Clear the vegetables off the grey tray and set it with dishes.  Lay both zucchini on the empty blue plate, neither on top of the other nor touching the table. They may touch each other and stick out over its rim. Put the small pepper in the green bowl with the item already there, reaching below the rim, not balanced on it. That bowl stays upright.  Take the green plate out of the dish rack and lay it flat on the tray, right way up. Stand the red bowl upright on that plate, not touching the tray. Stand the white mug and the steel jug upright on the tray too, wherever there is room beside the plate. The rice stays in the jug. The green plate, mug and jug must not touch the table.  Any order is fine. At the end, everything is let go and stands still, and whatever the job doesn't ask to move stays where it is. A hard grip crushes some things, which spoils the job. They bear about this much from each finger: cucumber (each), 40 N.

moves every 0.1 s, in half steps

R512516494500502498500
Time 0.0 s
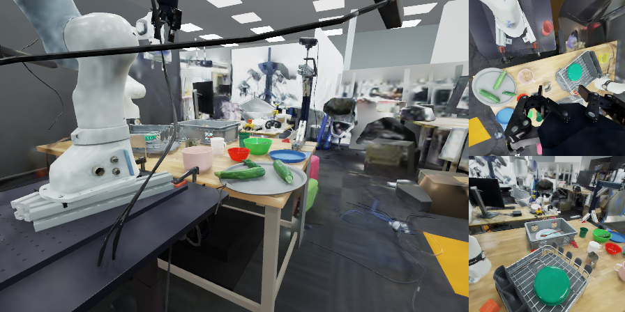C516 R432454474476597508426476563088e397397361

R522532490498506498500
R536550484498510496500
R548560482498512494500
R554564478498514494500
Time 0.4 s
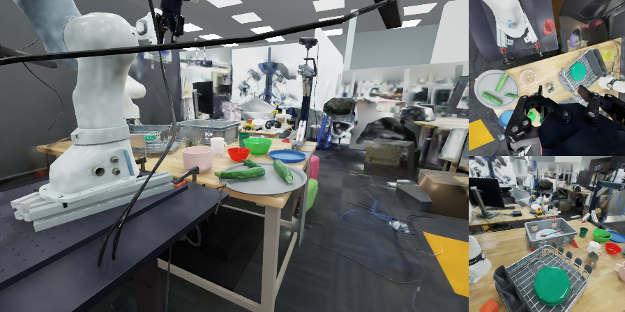C516 R435461473476597507428478566088e396397361

R554566478500512492500
R554564478500512492500
R554564476500512492500
R552564476500512492500
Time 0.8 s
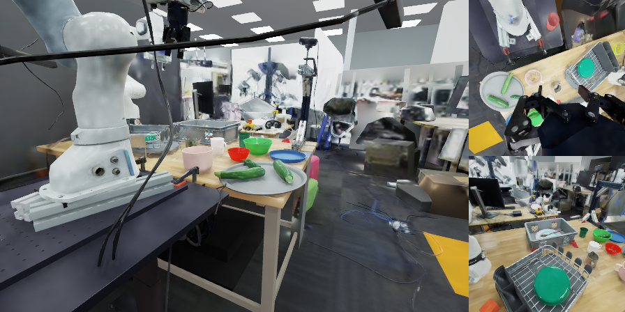C516 R442470470479597507433480571088e395397362

R554564476500510492500
R554564476500510492500
R554564476498510492500
R554564476498510492495
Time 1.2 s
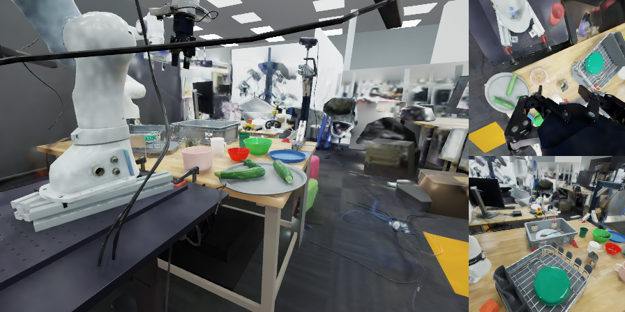C516 R448480466482598507437483575087e395397363

R556564478498510492495
R556566478498510492500
R556566478498510492500
R556566478498510492500
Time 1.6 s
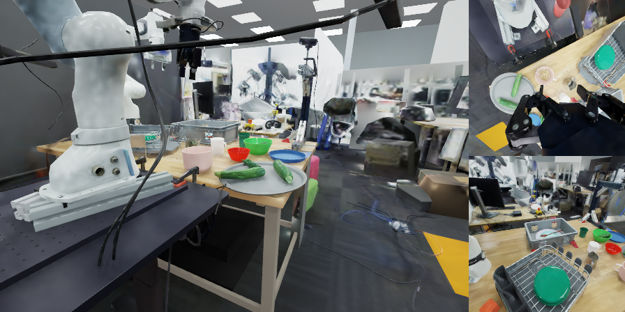C516 R455489463485599507441485579083e395396365

R556566478498510492500
R556566478498510494500
R556566478498510494500
R556566478496510494500
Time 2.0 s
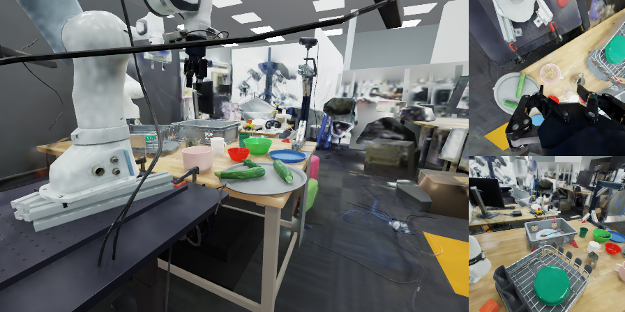C516 R461498460487599506446488583083e396394369

R558566476496510492500
R558566476496510492500
R556568476496510494500
R556568476496510494500
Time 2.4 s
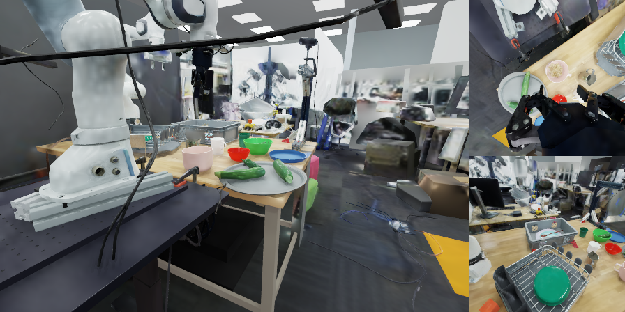C516 R468508457490599505450490586083e400392375

R556568478496510494500
R556568478496510494495
R556568476496510494495
R556568476496510492500
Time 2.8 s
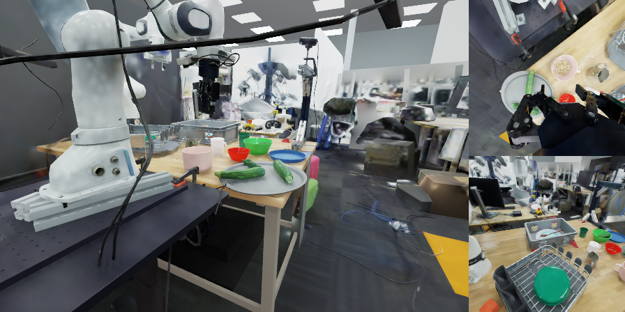C516 R474517454492600505455492589078e405390381

R556568476496510492500
R556568476496512494500
R556568476496512494500
R556568476494512494500
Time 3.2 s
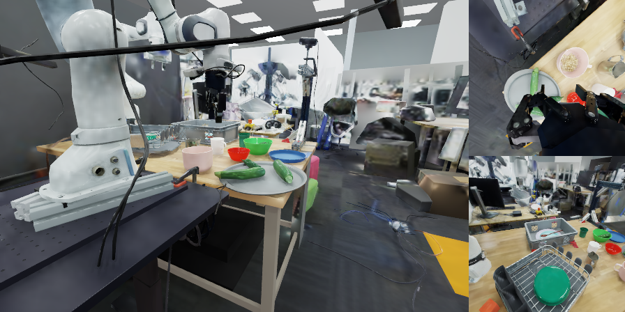C516 R481526451495600504460494591078e413389389

R556568476494512494500
R556568478494512494500
R558568480496512494500
R560568480496510494500
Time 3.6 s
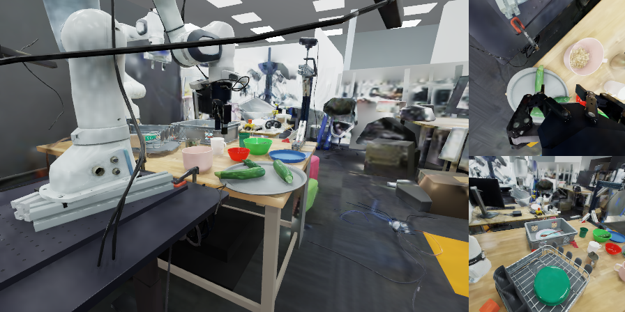C516 R487536448497600502465497593078e421390396

R562568480496510494500
R562570482496508496500
R562570482496508496500
R560572482496506496500
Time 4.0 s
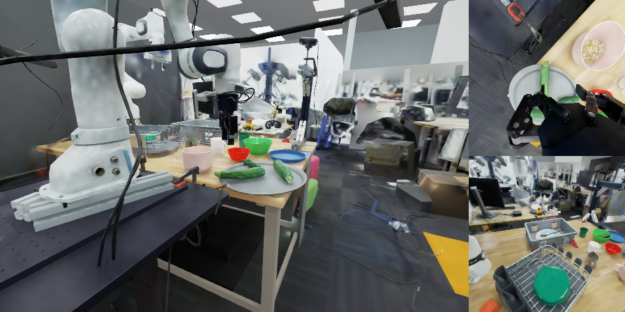C516 R493545445499600501469499595078e431392404

R560572482
R548554488
R544550490
R542544492
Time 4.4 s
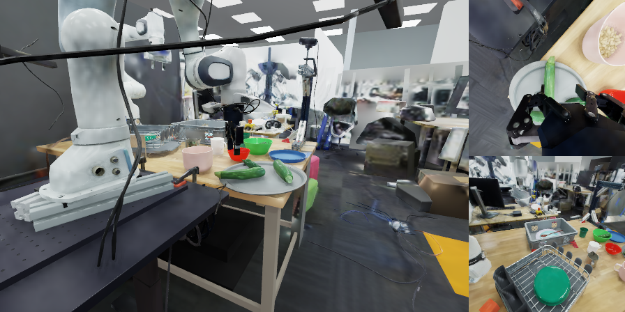C516 R498554442499600499471501596078e440396411

R540542492
R534532496
R530528498502500498500
R526526502
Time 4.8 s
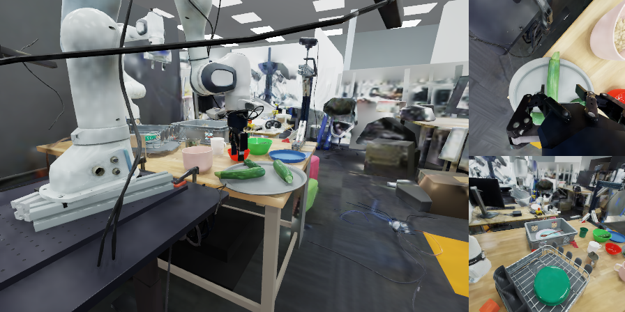C516 R501558440499600499471501596078e445398414

R524524502
R524522500
R524522500
R524520500
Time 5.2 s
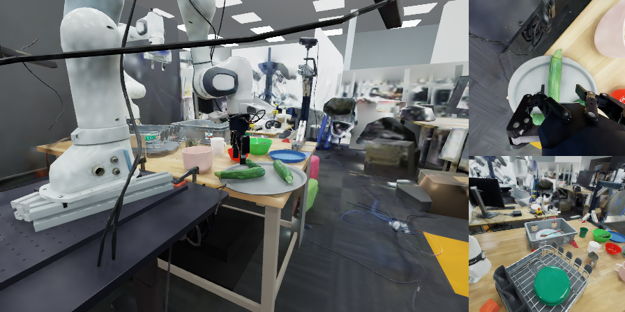C516 R503561440499600499471501596078e448400415

R524520500
R520516502
R518510502
R514506504
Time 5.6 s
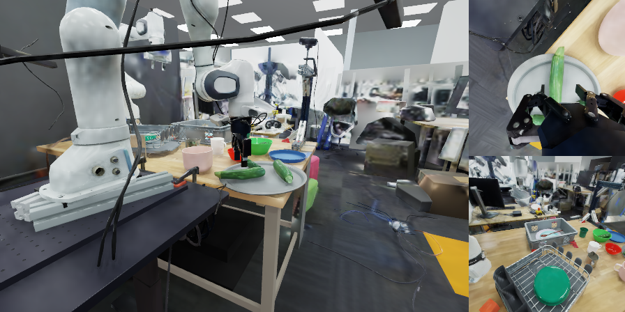C516 R504563439499600499471501596078e450402416

R512504504
R512502504
R512502504
R510502502
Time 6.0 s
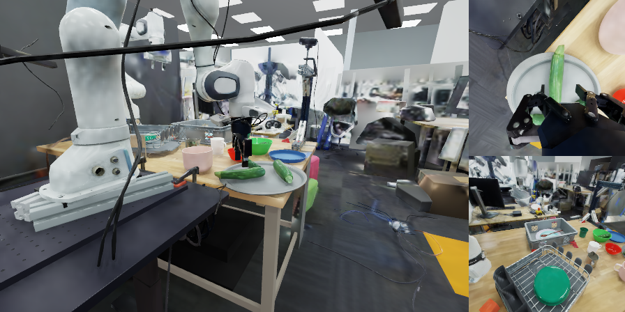C516 R505563440500600500471500596078e450402416

R508502502
R504502502
hold
hold
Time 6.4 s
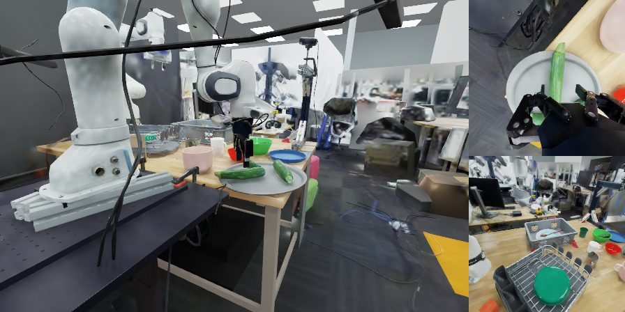C516 R506563440500600500471500596078e451402417

hold
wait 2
R498518494500504500500
R496536488500508500500
R496552488500508500500
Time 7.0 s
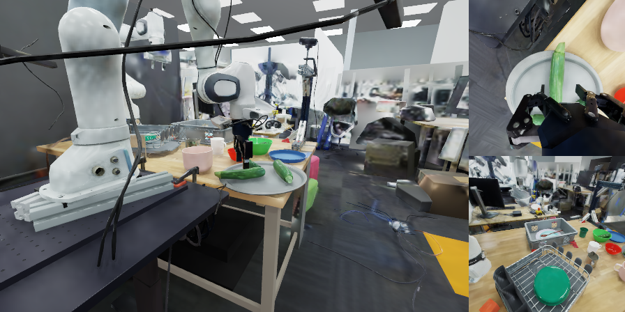C516 R505565440501600500473500596078e453404417

R496562490
R500554494
R502542498
R504524502
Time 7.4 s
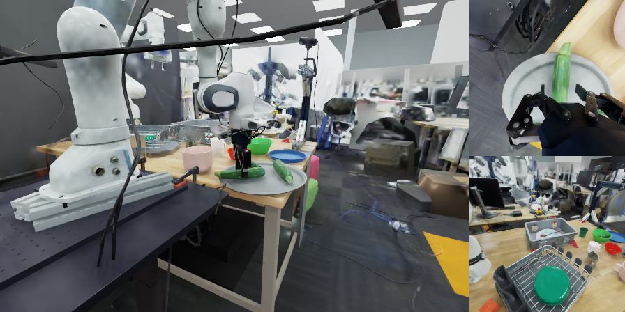C516 R505573438500600500474500597078e458408420

R504510502
R504502502
hold
R502498500500498500460
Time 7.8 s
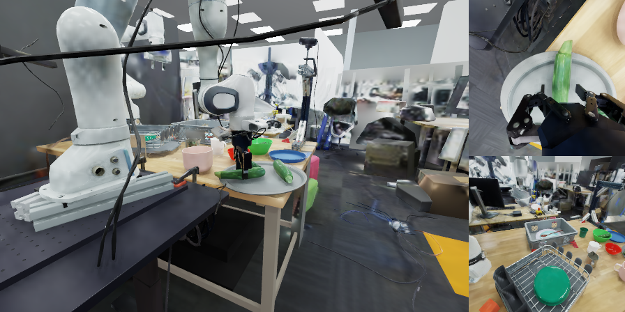C516 R505574438500600500474500597076e460409420

R500498500500498500460
R500498500500500500460
R500498500500500500460
R500498500500500500460
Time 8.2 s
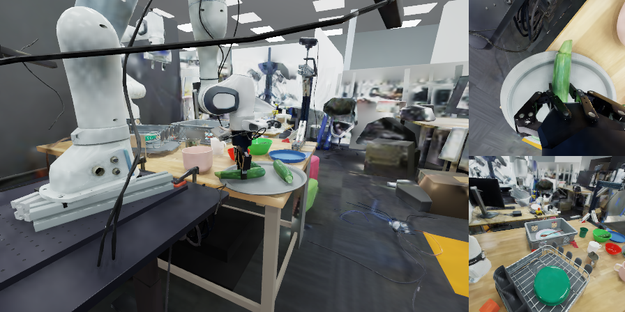C516 R505574438500600500474500597043e460409420

R500500500500500500460
R500500500500500500460
R500500500500500500460
R500500500500500500460
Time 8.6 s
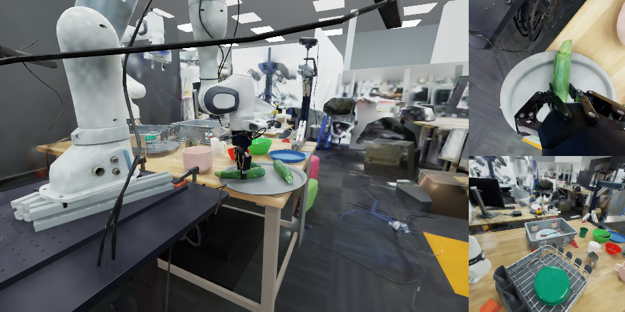C516 R505574439500600500474500597042e459409420

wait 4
R500476500
R500454500
R500416500
R498382500
R500360514498492502490
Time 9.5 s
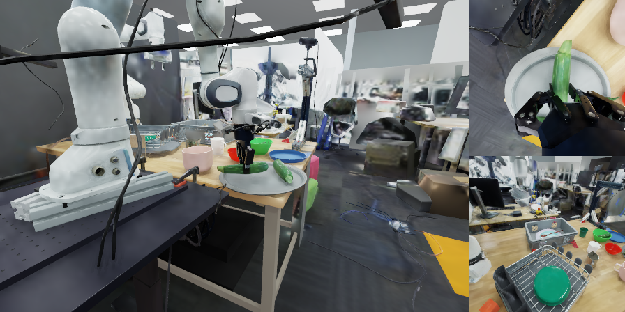C516 R508566439501600500473500596042e454405418

R502352528498486502490
R506376540498480502490
R512402548496476502490
R522438552496474504490
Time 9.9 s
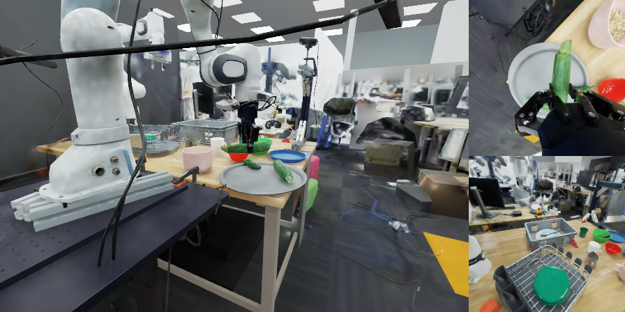C516 R511549446501600501463500593042e443397412

R532462554494472504490
R538480556494468504490
R542492560492466504490
R544500562492466504490
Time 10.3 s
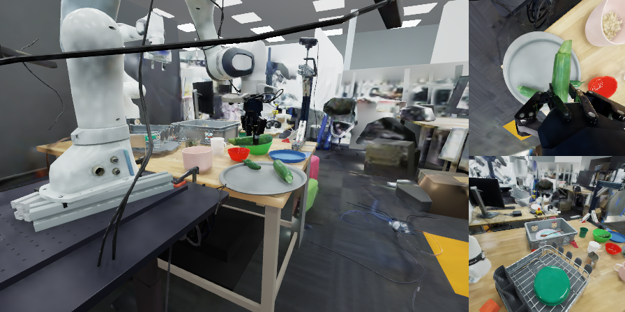C516 R516545454500600501450500586042e444398414

R548506564492464504490
R550506566492464504490
R550506564492464504490
R550504564492466502490
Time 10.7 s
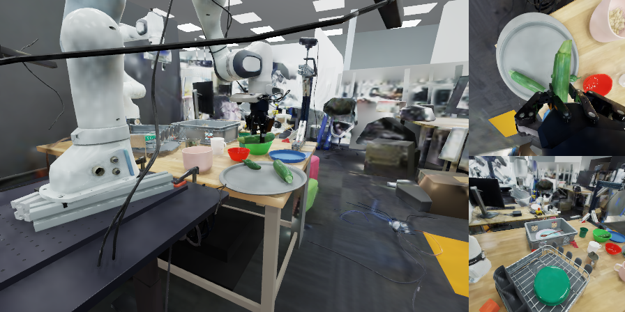C516 R523545464499600500435500576042e449402419

R552502564492466502490
R552502564492466502490
R552502564492464504490
R552502564492464504490
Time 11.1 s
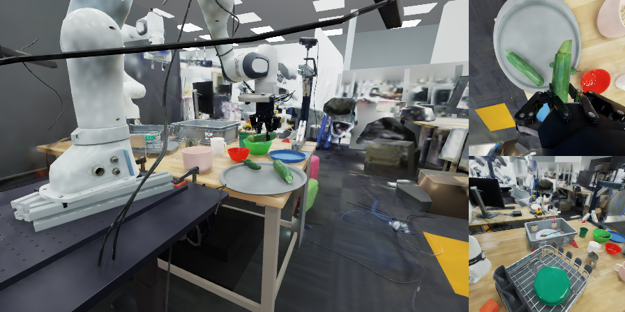C516 R530546474499600499423500564042e453407423

R554502564492464502490
R554500564492466502490
R554500564492466502490
R556500564492466502490
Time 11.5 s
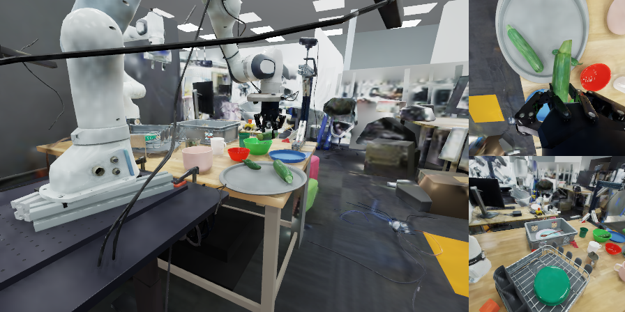C516 R536546483499600497414500550042e458412428

R556500562492466502490
R558502562492466502490
R558502562492466502490
R558508564492466502490
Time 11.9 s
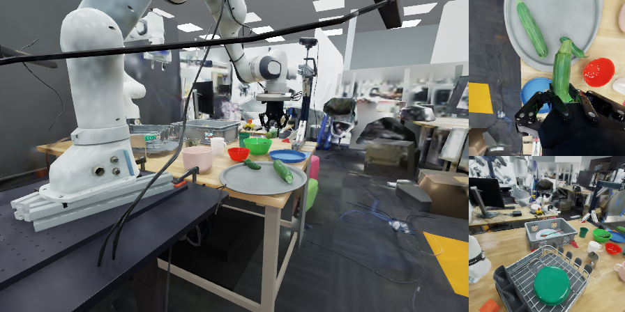C516 R543546493498600496406500535042e463420432

R558514564492466500490
R554526560492468500490
R552538556492470500490
R542548544492476500490
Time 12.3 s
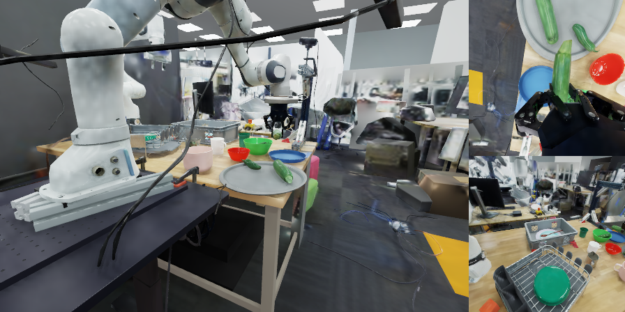C516 R549550501499600495402500520042e468429436

R536550534492482500490
R528546524492486500490
R520528516494490500490
R516520510494494498490
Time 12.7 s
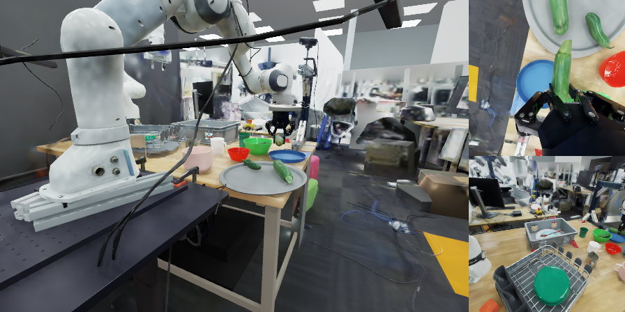C516 R552558505498600494401499514042e471438439

R510514506494496498490
R508512504494496498490
R506512504494496498490
R506512504494496498490
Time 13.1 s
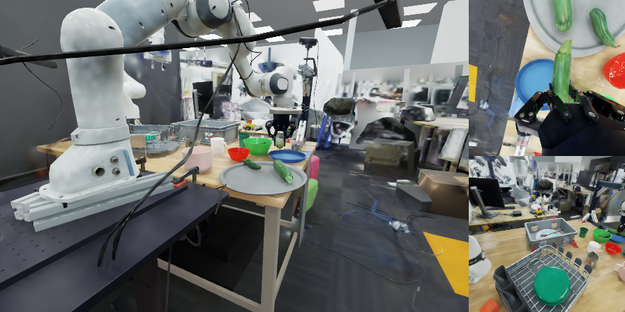C516 R553561505498600494401499514042e472440440

R506512504494496498490
R506512504494496498490
R506508504494498498490
R506502504496498498490
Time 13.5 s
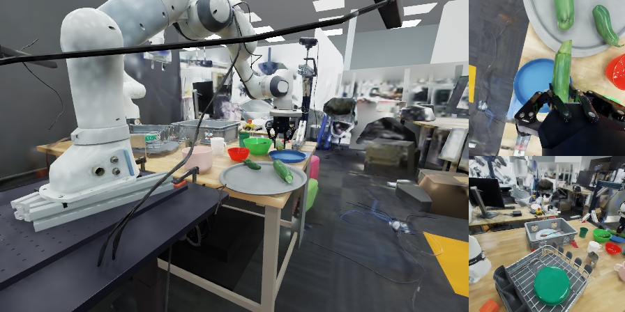C516 R553563505498600494401499513042e473442440

R506498504496498498490
R504494502496498498490
R504492502496498498490
R504492502496498498490
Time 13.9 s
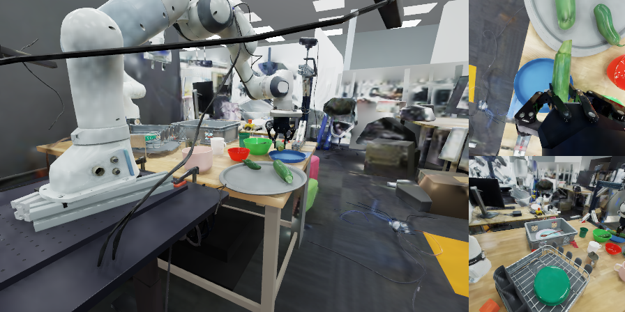C516 R554563505498600494401499513042e473443441

R502494502
hold
hold
hold
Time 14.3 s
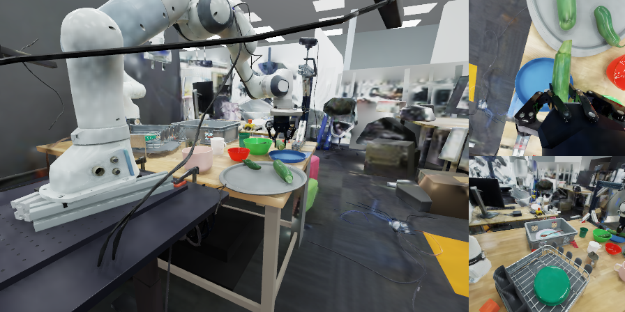C516 R554563505499600492401499512042e473443441

hold
hold
hold
hold
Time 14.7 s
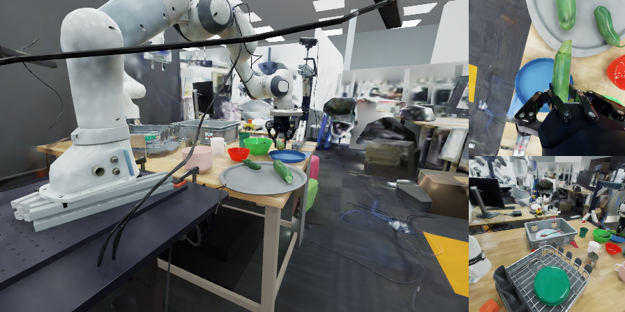C516 R554563505499600492401499512042e473443441

hold
hold
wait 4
R508512496
R514526496
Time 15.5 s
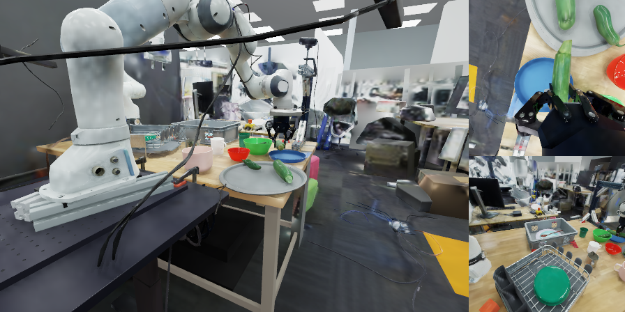C516 R554563506499600492401500513042e473444441

R514538496
R514548496
R512546498
R512540502
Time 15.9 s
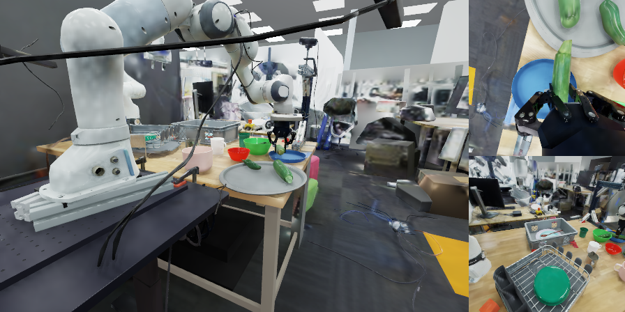C516 R554569505498600491401499513042e474448442

R514528504
R514520504
R514510504
R512506504
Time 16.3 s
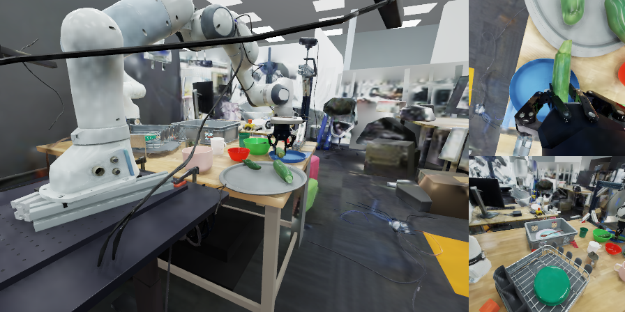C516 R554572505497600491401499513042e475450442

R512504504
R510504502
R510504502502498496514
R508504502502498496513
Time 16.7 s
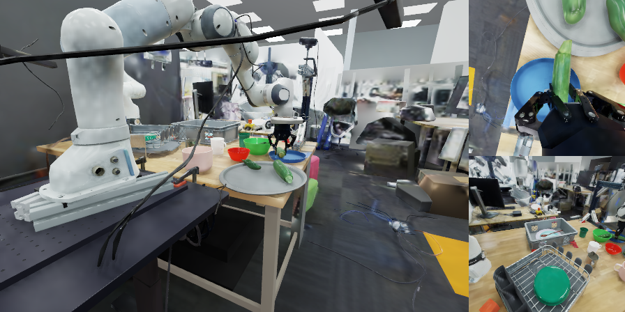C516 R555572505498600491401499513045e475451442

R506504502502498498513
R502504500502498500506
R500504500
R498506500
R498504498
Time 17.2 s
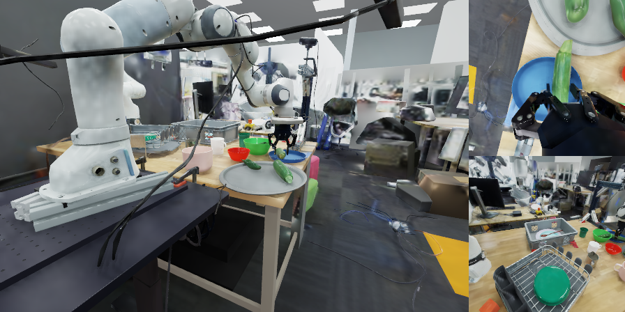C516 R556572505499600492401500513055e475451442

hold
hold
hold
hold
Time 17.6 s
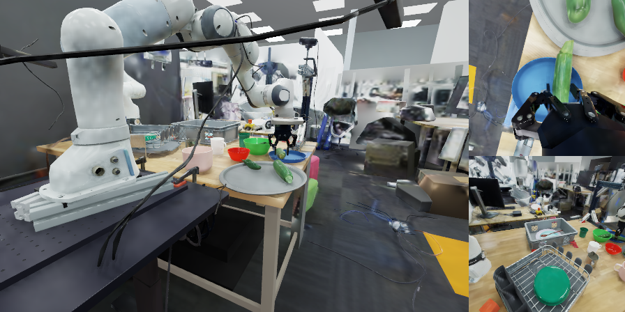C516 R556572505499600492401500512055e475451442

R498478502
R496456502
R492434484
R486418464502498500500
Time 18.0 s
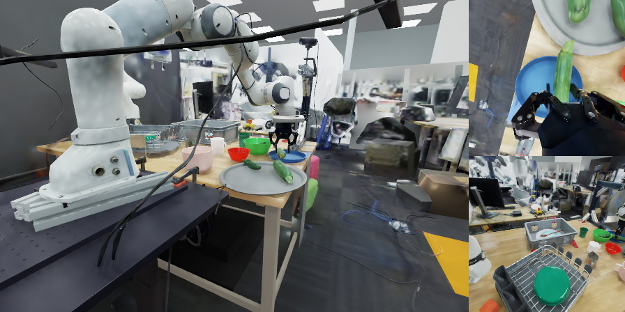C516 R557569505500600493401501511055e475449441

R476432438500496502500
R467450420500494504500
R459472410502494504505
R457486408502494504505
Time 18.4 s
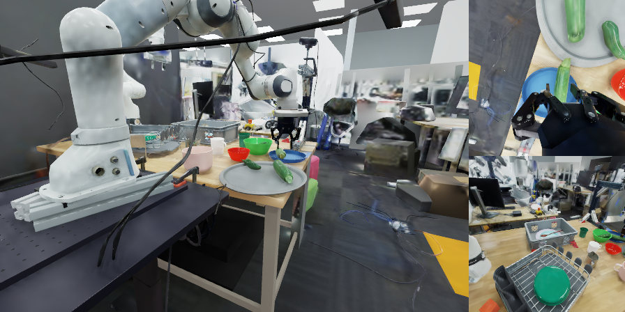C516 R557563496501600493400501509058e474439437

R453492410504492502506
R451490414504492502500
R451488416504492502500
R451484418504492504500
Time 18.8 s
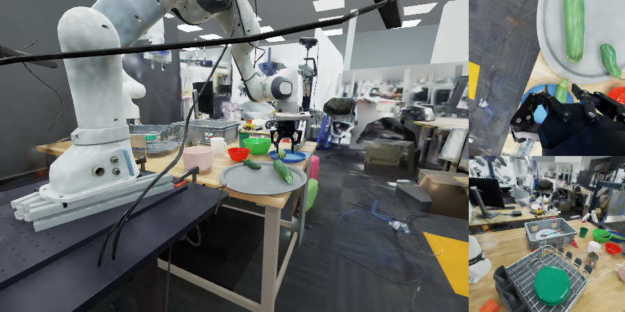C516 R555565484501600495400501505063e474432432

R451482418504494504500
R453482418504494502500
R455484420504494502506
R455486420504492502506
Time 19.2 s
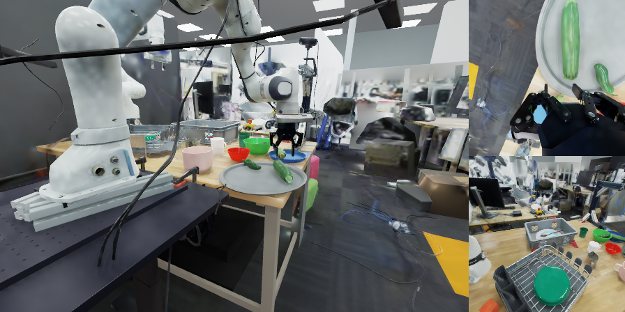C516 R552565472501600496400501501066e473426426

R455486422506492502506
R455486422506492502500
R457486426506494502500
R460484434504494502500
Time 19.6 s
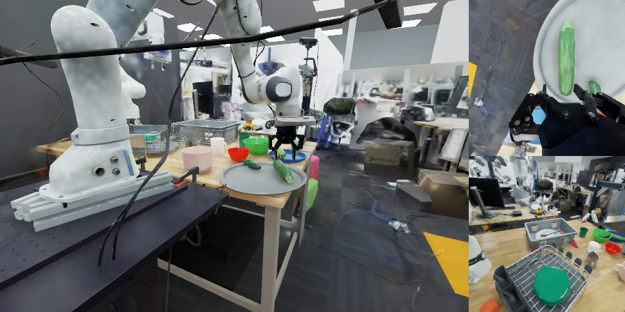C516 R550566461501600498400501497071e473422421

R462484448504496502500
R468482468
R470482476
R472484478504498500500
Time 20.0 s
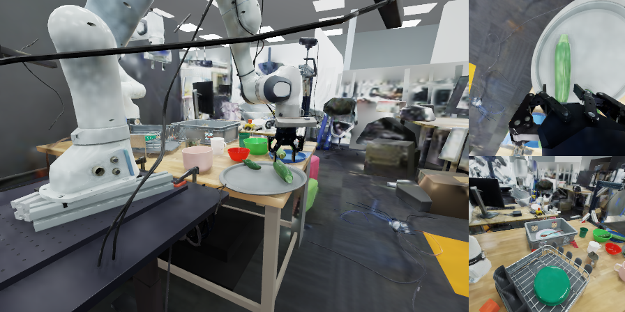C516 R548566455501600498400500495071e472420418

R474486478
R476486476
R476486478
R478486478504498502500
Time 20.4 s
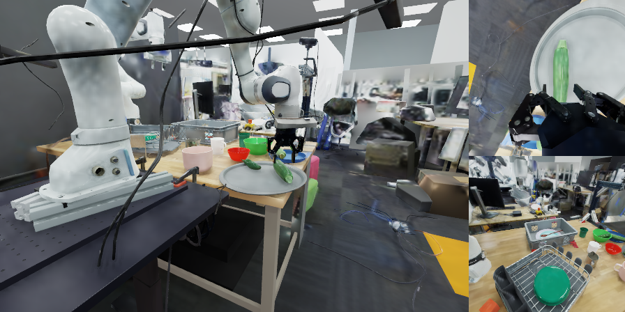C516 R547566452501600499400501494071e472419416

R478484480
R478484486
R480484492
R480484498
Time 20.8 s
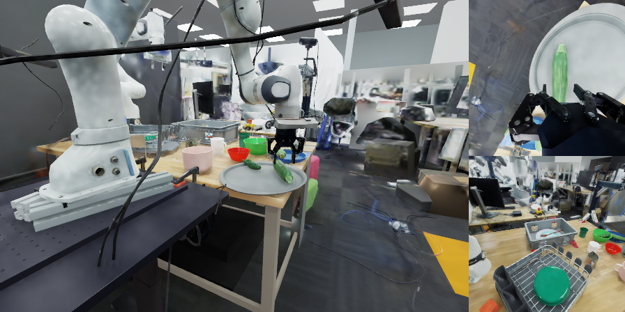C516 R546566450501600499400501493071e472418415

R482486500
R482486500
R482486498
R484486498
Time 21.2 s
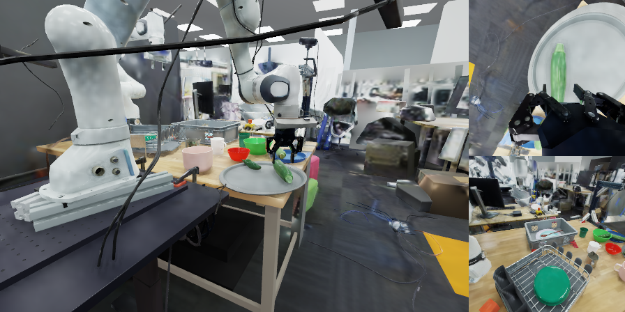C516 R545565450500600500400500493071e471417414

R490490498
R494494498
hold
hold
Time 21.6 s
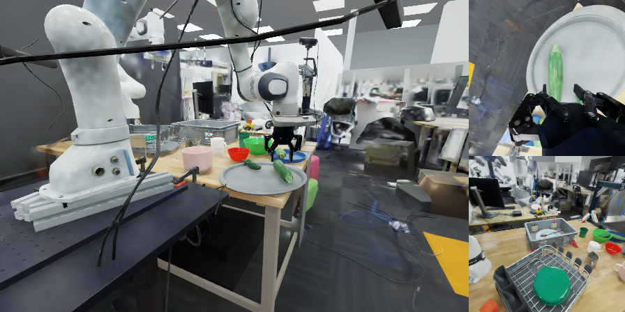C516 R544563450500600501400500493071e470416414

R502504502
R504504502
R504504502
R504504502
R504504502
R504504502
R504504502
R504504502
R504504502
R504504502
R504504502
R504502502
R504502502
hold
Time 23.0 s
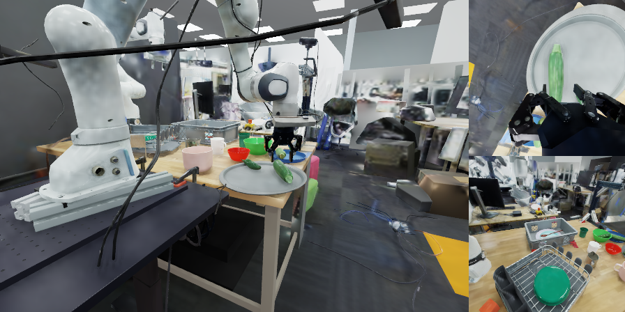C516 R544564450500600501400500493071e470416414

hold
hold
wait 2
R502518496500496500500
R506538494498492500500
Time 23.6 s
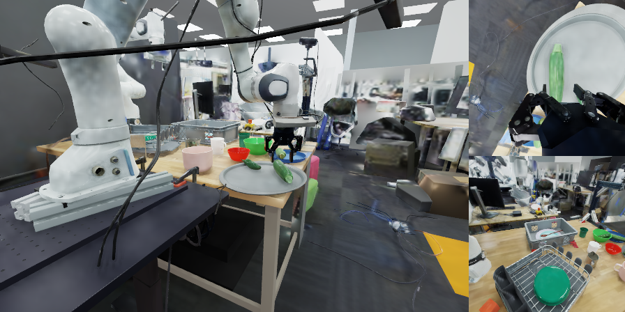C516 R544565450500600501400500493071e471417414

R508552494500492500500
R510562494500492500500
R510552494
R510540496
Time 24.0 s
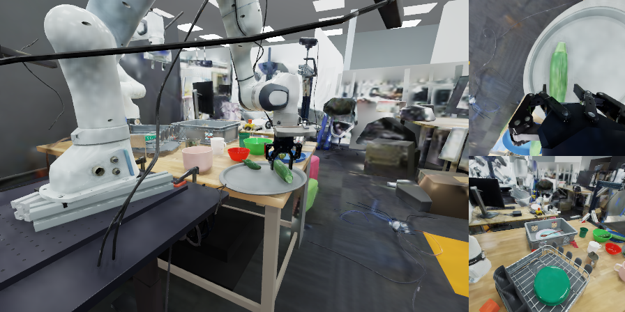C516 R544573450499600501401499490071e474421415

R510522496
R508508498
R506500496
R506498496
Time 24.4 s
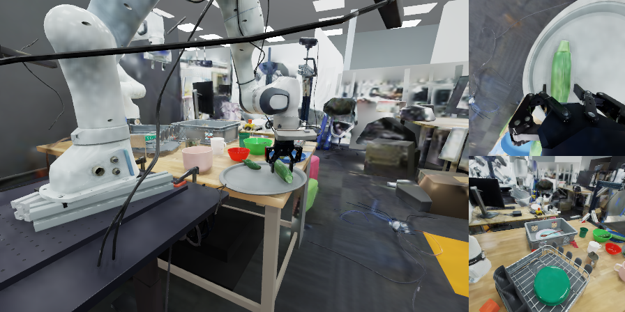C516 R545575450499600501401499489071e476423415

R504498496498498498460
R504498494498498498460
R502498494498498498460
R502498494498498498460
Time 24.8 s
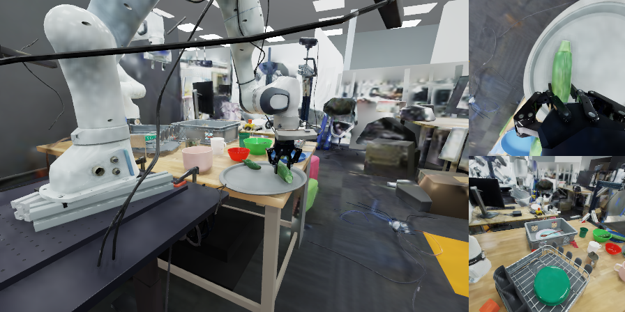C516 R545574450500600501401500489045e476423415

R500498494498500498460
R500498496498500500460
R500498496498502500460
R500498496498502500460
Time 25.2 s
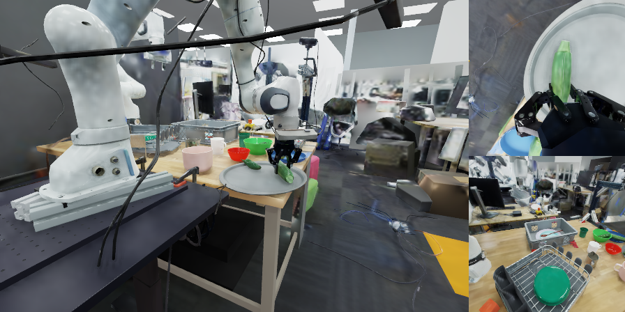C516 R545574450500600501401500488044e476423415

R500500496
R500500496
R500498496
hold
R498476502
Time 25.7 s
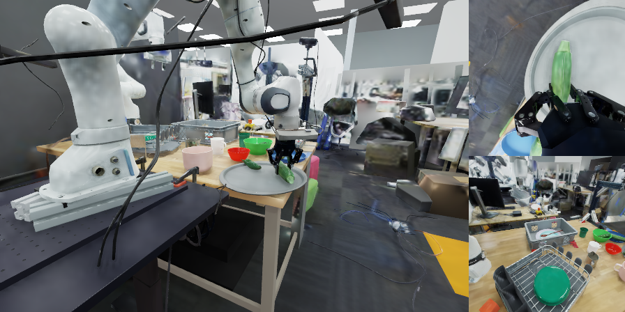C516 R546574449500600500401500488044e476423415

R496452506
R498416512
R500382518500502502490
R502374538498504502490
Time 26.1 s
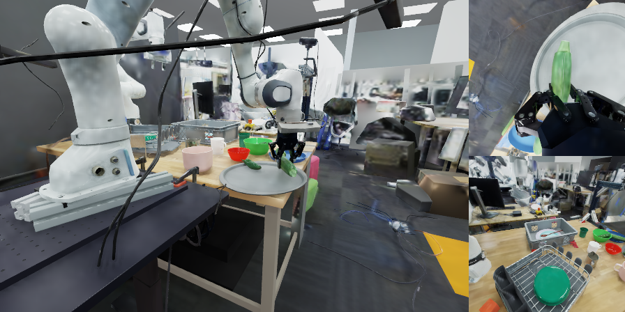C516 R548566450501600500401501489044e473419414

R506380554498506502490
R509408570498508504490
R513438576498508504490
R519466578498510506490
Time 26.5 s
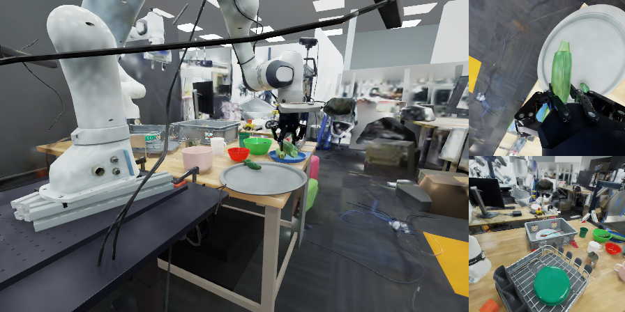C516 R551553458502600499400502493044e468415416

R525484578496510506490
R531496578496510504490
R537504580496510504490
R539508580496508504490
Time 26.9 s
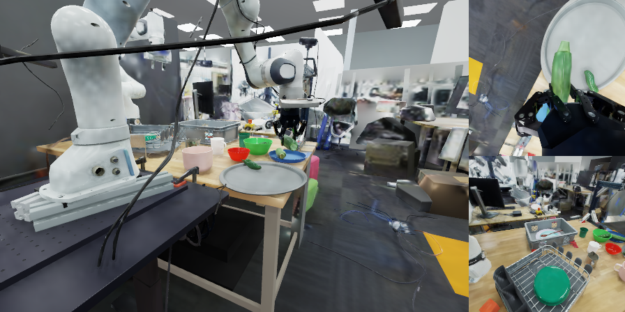C516 R554551469501600498400501498044e469418421

R541506580496508504490
R543506580496508504490
R543504582496510504490
R543504582494510504490
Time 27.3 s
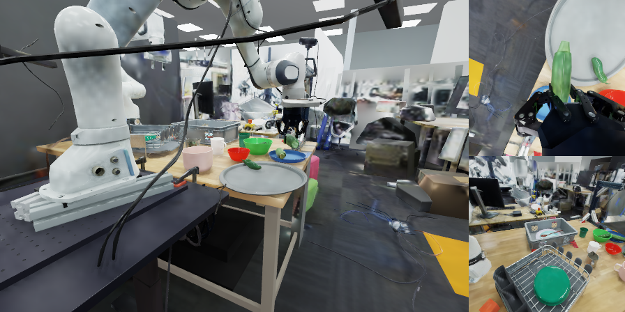C516 R560551479501600496400501502044e472425426

R543504584494510502490
R543504584496508502490
R543504584496508502490
R543510582496508504490
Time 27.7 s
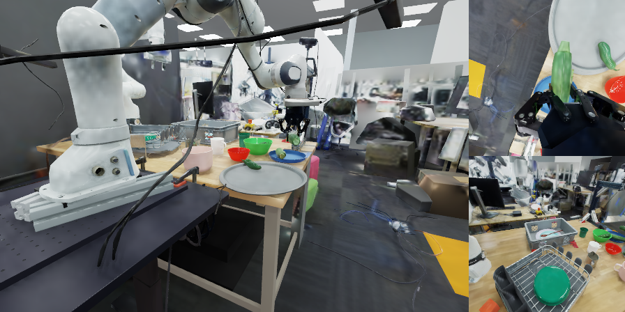C516 R565551490501600494400501507044e475435432

R543516582496508504490
R532516562496506502490
R528528554
R522534546498504502490
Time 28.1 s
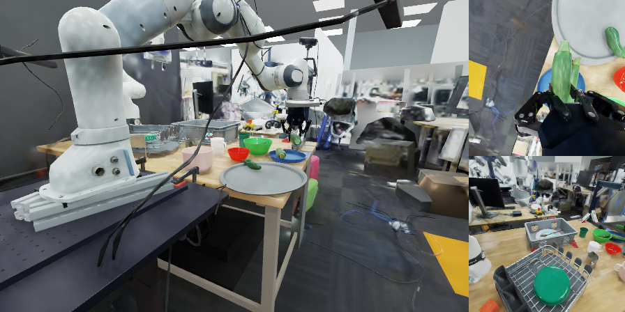C516 R569554498501600492401501510044e477446437

R518534542
R514524532
R510522526
R506520518
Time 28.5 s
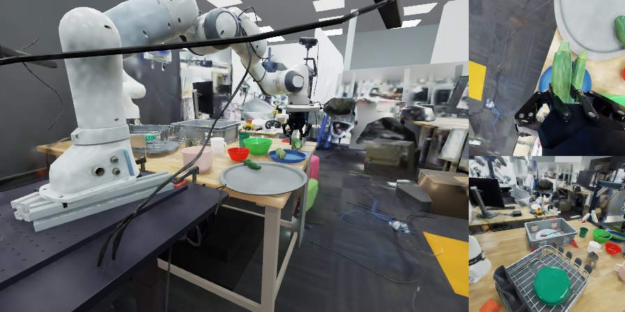C516 R571558501501600492401502511044e479455439

R502518516
R498516514
R496516512500502504490
R496516512
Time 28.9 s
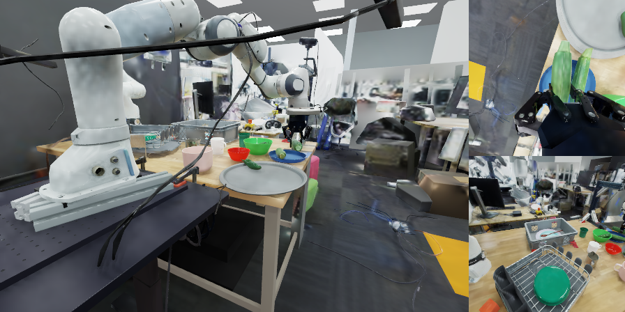C516 R572562502501600492401502512044e479459439

R496516512
R496510512
R494504512
R494498510
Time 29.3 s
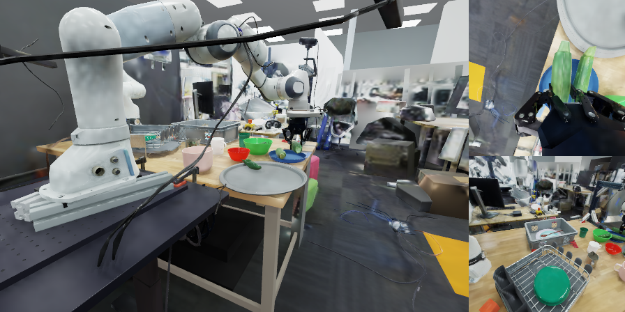C516 R572564502501600492401502512044e479461439

R494496510
R492494508
R492496508
R492498508
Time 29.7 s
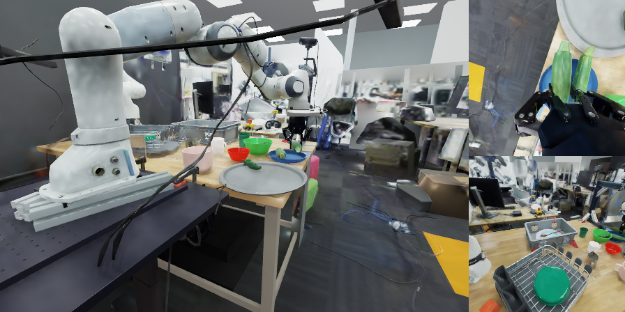C516 R572563503500600491401501512044e479462440

R494500508
R496502506
hold
hold
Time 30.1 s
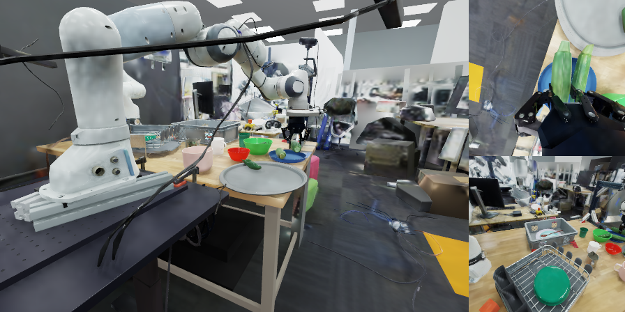C516 R571563503499600491401500512044e479463440

hold
hold
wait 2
R500512498
R498526500
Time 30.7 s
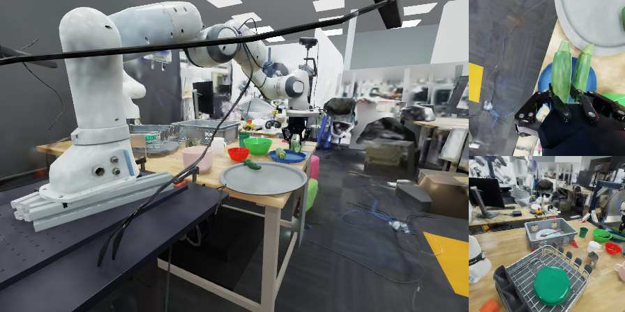C516 R571564503499600492401500513044e479464440

R498538500
R500546502
R502542504
R504536506
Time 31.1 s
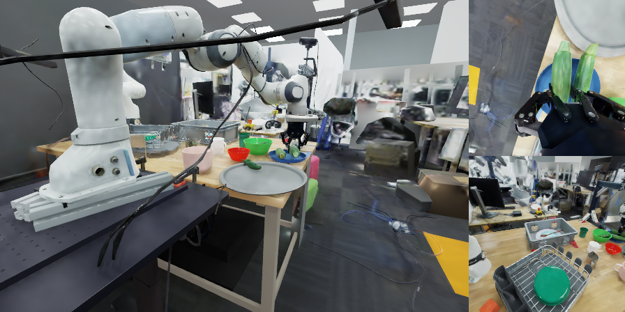C516 R570570503497600491401499513044e479467440

R506526506
R508518508
R510510508
R510506508
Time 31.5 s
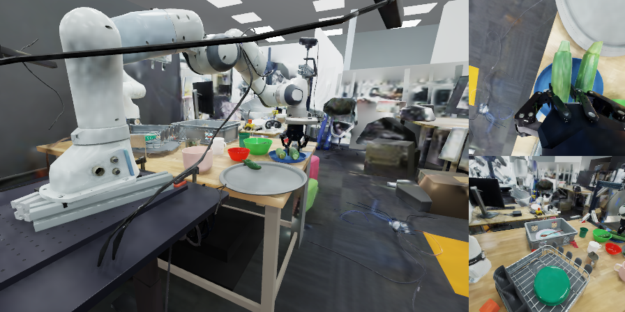C516 R570572503497600491401499513044e479470440

R508506506
R508506506
R508506504502498496514
R506506504502498496513
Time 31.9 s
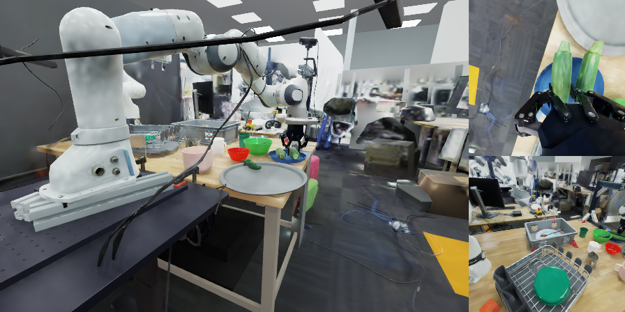C516 R570572503498600491401499513047e479470440

R506504504502500498513
R502504500500500500506
R500504498
R498504498
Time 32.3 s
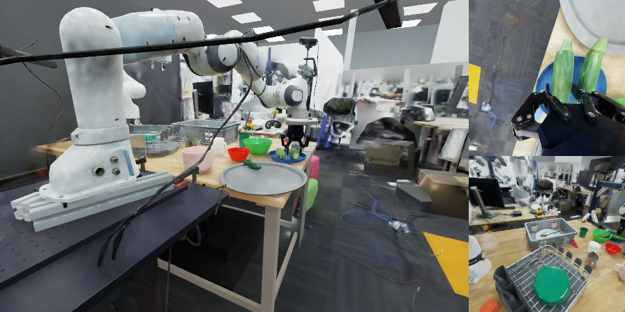C516 R571572504499600492401500512057e479471440

hold
hold
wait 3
R498476498
R498456498
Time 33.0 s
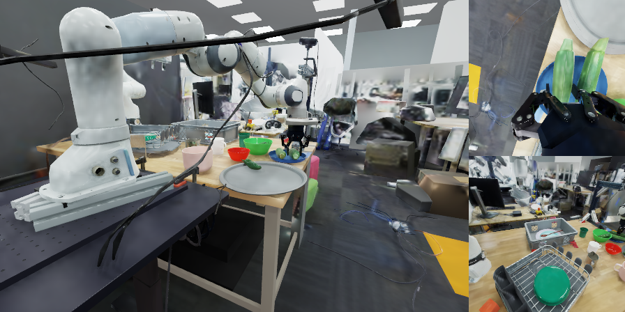C516 R572572504499600492401501513057e479470440

R484424492500494500500
R468398482500490502500
R444404468500486504500
R424422457500482504500
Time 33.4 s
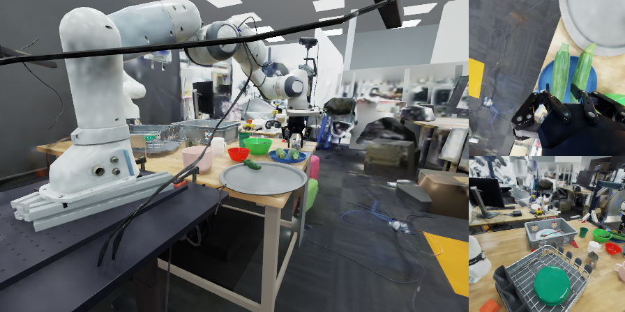C516 R571561504501600493400502508057e478459440

R408452447500480504500
R396476441500478504500
R392488437502476504500
R390492439502474504500
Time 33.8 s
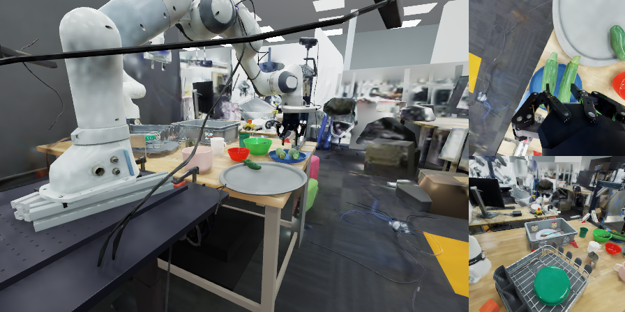C516 R562559499501600494400501498057e475443437

R390490439502474504500
R392488441502472502500
R394486443502472500500
R394484445504472500500
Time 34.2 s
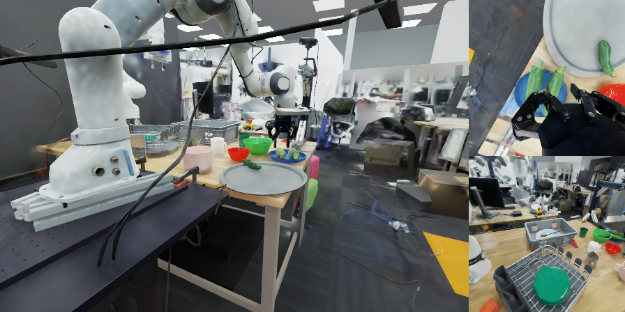C516 R552560493500600495401499487057e472432434

R394484447504472500500
R396484447504472500500
R398484447502472498500
R398484447504470498500
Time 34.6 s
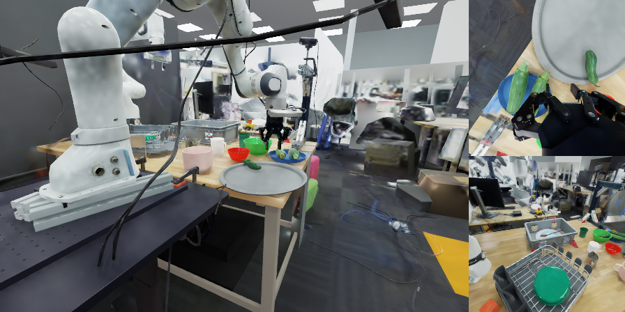C516 R541561487499600497403499476057e469424430

R398484447504470498500
R398484449504470498500
R400484449504472498500
R400484449504472498500
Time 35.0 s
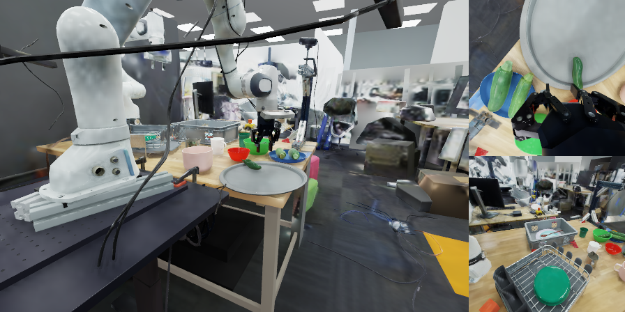C516 R530562482499600498406499465057e465418426

R422482461502478498500
R428488465502478498500
R434494469504480498500
R436500470504480498500
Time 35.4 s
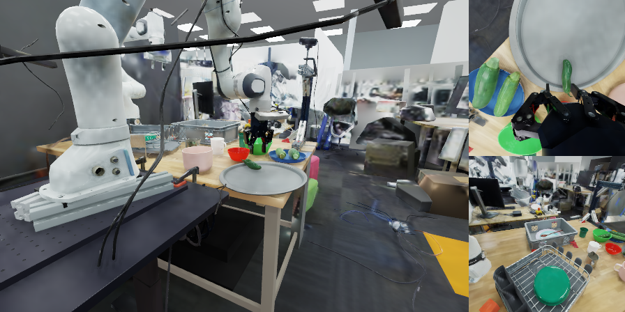C516 R523563478499600499409498458057e463414424

R448498474502484498500
R458500480502488498500
R466500488502490496500
R468502490502490496500
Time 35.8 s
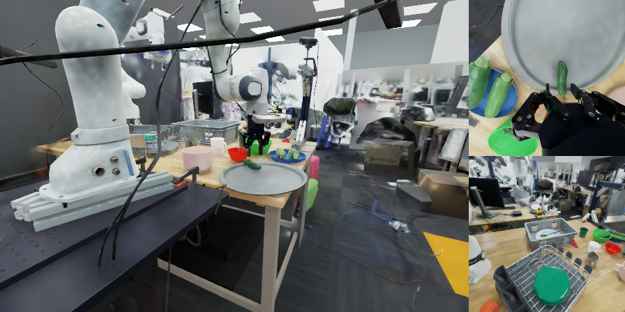C516 R520565476499600499411499455057e463414424

R470506490502490496500
R472510492502492498500
R474512492502492498500
R476514494502492498500
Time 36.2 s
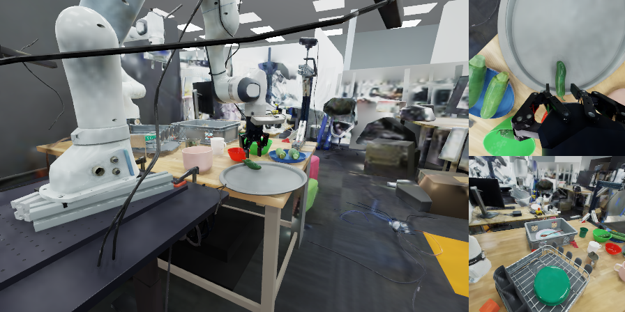C516 R519566475499600499411499454057e463414424

R478512494502492498500
R480508494502492498500
R480504494502492498500
R482500496502494496500
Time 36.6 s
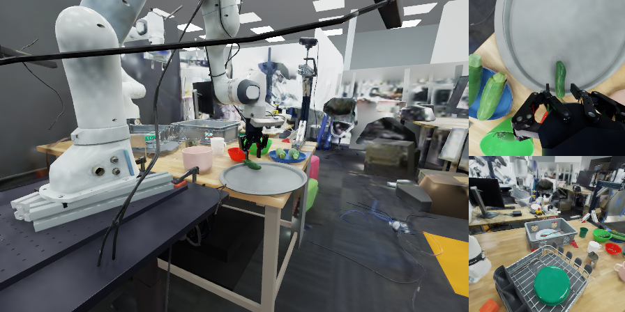C516 R518568475499600500411499454057e464415424

R482498496502494496500
R482498496502494498500
R482498494
R486494496
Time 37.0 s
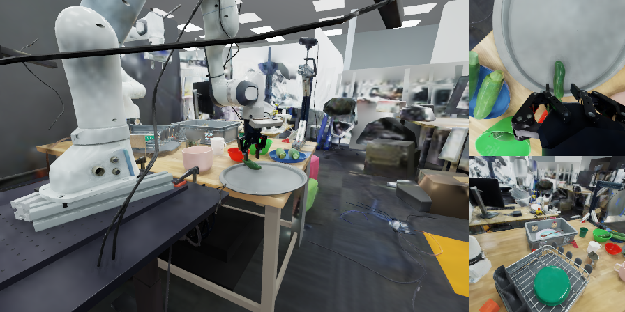C516 R517569474499600500413500451057e464415424

R492492498
R494490500
R498490500
R498492500
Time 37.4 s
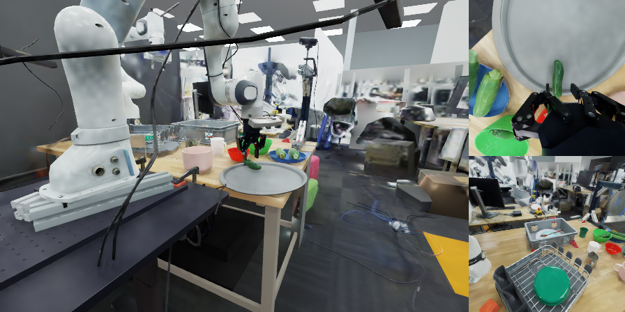C516 R516568474500600501413500451057e463414423

hold
hold
hold
hold
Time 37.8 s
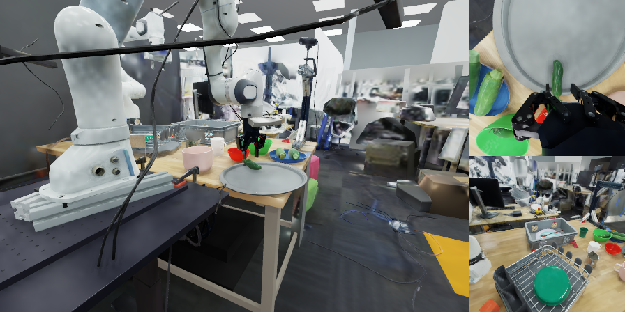C516 R516567474500600501413500451057e463413423

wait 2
R504518504
R506532506
R508544506
R510552508
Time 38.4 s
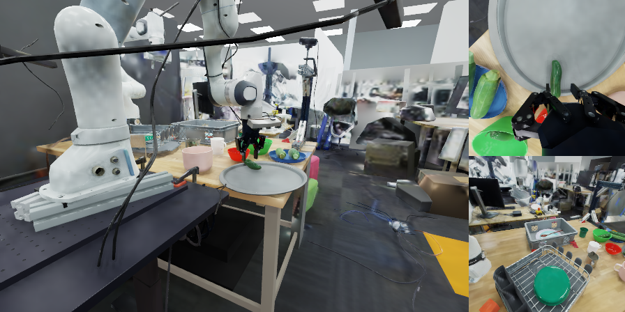C516 R515569474499600500413499452057e464414423

R514550510
R518544512
R520532512
R520524512
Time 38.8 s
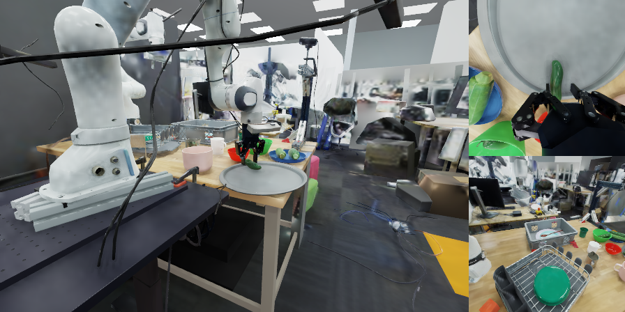C516 R515573474498600500412498452057e466417424

R518518510
R518514510
R516514508500500496460
R516514508500500496460
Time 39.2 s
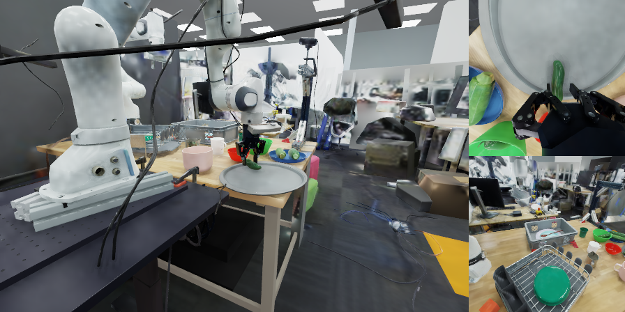C516 R516574474499600501412499452048e466418425

R512514508500498496460
R508512508500498498460
R504508506500500498467
R502504504500500500476
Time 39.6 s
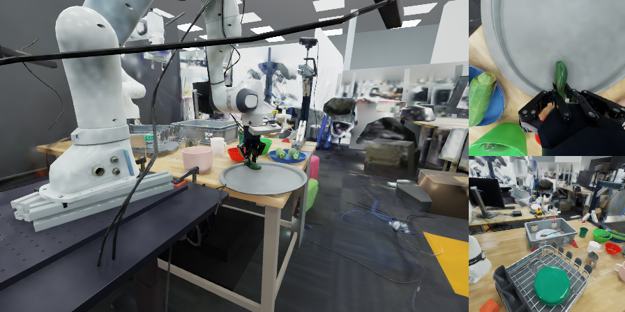C516 R517575475500600500413500451024e467419426

R502502502500500500476
R502502502500500500476
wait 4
R498480498
R498458498
R498424502
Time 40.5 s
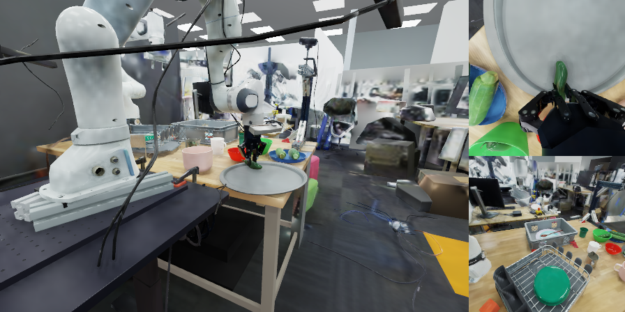C516 R518574476501600501413501451024e466418426

R496390504
R492368516498502502490
R488358526498506504490
R484378538498508506490
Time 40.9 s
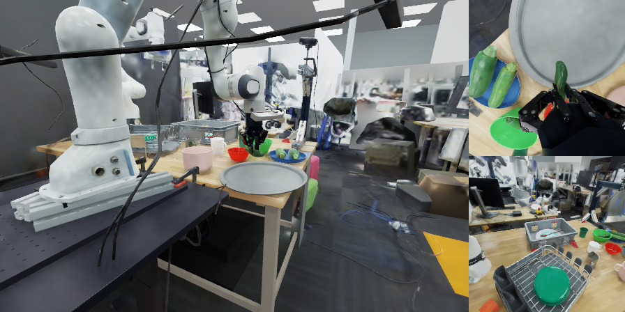C516 R520560481503600501412503452024e461412424

R484404544498508506490
R484434550498510506490
R484456556498510506490
R484470562498510508490
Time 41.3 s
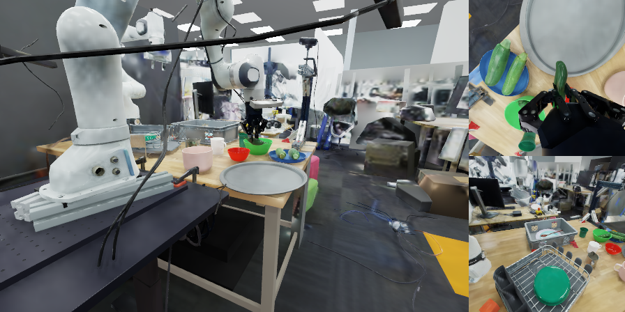C516 R520551490503600501411503455024e458410424

R488478566498510508490
R493484570498510508490
R495488570498510508490
R497488572498510508490
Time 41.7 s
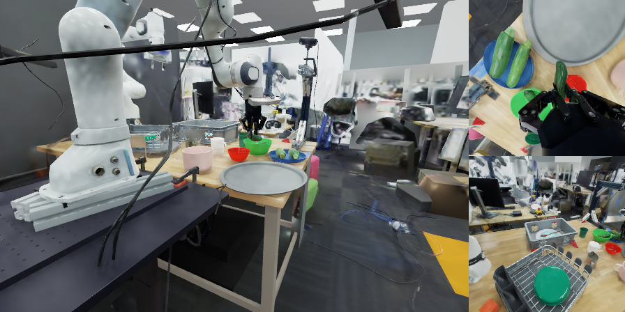C516 R521549501503600501409503458024e458413428

R497488572498510508490
R499486572498510508490
R499486572498510506490
R499486570498510506490
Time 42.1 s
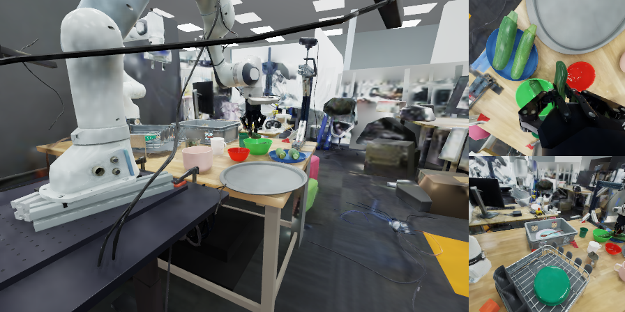C516 R521549512503600501407503462024e459417434

R501486570498510506490
R501484570498510506490
R503484570498510508490
R500486548498508508490
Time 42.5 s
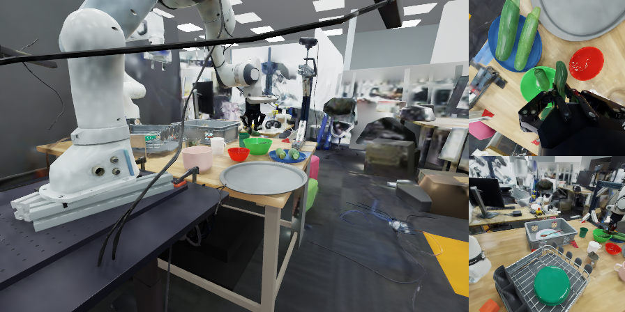C516 R522548523503600501406503466024e460422439

R500486544498508508490
R500488540498508506490
R498486540498506506490
R494486530498504506490
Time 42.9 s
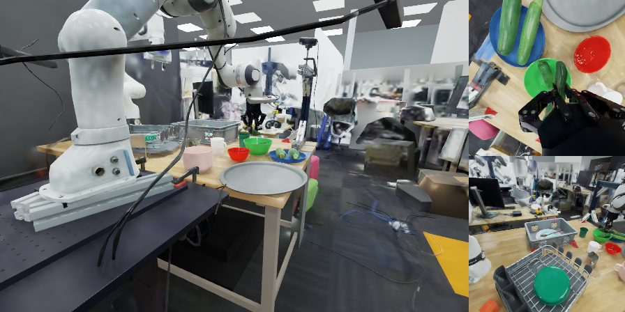C516 R523549529503600501405503468024e461427442

R492492522498504508490
R494498512498504508490
R494500508498504508490
R492502506498504506490
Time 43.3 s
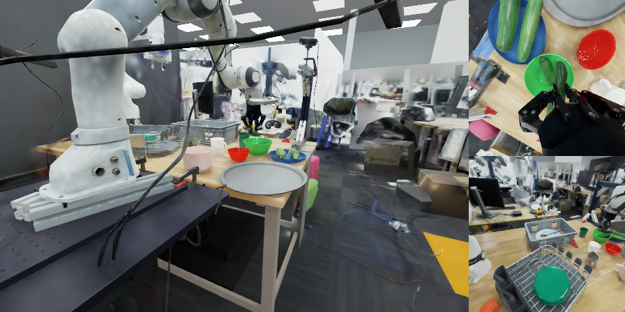C516 R524551532503600501405503469024e462430444

R492500508498504506490
R490498508498502506490
R490496508498502506490
R492490504498502506490
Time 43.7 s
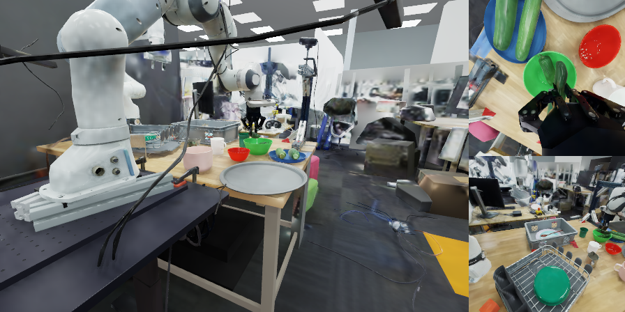C516 R524553534503600501405503470024e462432445

R492486500498502506490
R492482496498502506490
R492480494498502506490
R490480494498502506490
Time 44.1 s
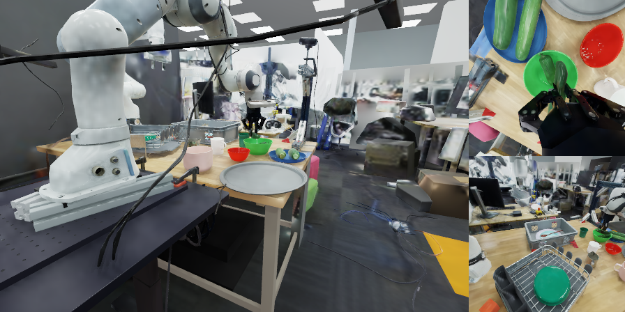C516 R524554534503600501405503470024e462433446

R490480494498502506490
R490482496498502506490
R492484496
R494488496
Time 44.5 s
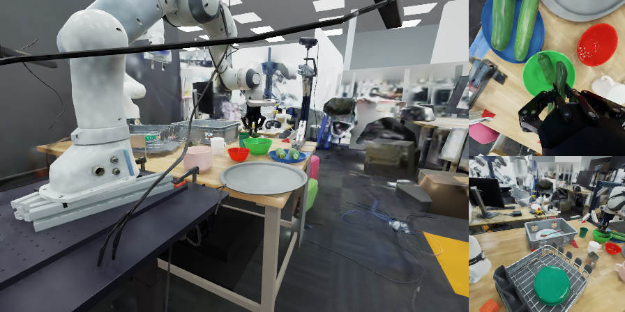C516 R523552534500600500404500472024e462433446

R496492494
R496494494
R498498494
R498500494
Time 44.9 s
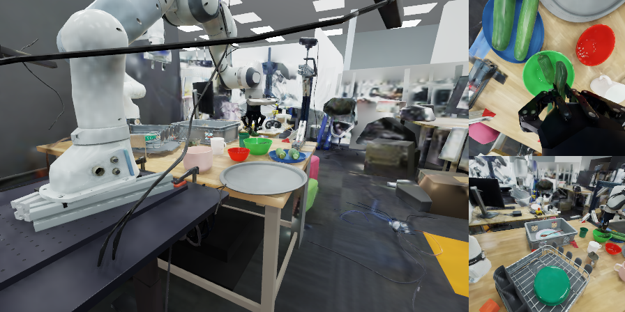C516 R523551534500600500404500472024e462432446

R498502494
R496502496
R496502496
hold
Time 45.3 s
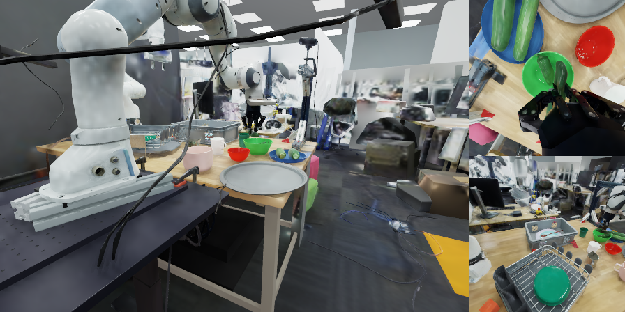C516 R523551533500600499404500471025e462432445

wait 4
R502500504
R502500504
R502500504
R502500504
R502518504
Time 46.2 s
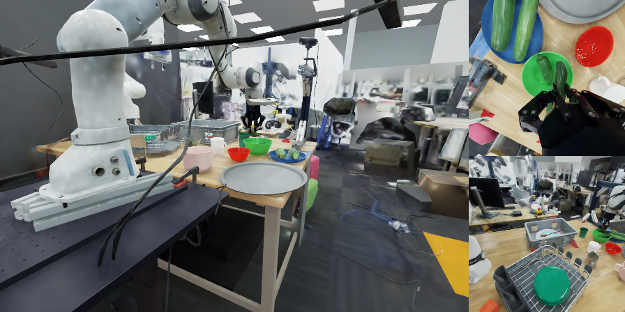C516 R523551533500600500404500471025e462432445

R502536506
R502550506
R502560510
R504560512
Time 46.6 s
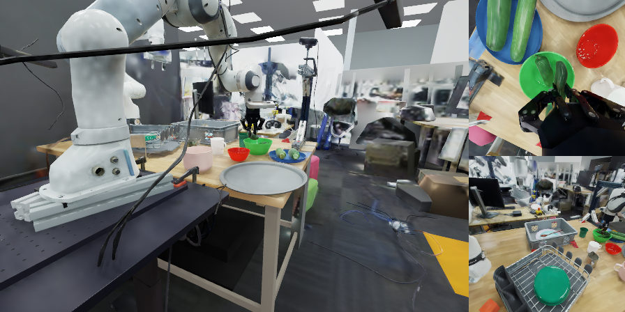C516 R522556533500600500404500471025e462433446

R506554514
R508542514
R510532516
R512522516
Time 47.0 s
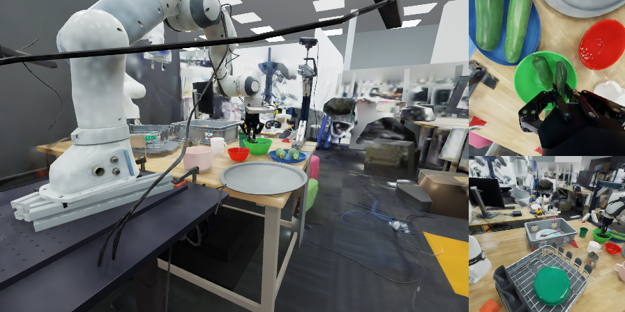C516 R521561532499600500404499471025e463436447

R512516518
R512514516
R512512516
R512514516502500498514
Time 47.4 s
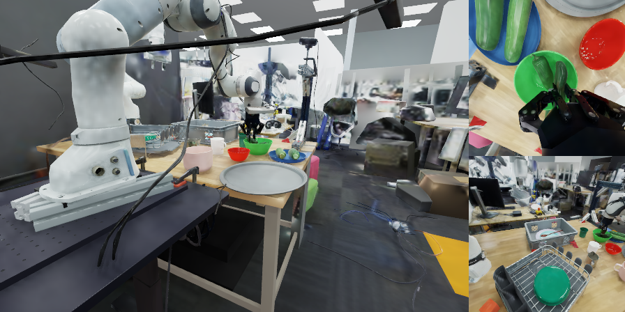C516 R521561533500600500404500471025e463436447

R512514516502500500514
R510514514500500500514
R508510510500500500506
R504506506
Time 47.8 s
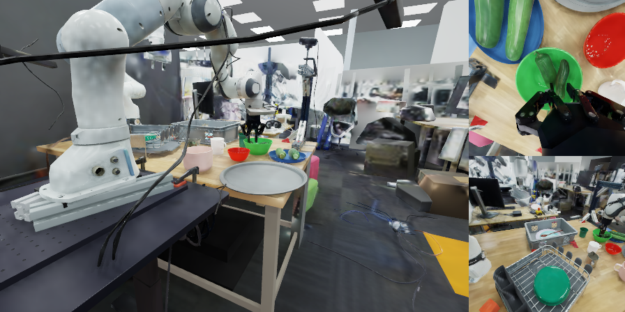C516 R523563535500600501404500471039e464439448

hold
R498496498
R498494496
R496496494
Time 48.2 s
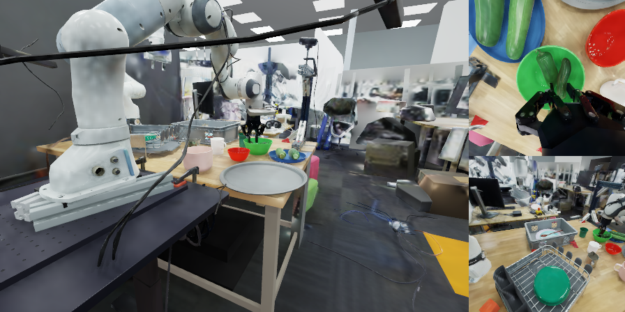C516 R523563535500600501404500471039e464440448

R496496492
R496496494
R498472494
R498448496
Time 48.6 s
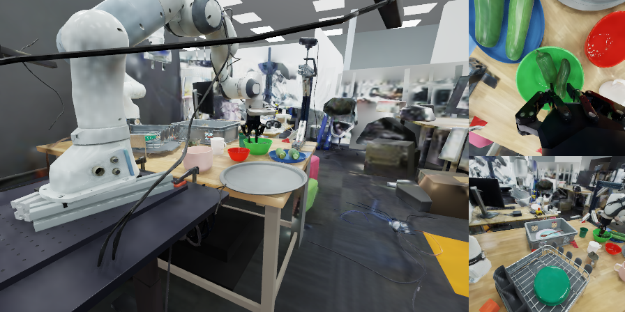C516 R523562535500600500404500471039e463439448

R496412496
R492382496
R472370498498498502500
R452370498498496506500
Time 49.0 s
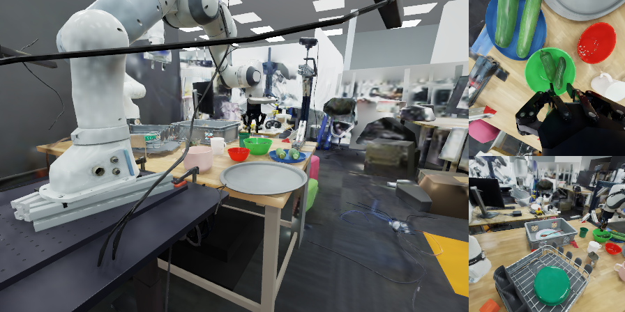C516 R523547537500600500404500470039e461433446

R432398499496494508500
R418428499496494510500
R410460499496494512506
R408478501496496512506
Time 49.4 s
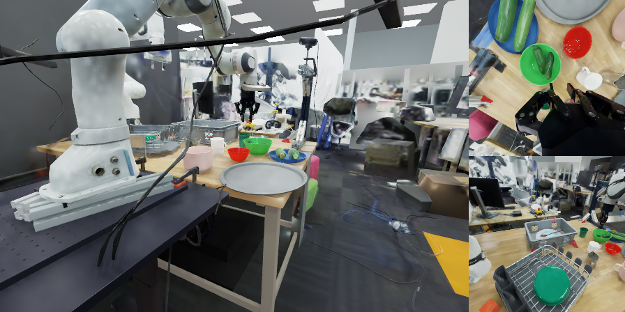C516 R513535539497600497406496466042e457426445

R408490501496496512506
R410492503496496512500
R404492505496496514507
R398490507496498514505
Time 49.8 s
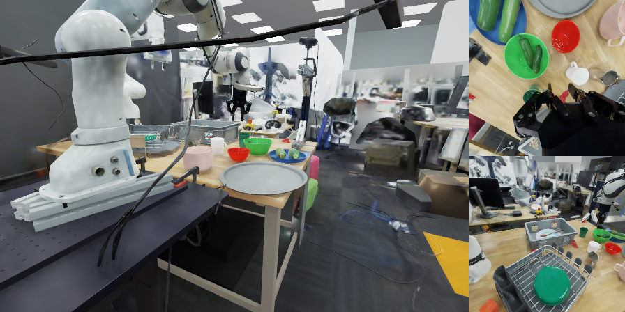C516 R501535541492599494408490462050e454425446

R394488507494498514500
R416490503496500510500
R422490501496500510500
R424490501496500510500
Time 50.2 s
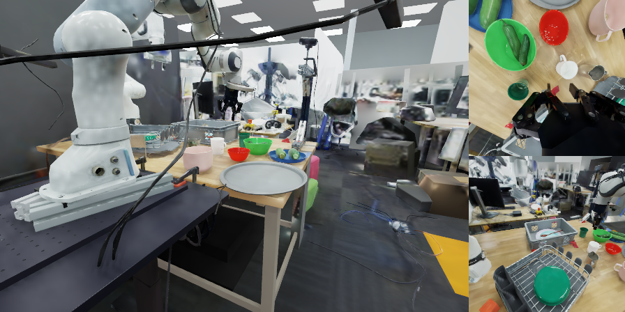C516 R489534544487599491410484459052e451424447

R418490501496500512500
R414490505496500512500
R410488507496500512506
R412488507494500510506
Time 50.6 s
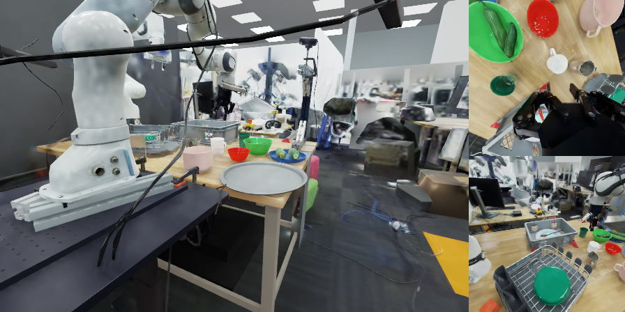C516 R477534545482598487413479456055e449424449

R412488509494500510507
R414488511496500510500
R416488513496500512500
R418488513496500512500
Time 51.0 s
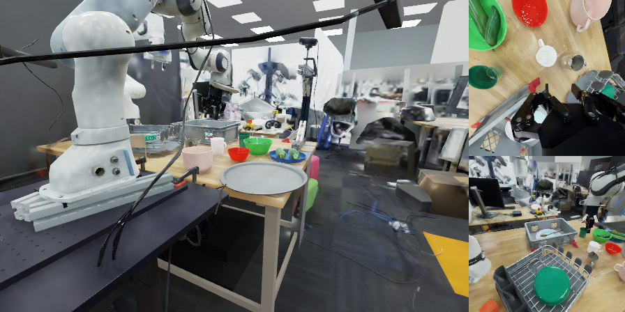C516 R464533547479596484415473454061e446424450

R418488515494500512500
R418490519494500512500
R412492523494500512509
R406496527494500514509
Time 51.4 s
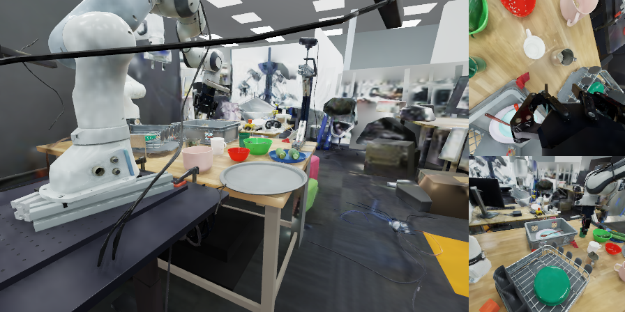C516 R452531548475595480419468451066e444424452

R402500529494500514506
R422502525496500512500
R428502525496502512500
R430500525496502512500
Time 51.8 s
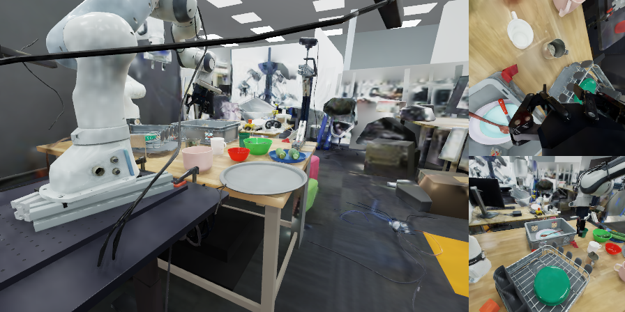C516 R440530551471593476422463449070e441427455

R424498527494502514500
R420498527494500514500
R410498531494500514509
R404500531494500514509
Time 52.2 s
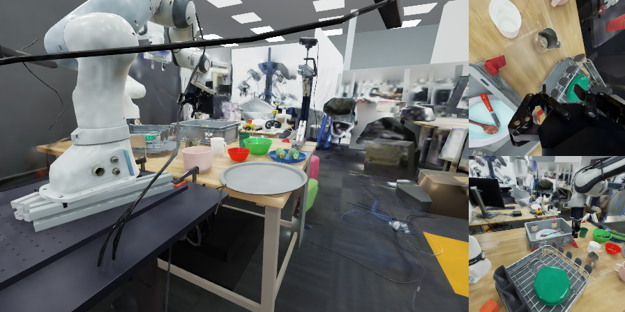C516 R429529553468591473426458448075e439430458

R400500533494498514506
R420500529494500512500
R426500529494502512500
R428500527494502512500
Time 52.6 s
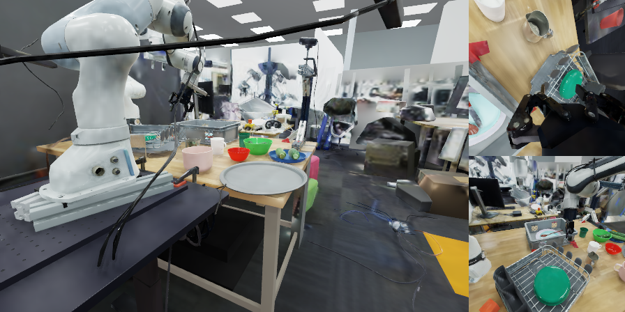C516 R416529556465588469430453446078e435434462

R424498529494502514505
R418498529494502514505
R414502529494500514506
R414506529494500512500
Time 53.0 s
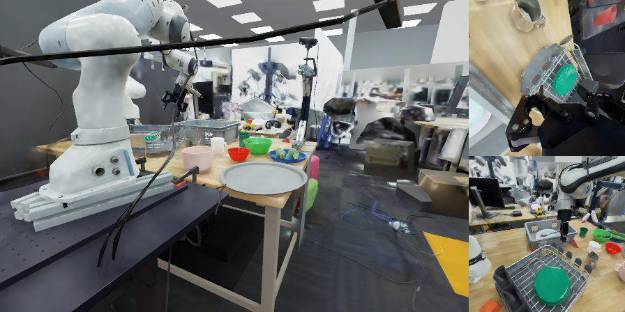C516 R405528558462586465434448445084e431440465

R414514527494500512500
R416520525494502512500
R440518520496504510500
R450524516496506510500
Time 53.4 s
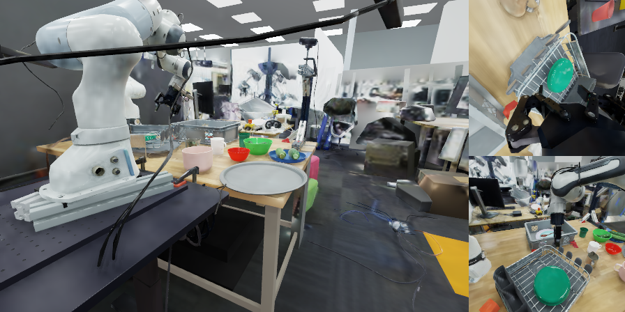C516 R394531559460584462438445444085e427446469

R458526512496506508500
R460526508496506508500
R466520508498506506500
R470520506498506506500
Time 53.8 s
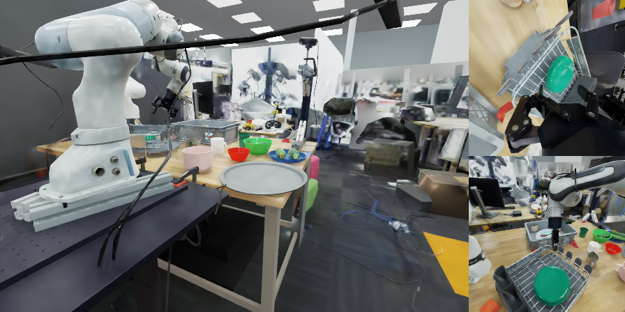C516 R390535559459582461439443445085e425450470

R476518506498508506500
R478518508500508504500
R480520508500508504500
R478520510502508504500
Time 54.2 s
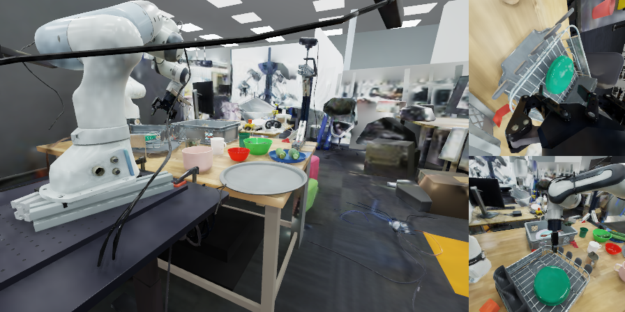C516 R389537558458581459440442445085e425451470

R478522510502508504500
R478524508502508504500
R480520508502508504500
R482514508502508504500
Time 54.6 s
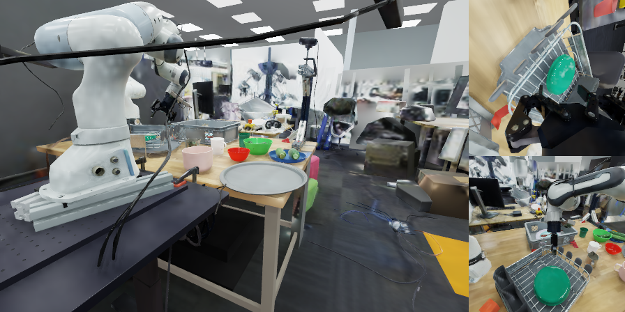C516 R388540558458581460440442445085e425452471

R484508508502508504500
R484506508502508502500
R486504508502506502500
R488504504500506502500
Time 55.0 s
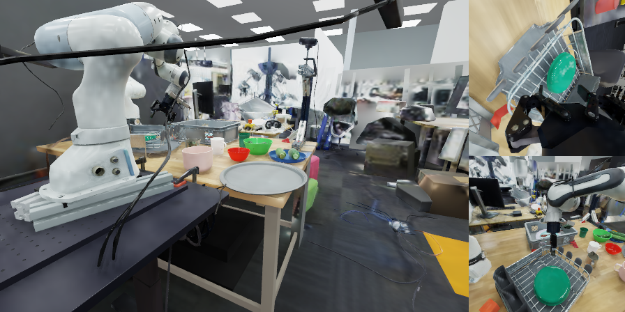C516 R387540559457581461440442446085e425452471

R492502502
hold
hold
hold
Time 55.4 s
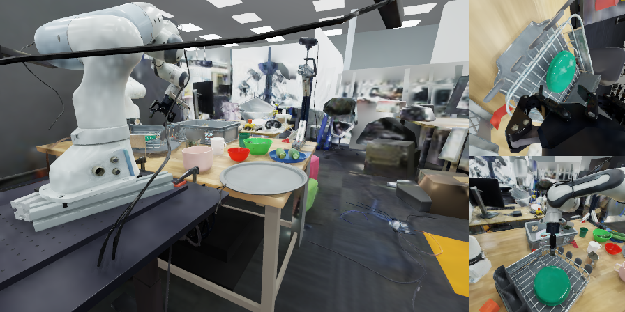C516 R386541559456581461439441447085e425452471

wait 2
R496514492502500498500
R490530484504500496500
R484546474504498496500
R482552464504498494500
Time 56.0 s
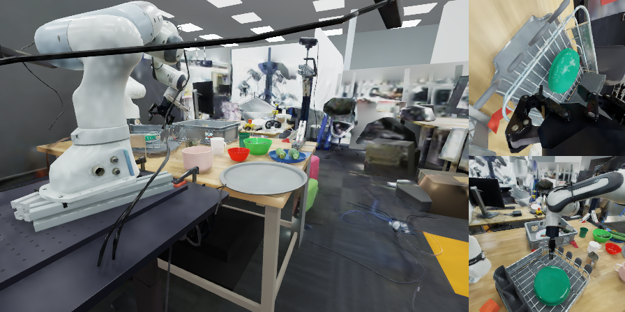C516 R383546559456582463438443447085e425451471

R482550460
R484544462
R492530468
R496522474
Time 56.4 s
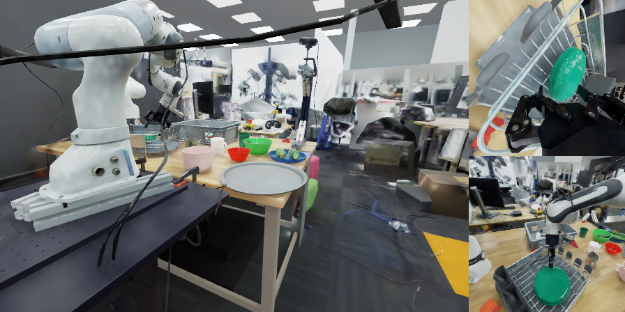C516 R379554555457582464437443447085e425450470

R498518478
R500516480
R502510484
R502508486
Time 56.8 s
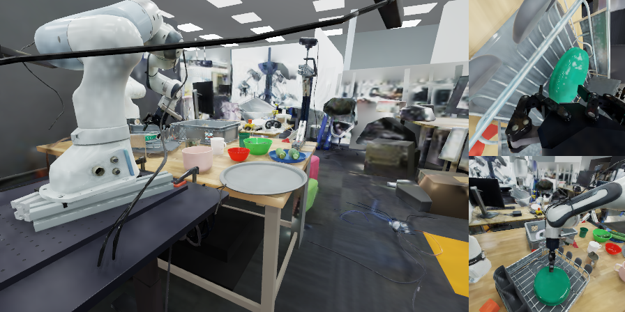C516 R378558552457583464437444447085e425449470

R502506488
R502506488
R502506490
R502504490
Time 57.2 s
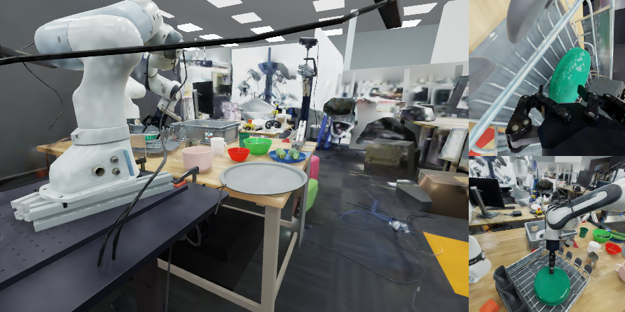C516 R377559551457583464437444447085e425449470

R502506490
R502504490
R502504492
R504504492
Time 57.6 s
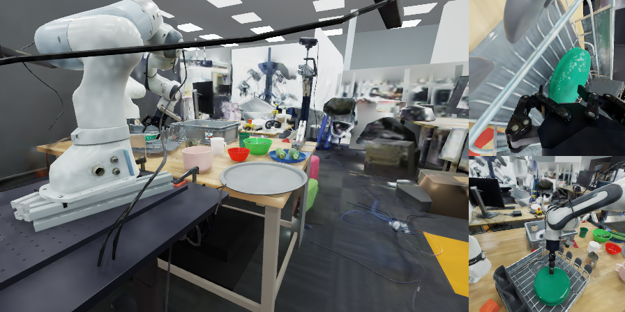C516 R377559551457583464437444446085e425449470

R504504492
R504504492
R504504492
R504504492
R504504494
R506504496
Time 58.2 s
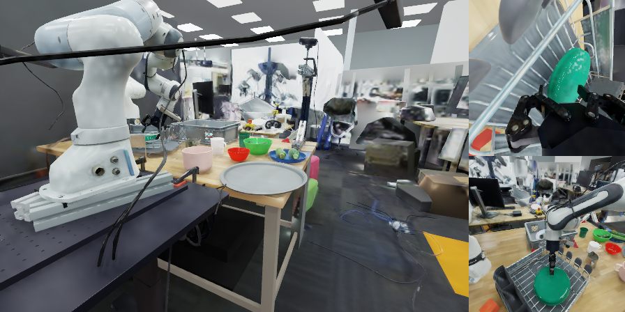C516 R377559551457583464437444446085e425448470

R506504498
R506504498
R504504498
R504504500
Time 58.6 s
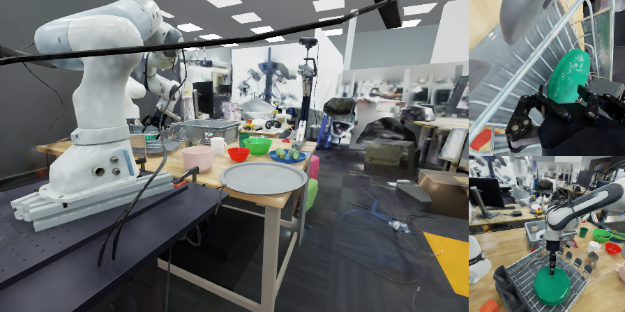C516 R377559550458583464437444445085e425448470

R504504500500500500460
R504504500500500500460
R502504500498500500460
R496504498498500500460
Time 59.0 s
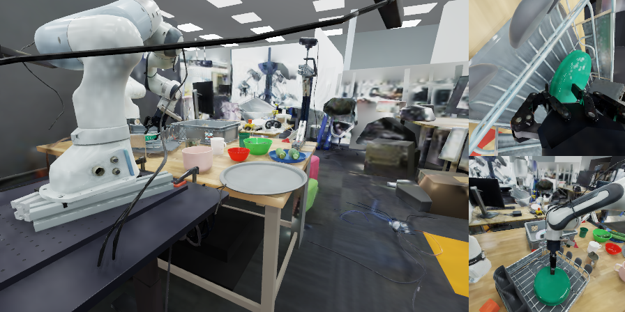C516 R378560551458583464437445446059e425448469

R494502498498498502460
R494504498498498500460
R494504498498498500460
R494504498498498500460
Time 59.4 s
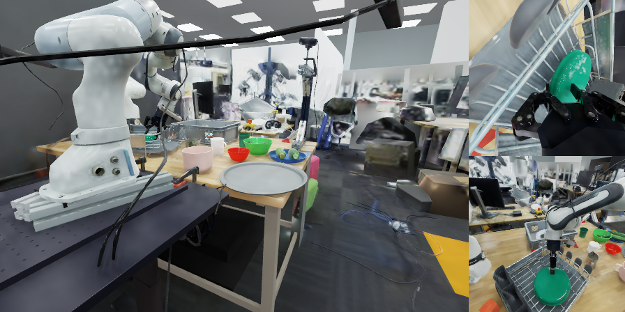C516 R378559551458583464437445446056e425447469

R494504498
R494504498
R494504498
R494504498
R492492498
R492480496
R490458494
R488438492
R486422488498500500460
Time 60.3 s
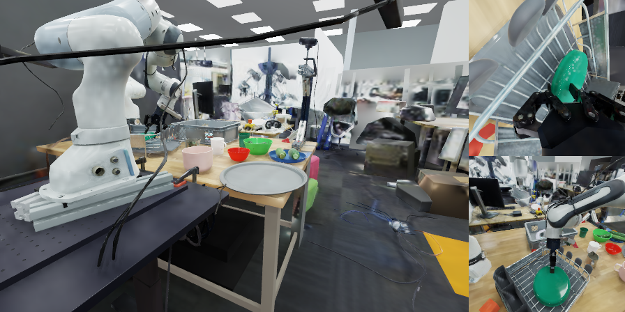C516 R378556551458584465437445445048e425445469

R484410482498500500460
R478402474496500502460
R470398470494500502460
R466394466494502500461
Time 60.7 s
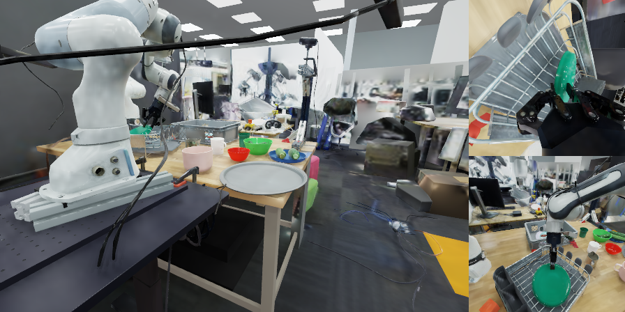C516 R375545549458584464438445443034e424437466

R464392464496504500465
R470380468496504500468
R478370472496504500471
R488360480496504500474
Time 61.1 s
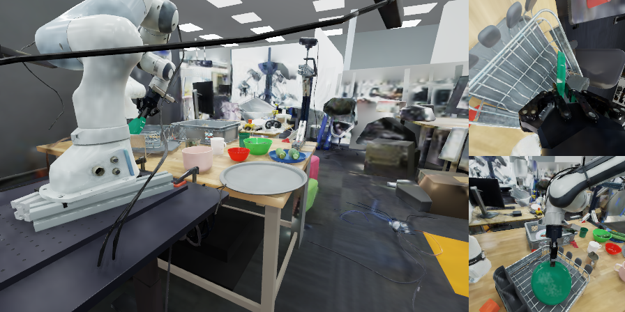C516 R371531546459584464438445444023e423429461

R496354486496504500476
R498350490496504500478
R496350492496504500478
R494386496498504502479
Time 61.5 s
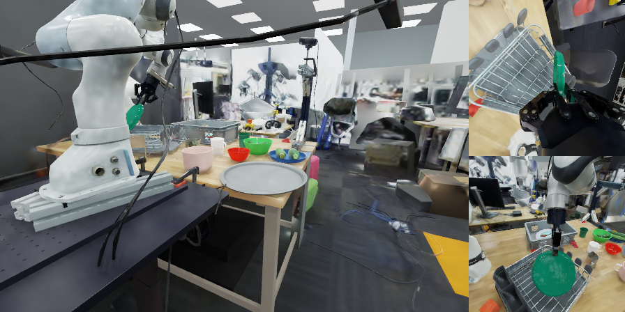C516 R371513544459584464438446444022e422421456

R492422500
R492454502496504502490
R492470502494504502490
R492476502494504504490
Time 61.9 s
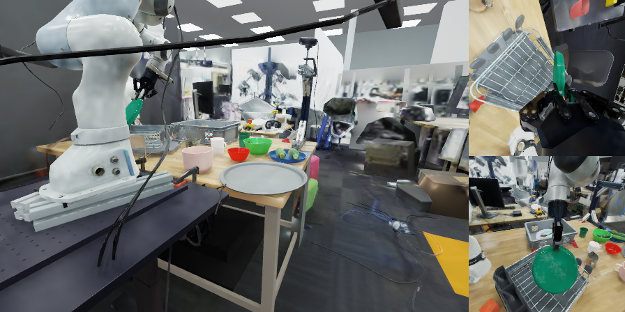C516 R371508543460584464437446444022e422419455

R492476506496504504490
R494480508
R496490508
R496498506
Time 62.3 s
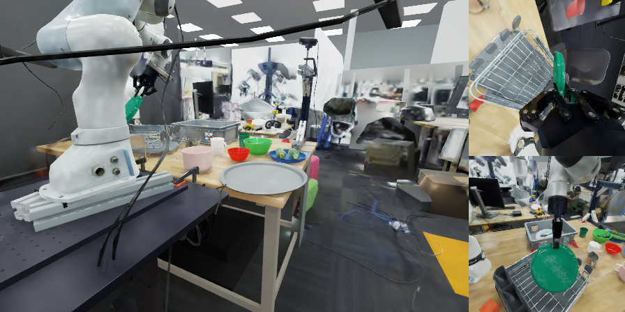C516 R371505544458583464437444446022e422419455

R496504504
R498506502
hold
hold
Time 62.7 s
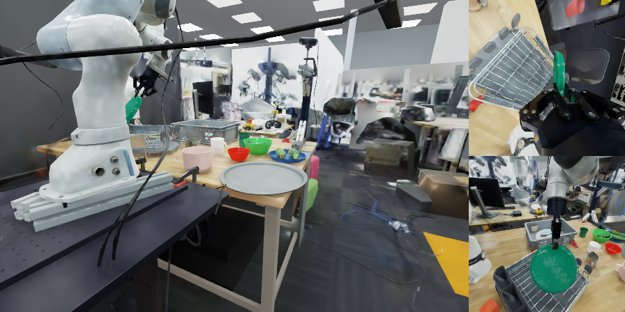C516 R370505544457583463438443446022e423420455

hold
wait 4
R526490484500506490490
R550480470500512480490
R576472453500516472490
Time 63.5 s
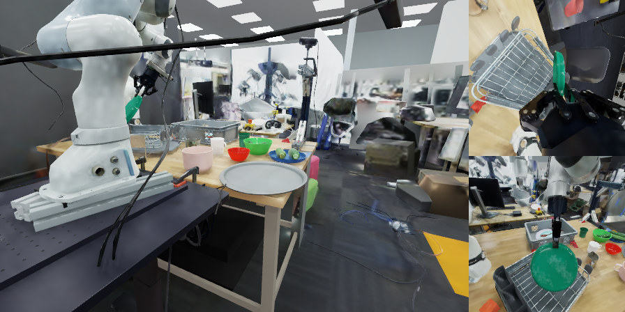C516 R372504544458583464434445449022e423419454

R568476455500512476490
R572478449500512474490
R574482445500512472490
R580486441500514468490
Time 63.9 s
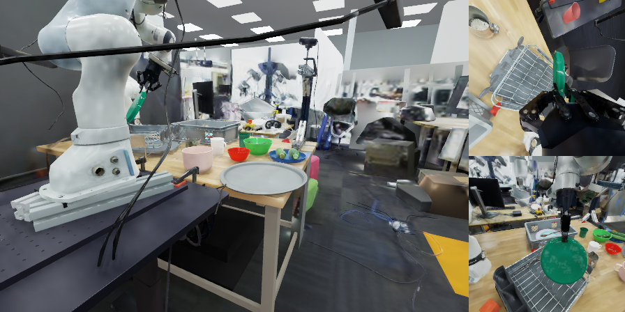C516 R380500540464587466426451454022e423412448

R584484439500516468490
R584482439500516468490
R586480439500516468490
R586480439500516468490
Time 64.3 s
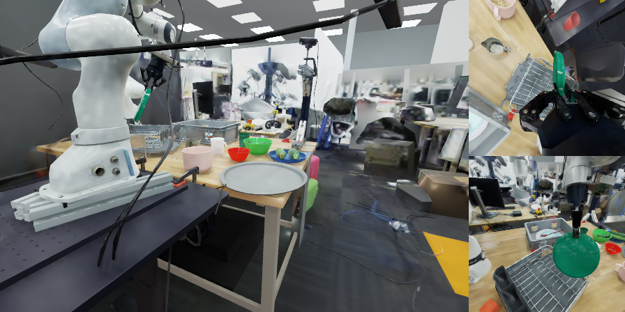C516 R390496534472590467417460461022e422406441

R586480439500516468490
R584480439500516468490
R584482439500516468490
R584482439500516468490
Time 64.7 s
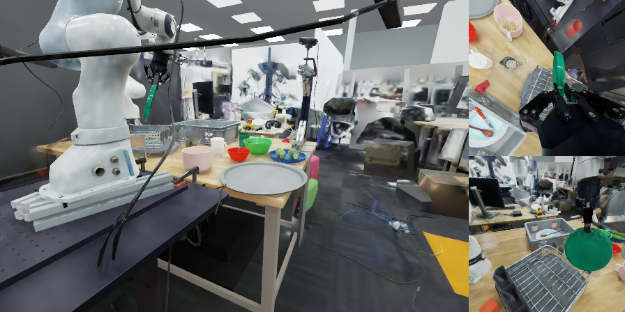C516 R401493528481593468409471469022e420401434

R584484439500516468490
R584486439500516468490
R584486439500516468490
R590490435500516468490
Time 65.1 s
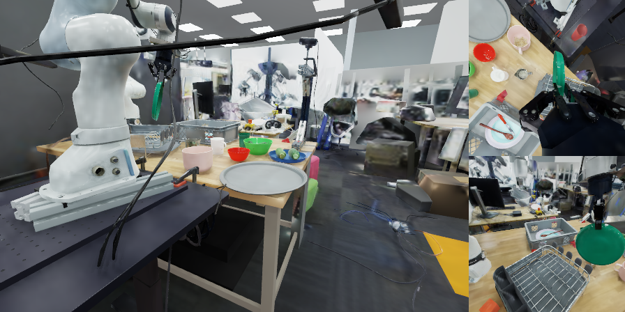C516 R411490522491594468404483477022e419397427

R595492431500518466490
R599494429500518466490
R580496441500514472490
R580500441500514472490
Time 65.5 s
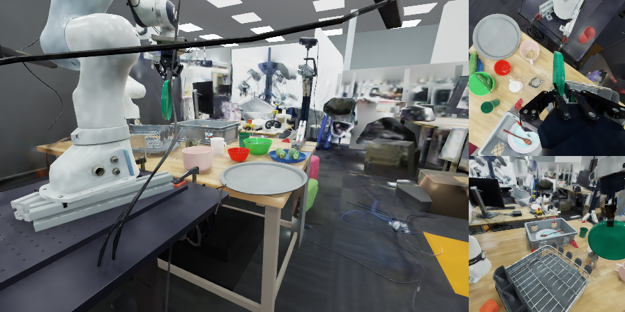C516 R423489514501594467401496486022e418394421

R582504441500516470490
R592508437500516468490
R576508447502512474490
R572510449502512476490
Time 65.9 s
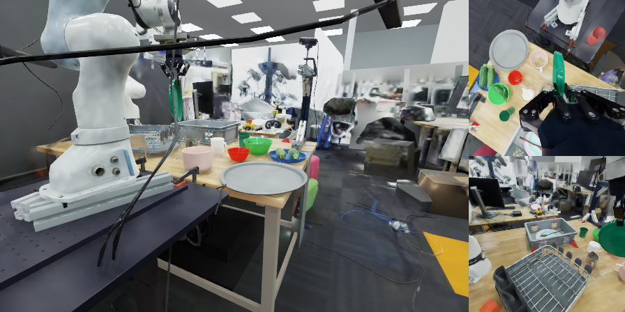C516 R433489507509593464400508495022e417393417

R572512453504512476490
R582520449504512472490
R590526447504512472490
R594530443504514470490
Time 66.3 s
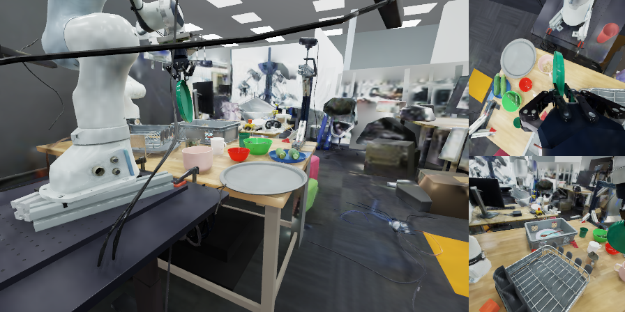C516 R444491501517591462402519502022e417392414

R574526455504510476490
R572526453504510476490
R576528453504510474490
R584530449504510472490
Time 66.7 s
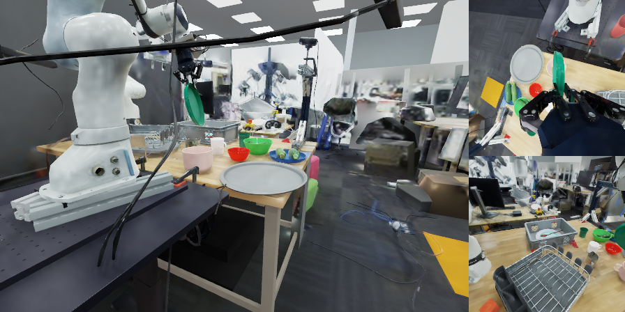C516 R454495495523588459405530509022e417392412

R570526457506508478490
R566526458506506480490
R566524458504506478490
R576526453504508476490
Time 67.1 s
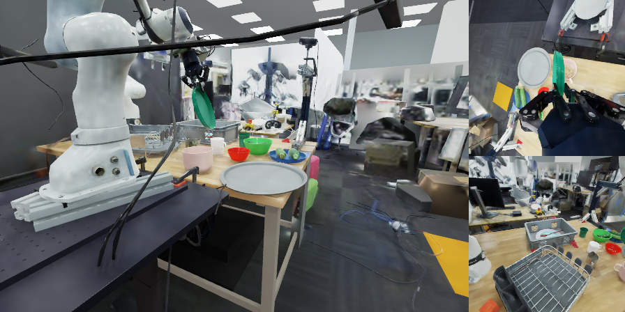C516 R463498489529585457409539515022e418391412

R582530449504510474490
R588534445504510472490
R570528455504508478490
R568530457502506478490
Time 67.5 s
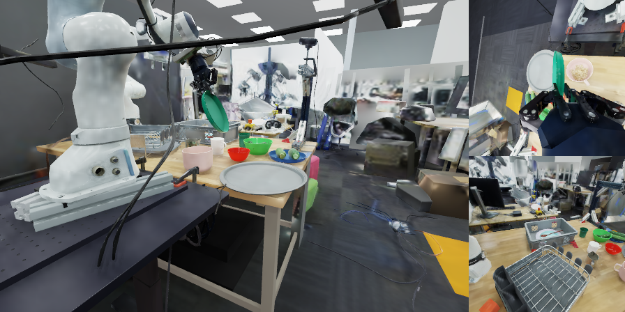C516 R475502482535581454415549521022e419391411

R572530457502508478490
R580536455502510476490
R566534464502506480490
R568538463502506480490
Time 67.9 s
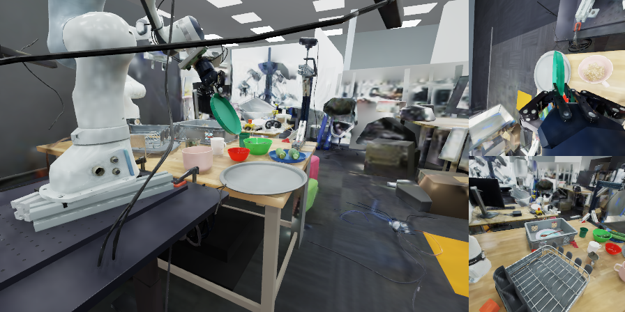C516 R485505476541577451423558527022e421392412

R572538461502508478490
R580542457500510476490
R566538466500506482490
R568540463500506482490
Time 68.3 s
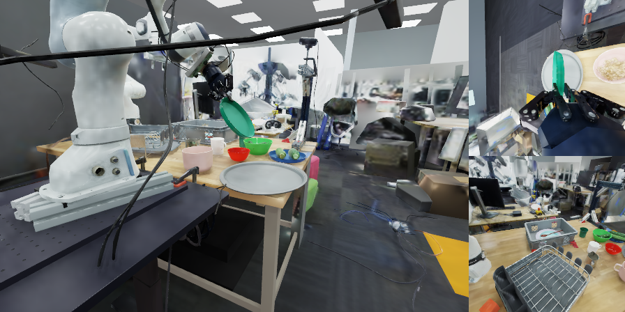C516 R495508469545572447431566531022e424393414

R570540463502506480490
R578540457502508478490
R564536466502506482490
R566538464500506482490
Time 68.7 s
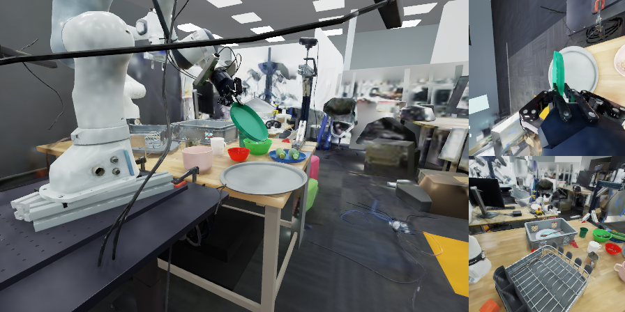C516 R505512463548567443441573535022e428394417

R570540463500508480490
R578542459500508478490
R566538470500506484490
R564540474500506484490
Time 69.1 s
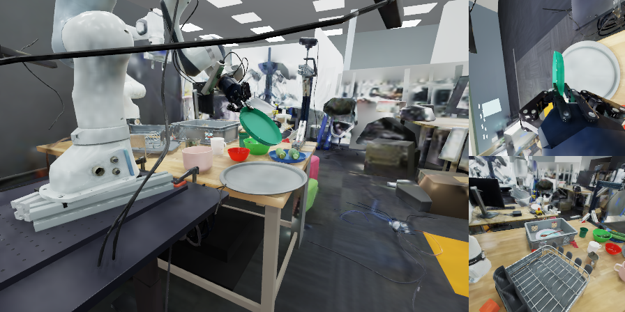C516 R514516456551561439451579538022e433396420

R564540478500506484490
R564546478500504484490
R566554476500504484490
R562564478500504486490
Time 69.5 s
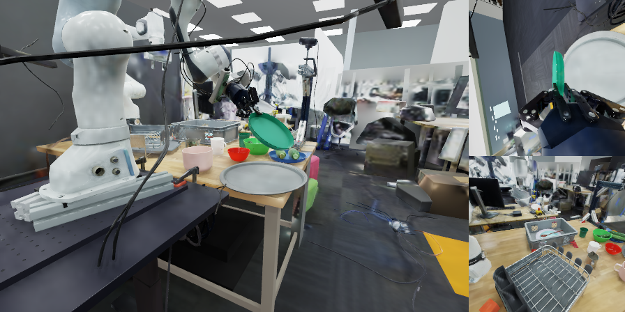C516 R522520451553556436461583539022e438400424

R556572482500504488490
R546582488502502490490
R538588494502500494490
R528598500
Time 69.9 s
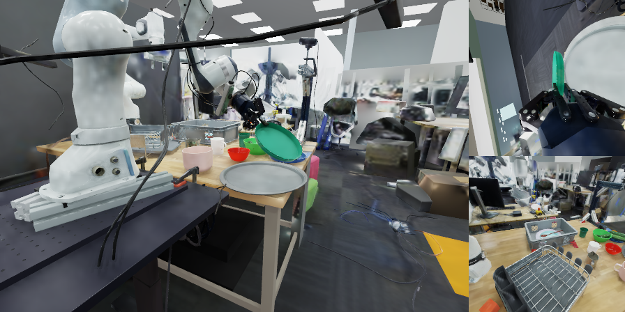C516 R527530448553553434467585541022e444405430

R520604504
R516610506
R514590506500494500490
R512584508502494502490
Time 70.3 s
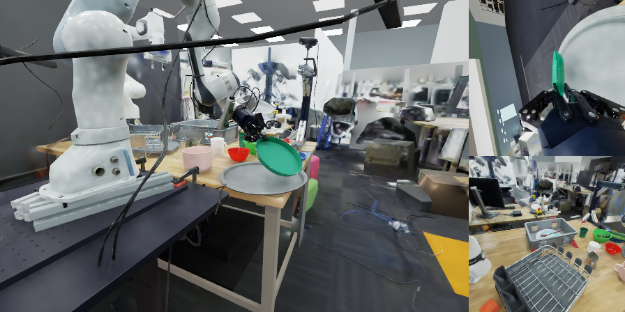C516 R528543448553552433467585541022e449412436

R508580512504494502490
R502578516506494504490
R498576520508494508490
R494574522510494510490
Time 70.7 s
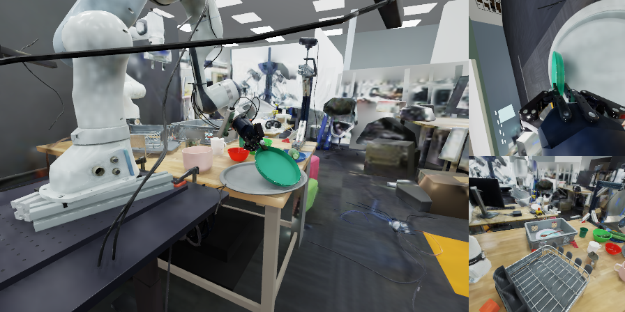C516 R527553450552555434466584543021e453417440

R492572522512494510490
R490572522512494510480
R488574518512494512481
R492558512510496510481
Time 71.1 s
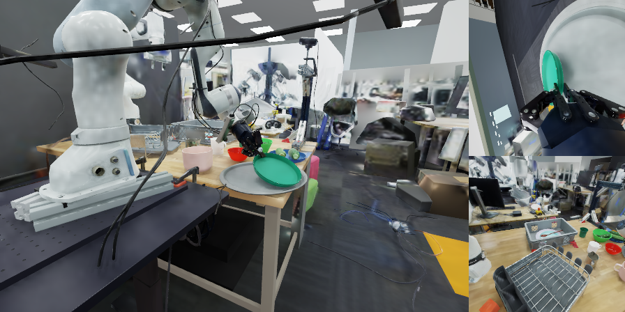C516 R526561453551559438463581546018e454421442

R494554510508496508483
R494548510508496508483
R492546512508496508484
R494538510508496508490
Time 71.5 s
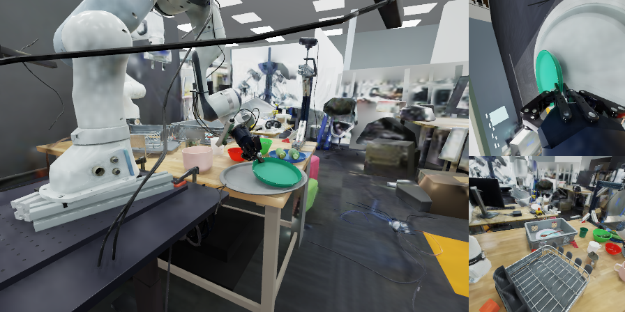C516 R525566454550562439461579548014e456423443

R494534508506496508490
R494532508506496506487
R492534508506496506487
R492534508506496508487
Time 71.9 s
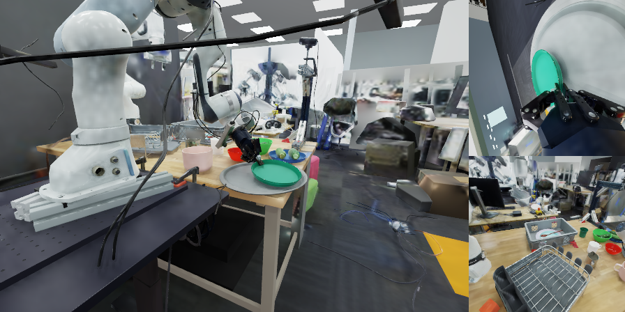C516 R525568455549563440460577550013e457425444

R492536508506496508490
R494530506506496506490
R494526504506496506490
R494520504504496506490
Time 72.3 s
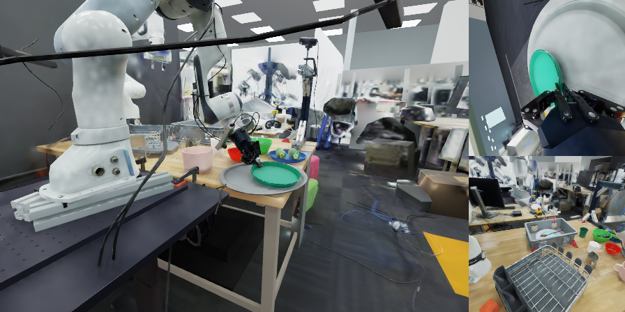C516 R524571455548565441460576550013e457426444

R496516504504496504490
R496516502504496504490
R496516502504496504490
R496514500
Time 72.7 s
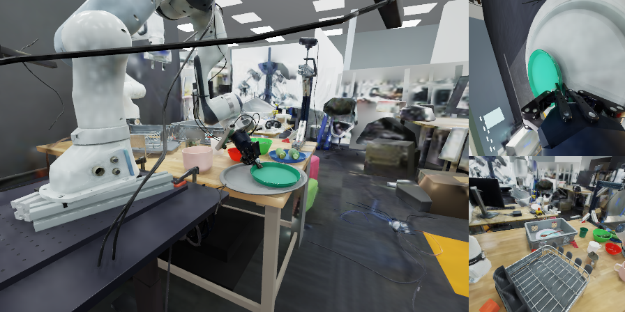C516 R524572456548566442459575551012e458426444

R498508498
hold
R498498498500500500493
R498498500500500500493
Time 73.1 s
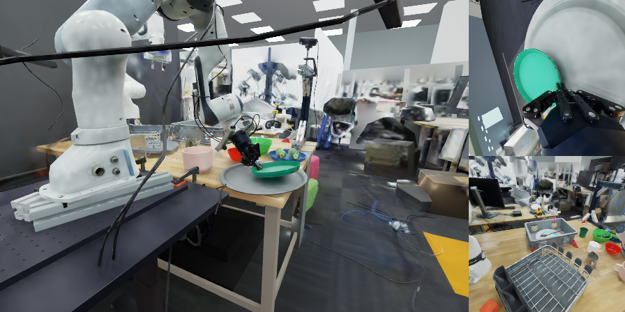C516 R524573455548567443457575551007e458426444

R496496500500500500493
R498496498
R498496498
R498496498
R498496498
R500496498
R500496498
R500496498
R500496500
R500496500
R500496500
R500496500
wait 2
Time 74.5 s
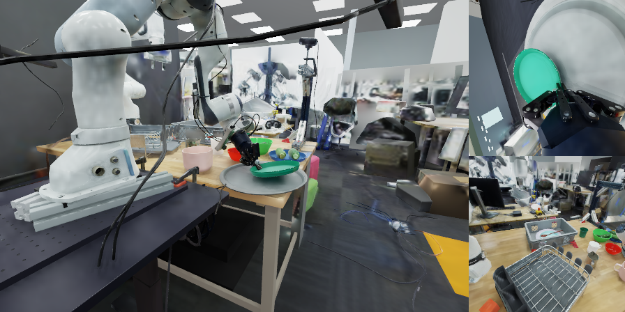C516 R524573456548567443457574551007e458426444

hold
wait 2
R500500500500500500514
R500500500500500500508
R500500500500500500507
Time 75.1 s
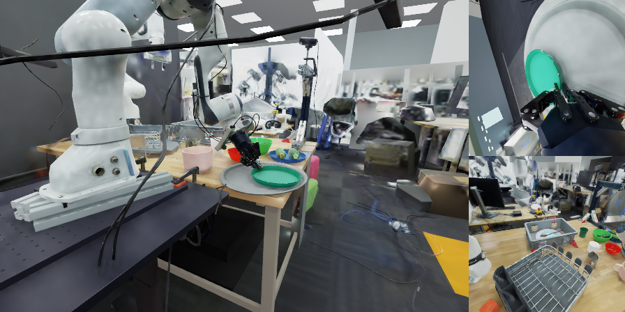C516 R524573455548567443457574551016e458426444

hold
hold
hold
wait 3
R498492504500500500517
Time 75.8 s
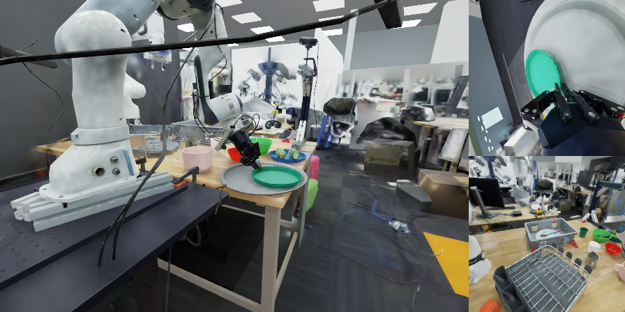C516 R524573455548567443457574551016e458426444

R496484506500500500517
R488470514500500500520
R482460520500500500510
R474450524498500502507
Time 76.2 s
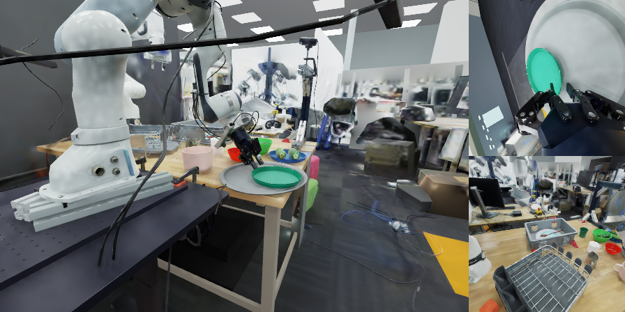C516 R523569458549567444458574552038e457424443

R466446528
R472436518
R478428508
R478410504498502504500
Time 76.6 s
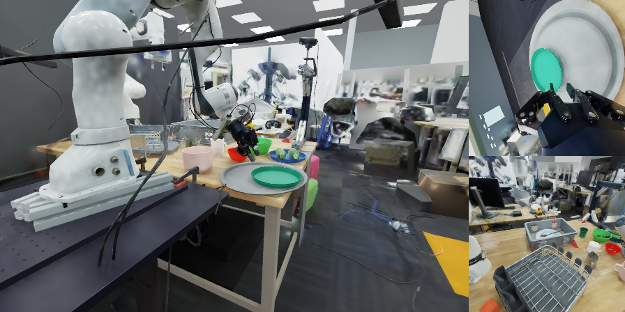C516 R521561461549567445458574553039e452418441

R474394506500502506500
R458400518502502510500
R442414528506500512500
R432442537508500514500
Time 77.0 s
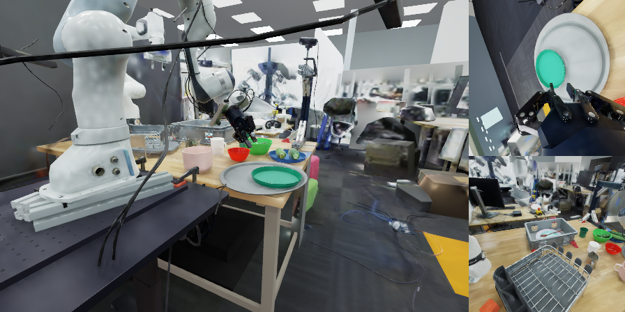C516 R516548466547571447457571556039e447410435

R428464537508500516500
R430484539508500516500
R432494543510500518500
R432500547510498518500
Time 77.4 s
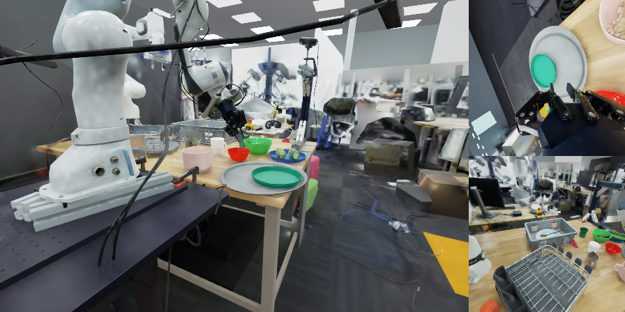C516 R507544472543576451453565560039e443406432

R434502550512498518500
R434504550514498518500
R434502552514498518500
R434502552514498516500
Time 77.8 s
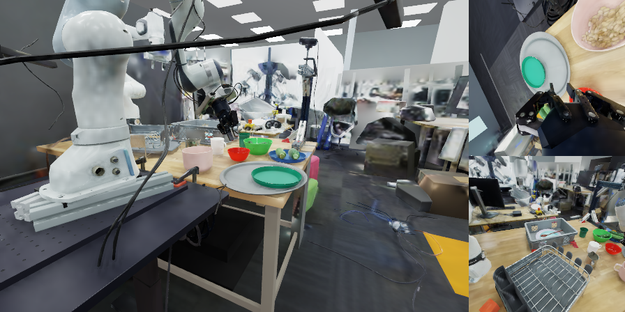C516 R497545479538582457449557564039e441405432

R434500552514498516500
R432502553514498516500
R432502553514498518500
R432502553514498518500
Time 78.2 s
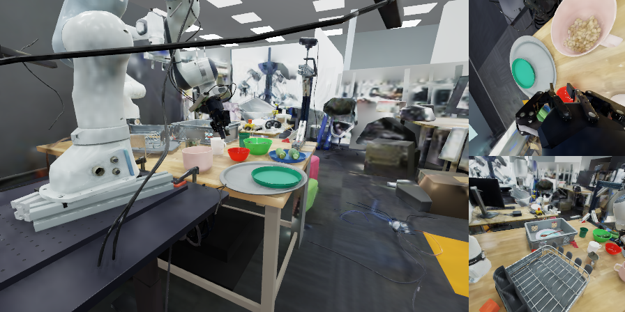C516 R488545486533587463446549568039e439404431

R434500552514498518500
R434500554514498516500
R434500554514498516500
R434500554516498516500
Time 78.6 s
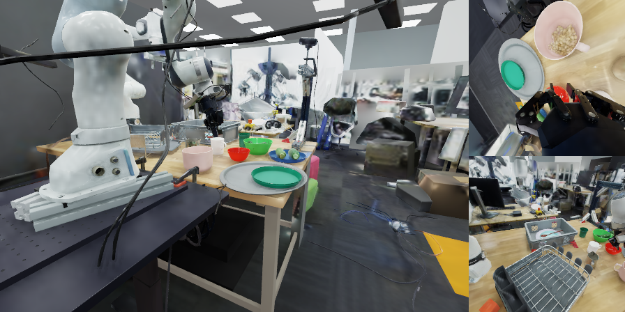C516 R479545494527591470443541571039e437403431

R432502555516498518500
R434500552514498518500
R434500552514498518500
R434500554514498516500
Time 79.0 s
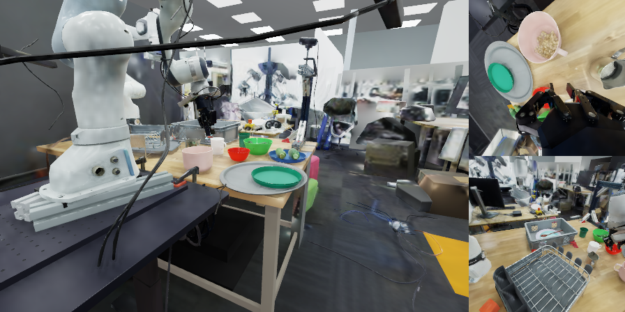C516 R470546501521595477441531574039e436403432

R434500556514498516500
R432500557514498516500
R432502557516498516500
R434502556516498516500
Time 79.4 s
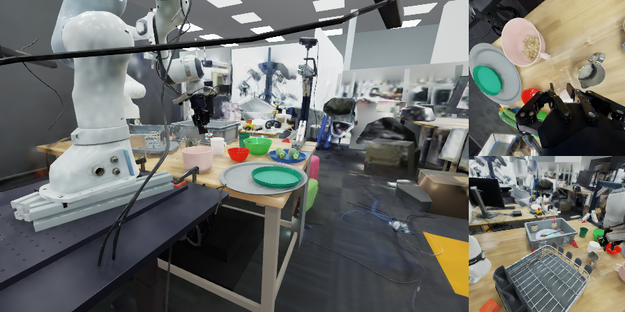C516 R460546509516597484439522576039e435403432

R434504556514498518500
R434504556514498518500
R432506559514498518500
R432508561516496518500
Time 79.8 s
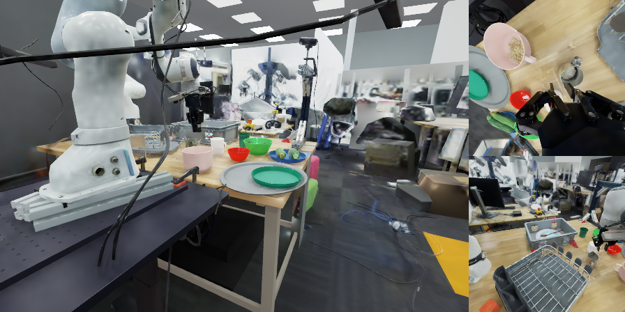C516 R451545516510599491438513577039e434403433

R432510563514496518500
R450512546510498514500
R456520544510498514500
R460524544510498512500
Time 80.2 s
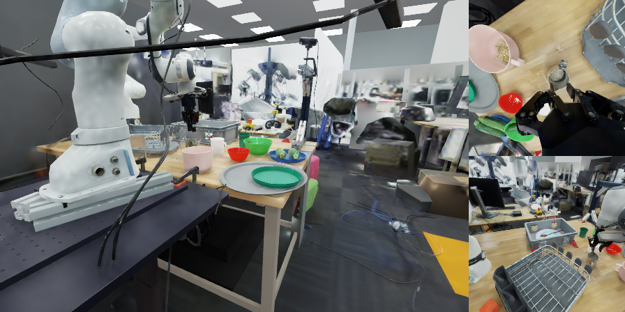C516 R444545521506600497437506577039e433403434

R460526544508498514500
R466524536506500512500
R474526532504500510500
R482528530504500508500
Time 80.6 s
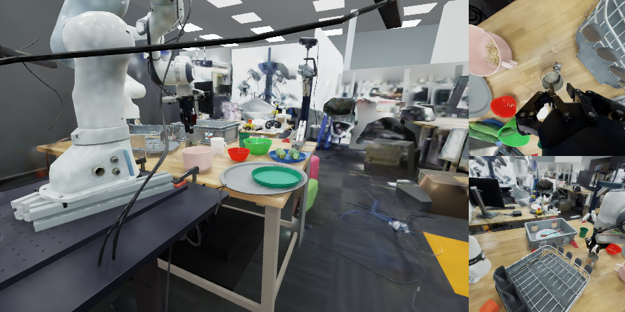C516 R441548523503600500436502577039e434405436

R484530530502500508500
R486532528502500506500
R490532528502500506500
R492530530502500506500
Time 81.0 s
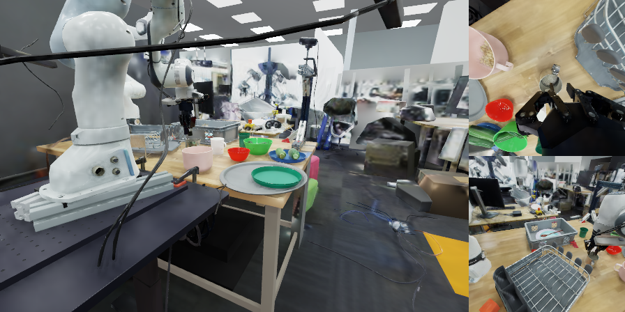C516 R439550523501600500436501577039e435406437

R494530530
R496524528
R496520526
R498514526
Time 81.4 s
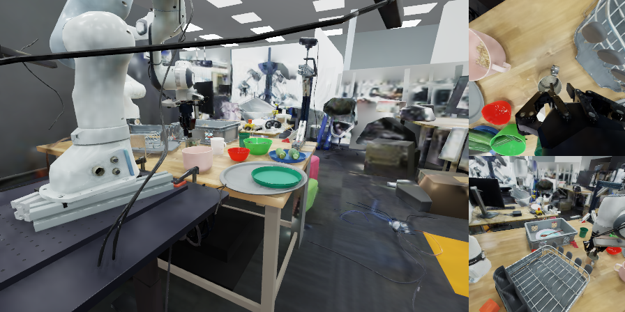C516 R438552524500600500436500577039e436407439

R498512526
R500510524
R500512524
R500512520
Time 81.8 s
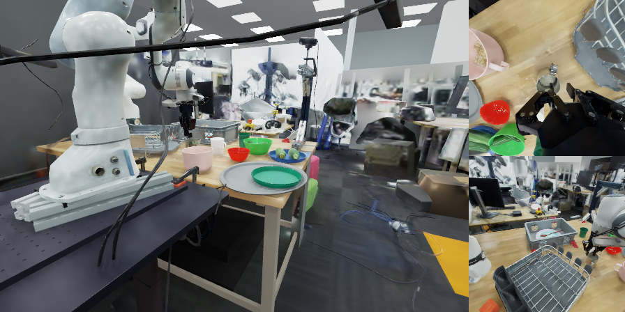C516 R439553526500600501436499577039e436408439

R500510514
R500506508
hold
hold
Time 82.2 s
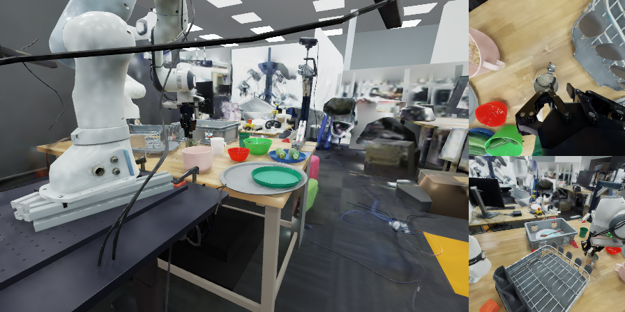C516 R438554527499600501436499577039e437410441

R500496498
R500496498
R500496496
R500496496
R500496496
R500496496
R500496496
R500496496
R500496496
R500496496
R500496496
R500498496
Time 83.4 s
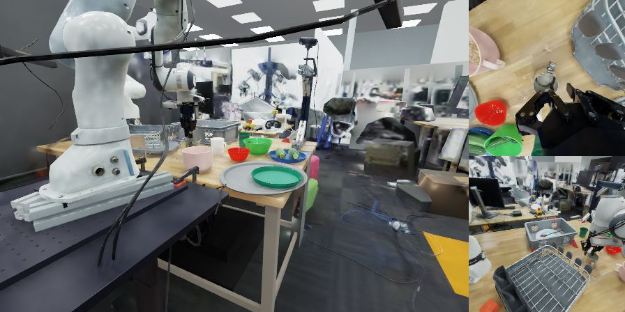C516 R439554528499600501436499577039e437410441

R498498494
R498500494
R498500496
hold
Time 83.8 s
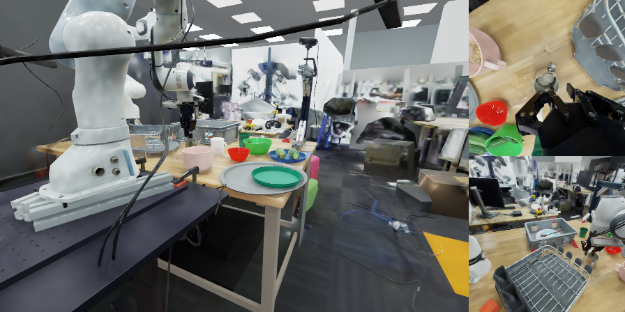C516 R438554527499600501436499577039e437409441

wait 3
R500516500
R500532500
R500544502
R500552506
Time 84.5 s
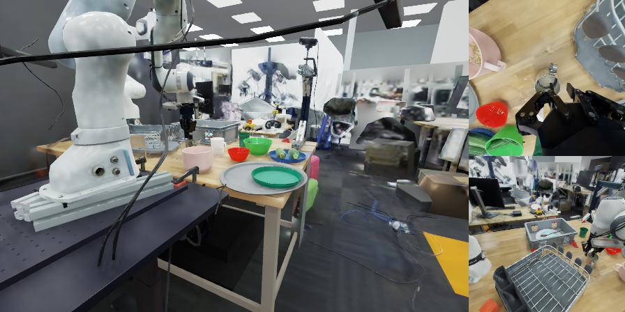C516 R439556526499600501436499577039e437410441

R500550508
R500544510
R502532512
R502522514
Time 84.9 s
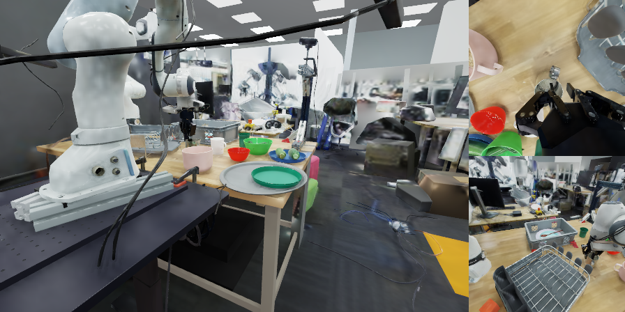C516 R438560525498600500436499577039e437412444

R502518516
R504516516
R502514514502502498462
R502512512502502498462
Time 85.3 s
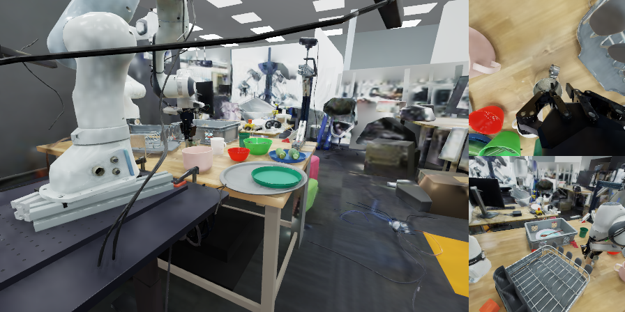C516 R438561526499600501436499577030e438413445

R500508508500502500465
R500504504500502500476
R500498502500502500486
R500496498500500500495
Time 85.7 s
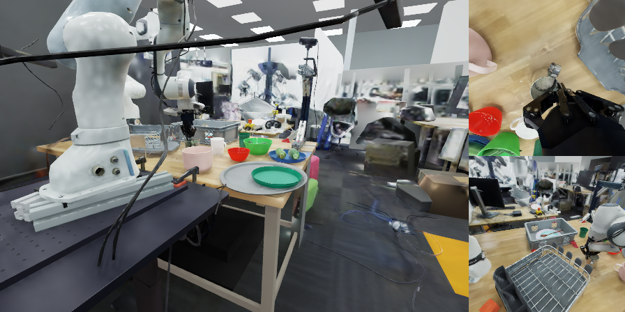C516 R438562527499600502436498577004e438414446

R500496496
R500496496
R500496496
R500496496
R500496496
R500496496
R500474496
R500452496
R502414494
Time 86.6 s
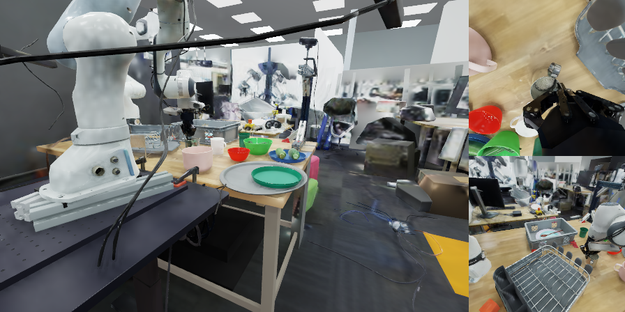C516 R438560528500600502436498577004e438413444

R504384488
R514370466
R524368446
R531396428
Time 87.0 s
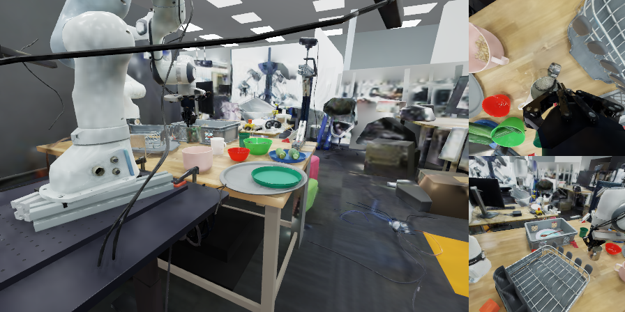C516 R441544528500600503437498577004e435405436

R535422418
R537452412
R535470412
R535482414
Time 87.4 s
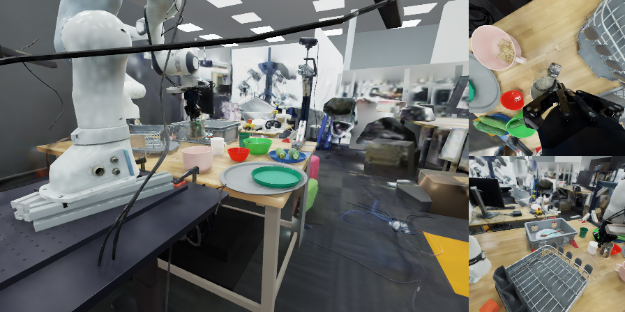C516 R448537518500600502437499577004e431399426

R535486418
R537488424
R537488426
R539488430
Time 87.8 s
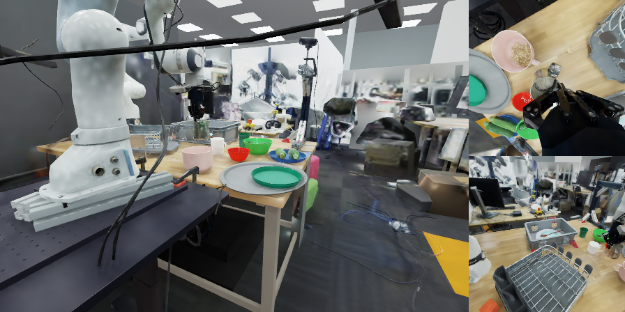C516 R455537507500600500437500577004e430396421

R541488430
R543490430
R543490430
R543490430
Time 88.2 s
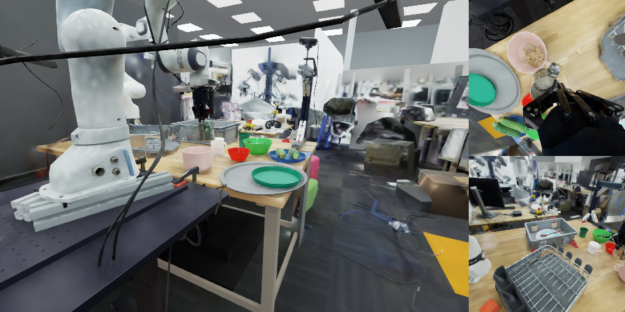C516 R461537497499600500437500577004e428394416

R543490432
R543490432
R543490432
R543490432
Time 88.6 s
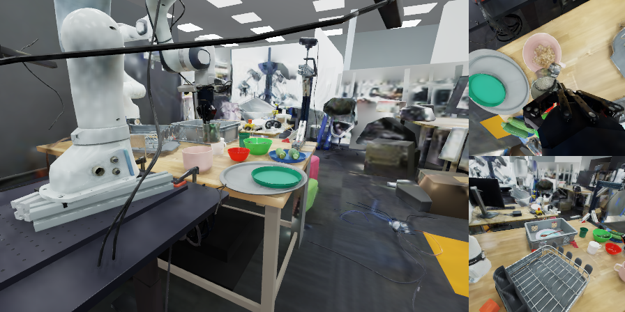C516 R469536488499600500437500577004e426393412

R543490434
R543490434
R543490434
R543490434
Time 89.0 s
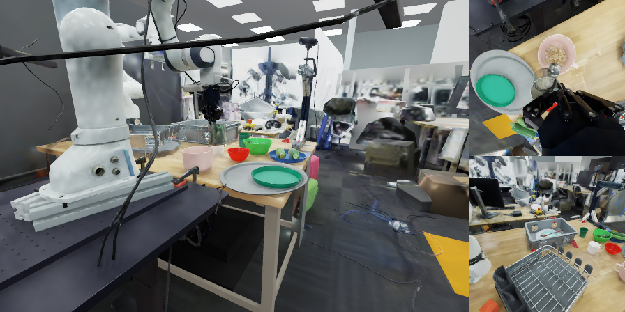C516 R476536478499600499437500577004e425392409

R544492436
R544492436
R544492436
R546494436
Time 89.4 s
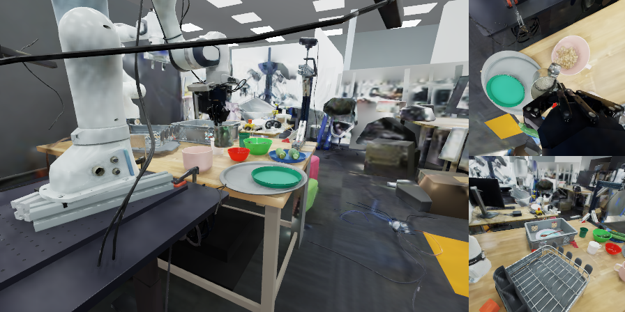C516 R483536468499600499437500577004e425391406

R546496436
R544504438
R542512440
R538526446
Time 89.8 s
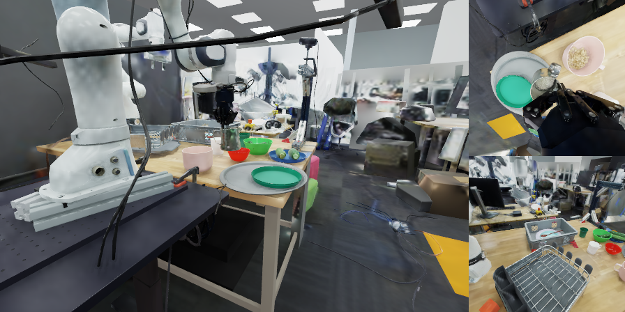C516 R489537459499600500437500577004e426391405

R536540452
R528552464
R522558476
R516558484
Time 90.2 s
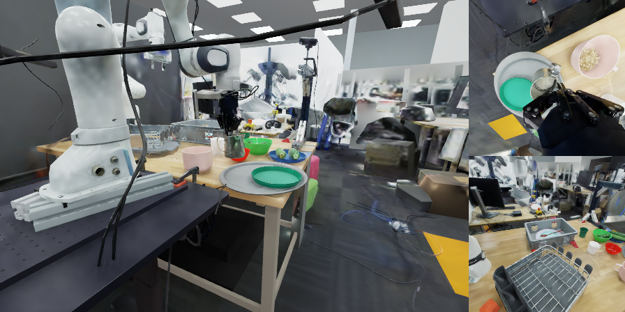C516 R493543453499600501437499578004e431392406

R514542492
R512536494
R512530496
R514526498
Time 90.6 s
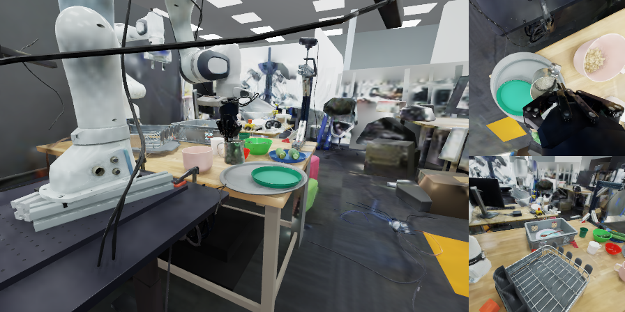C516 R493548452499600501437498578004e436394408

R514526498
R514526498
R514526498
R514526498
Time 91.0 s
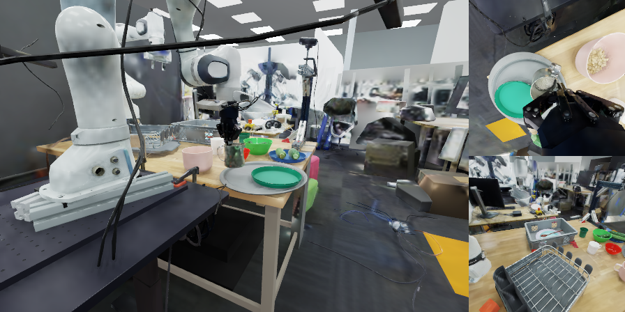C516 R493551452499600501437498577004e438395409

R514520500
R514514500
R516508502
R516506502
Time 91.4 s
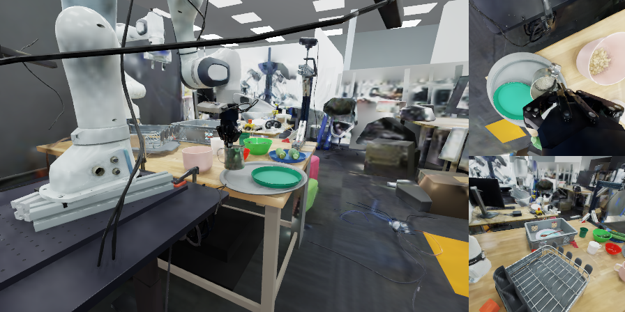C516 R493553452498600501437498577004e440395410

R516504502
R514504502
R512506500
R508504500
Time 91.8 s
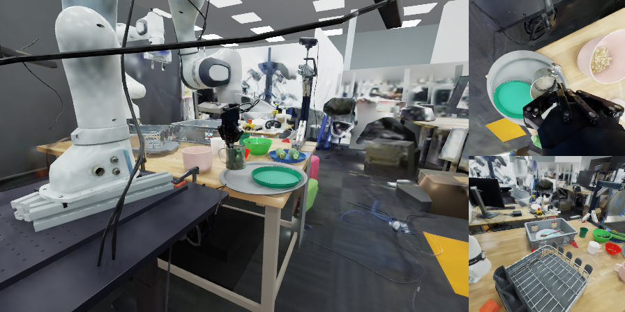C516 R494553452499600501437498577004e441396411

R506504498
hold
hold
hold
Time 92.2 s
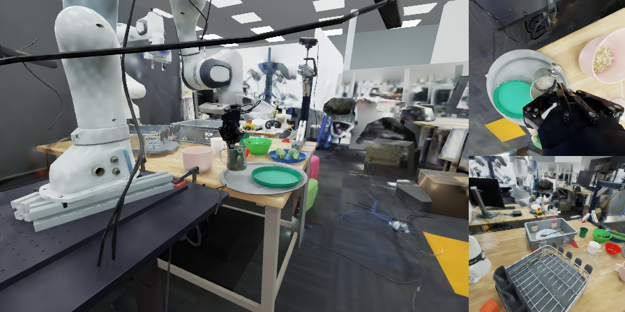C516 R495554452499600502436498577004e442396411

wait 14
R498514502
R498530504
R496542504
R496550504
R496546504
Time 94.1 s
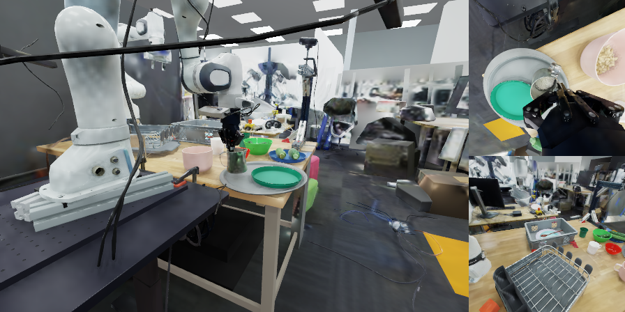C516 R494557452500600502435498576004e444398412

R498540504
R502528506
R504518506
R504512506
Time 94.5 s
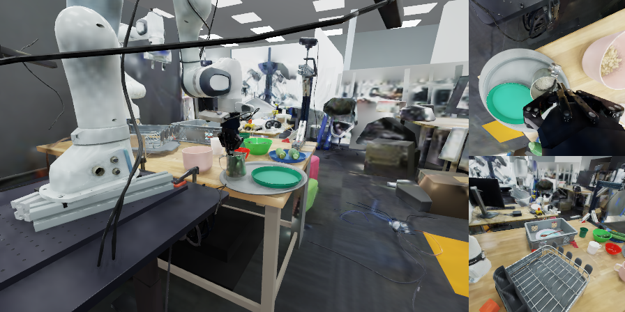C516 R494560452499600502435498576004e447399414

R504510506
R502510506498504500522
R502510504498504500522
R500510504498504500520
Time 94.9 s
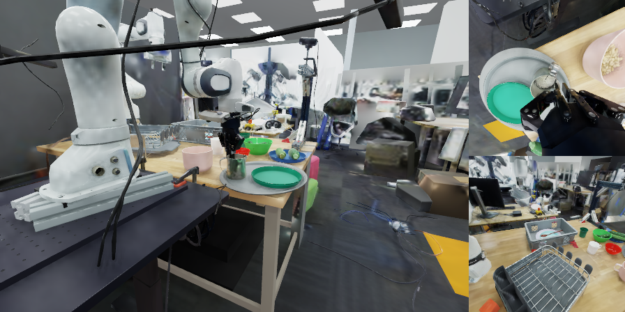C516 R495560452500600502436498576021e447400414

R500510502500502500510
R500508502
R500504500
hold
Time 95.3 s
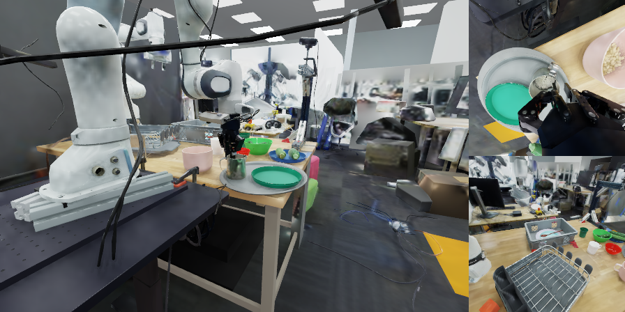C516 R494561453499600502436498577027e448400415

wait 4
R500476498
R500454498
R498420508498502500500
R496392514496504500500
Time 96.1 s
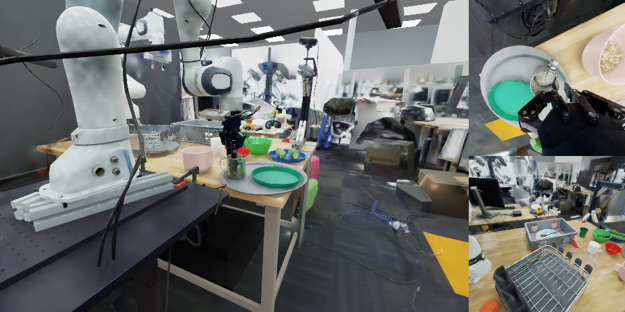C516 R496557454500600502436499577027e445399414

R492394536492508498500
R488408554490508498500
R484440564488510496500
R485470568486510496500
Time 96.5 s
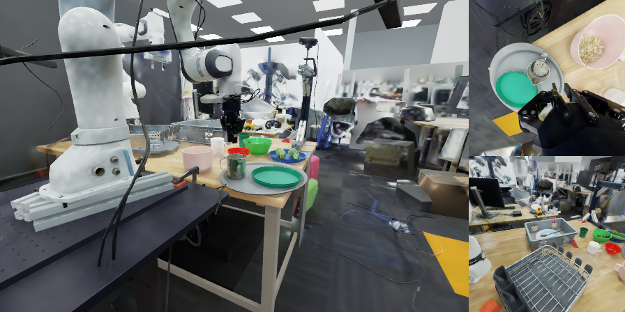C516 R496545462504600499440503580027e437395411

R489492568484512498500
R495506568484512498500
R499514572484512498505
R503520574484512498505
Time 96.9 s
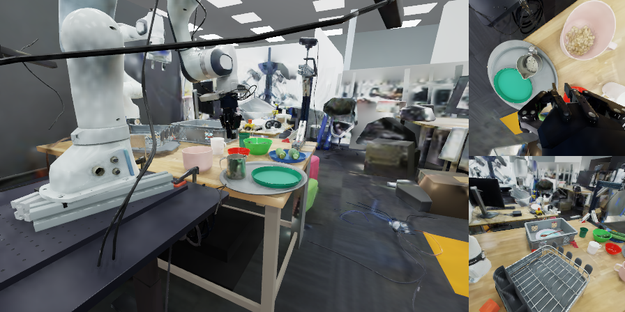C516 R495544473507600493445510583029e437396416

R503522574484512498505
R505520574484512496500
R507520572482512496500
R507518572482512496500
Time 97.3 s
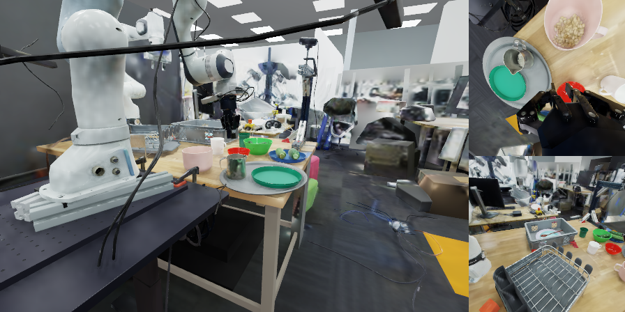C516 R495546484508599487450516585032e441401423

R509518572482512496500
R509518572482512494500
R509518574482512494500
R509518574482512494500
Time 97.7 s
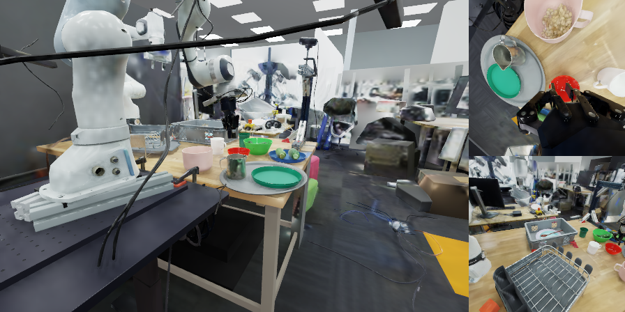C516 R496548495510597480456522587032e443406432

R509516574482512494505
R509516574482512494505
R509516574482512494505
R509516576482512494500
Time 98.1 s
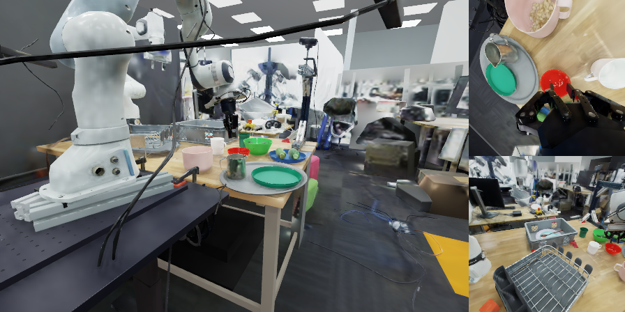C516 R496550506512596474462529588038e445413440

R508512554486508496500
R506518548486508496500
R506520538488508498500
R504522536488506498500
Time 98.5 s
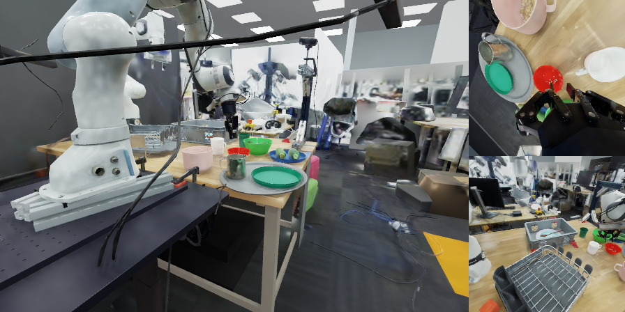C516 R497553514513594469467533588039e446420447

R502516526490504498500
R500518518490504500500
R498516510492502500500
R498516506492502500500
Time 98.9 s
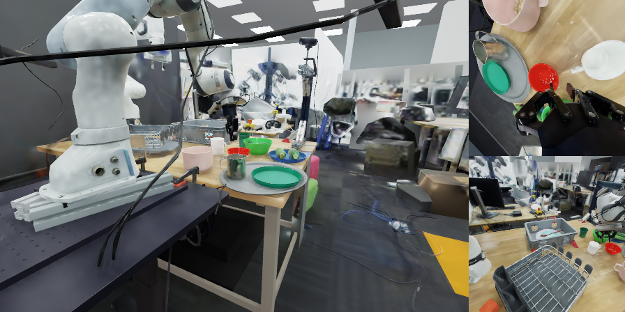C516 R498556517513594468468535588039e447425451

R496516504494502500500
R496514502494502500500
R496514502494500500500
R496512504494500500500
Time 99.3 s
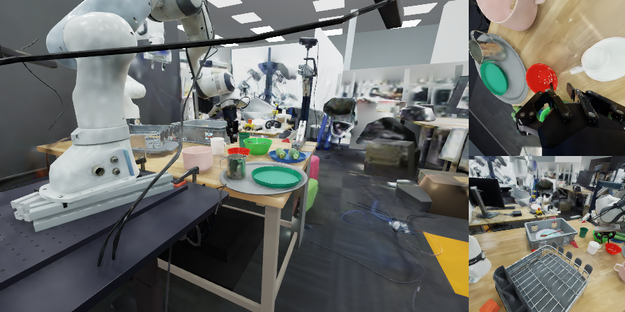C516 R498559517513593467469536588039e447427452

R496508504494500500500
R496502502
R496498500
R496496498
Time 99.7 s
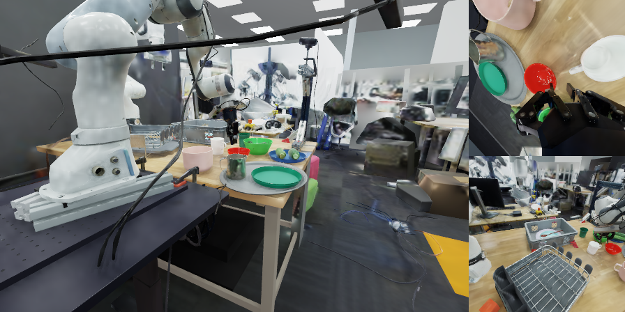C516 R498561518513593467469536588039e447428453

R496494498
R494494498
R494496498
R496498498
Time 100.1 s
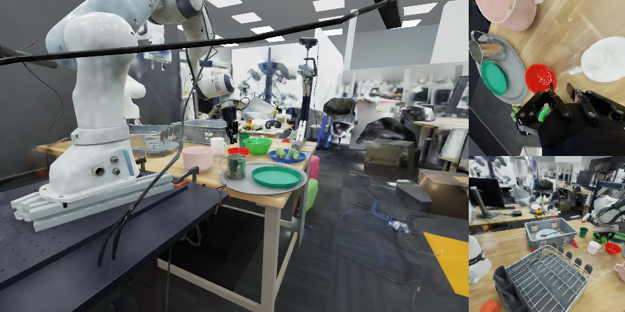C516 R497560518513593465469537587039e447428453

hold
hold
hold
hold
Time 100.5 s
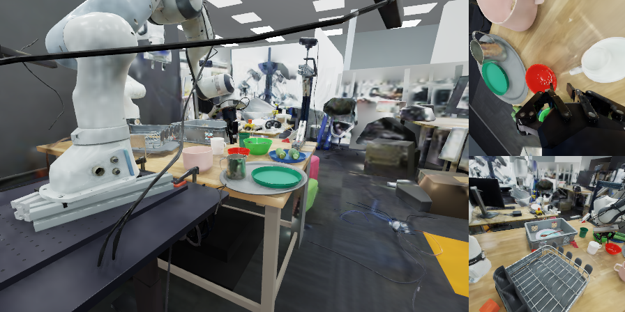C516 R497560518513592464469538587039e447429454

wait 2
R502512494
R506526488
R508540484
R510548482
R510548486
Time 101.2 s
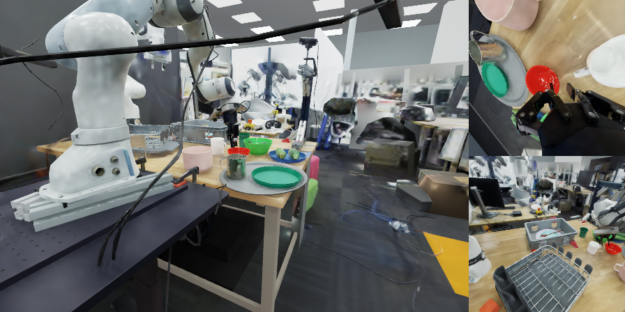C516 R498565515513592462469540587039e448431454

R510544490
R508532494
R506522498
R504512500
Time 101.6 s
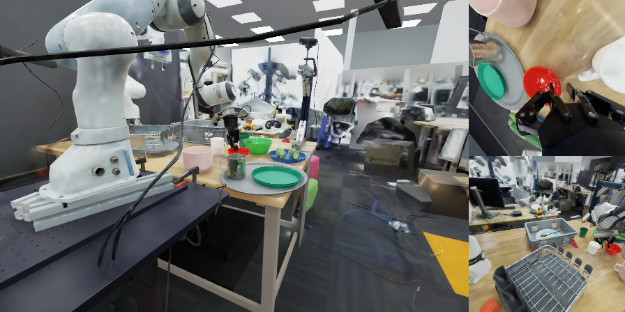C516 R499569513513592462469540586039e449433455

R504506502506498500500
R504504502506498500500
R504504502
R504504502506498500461
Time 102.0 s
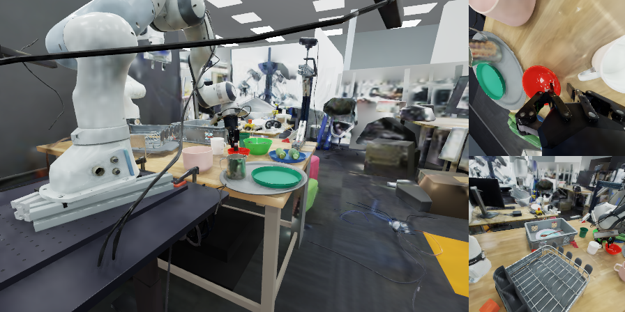C516 R499570514513592463469539587037e449433455

R502504500504500500461
R498504498502500500465
R496502498502500500475
R494500498502500500485
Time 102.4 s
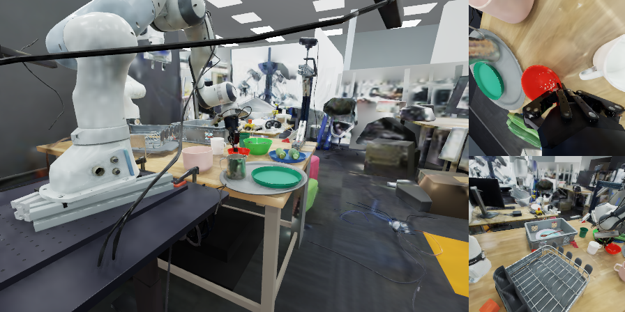C516 R500570514513592464469538587005e449433455

R494498498500500500495
R494498500
R494500500
R494500500
R494500500
R494500500
R496500500
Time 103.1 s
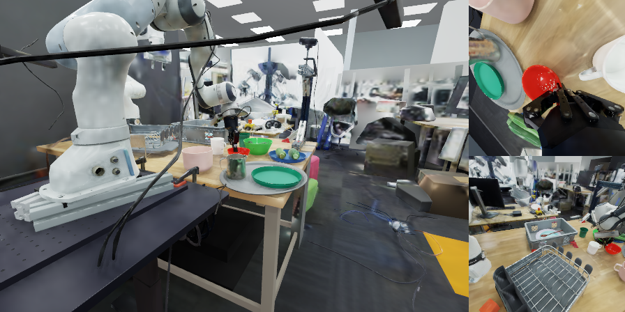C516 R500570514514592464469538587004e449433455

R496478498
R498456498
R504424488
R512398476
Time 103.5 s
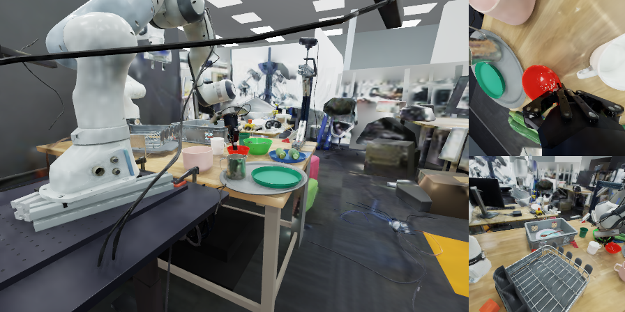C516 R500566514514593466469537588004e449430453

R520406454
R525424434
R529452420496498504496
R531474416494498504496
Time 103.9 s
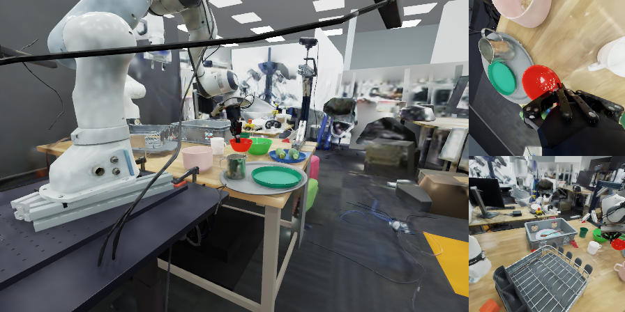C516 R503557507513593466471537588004e448422448

R535488418
R537492424
R539492428
R541490430
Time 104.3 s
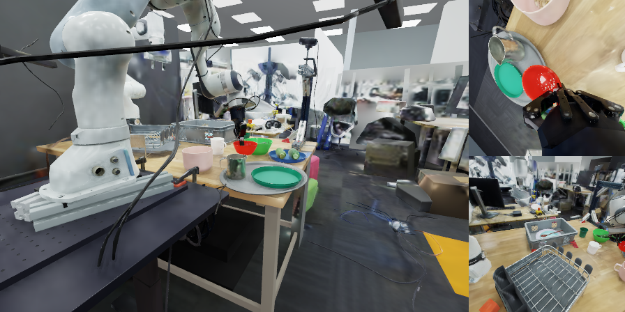C516 R508558496512593464471538588004e450419444

R543488430
R543486430
R543486430
R543486430
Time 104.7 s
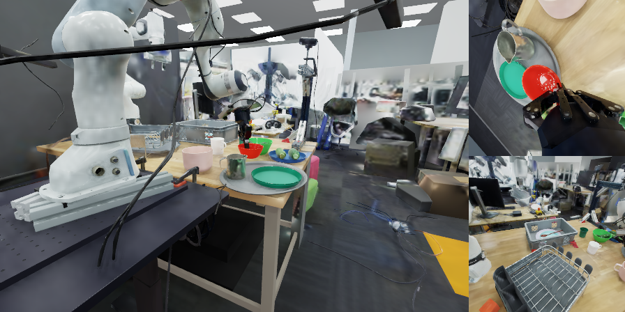C516 R513559486512593464471538588004e451417440

R543488430
R543488430
R545488430
R545488430
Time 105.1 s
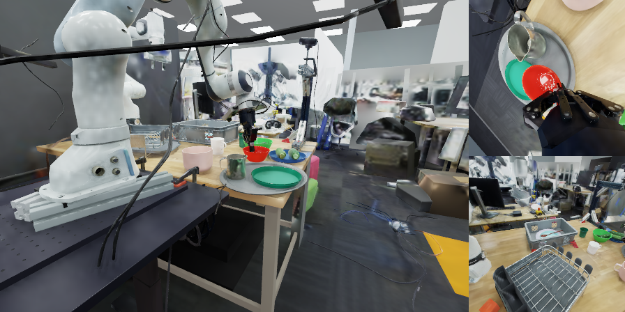C516 R518560476512593464471538588004e453415437

R545486432
R545486432
R545486432
R547488432
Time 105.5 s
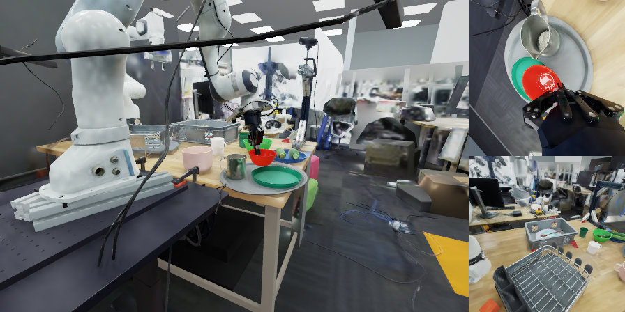C516 R523560466512593464471537588004e455414434

R545488434
R542486442
R538486452
R530484468
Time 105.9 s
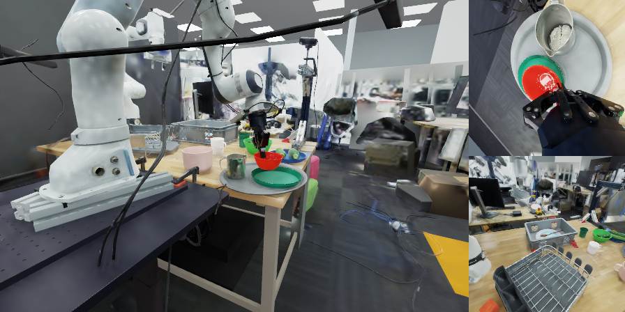C516 R527561457512593465471537588004e456413431

R528484474
R526484476
R526484476
R528484476
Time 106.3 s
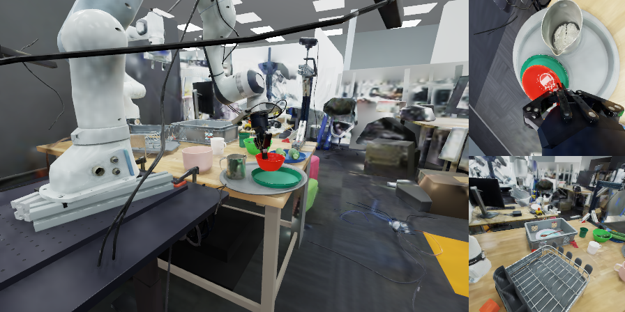C516 R529561455512593465471537588004e457413430

R528484476
R528484476
R528484476
R524484480
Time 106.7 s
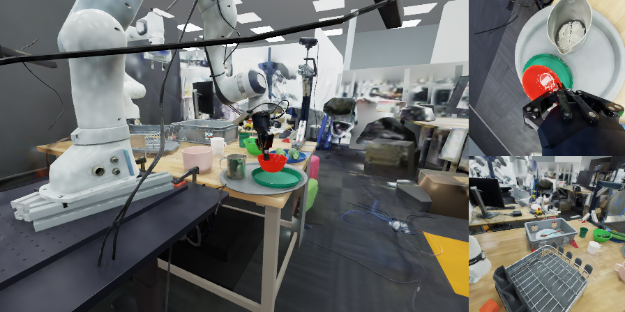C516 R530561452512593465471537588004e458413430

R522484486
R520484490
R518484492
R518482492
R518482492
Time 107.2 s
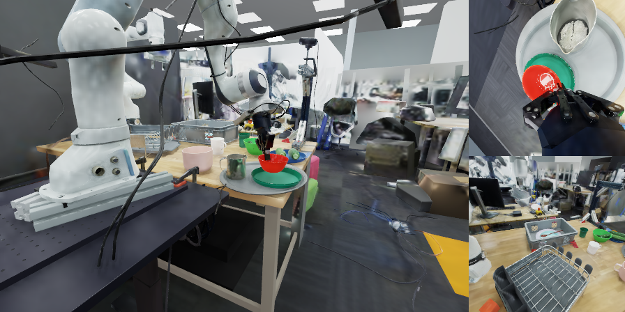C516 R531561451512593465470537588004e458413429

R516484494
R512488498
R506494500
hold
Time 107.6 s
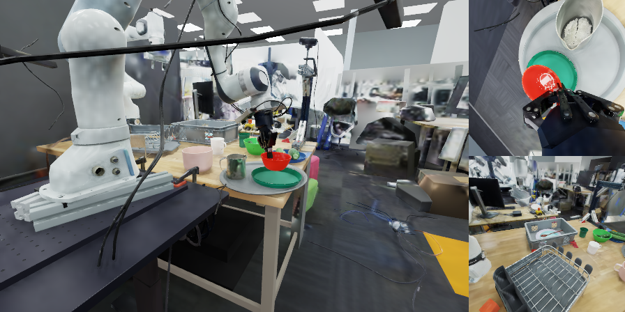C516 R533559450513593465469537587004e457412429

hold
hold
hold
hold
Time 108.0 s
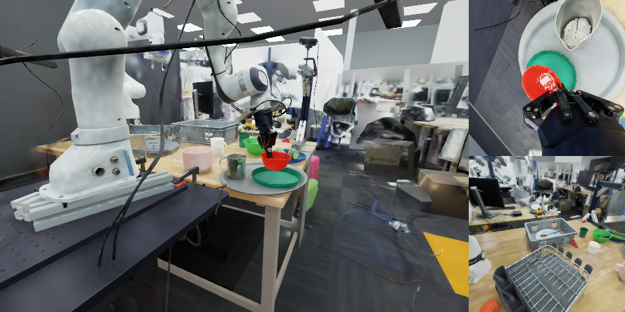C516 R532559451513593465469538587004e457412429

hold
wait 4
R502502502
R502518504
R502534504
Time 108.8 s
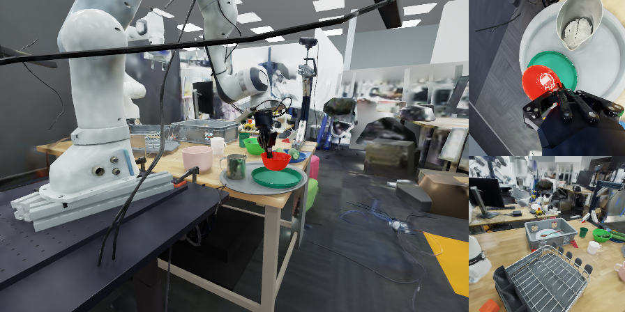C516 R532559450513592464469538587004e457413429

R502544504
R504550504
R506546508
R508542510
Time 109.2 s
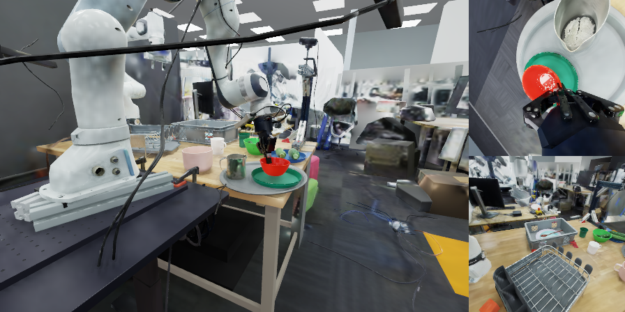C516 R532565450512592462468539586004e459416431

R510532510506502496496
R510524508506502496497
R508516508506500496496
R506512508506500496496
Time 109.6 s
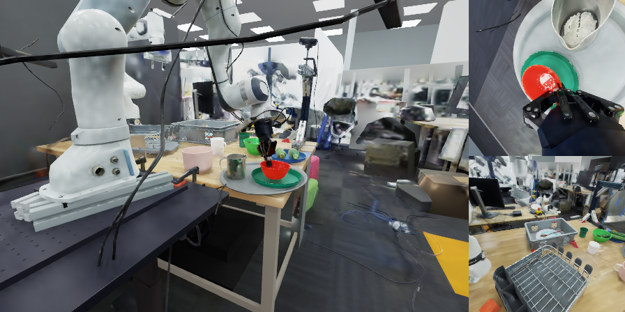C516 R532567450512592463468539586004e461418433

R506508508504502496496
R506508506
R504508506504502496522
R504508506504502498522
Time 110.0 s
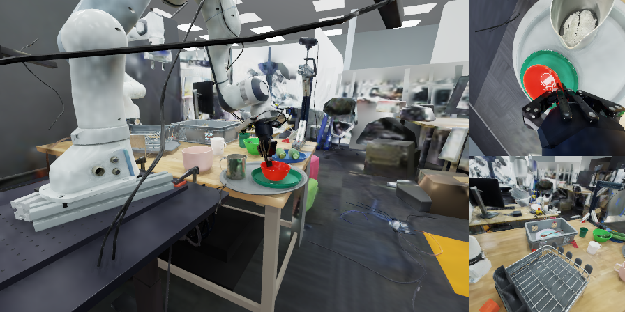C516 R532568450512592463468539587011e461418433

R504506506504500498520
R502504504504500498510
hold
hold
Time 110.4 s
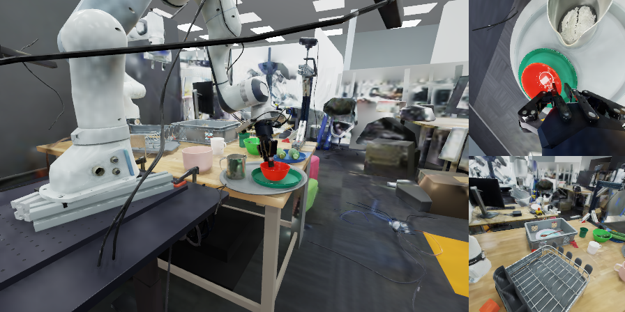C516 R533568451513593465469538587027e461418433

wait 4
R498500498
R496478498
R496454498
R492418506
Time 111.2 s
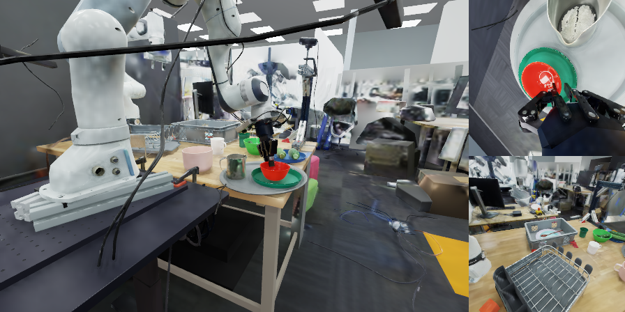C516 R534567452514593465469537588027e460417432

R484386512
R464384526500500504500
R446396540502498508500
R432426553504498510500
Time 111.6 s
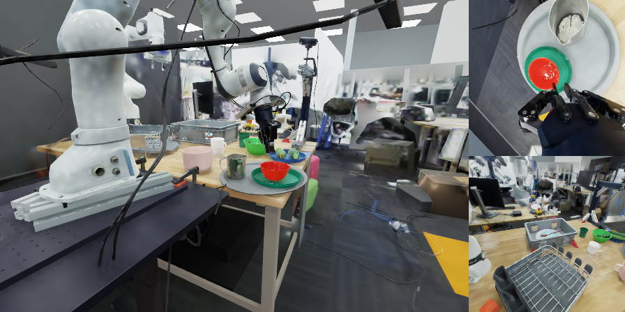C516 R533553457516593467470537588027e455411429

R428454557504498510500
R428474557504500510500
R430486557504500510500
R432490559504502510500
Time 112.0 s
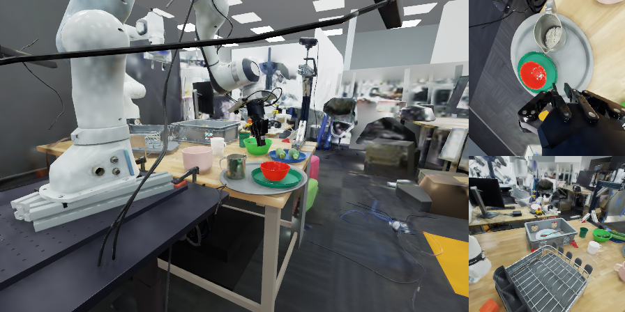C516 R525550466515594470468533589027e451408429

R434488558504504510500
R436486560504504510500
R438484560504504508500
R442484562504504508505
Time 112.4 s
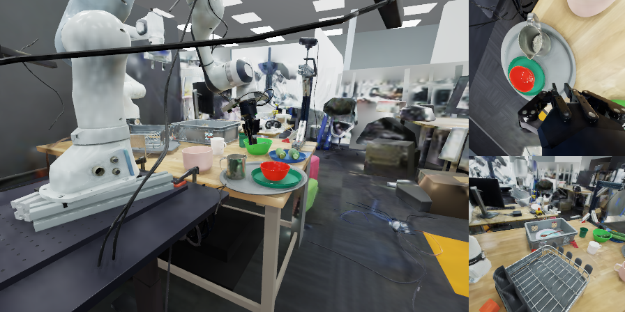C516 R517551475513596474467529590027e449408430

R442484564504504508505
R445484566504504508500
R445486566504504508500
R445486566504504508500
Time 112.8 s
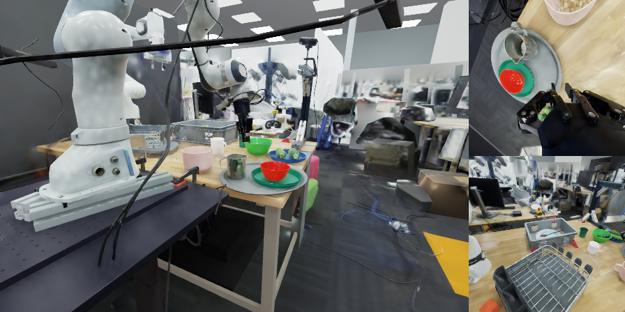C516 R511550485512597477467525591031e447408432

R445488566504504508500
R445490568504504508500
R445492568504502508500
R445494568504502508500
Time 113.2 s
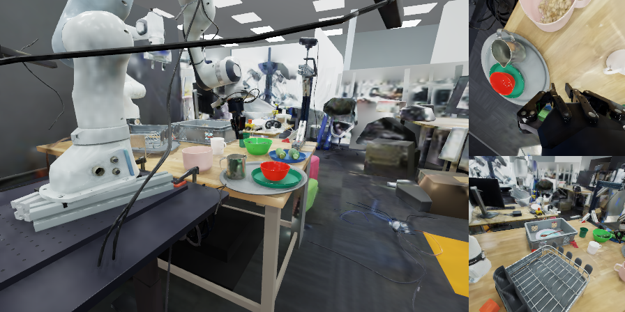C516 R504549495511598481467521592031e445408434

R447496570502504510500
R447498570502504510500
R449500572502504510500
R447502572502502508505
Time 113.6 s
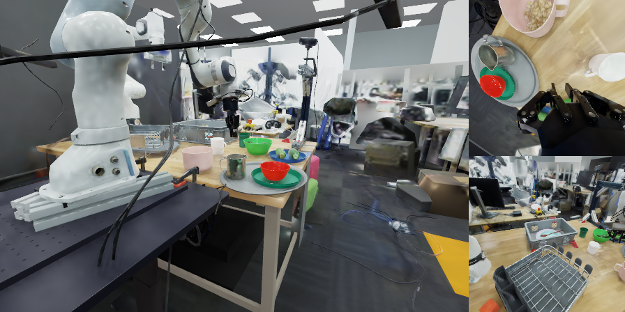C516 R497549504509598485466518592032e443409436

R447502572502502508505
R445502572502504508500
R445500572504504510500
R447500572504504510500
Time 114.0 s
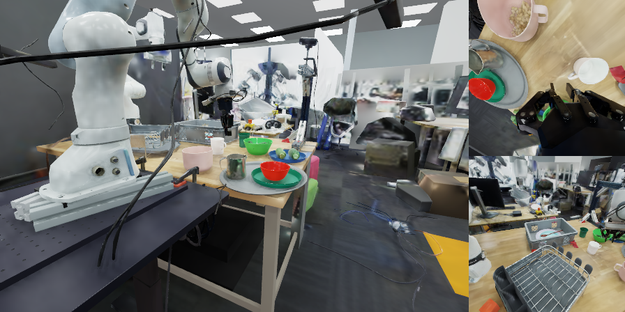C516 R490549514508599488466514593036e442411439

R447500572502502510500
R447500572502502510500
R445502574502502510500
R445502574502502510500
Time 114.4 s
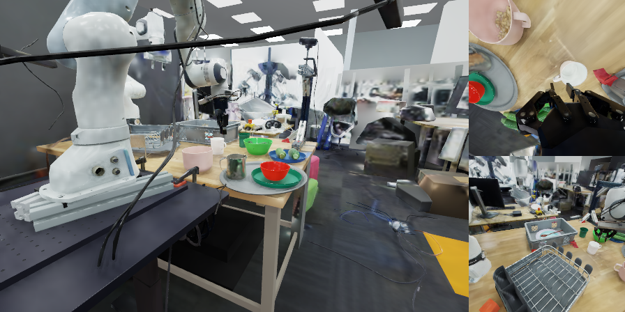C516 R483549524507599492466510593036e441413442

R445502572502502510500
R458500552500504508500
R460502548500504508500
R462502544500504508500
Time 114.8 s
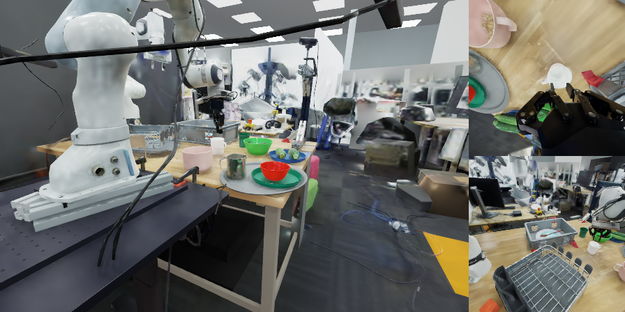C516 R478549532506600494466508594036e440415445

R462502544500502508500
R466500536500502508500
R472508528498502508500
R476512522498502508500
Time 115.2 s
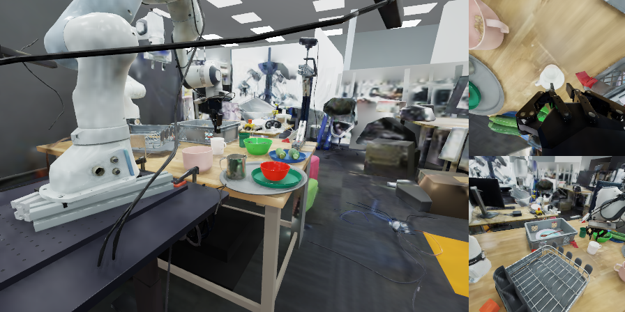C516 R476550536506600496466506594036e440416447

R478516520498502508500
R478518520498502508500
R478518520498502508500
R478518522500502508500
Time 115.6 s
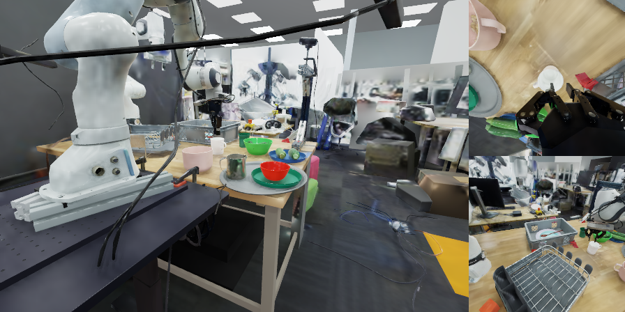C516 R475552537505600495466507594036e440418449

R478516522500502506500
R480510520500502506500
R482504518500502506500
R486502516500502506500
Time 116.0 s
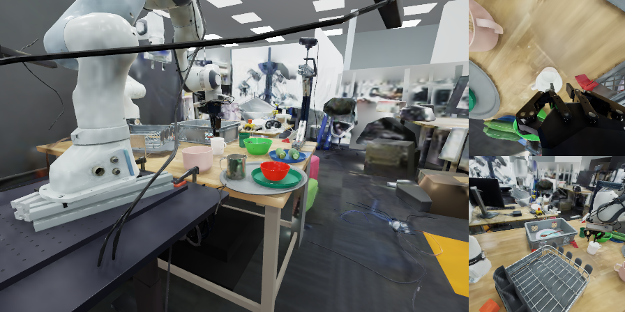C516 R474554537505600495466507594036e440420450

R486500516500502506500
R486500514500502506500
R488500512
R490500506
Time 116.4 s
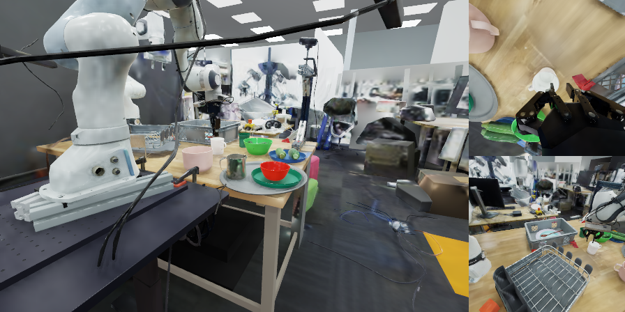C516 R473554539503600496467505594036e440420450

R494500500
hold
R500498496
R502498496
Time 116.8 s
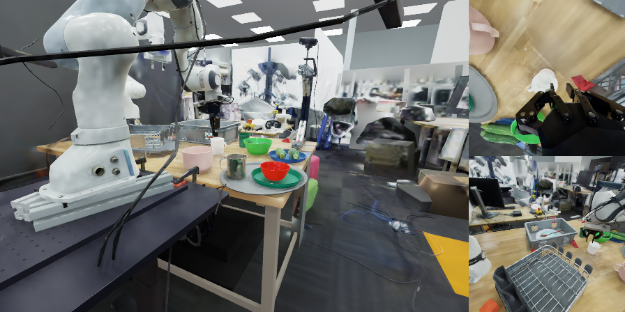C516 R472554540502600495467506594036e440421451

hold
hold
hold
R502516496
R504534494
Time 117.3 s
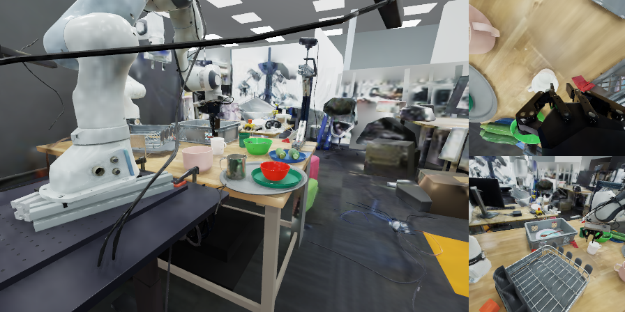C516 R472555539502600494466506594036e441421451

R504546494
R506552496
R508542502
R510532508
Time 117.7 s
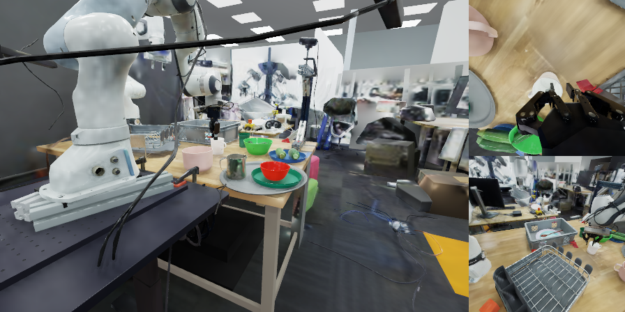C516 R472561537501600492466507594036e441424453

R510518510506500496500
R508510512506500496500
R508504510506500496500
R508502510504500496500
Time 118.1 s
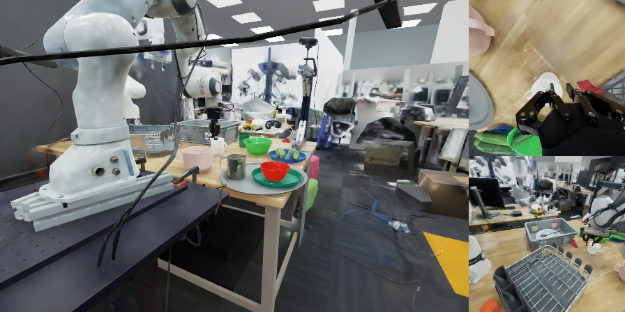C516 R472562538501600493467507594036e442425453

R508502508504500496464
R508504508504500496464
R506504506504500498468
R504504504502500498478
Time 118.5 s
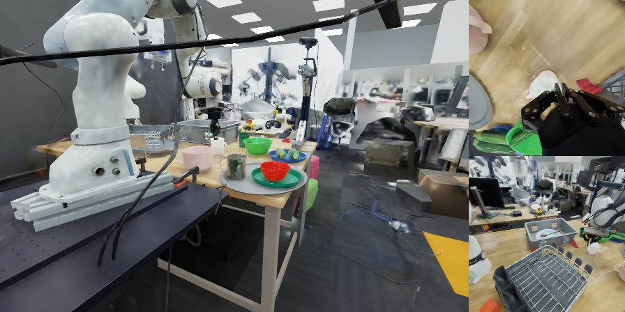C516 R473562539501600495467506594009e442425453

R500502500502500498488
R500502498
hold
hold
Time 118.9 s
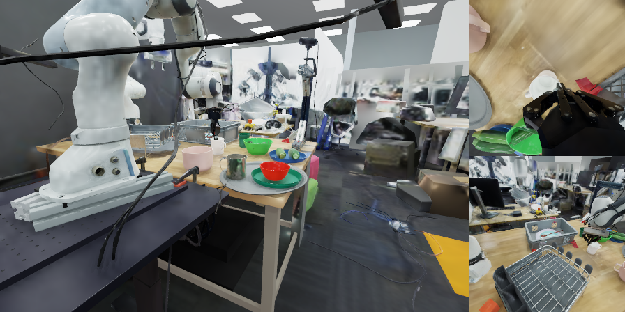C516 R473562539502600495467505594004e442425453

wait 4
R500480496
R500458496
R508436480500494500496
R514416462498490500496
R522426438498484500496
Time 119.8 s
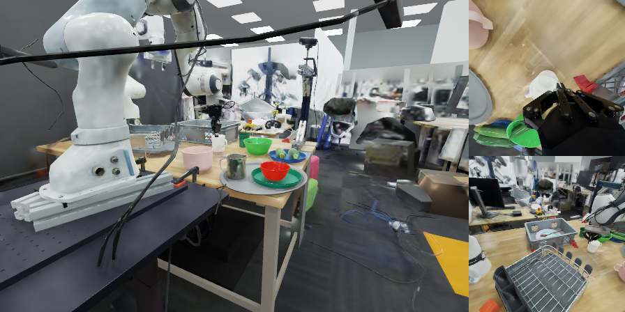C516 R474558539503600497464504593004e441422451

R527442418496482502496
R529462406494480502496
R529474404496478502496
R527482410498478502496
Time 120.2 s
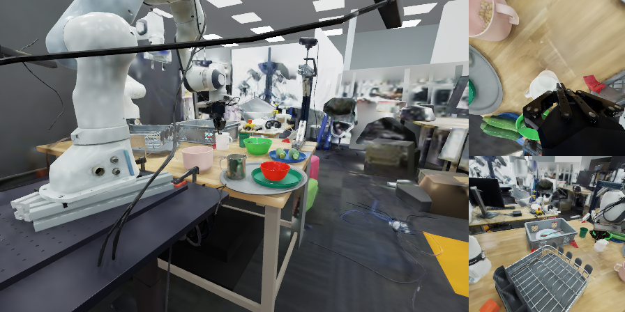C516 R480554529503600496456505590004e442416446

R527482412498476500496
R525482414498476500496
R525480416500476500496
R525478418500476500496
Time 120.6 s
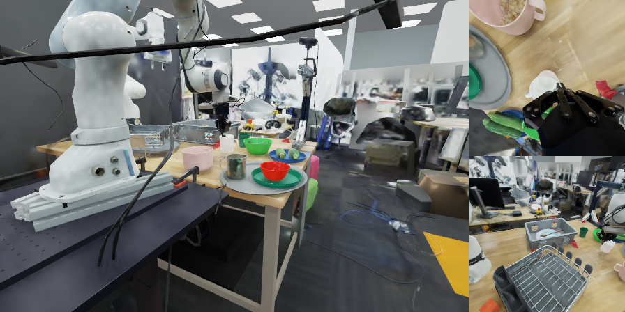C516 R485555518504600496446506584004e444413441

R527478418500476500496
R527478418500476500496
R527480418500476500496
R525480418500476500496
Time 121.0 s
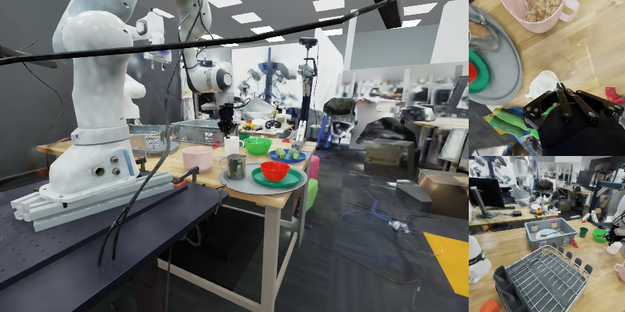C516 R491555508504600496437506578004e446410436

R525480420500476502496
R525480420500476502496
R525480422500476500496
R525482424500476500496
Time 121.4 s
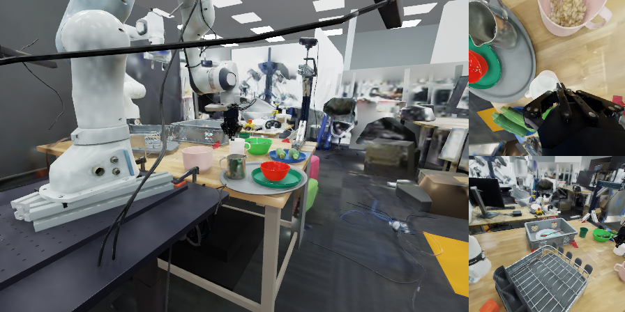C516 R496556497504600496429505571004e448408431

R523482424500476500496
R525482424500476500496
R525482424500476500496
R523482428500478500496
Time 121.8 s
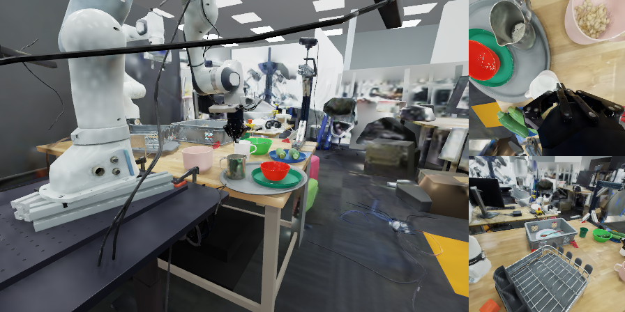C516 R501556487504600497422505563004e449406427

R520480436500480500496
R516480446500482500496
R508480464500486500496
R504480470500488500496
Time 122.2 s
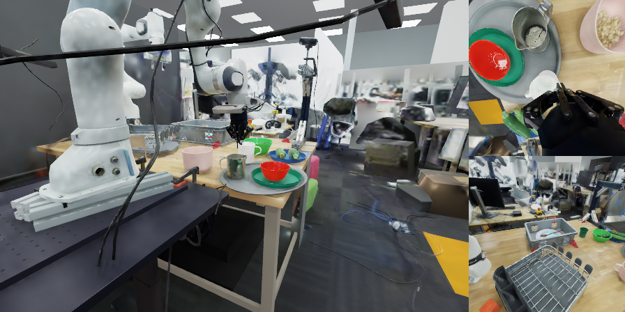C516 R505556480504600497418505557004e450405424

R504482474500490500496
R504482474500490500496
R504482474500492500496
R506482474500492500496
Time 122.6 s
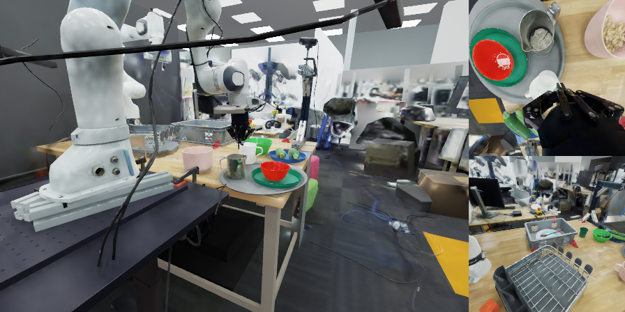C516 R506556477504600497416505554004e451405423

R506482474502492500496
R504480476502492498496
R502480480500492500496
R498480486
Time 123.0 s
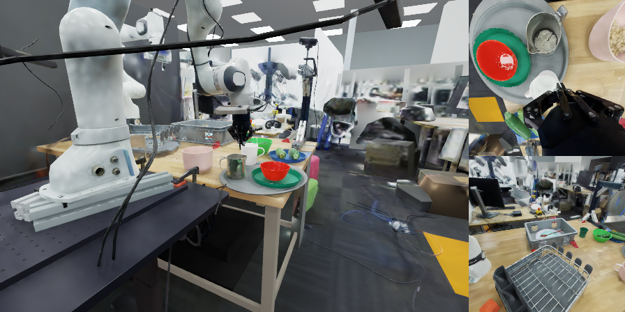C516 R507556475504600497415505552004e451404422

R496480490
R496482492
R496482492
R496482490
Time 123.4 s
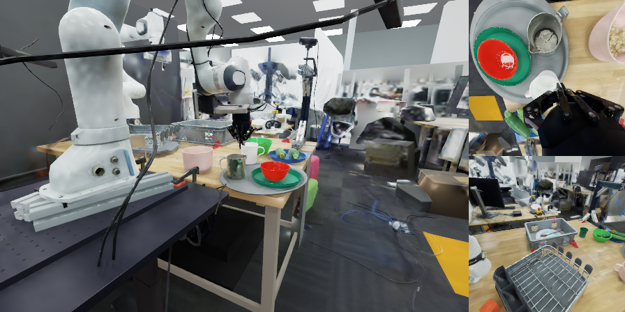C516 R507555475505600498414505551004e451404421

R496486490
R496492492
R496498496
hold
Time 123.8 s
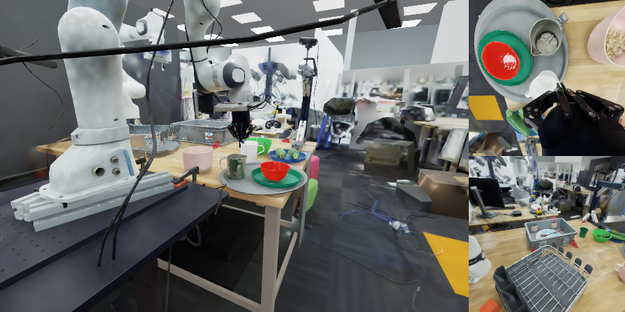C516 R506554473505600498414505550004e449403420

hold
R502504502
R502504502
R502504502
R502504502
R502504502
R502504502
R502504502
R502504502
R502504502
R502502502
R504502502
R504502504
R504500504
R504500504
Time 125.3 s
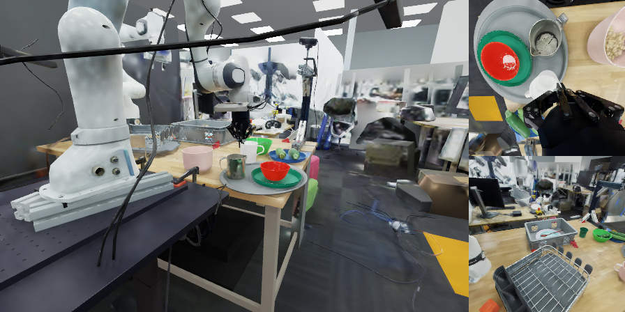C516 R506554473504600497414505550004e450403420

hold
hold
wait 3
R500516500
R500532500
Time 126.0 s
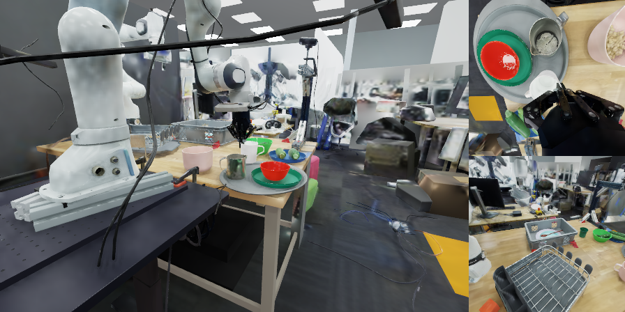C516 R506555473504600497414505550004e450403420

R502542502
R504546506
R504538508
R504530510
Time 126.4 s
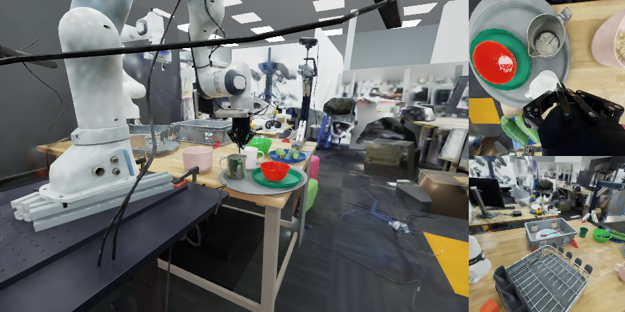C516 R506560473503600496413505550004e453406423

R504516510504502496496
R506508510504502496496
R504502508504502496496
R504502506504502496496
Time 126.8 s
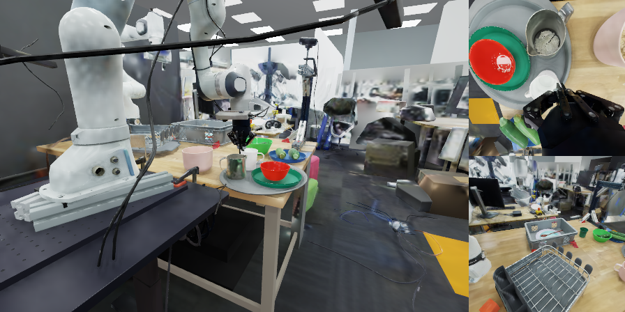C516 R507562473503600496413505550004e454407423

R502502506504502496522
R502502506504502496522
R500502504502502498520
R498502502502500498510
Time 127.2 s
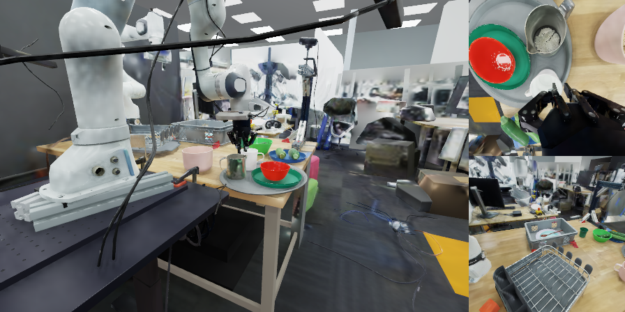C516 R507562474504600497414505550026e454407424

hold
hold
R496500496
R496498496
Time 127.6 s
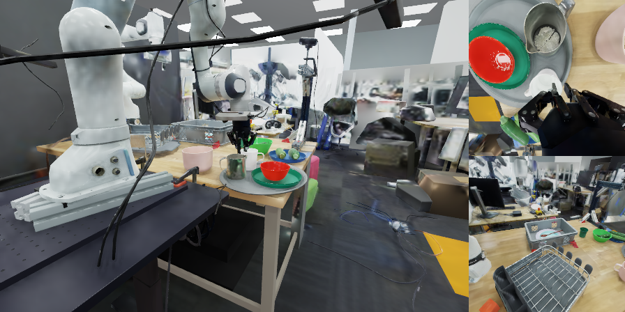C516 R507562474505600498414505550027e454408424

R498498498
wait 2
R498476500
R498456500
R494424504500500502509
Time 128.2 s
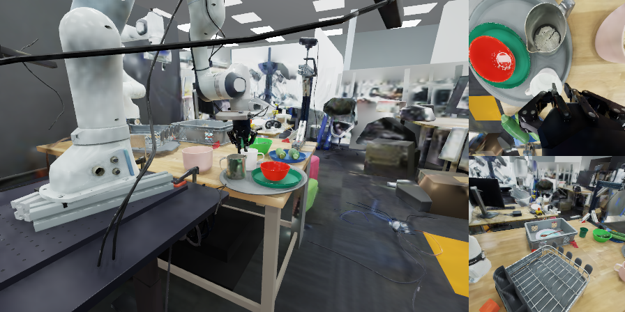C516 R508560475506600498414506550028e453406423

R486396506500500504509
R476378514500500506532
R470370518502500510525
R466370520502498512540
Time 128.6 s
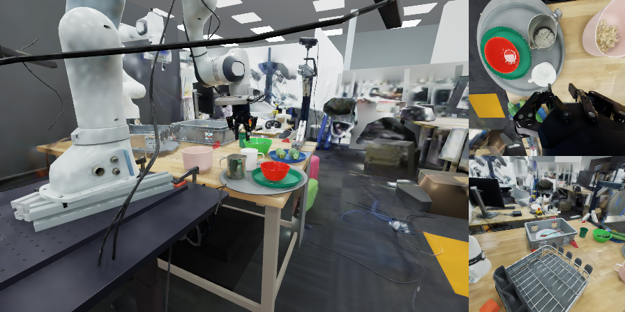C516 R507545479505600499415505552053e445400418

R466376522502498512540
R474412512502496510530
R482446506500496508521
R488476500500496508511
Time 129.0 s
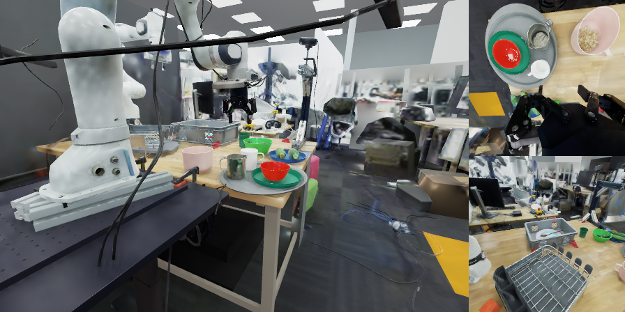C516 R504532481504600500415504552087e437395413

R488494496500496510500
R488498498500496510500
R490498498500498508500
R494496500500498506500
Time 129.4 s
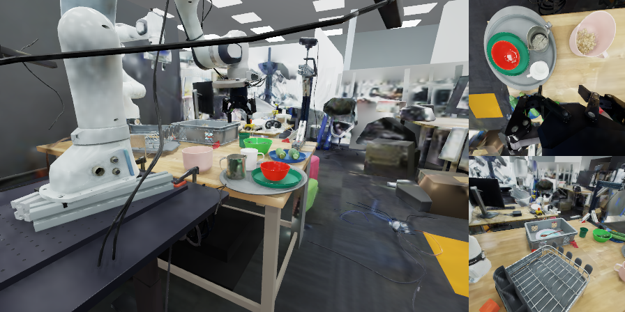C516 R503533480502600500414501551088e437395413

R496496502
R500494504
R502494504
R502496504
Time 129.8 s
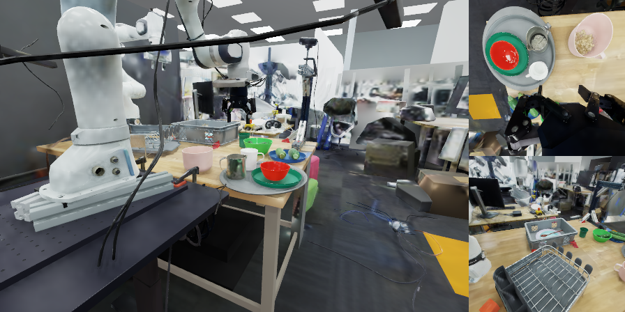C516 R503532481500600500414500551088e437395413

hold
hold
hold
hold
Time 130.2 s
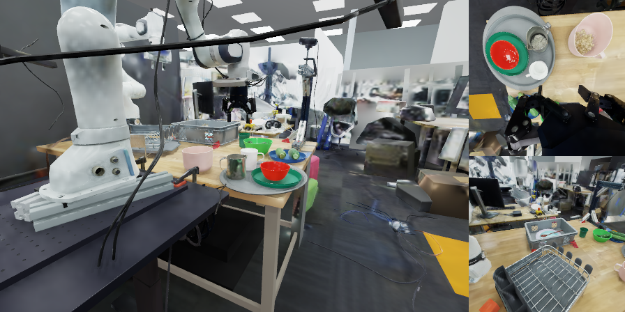C516 R503532481500600500414500551088e437395413

hold
hold
hold
hold
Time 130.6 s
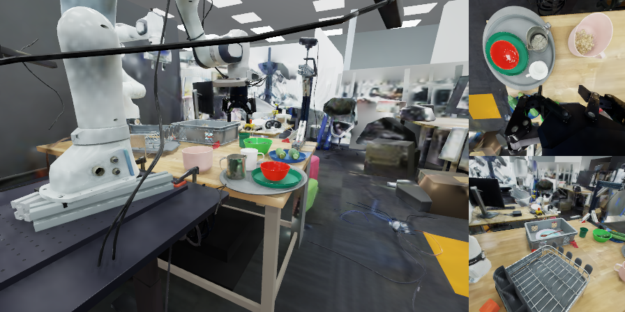C516 R503532481500600500414500551088e437395413

hold
hold
hold
hold
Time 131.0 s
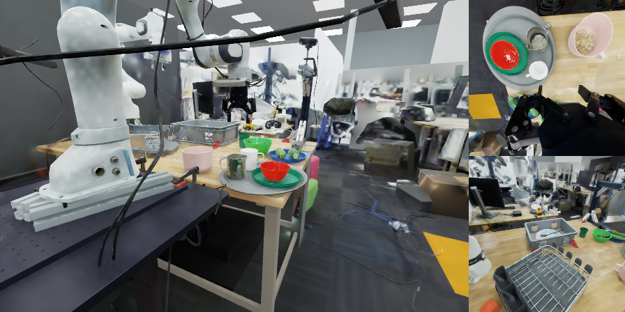C516 R503532481500600500414500551088e437395413

done
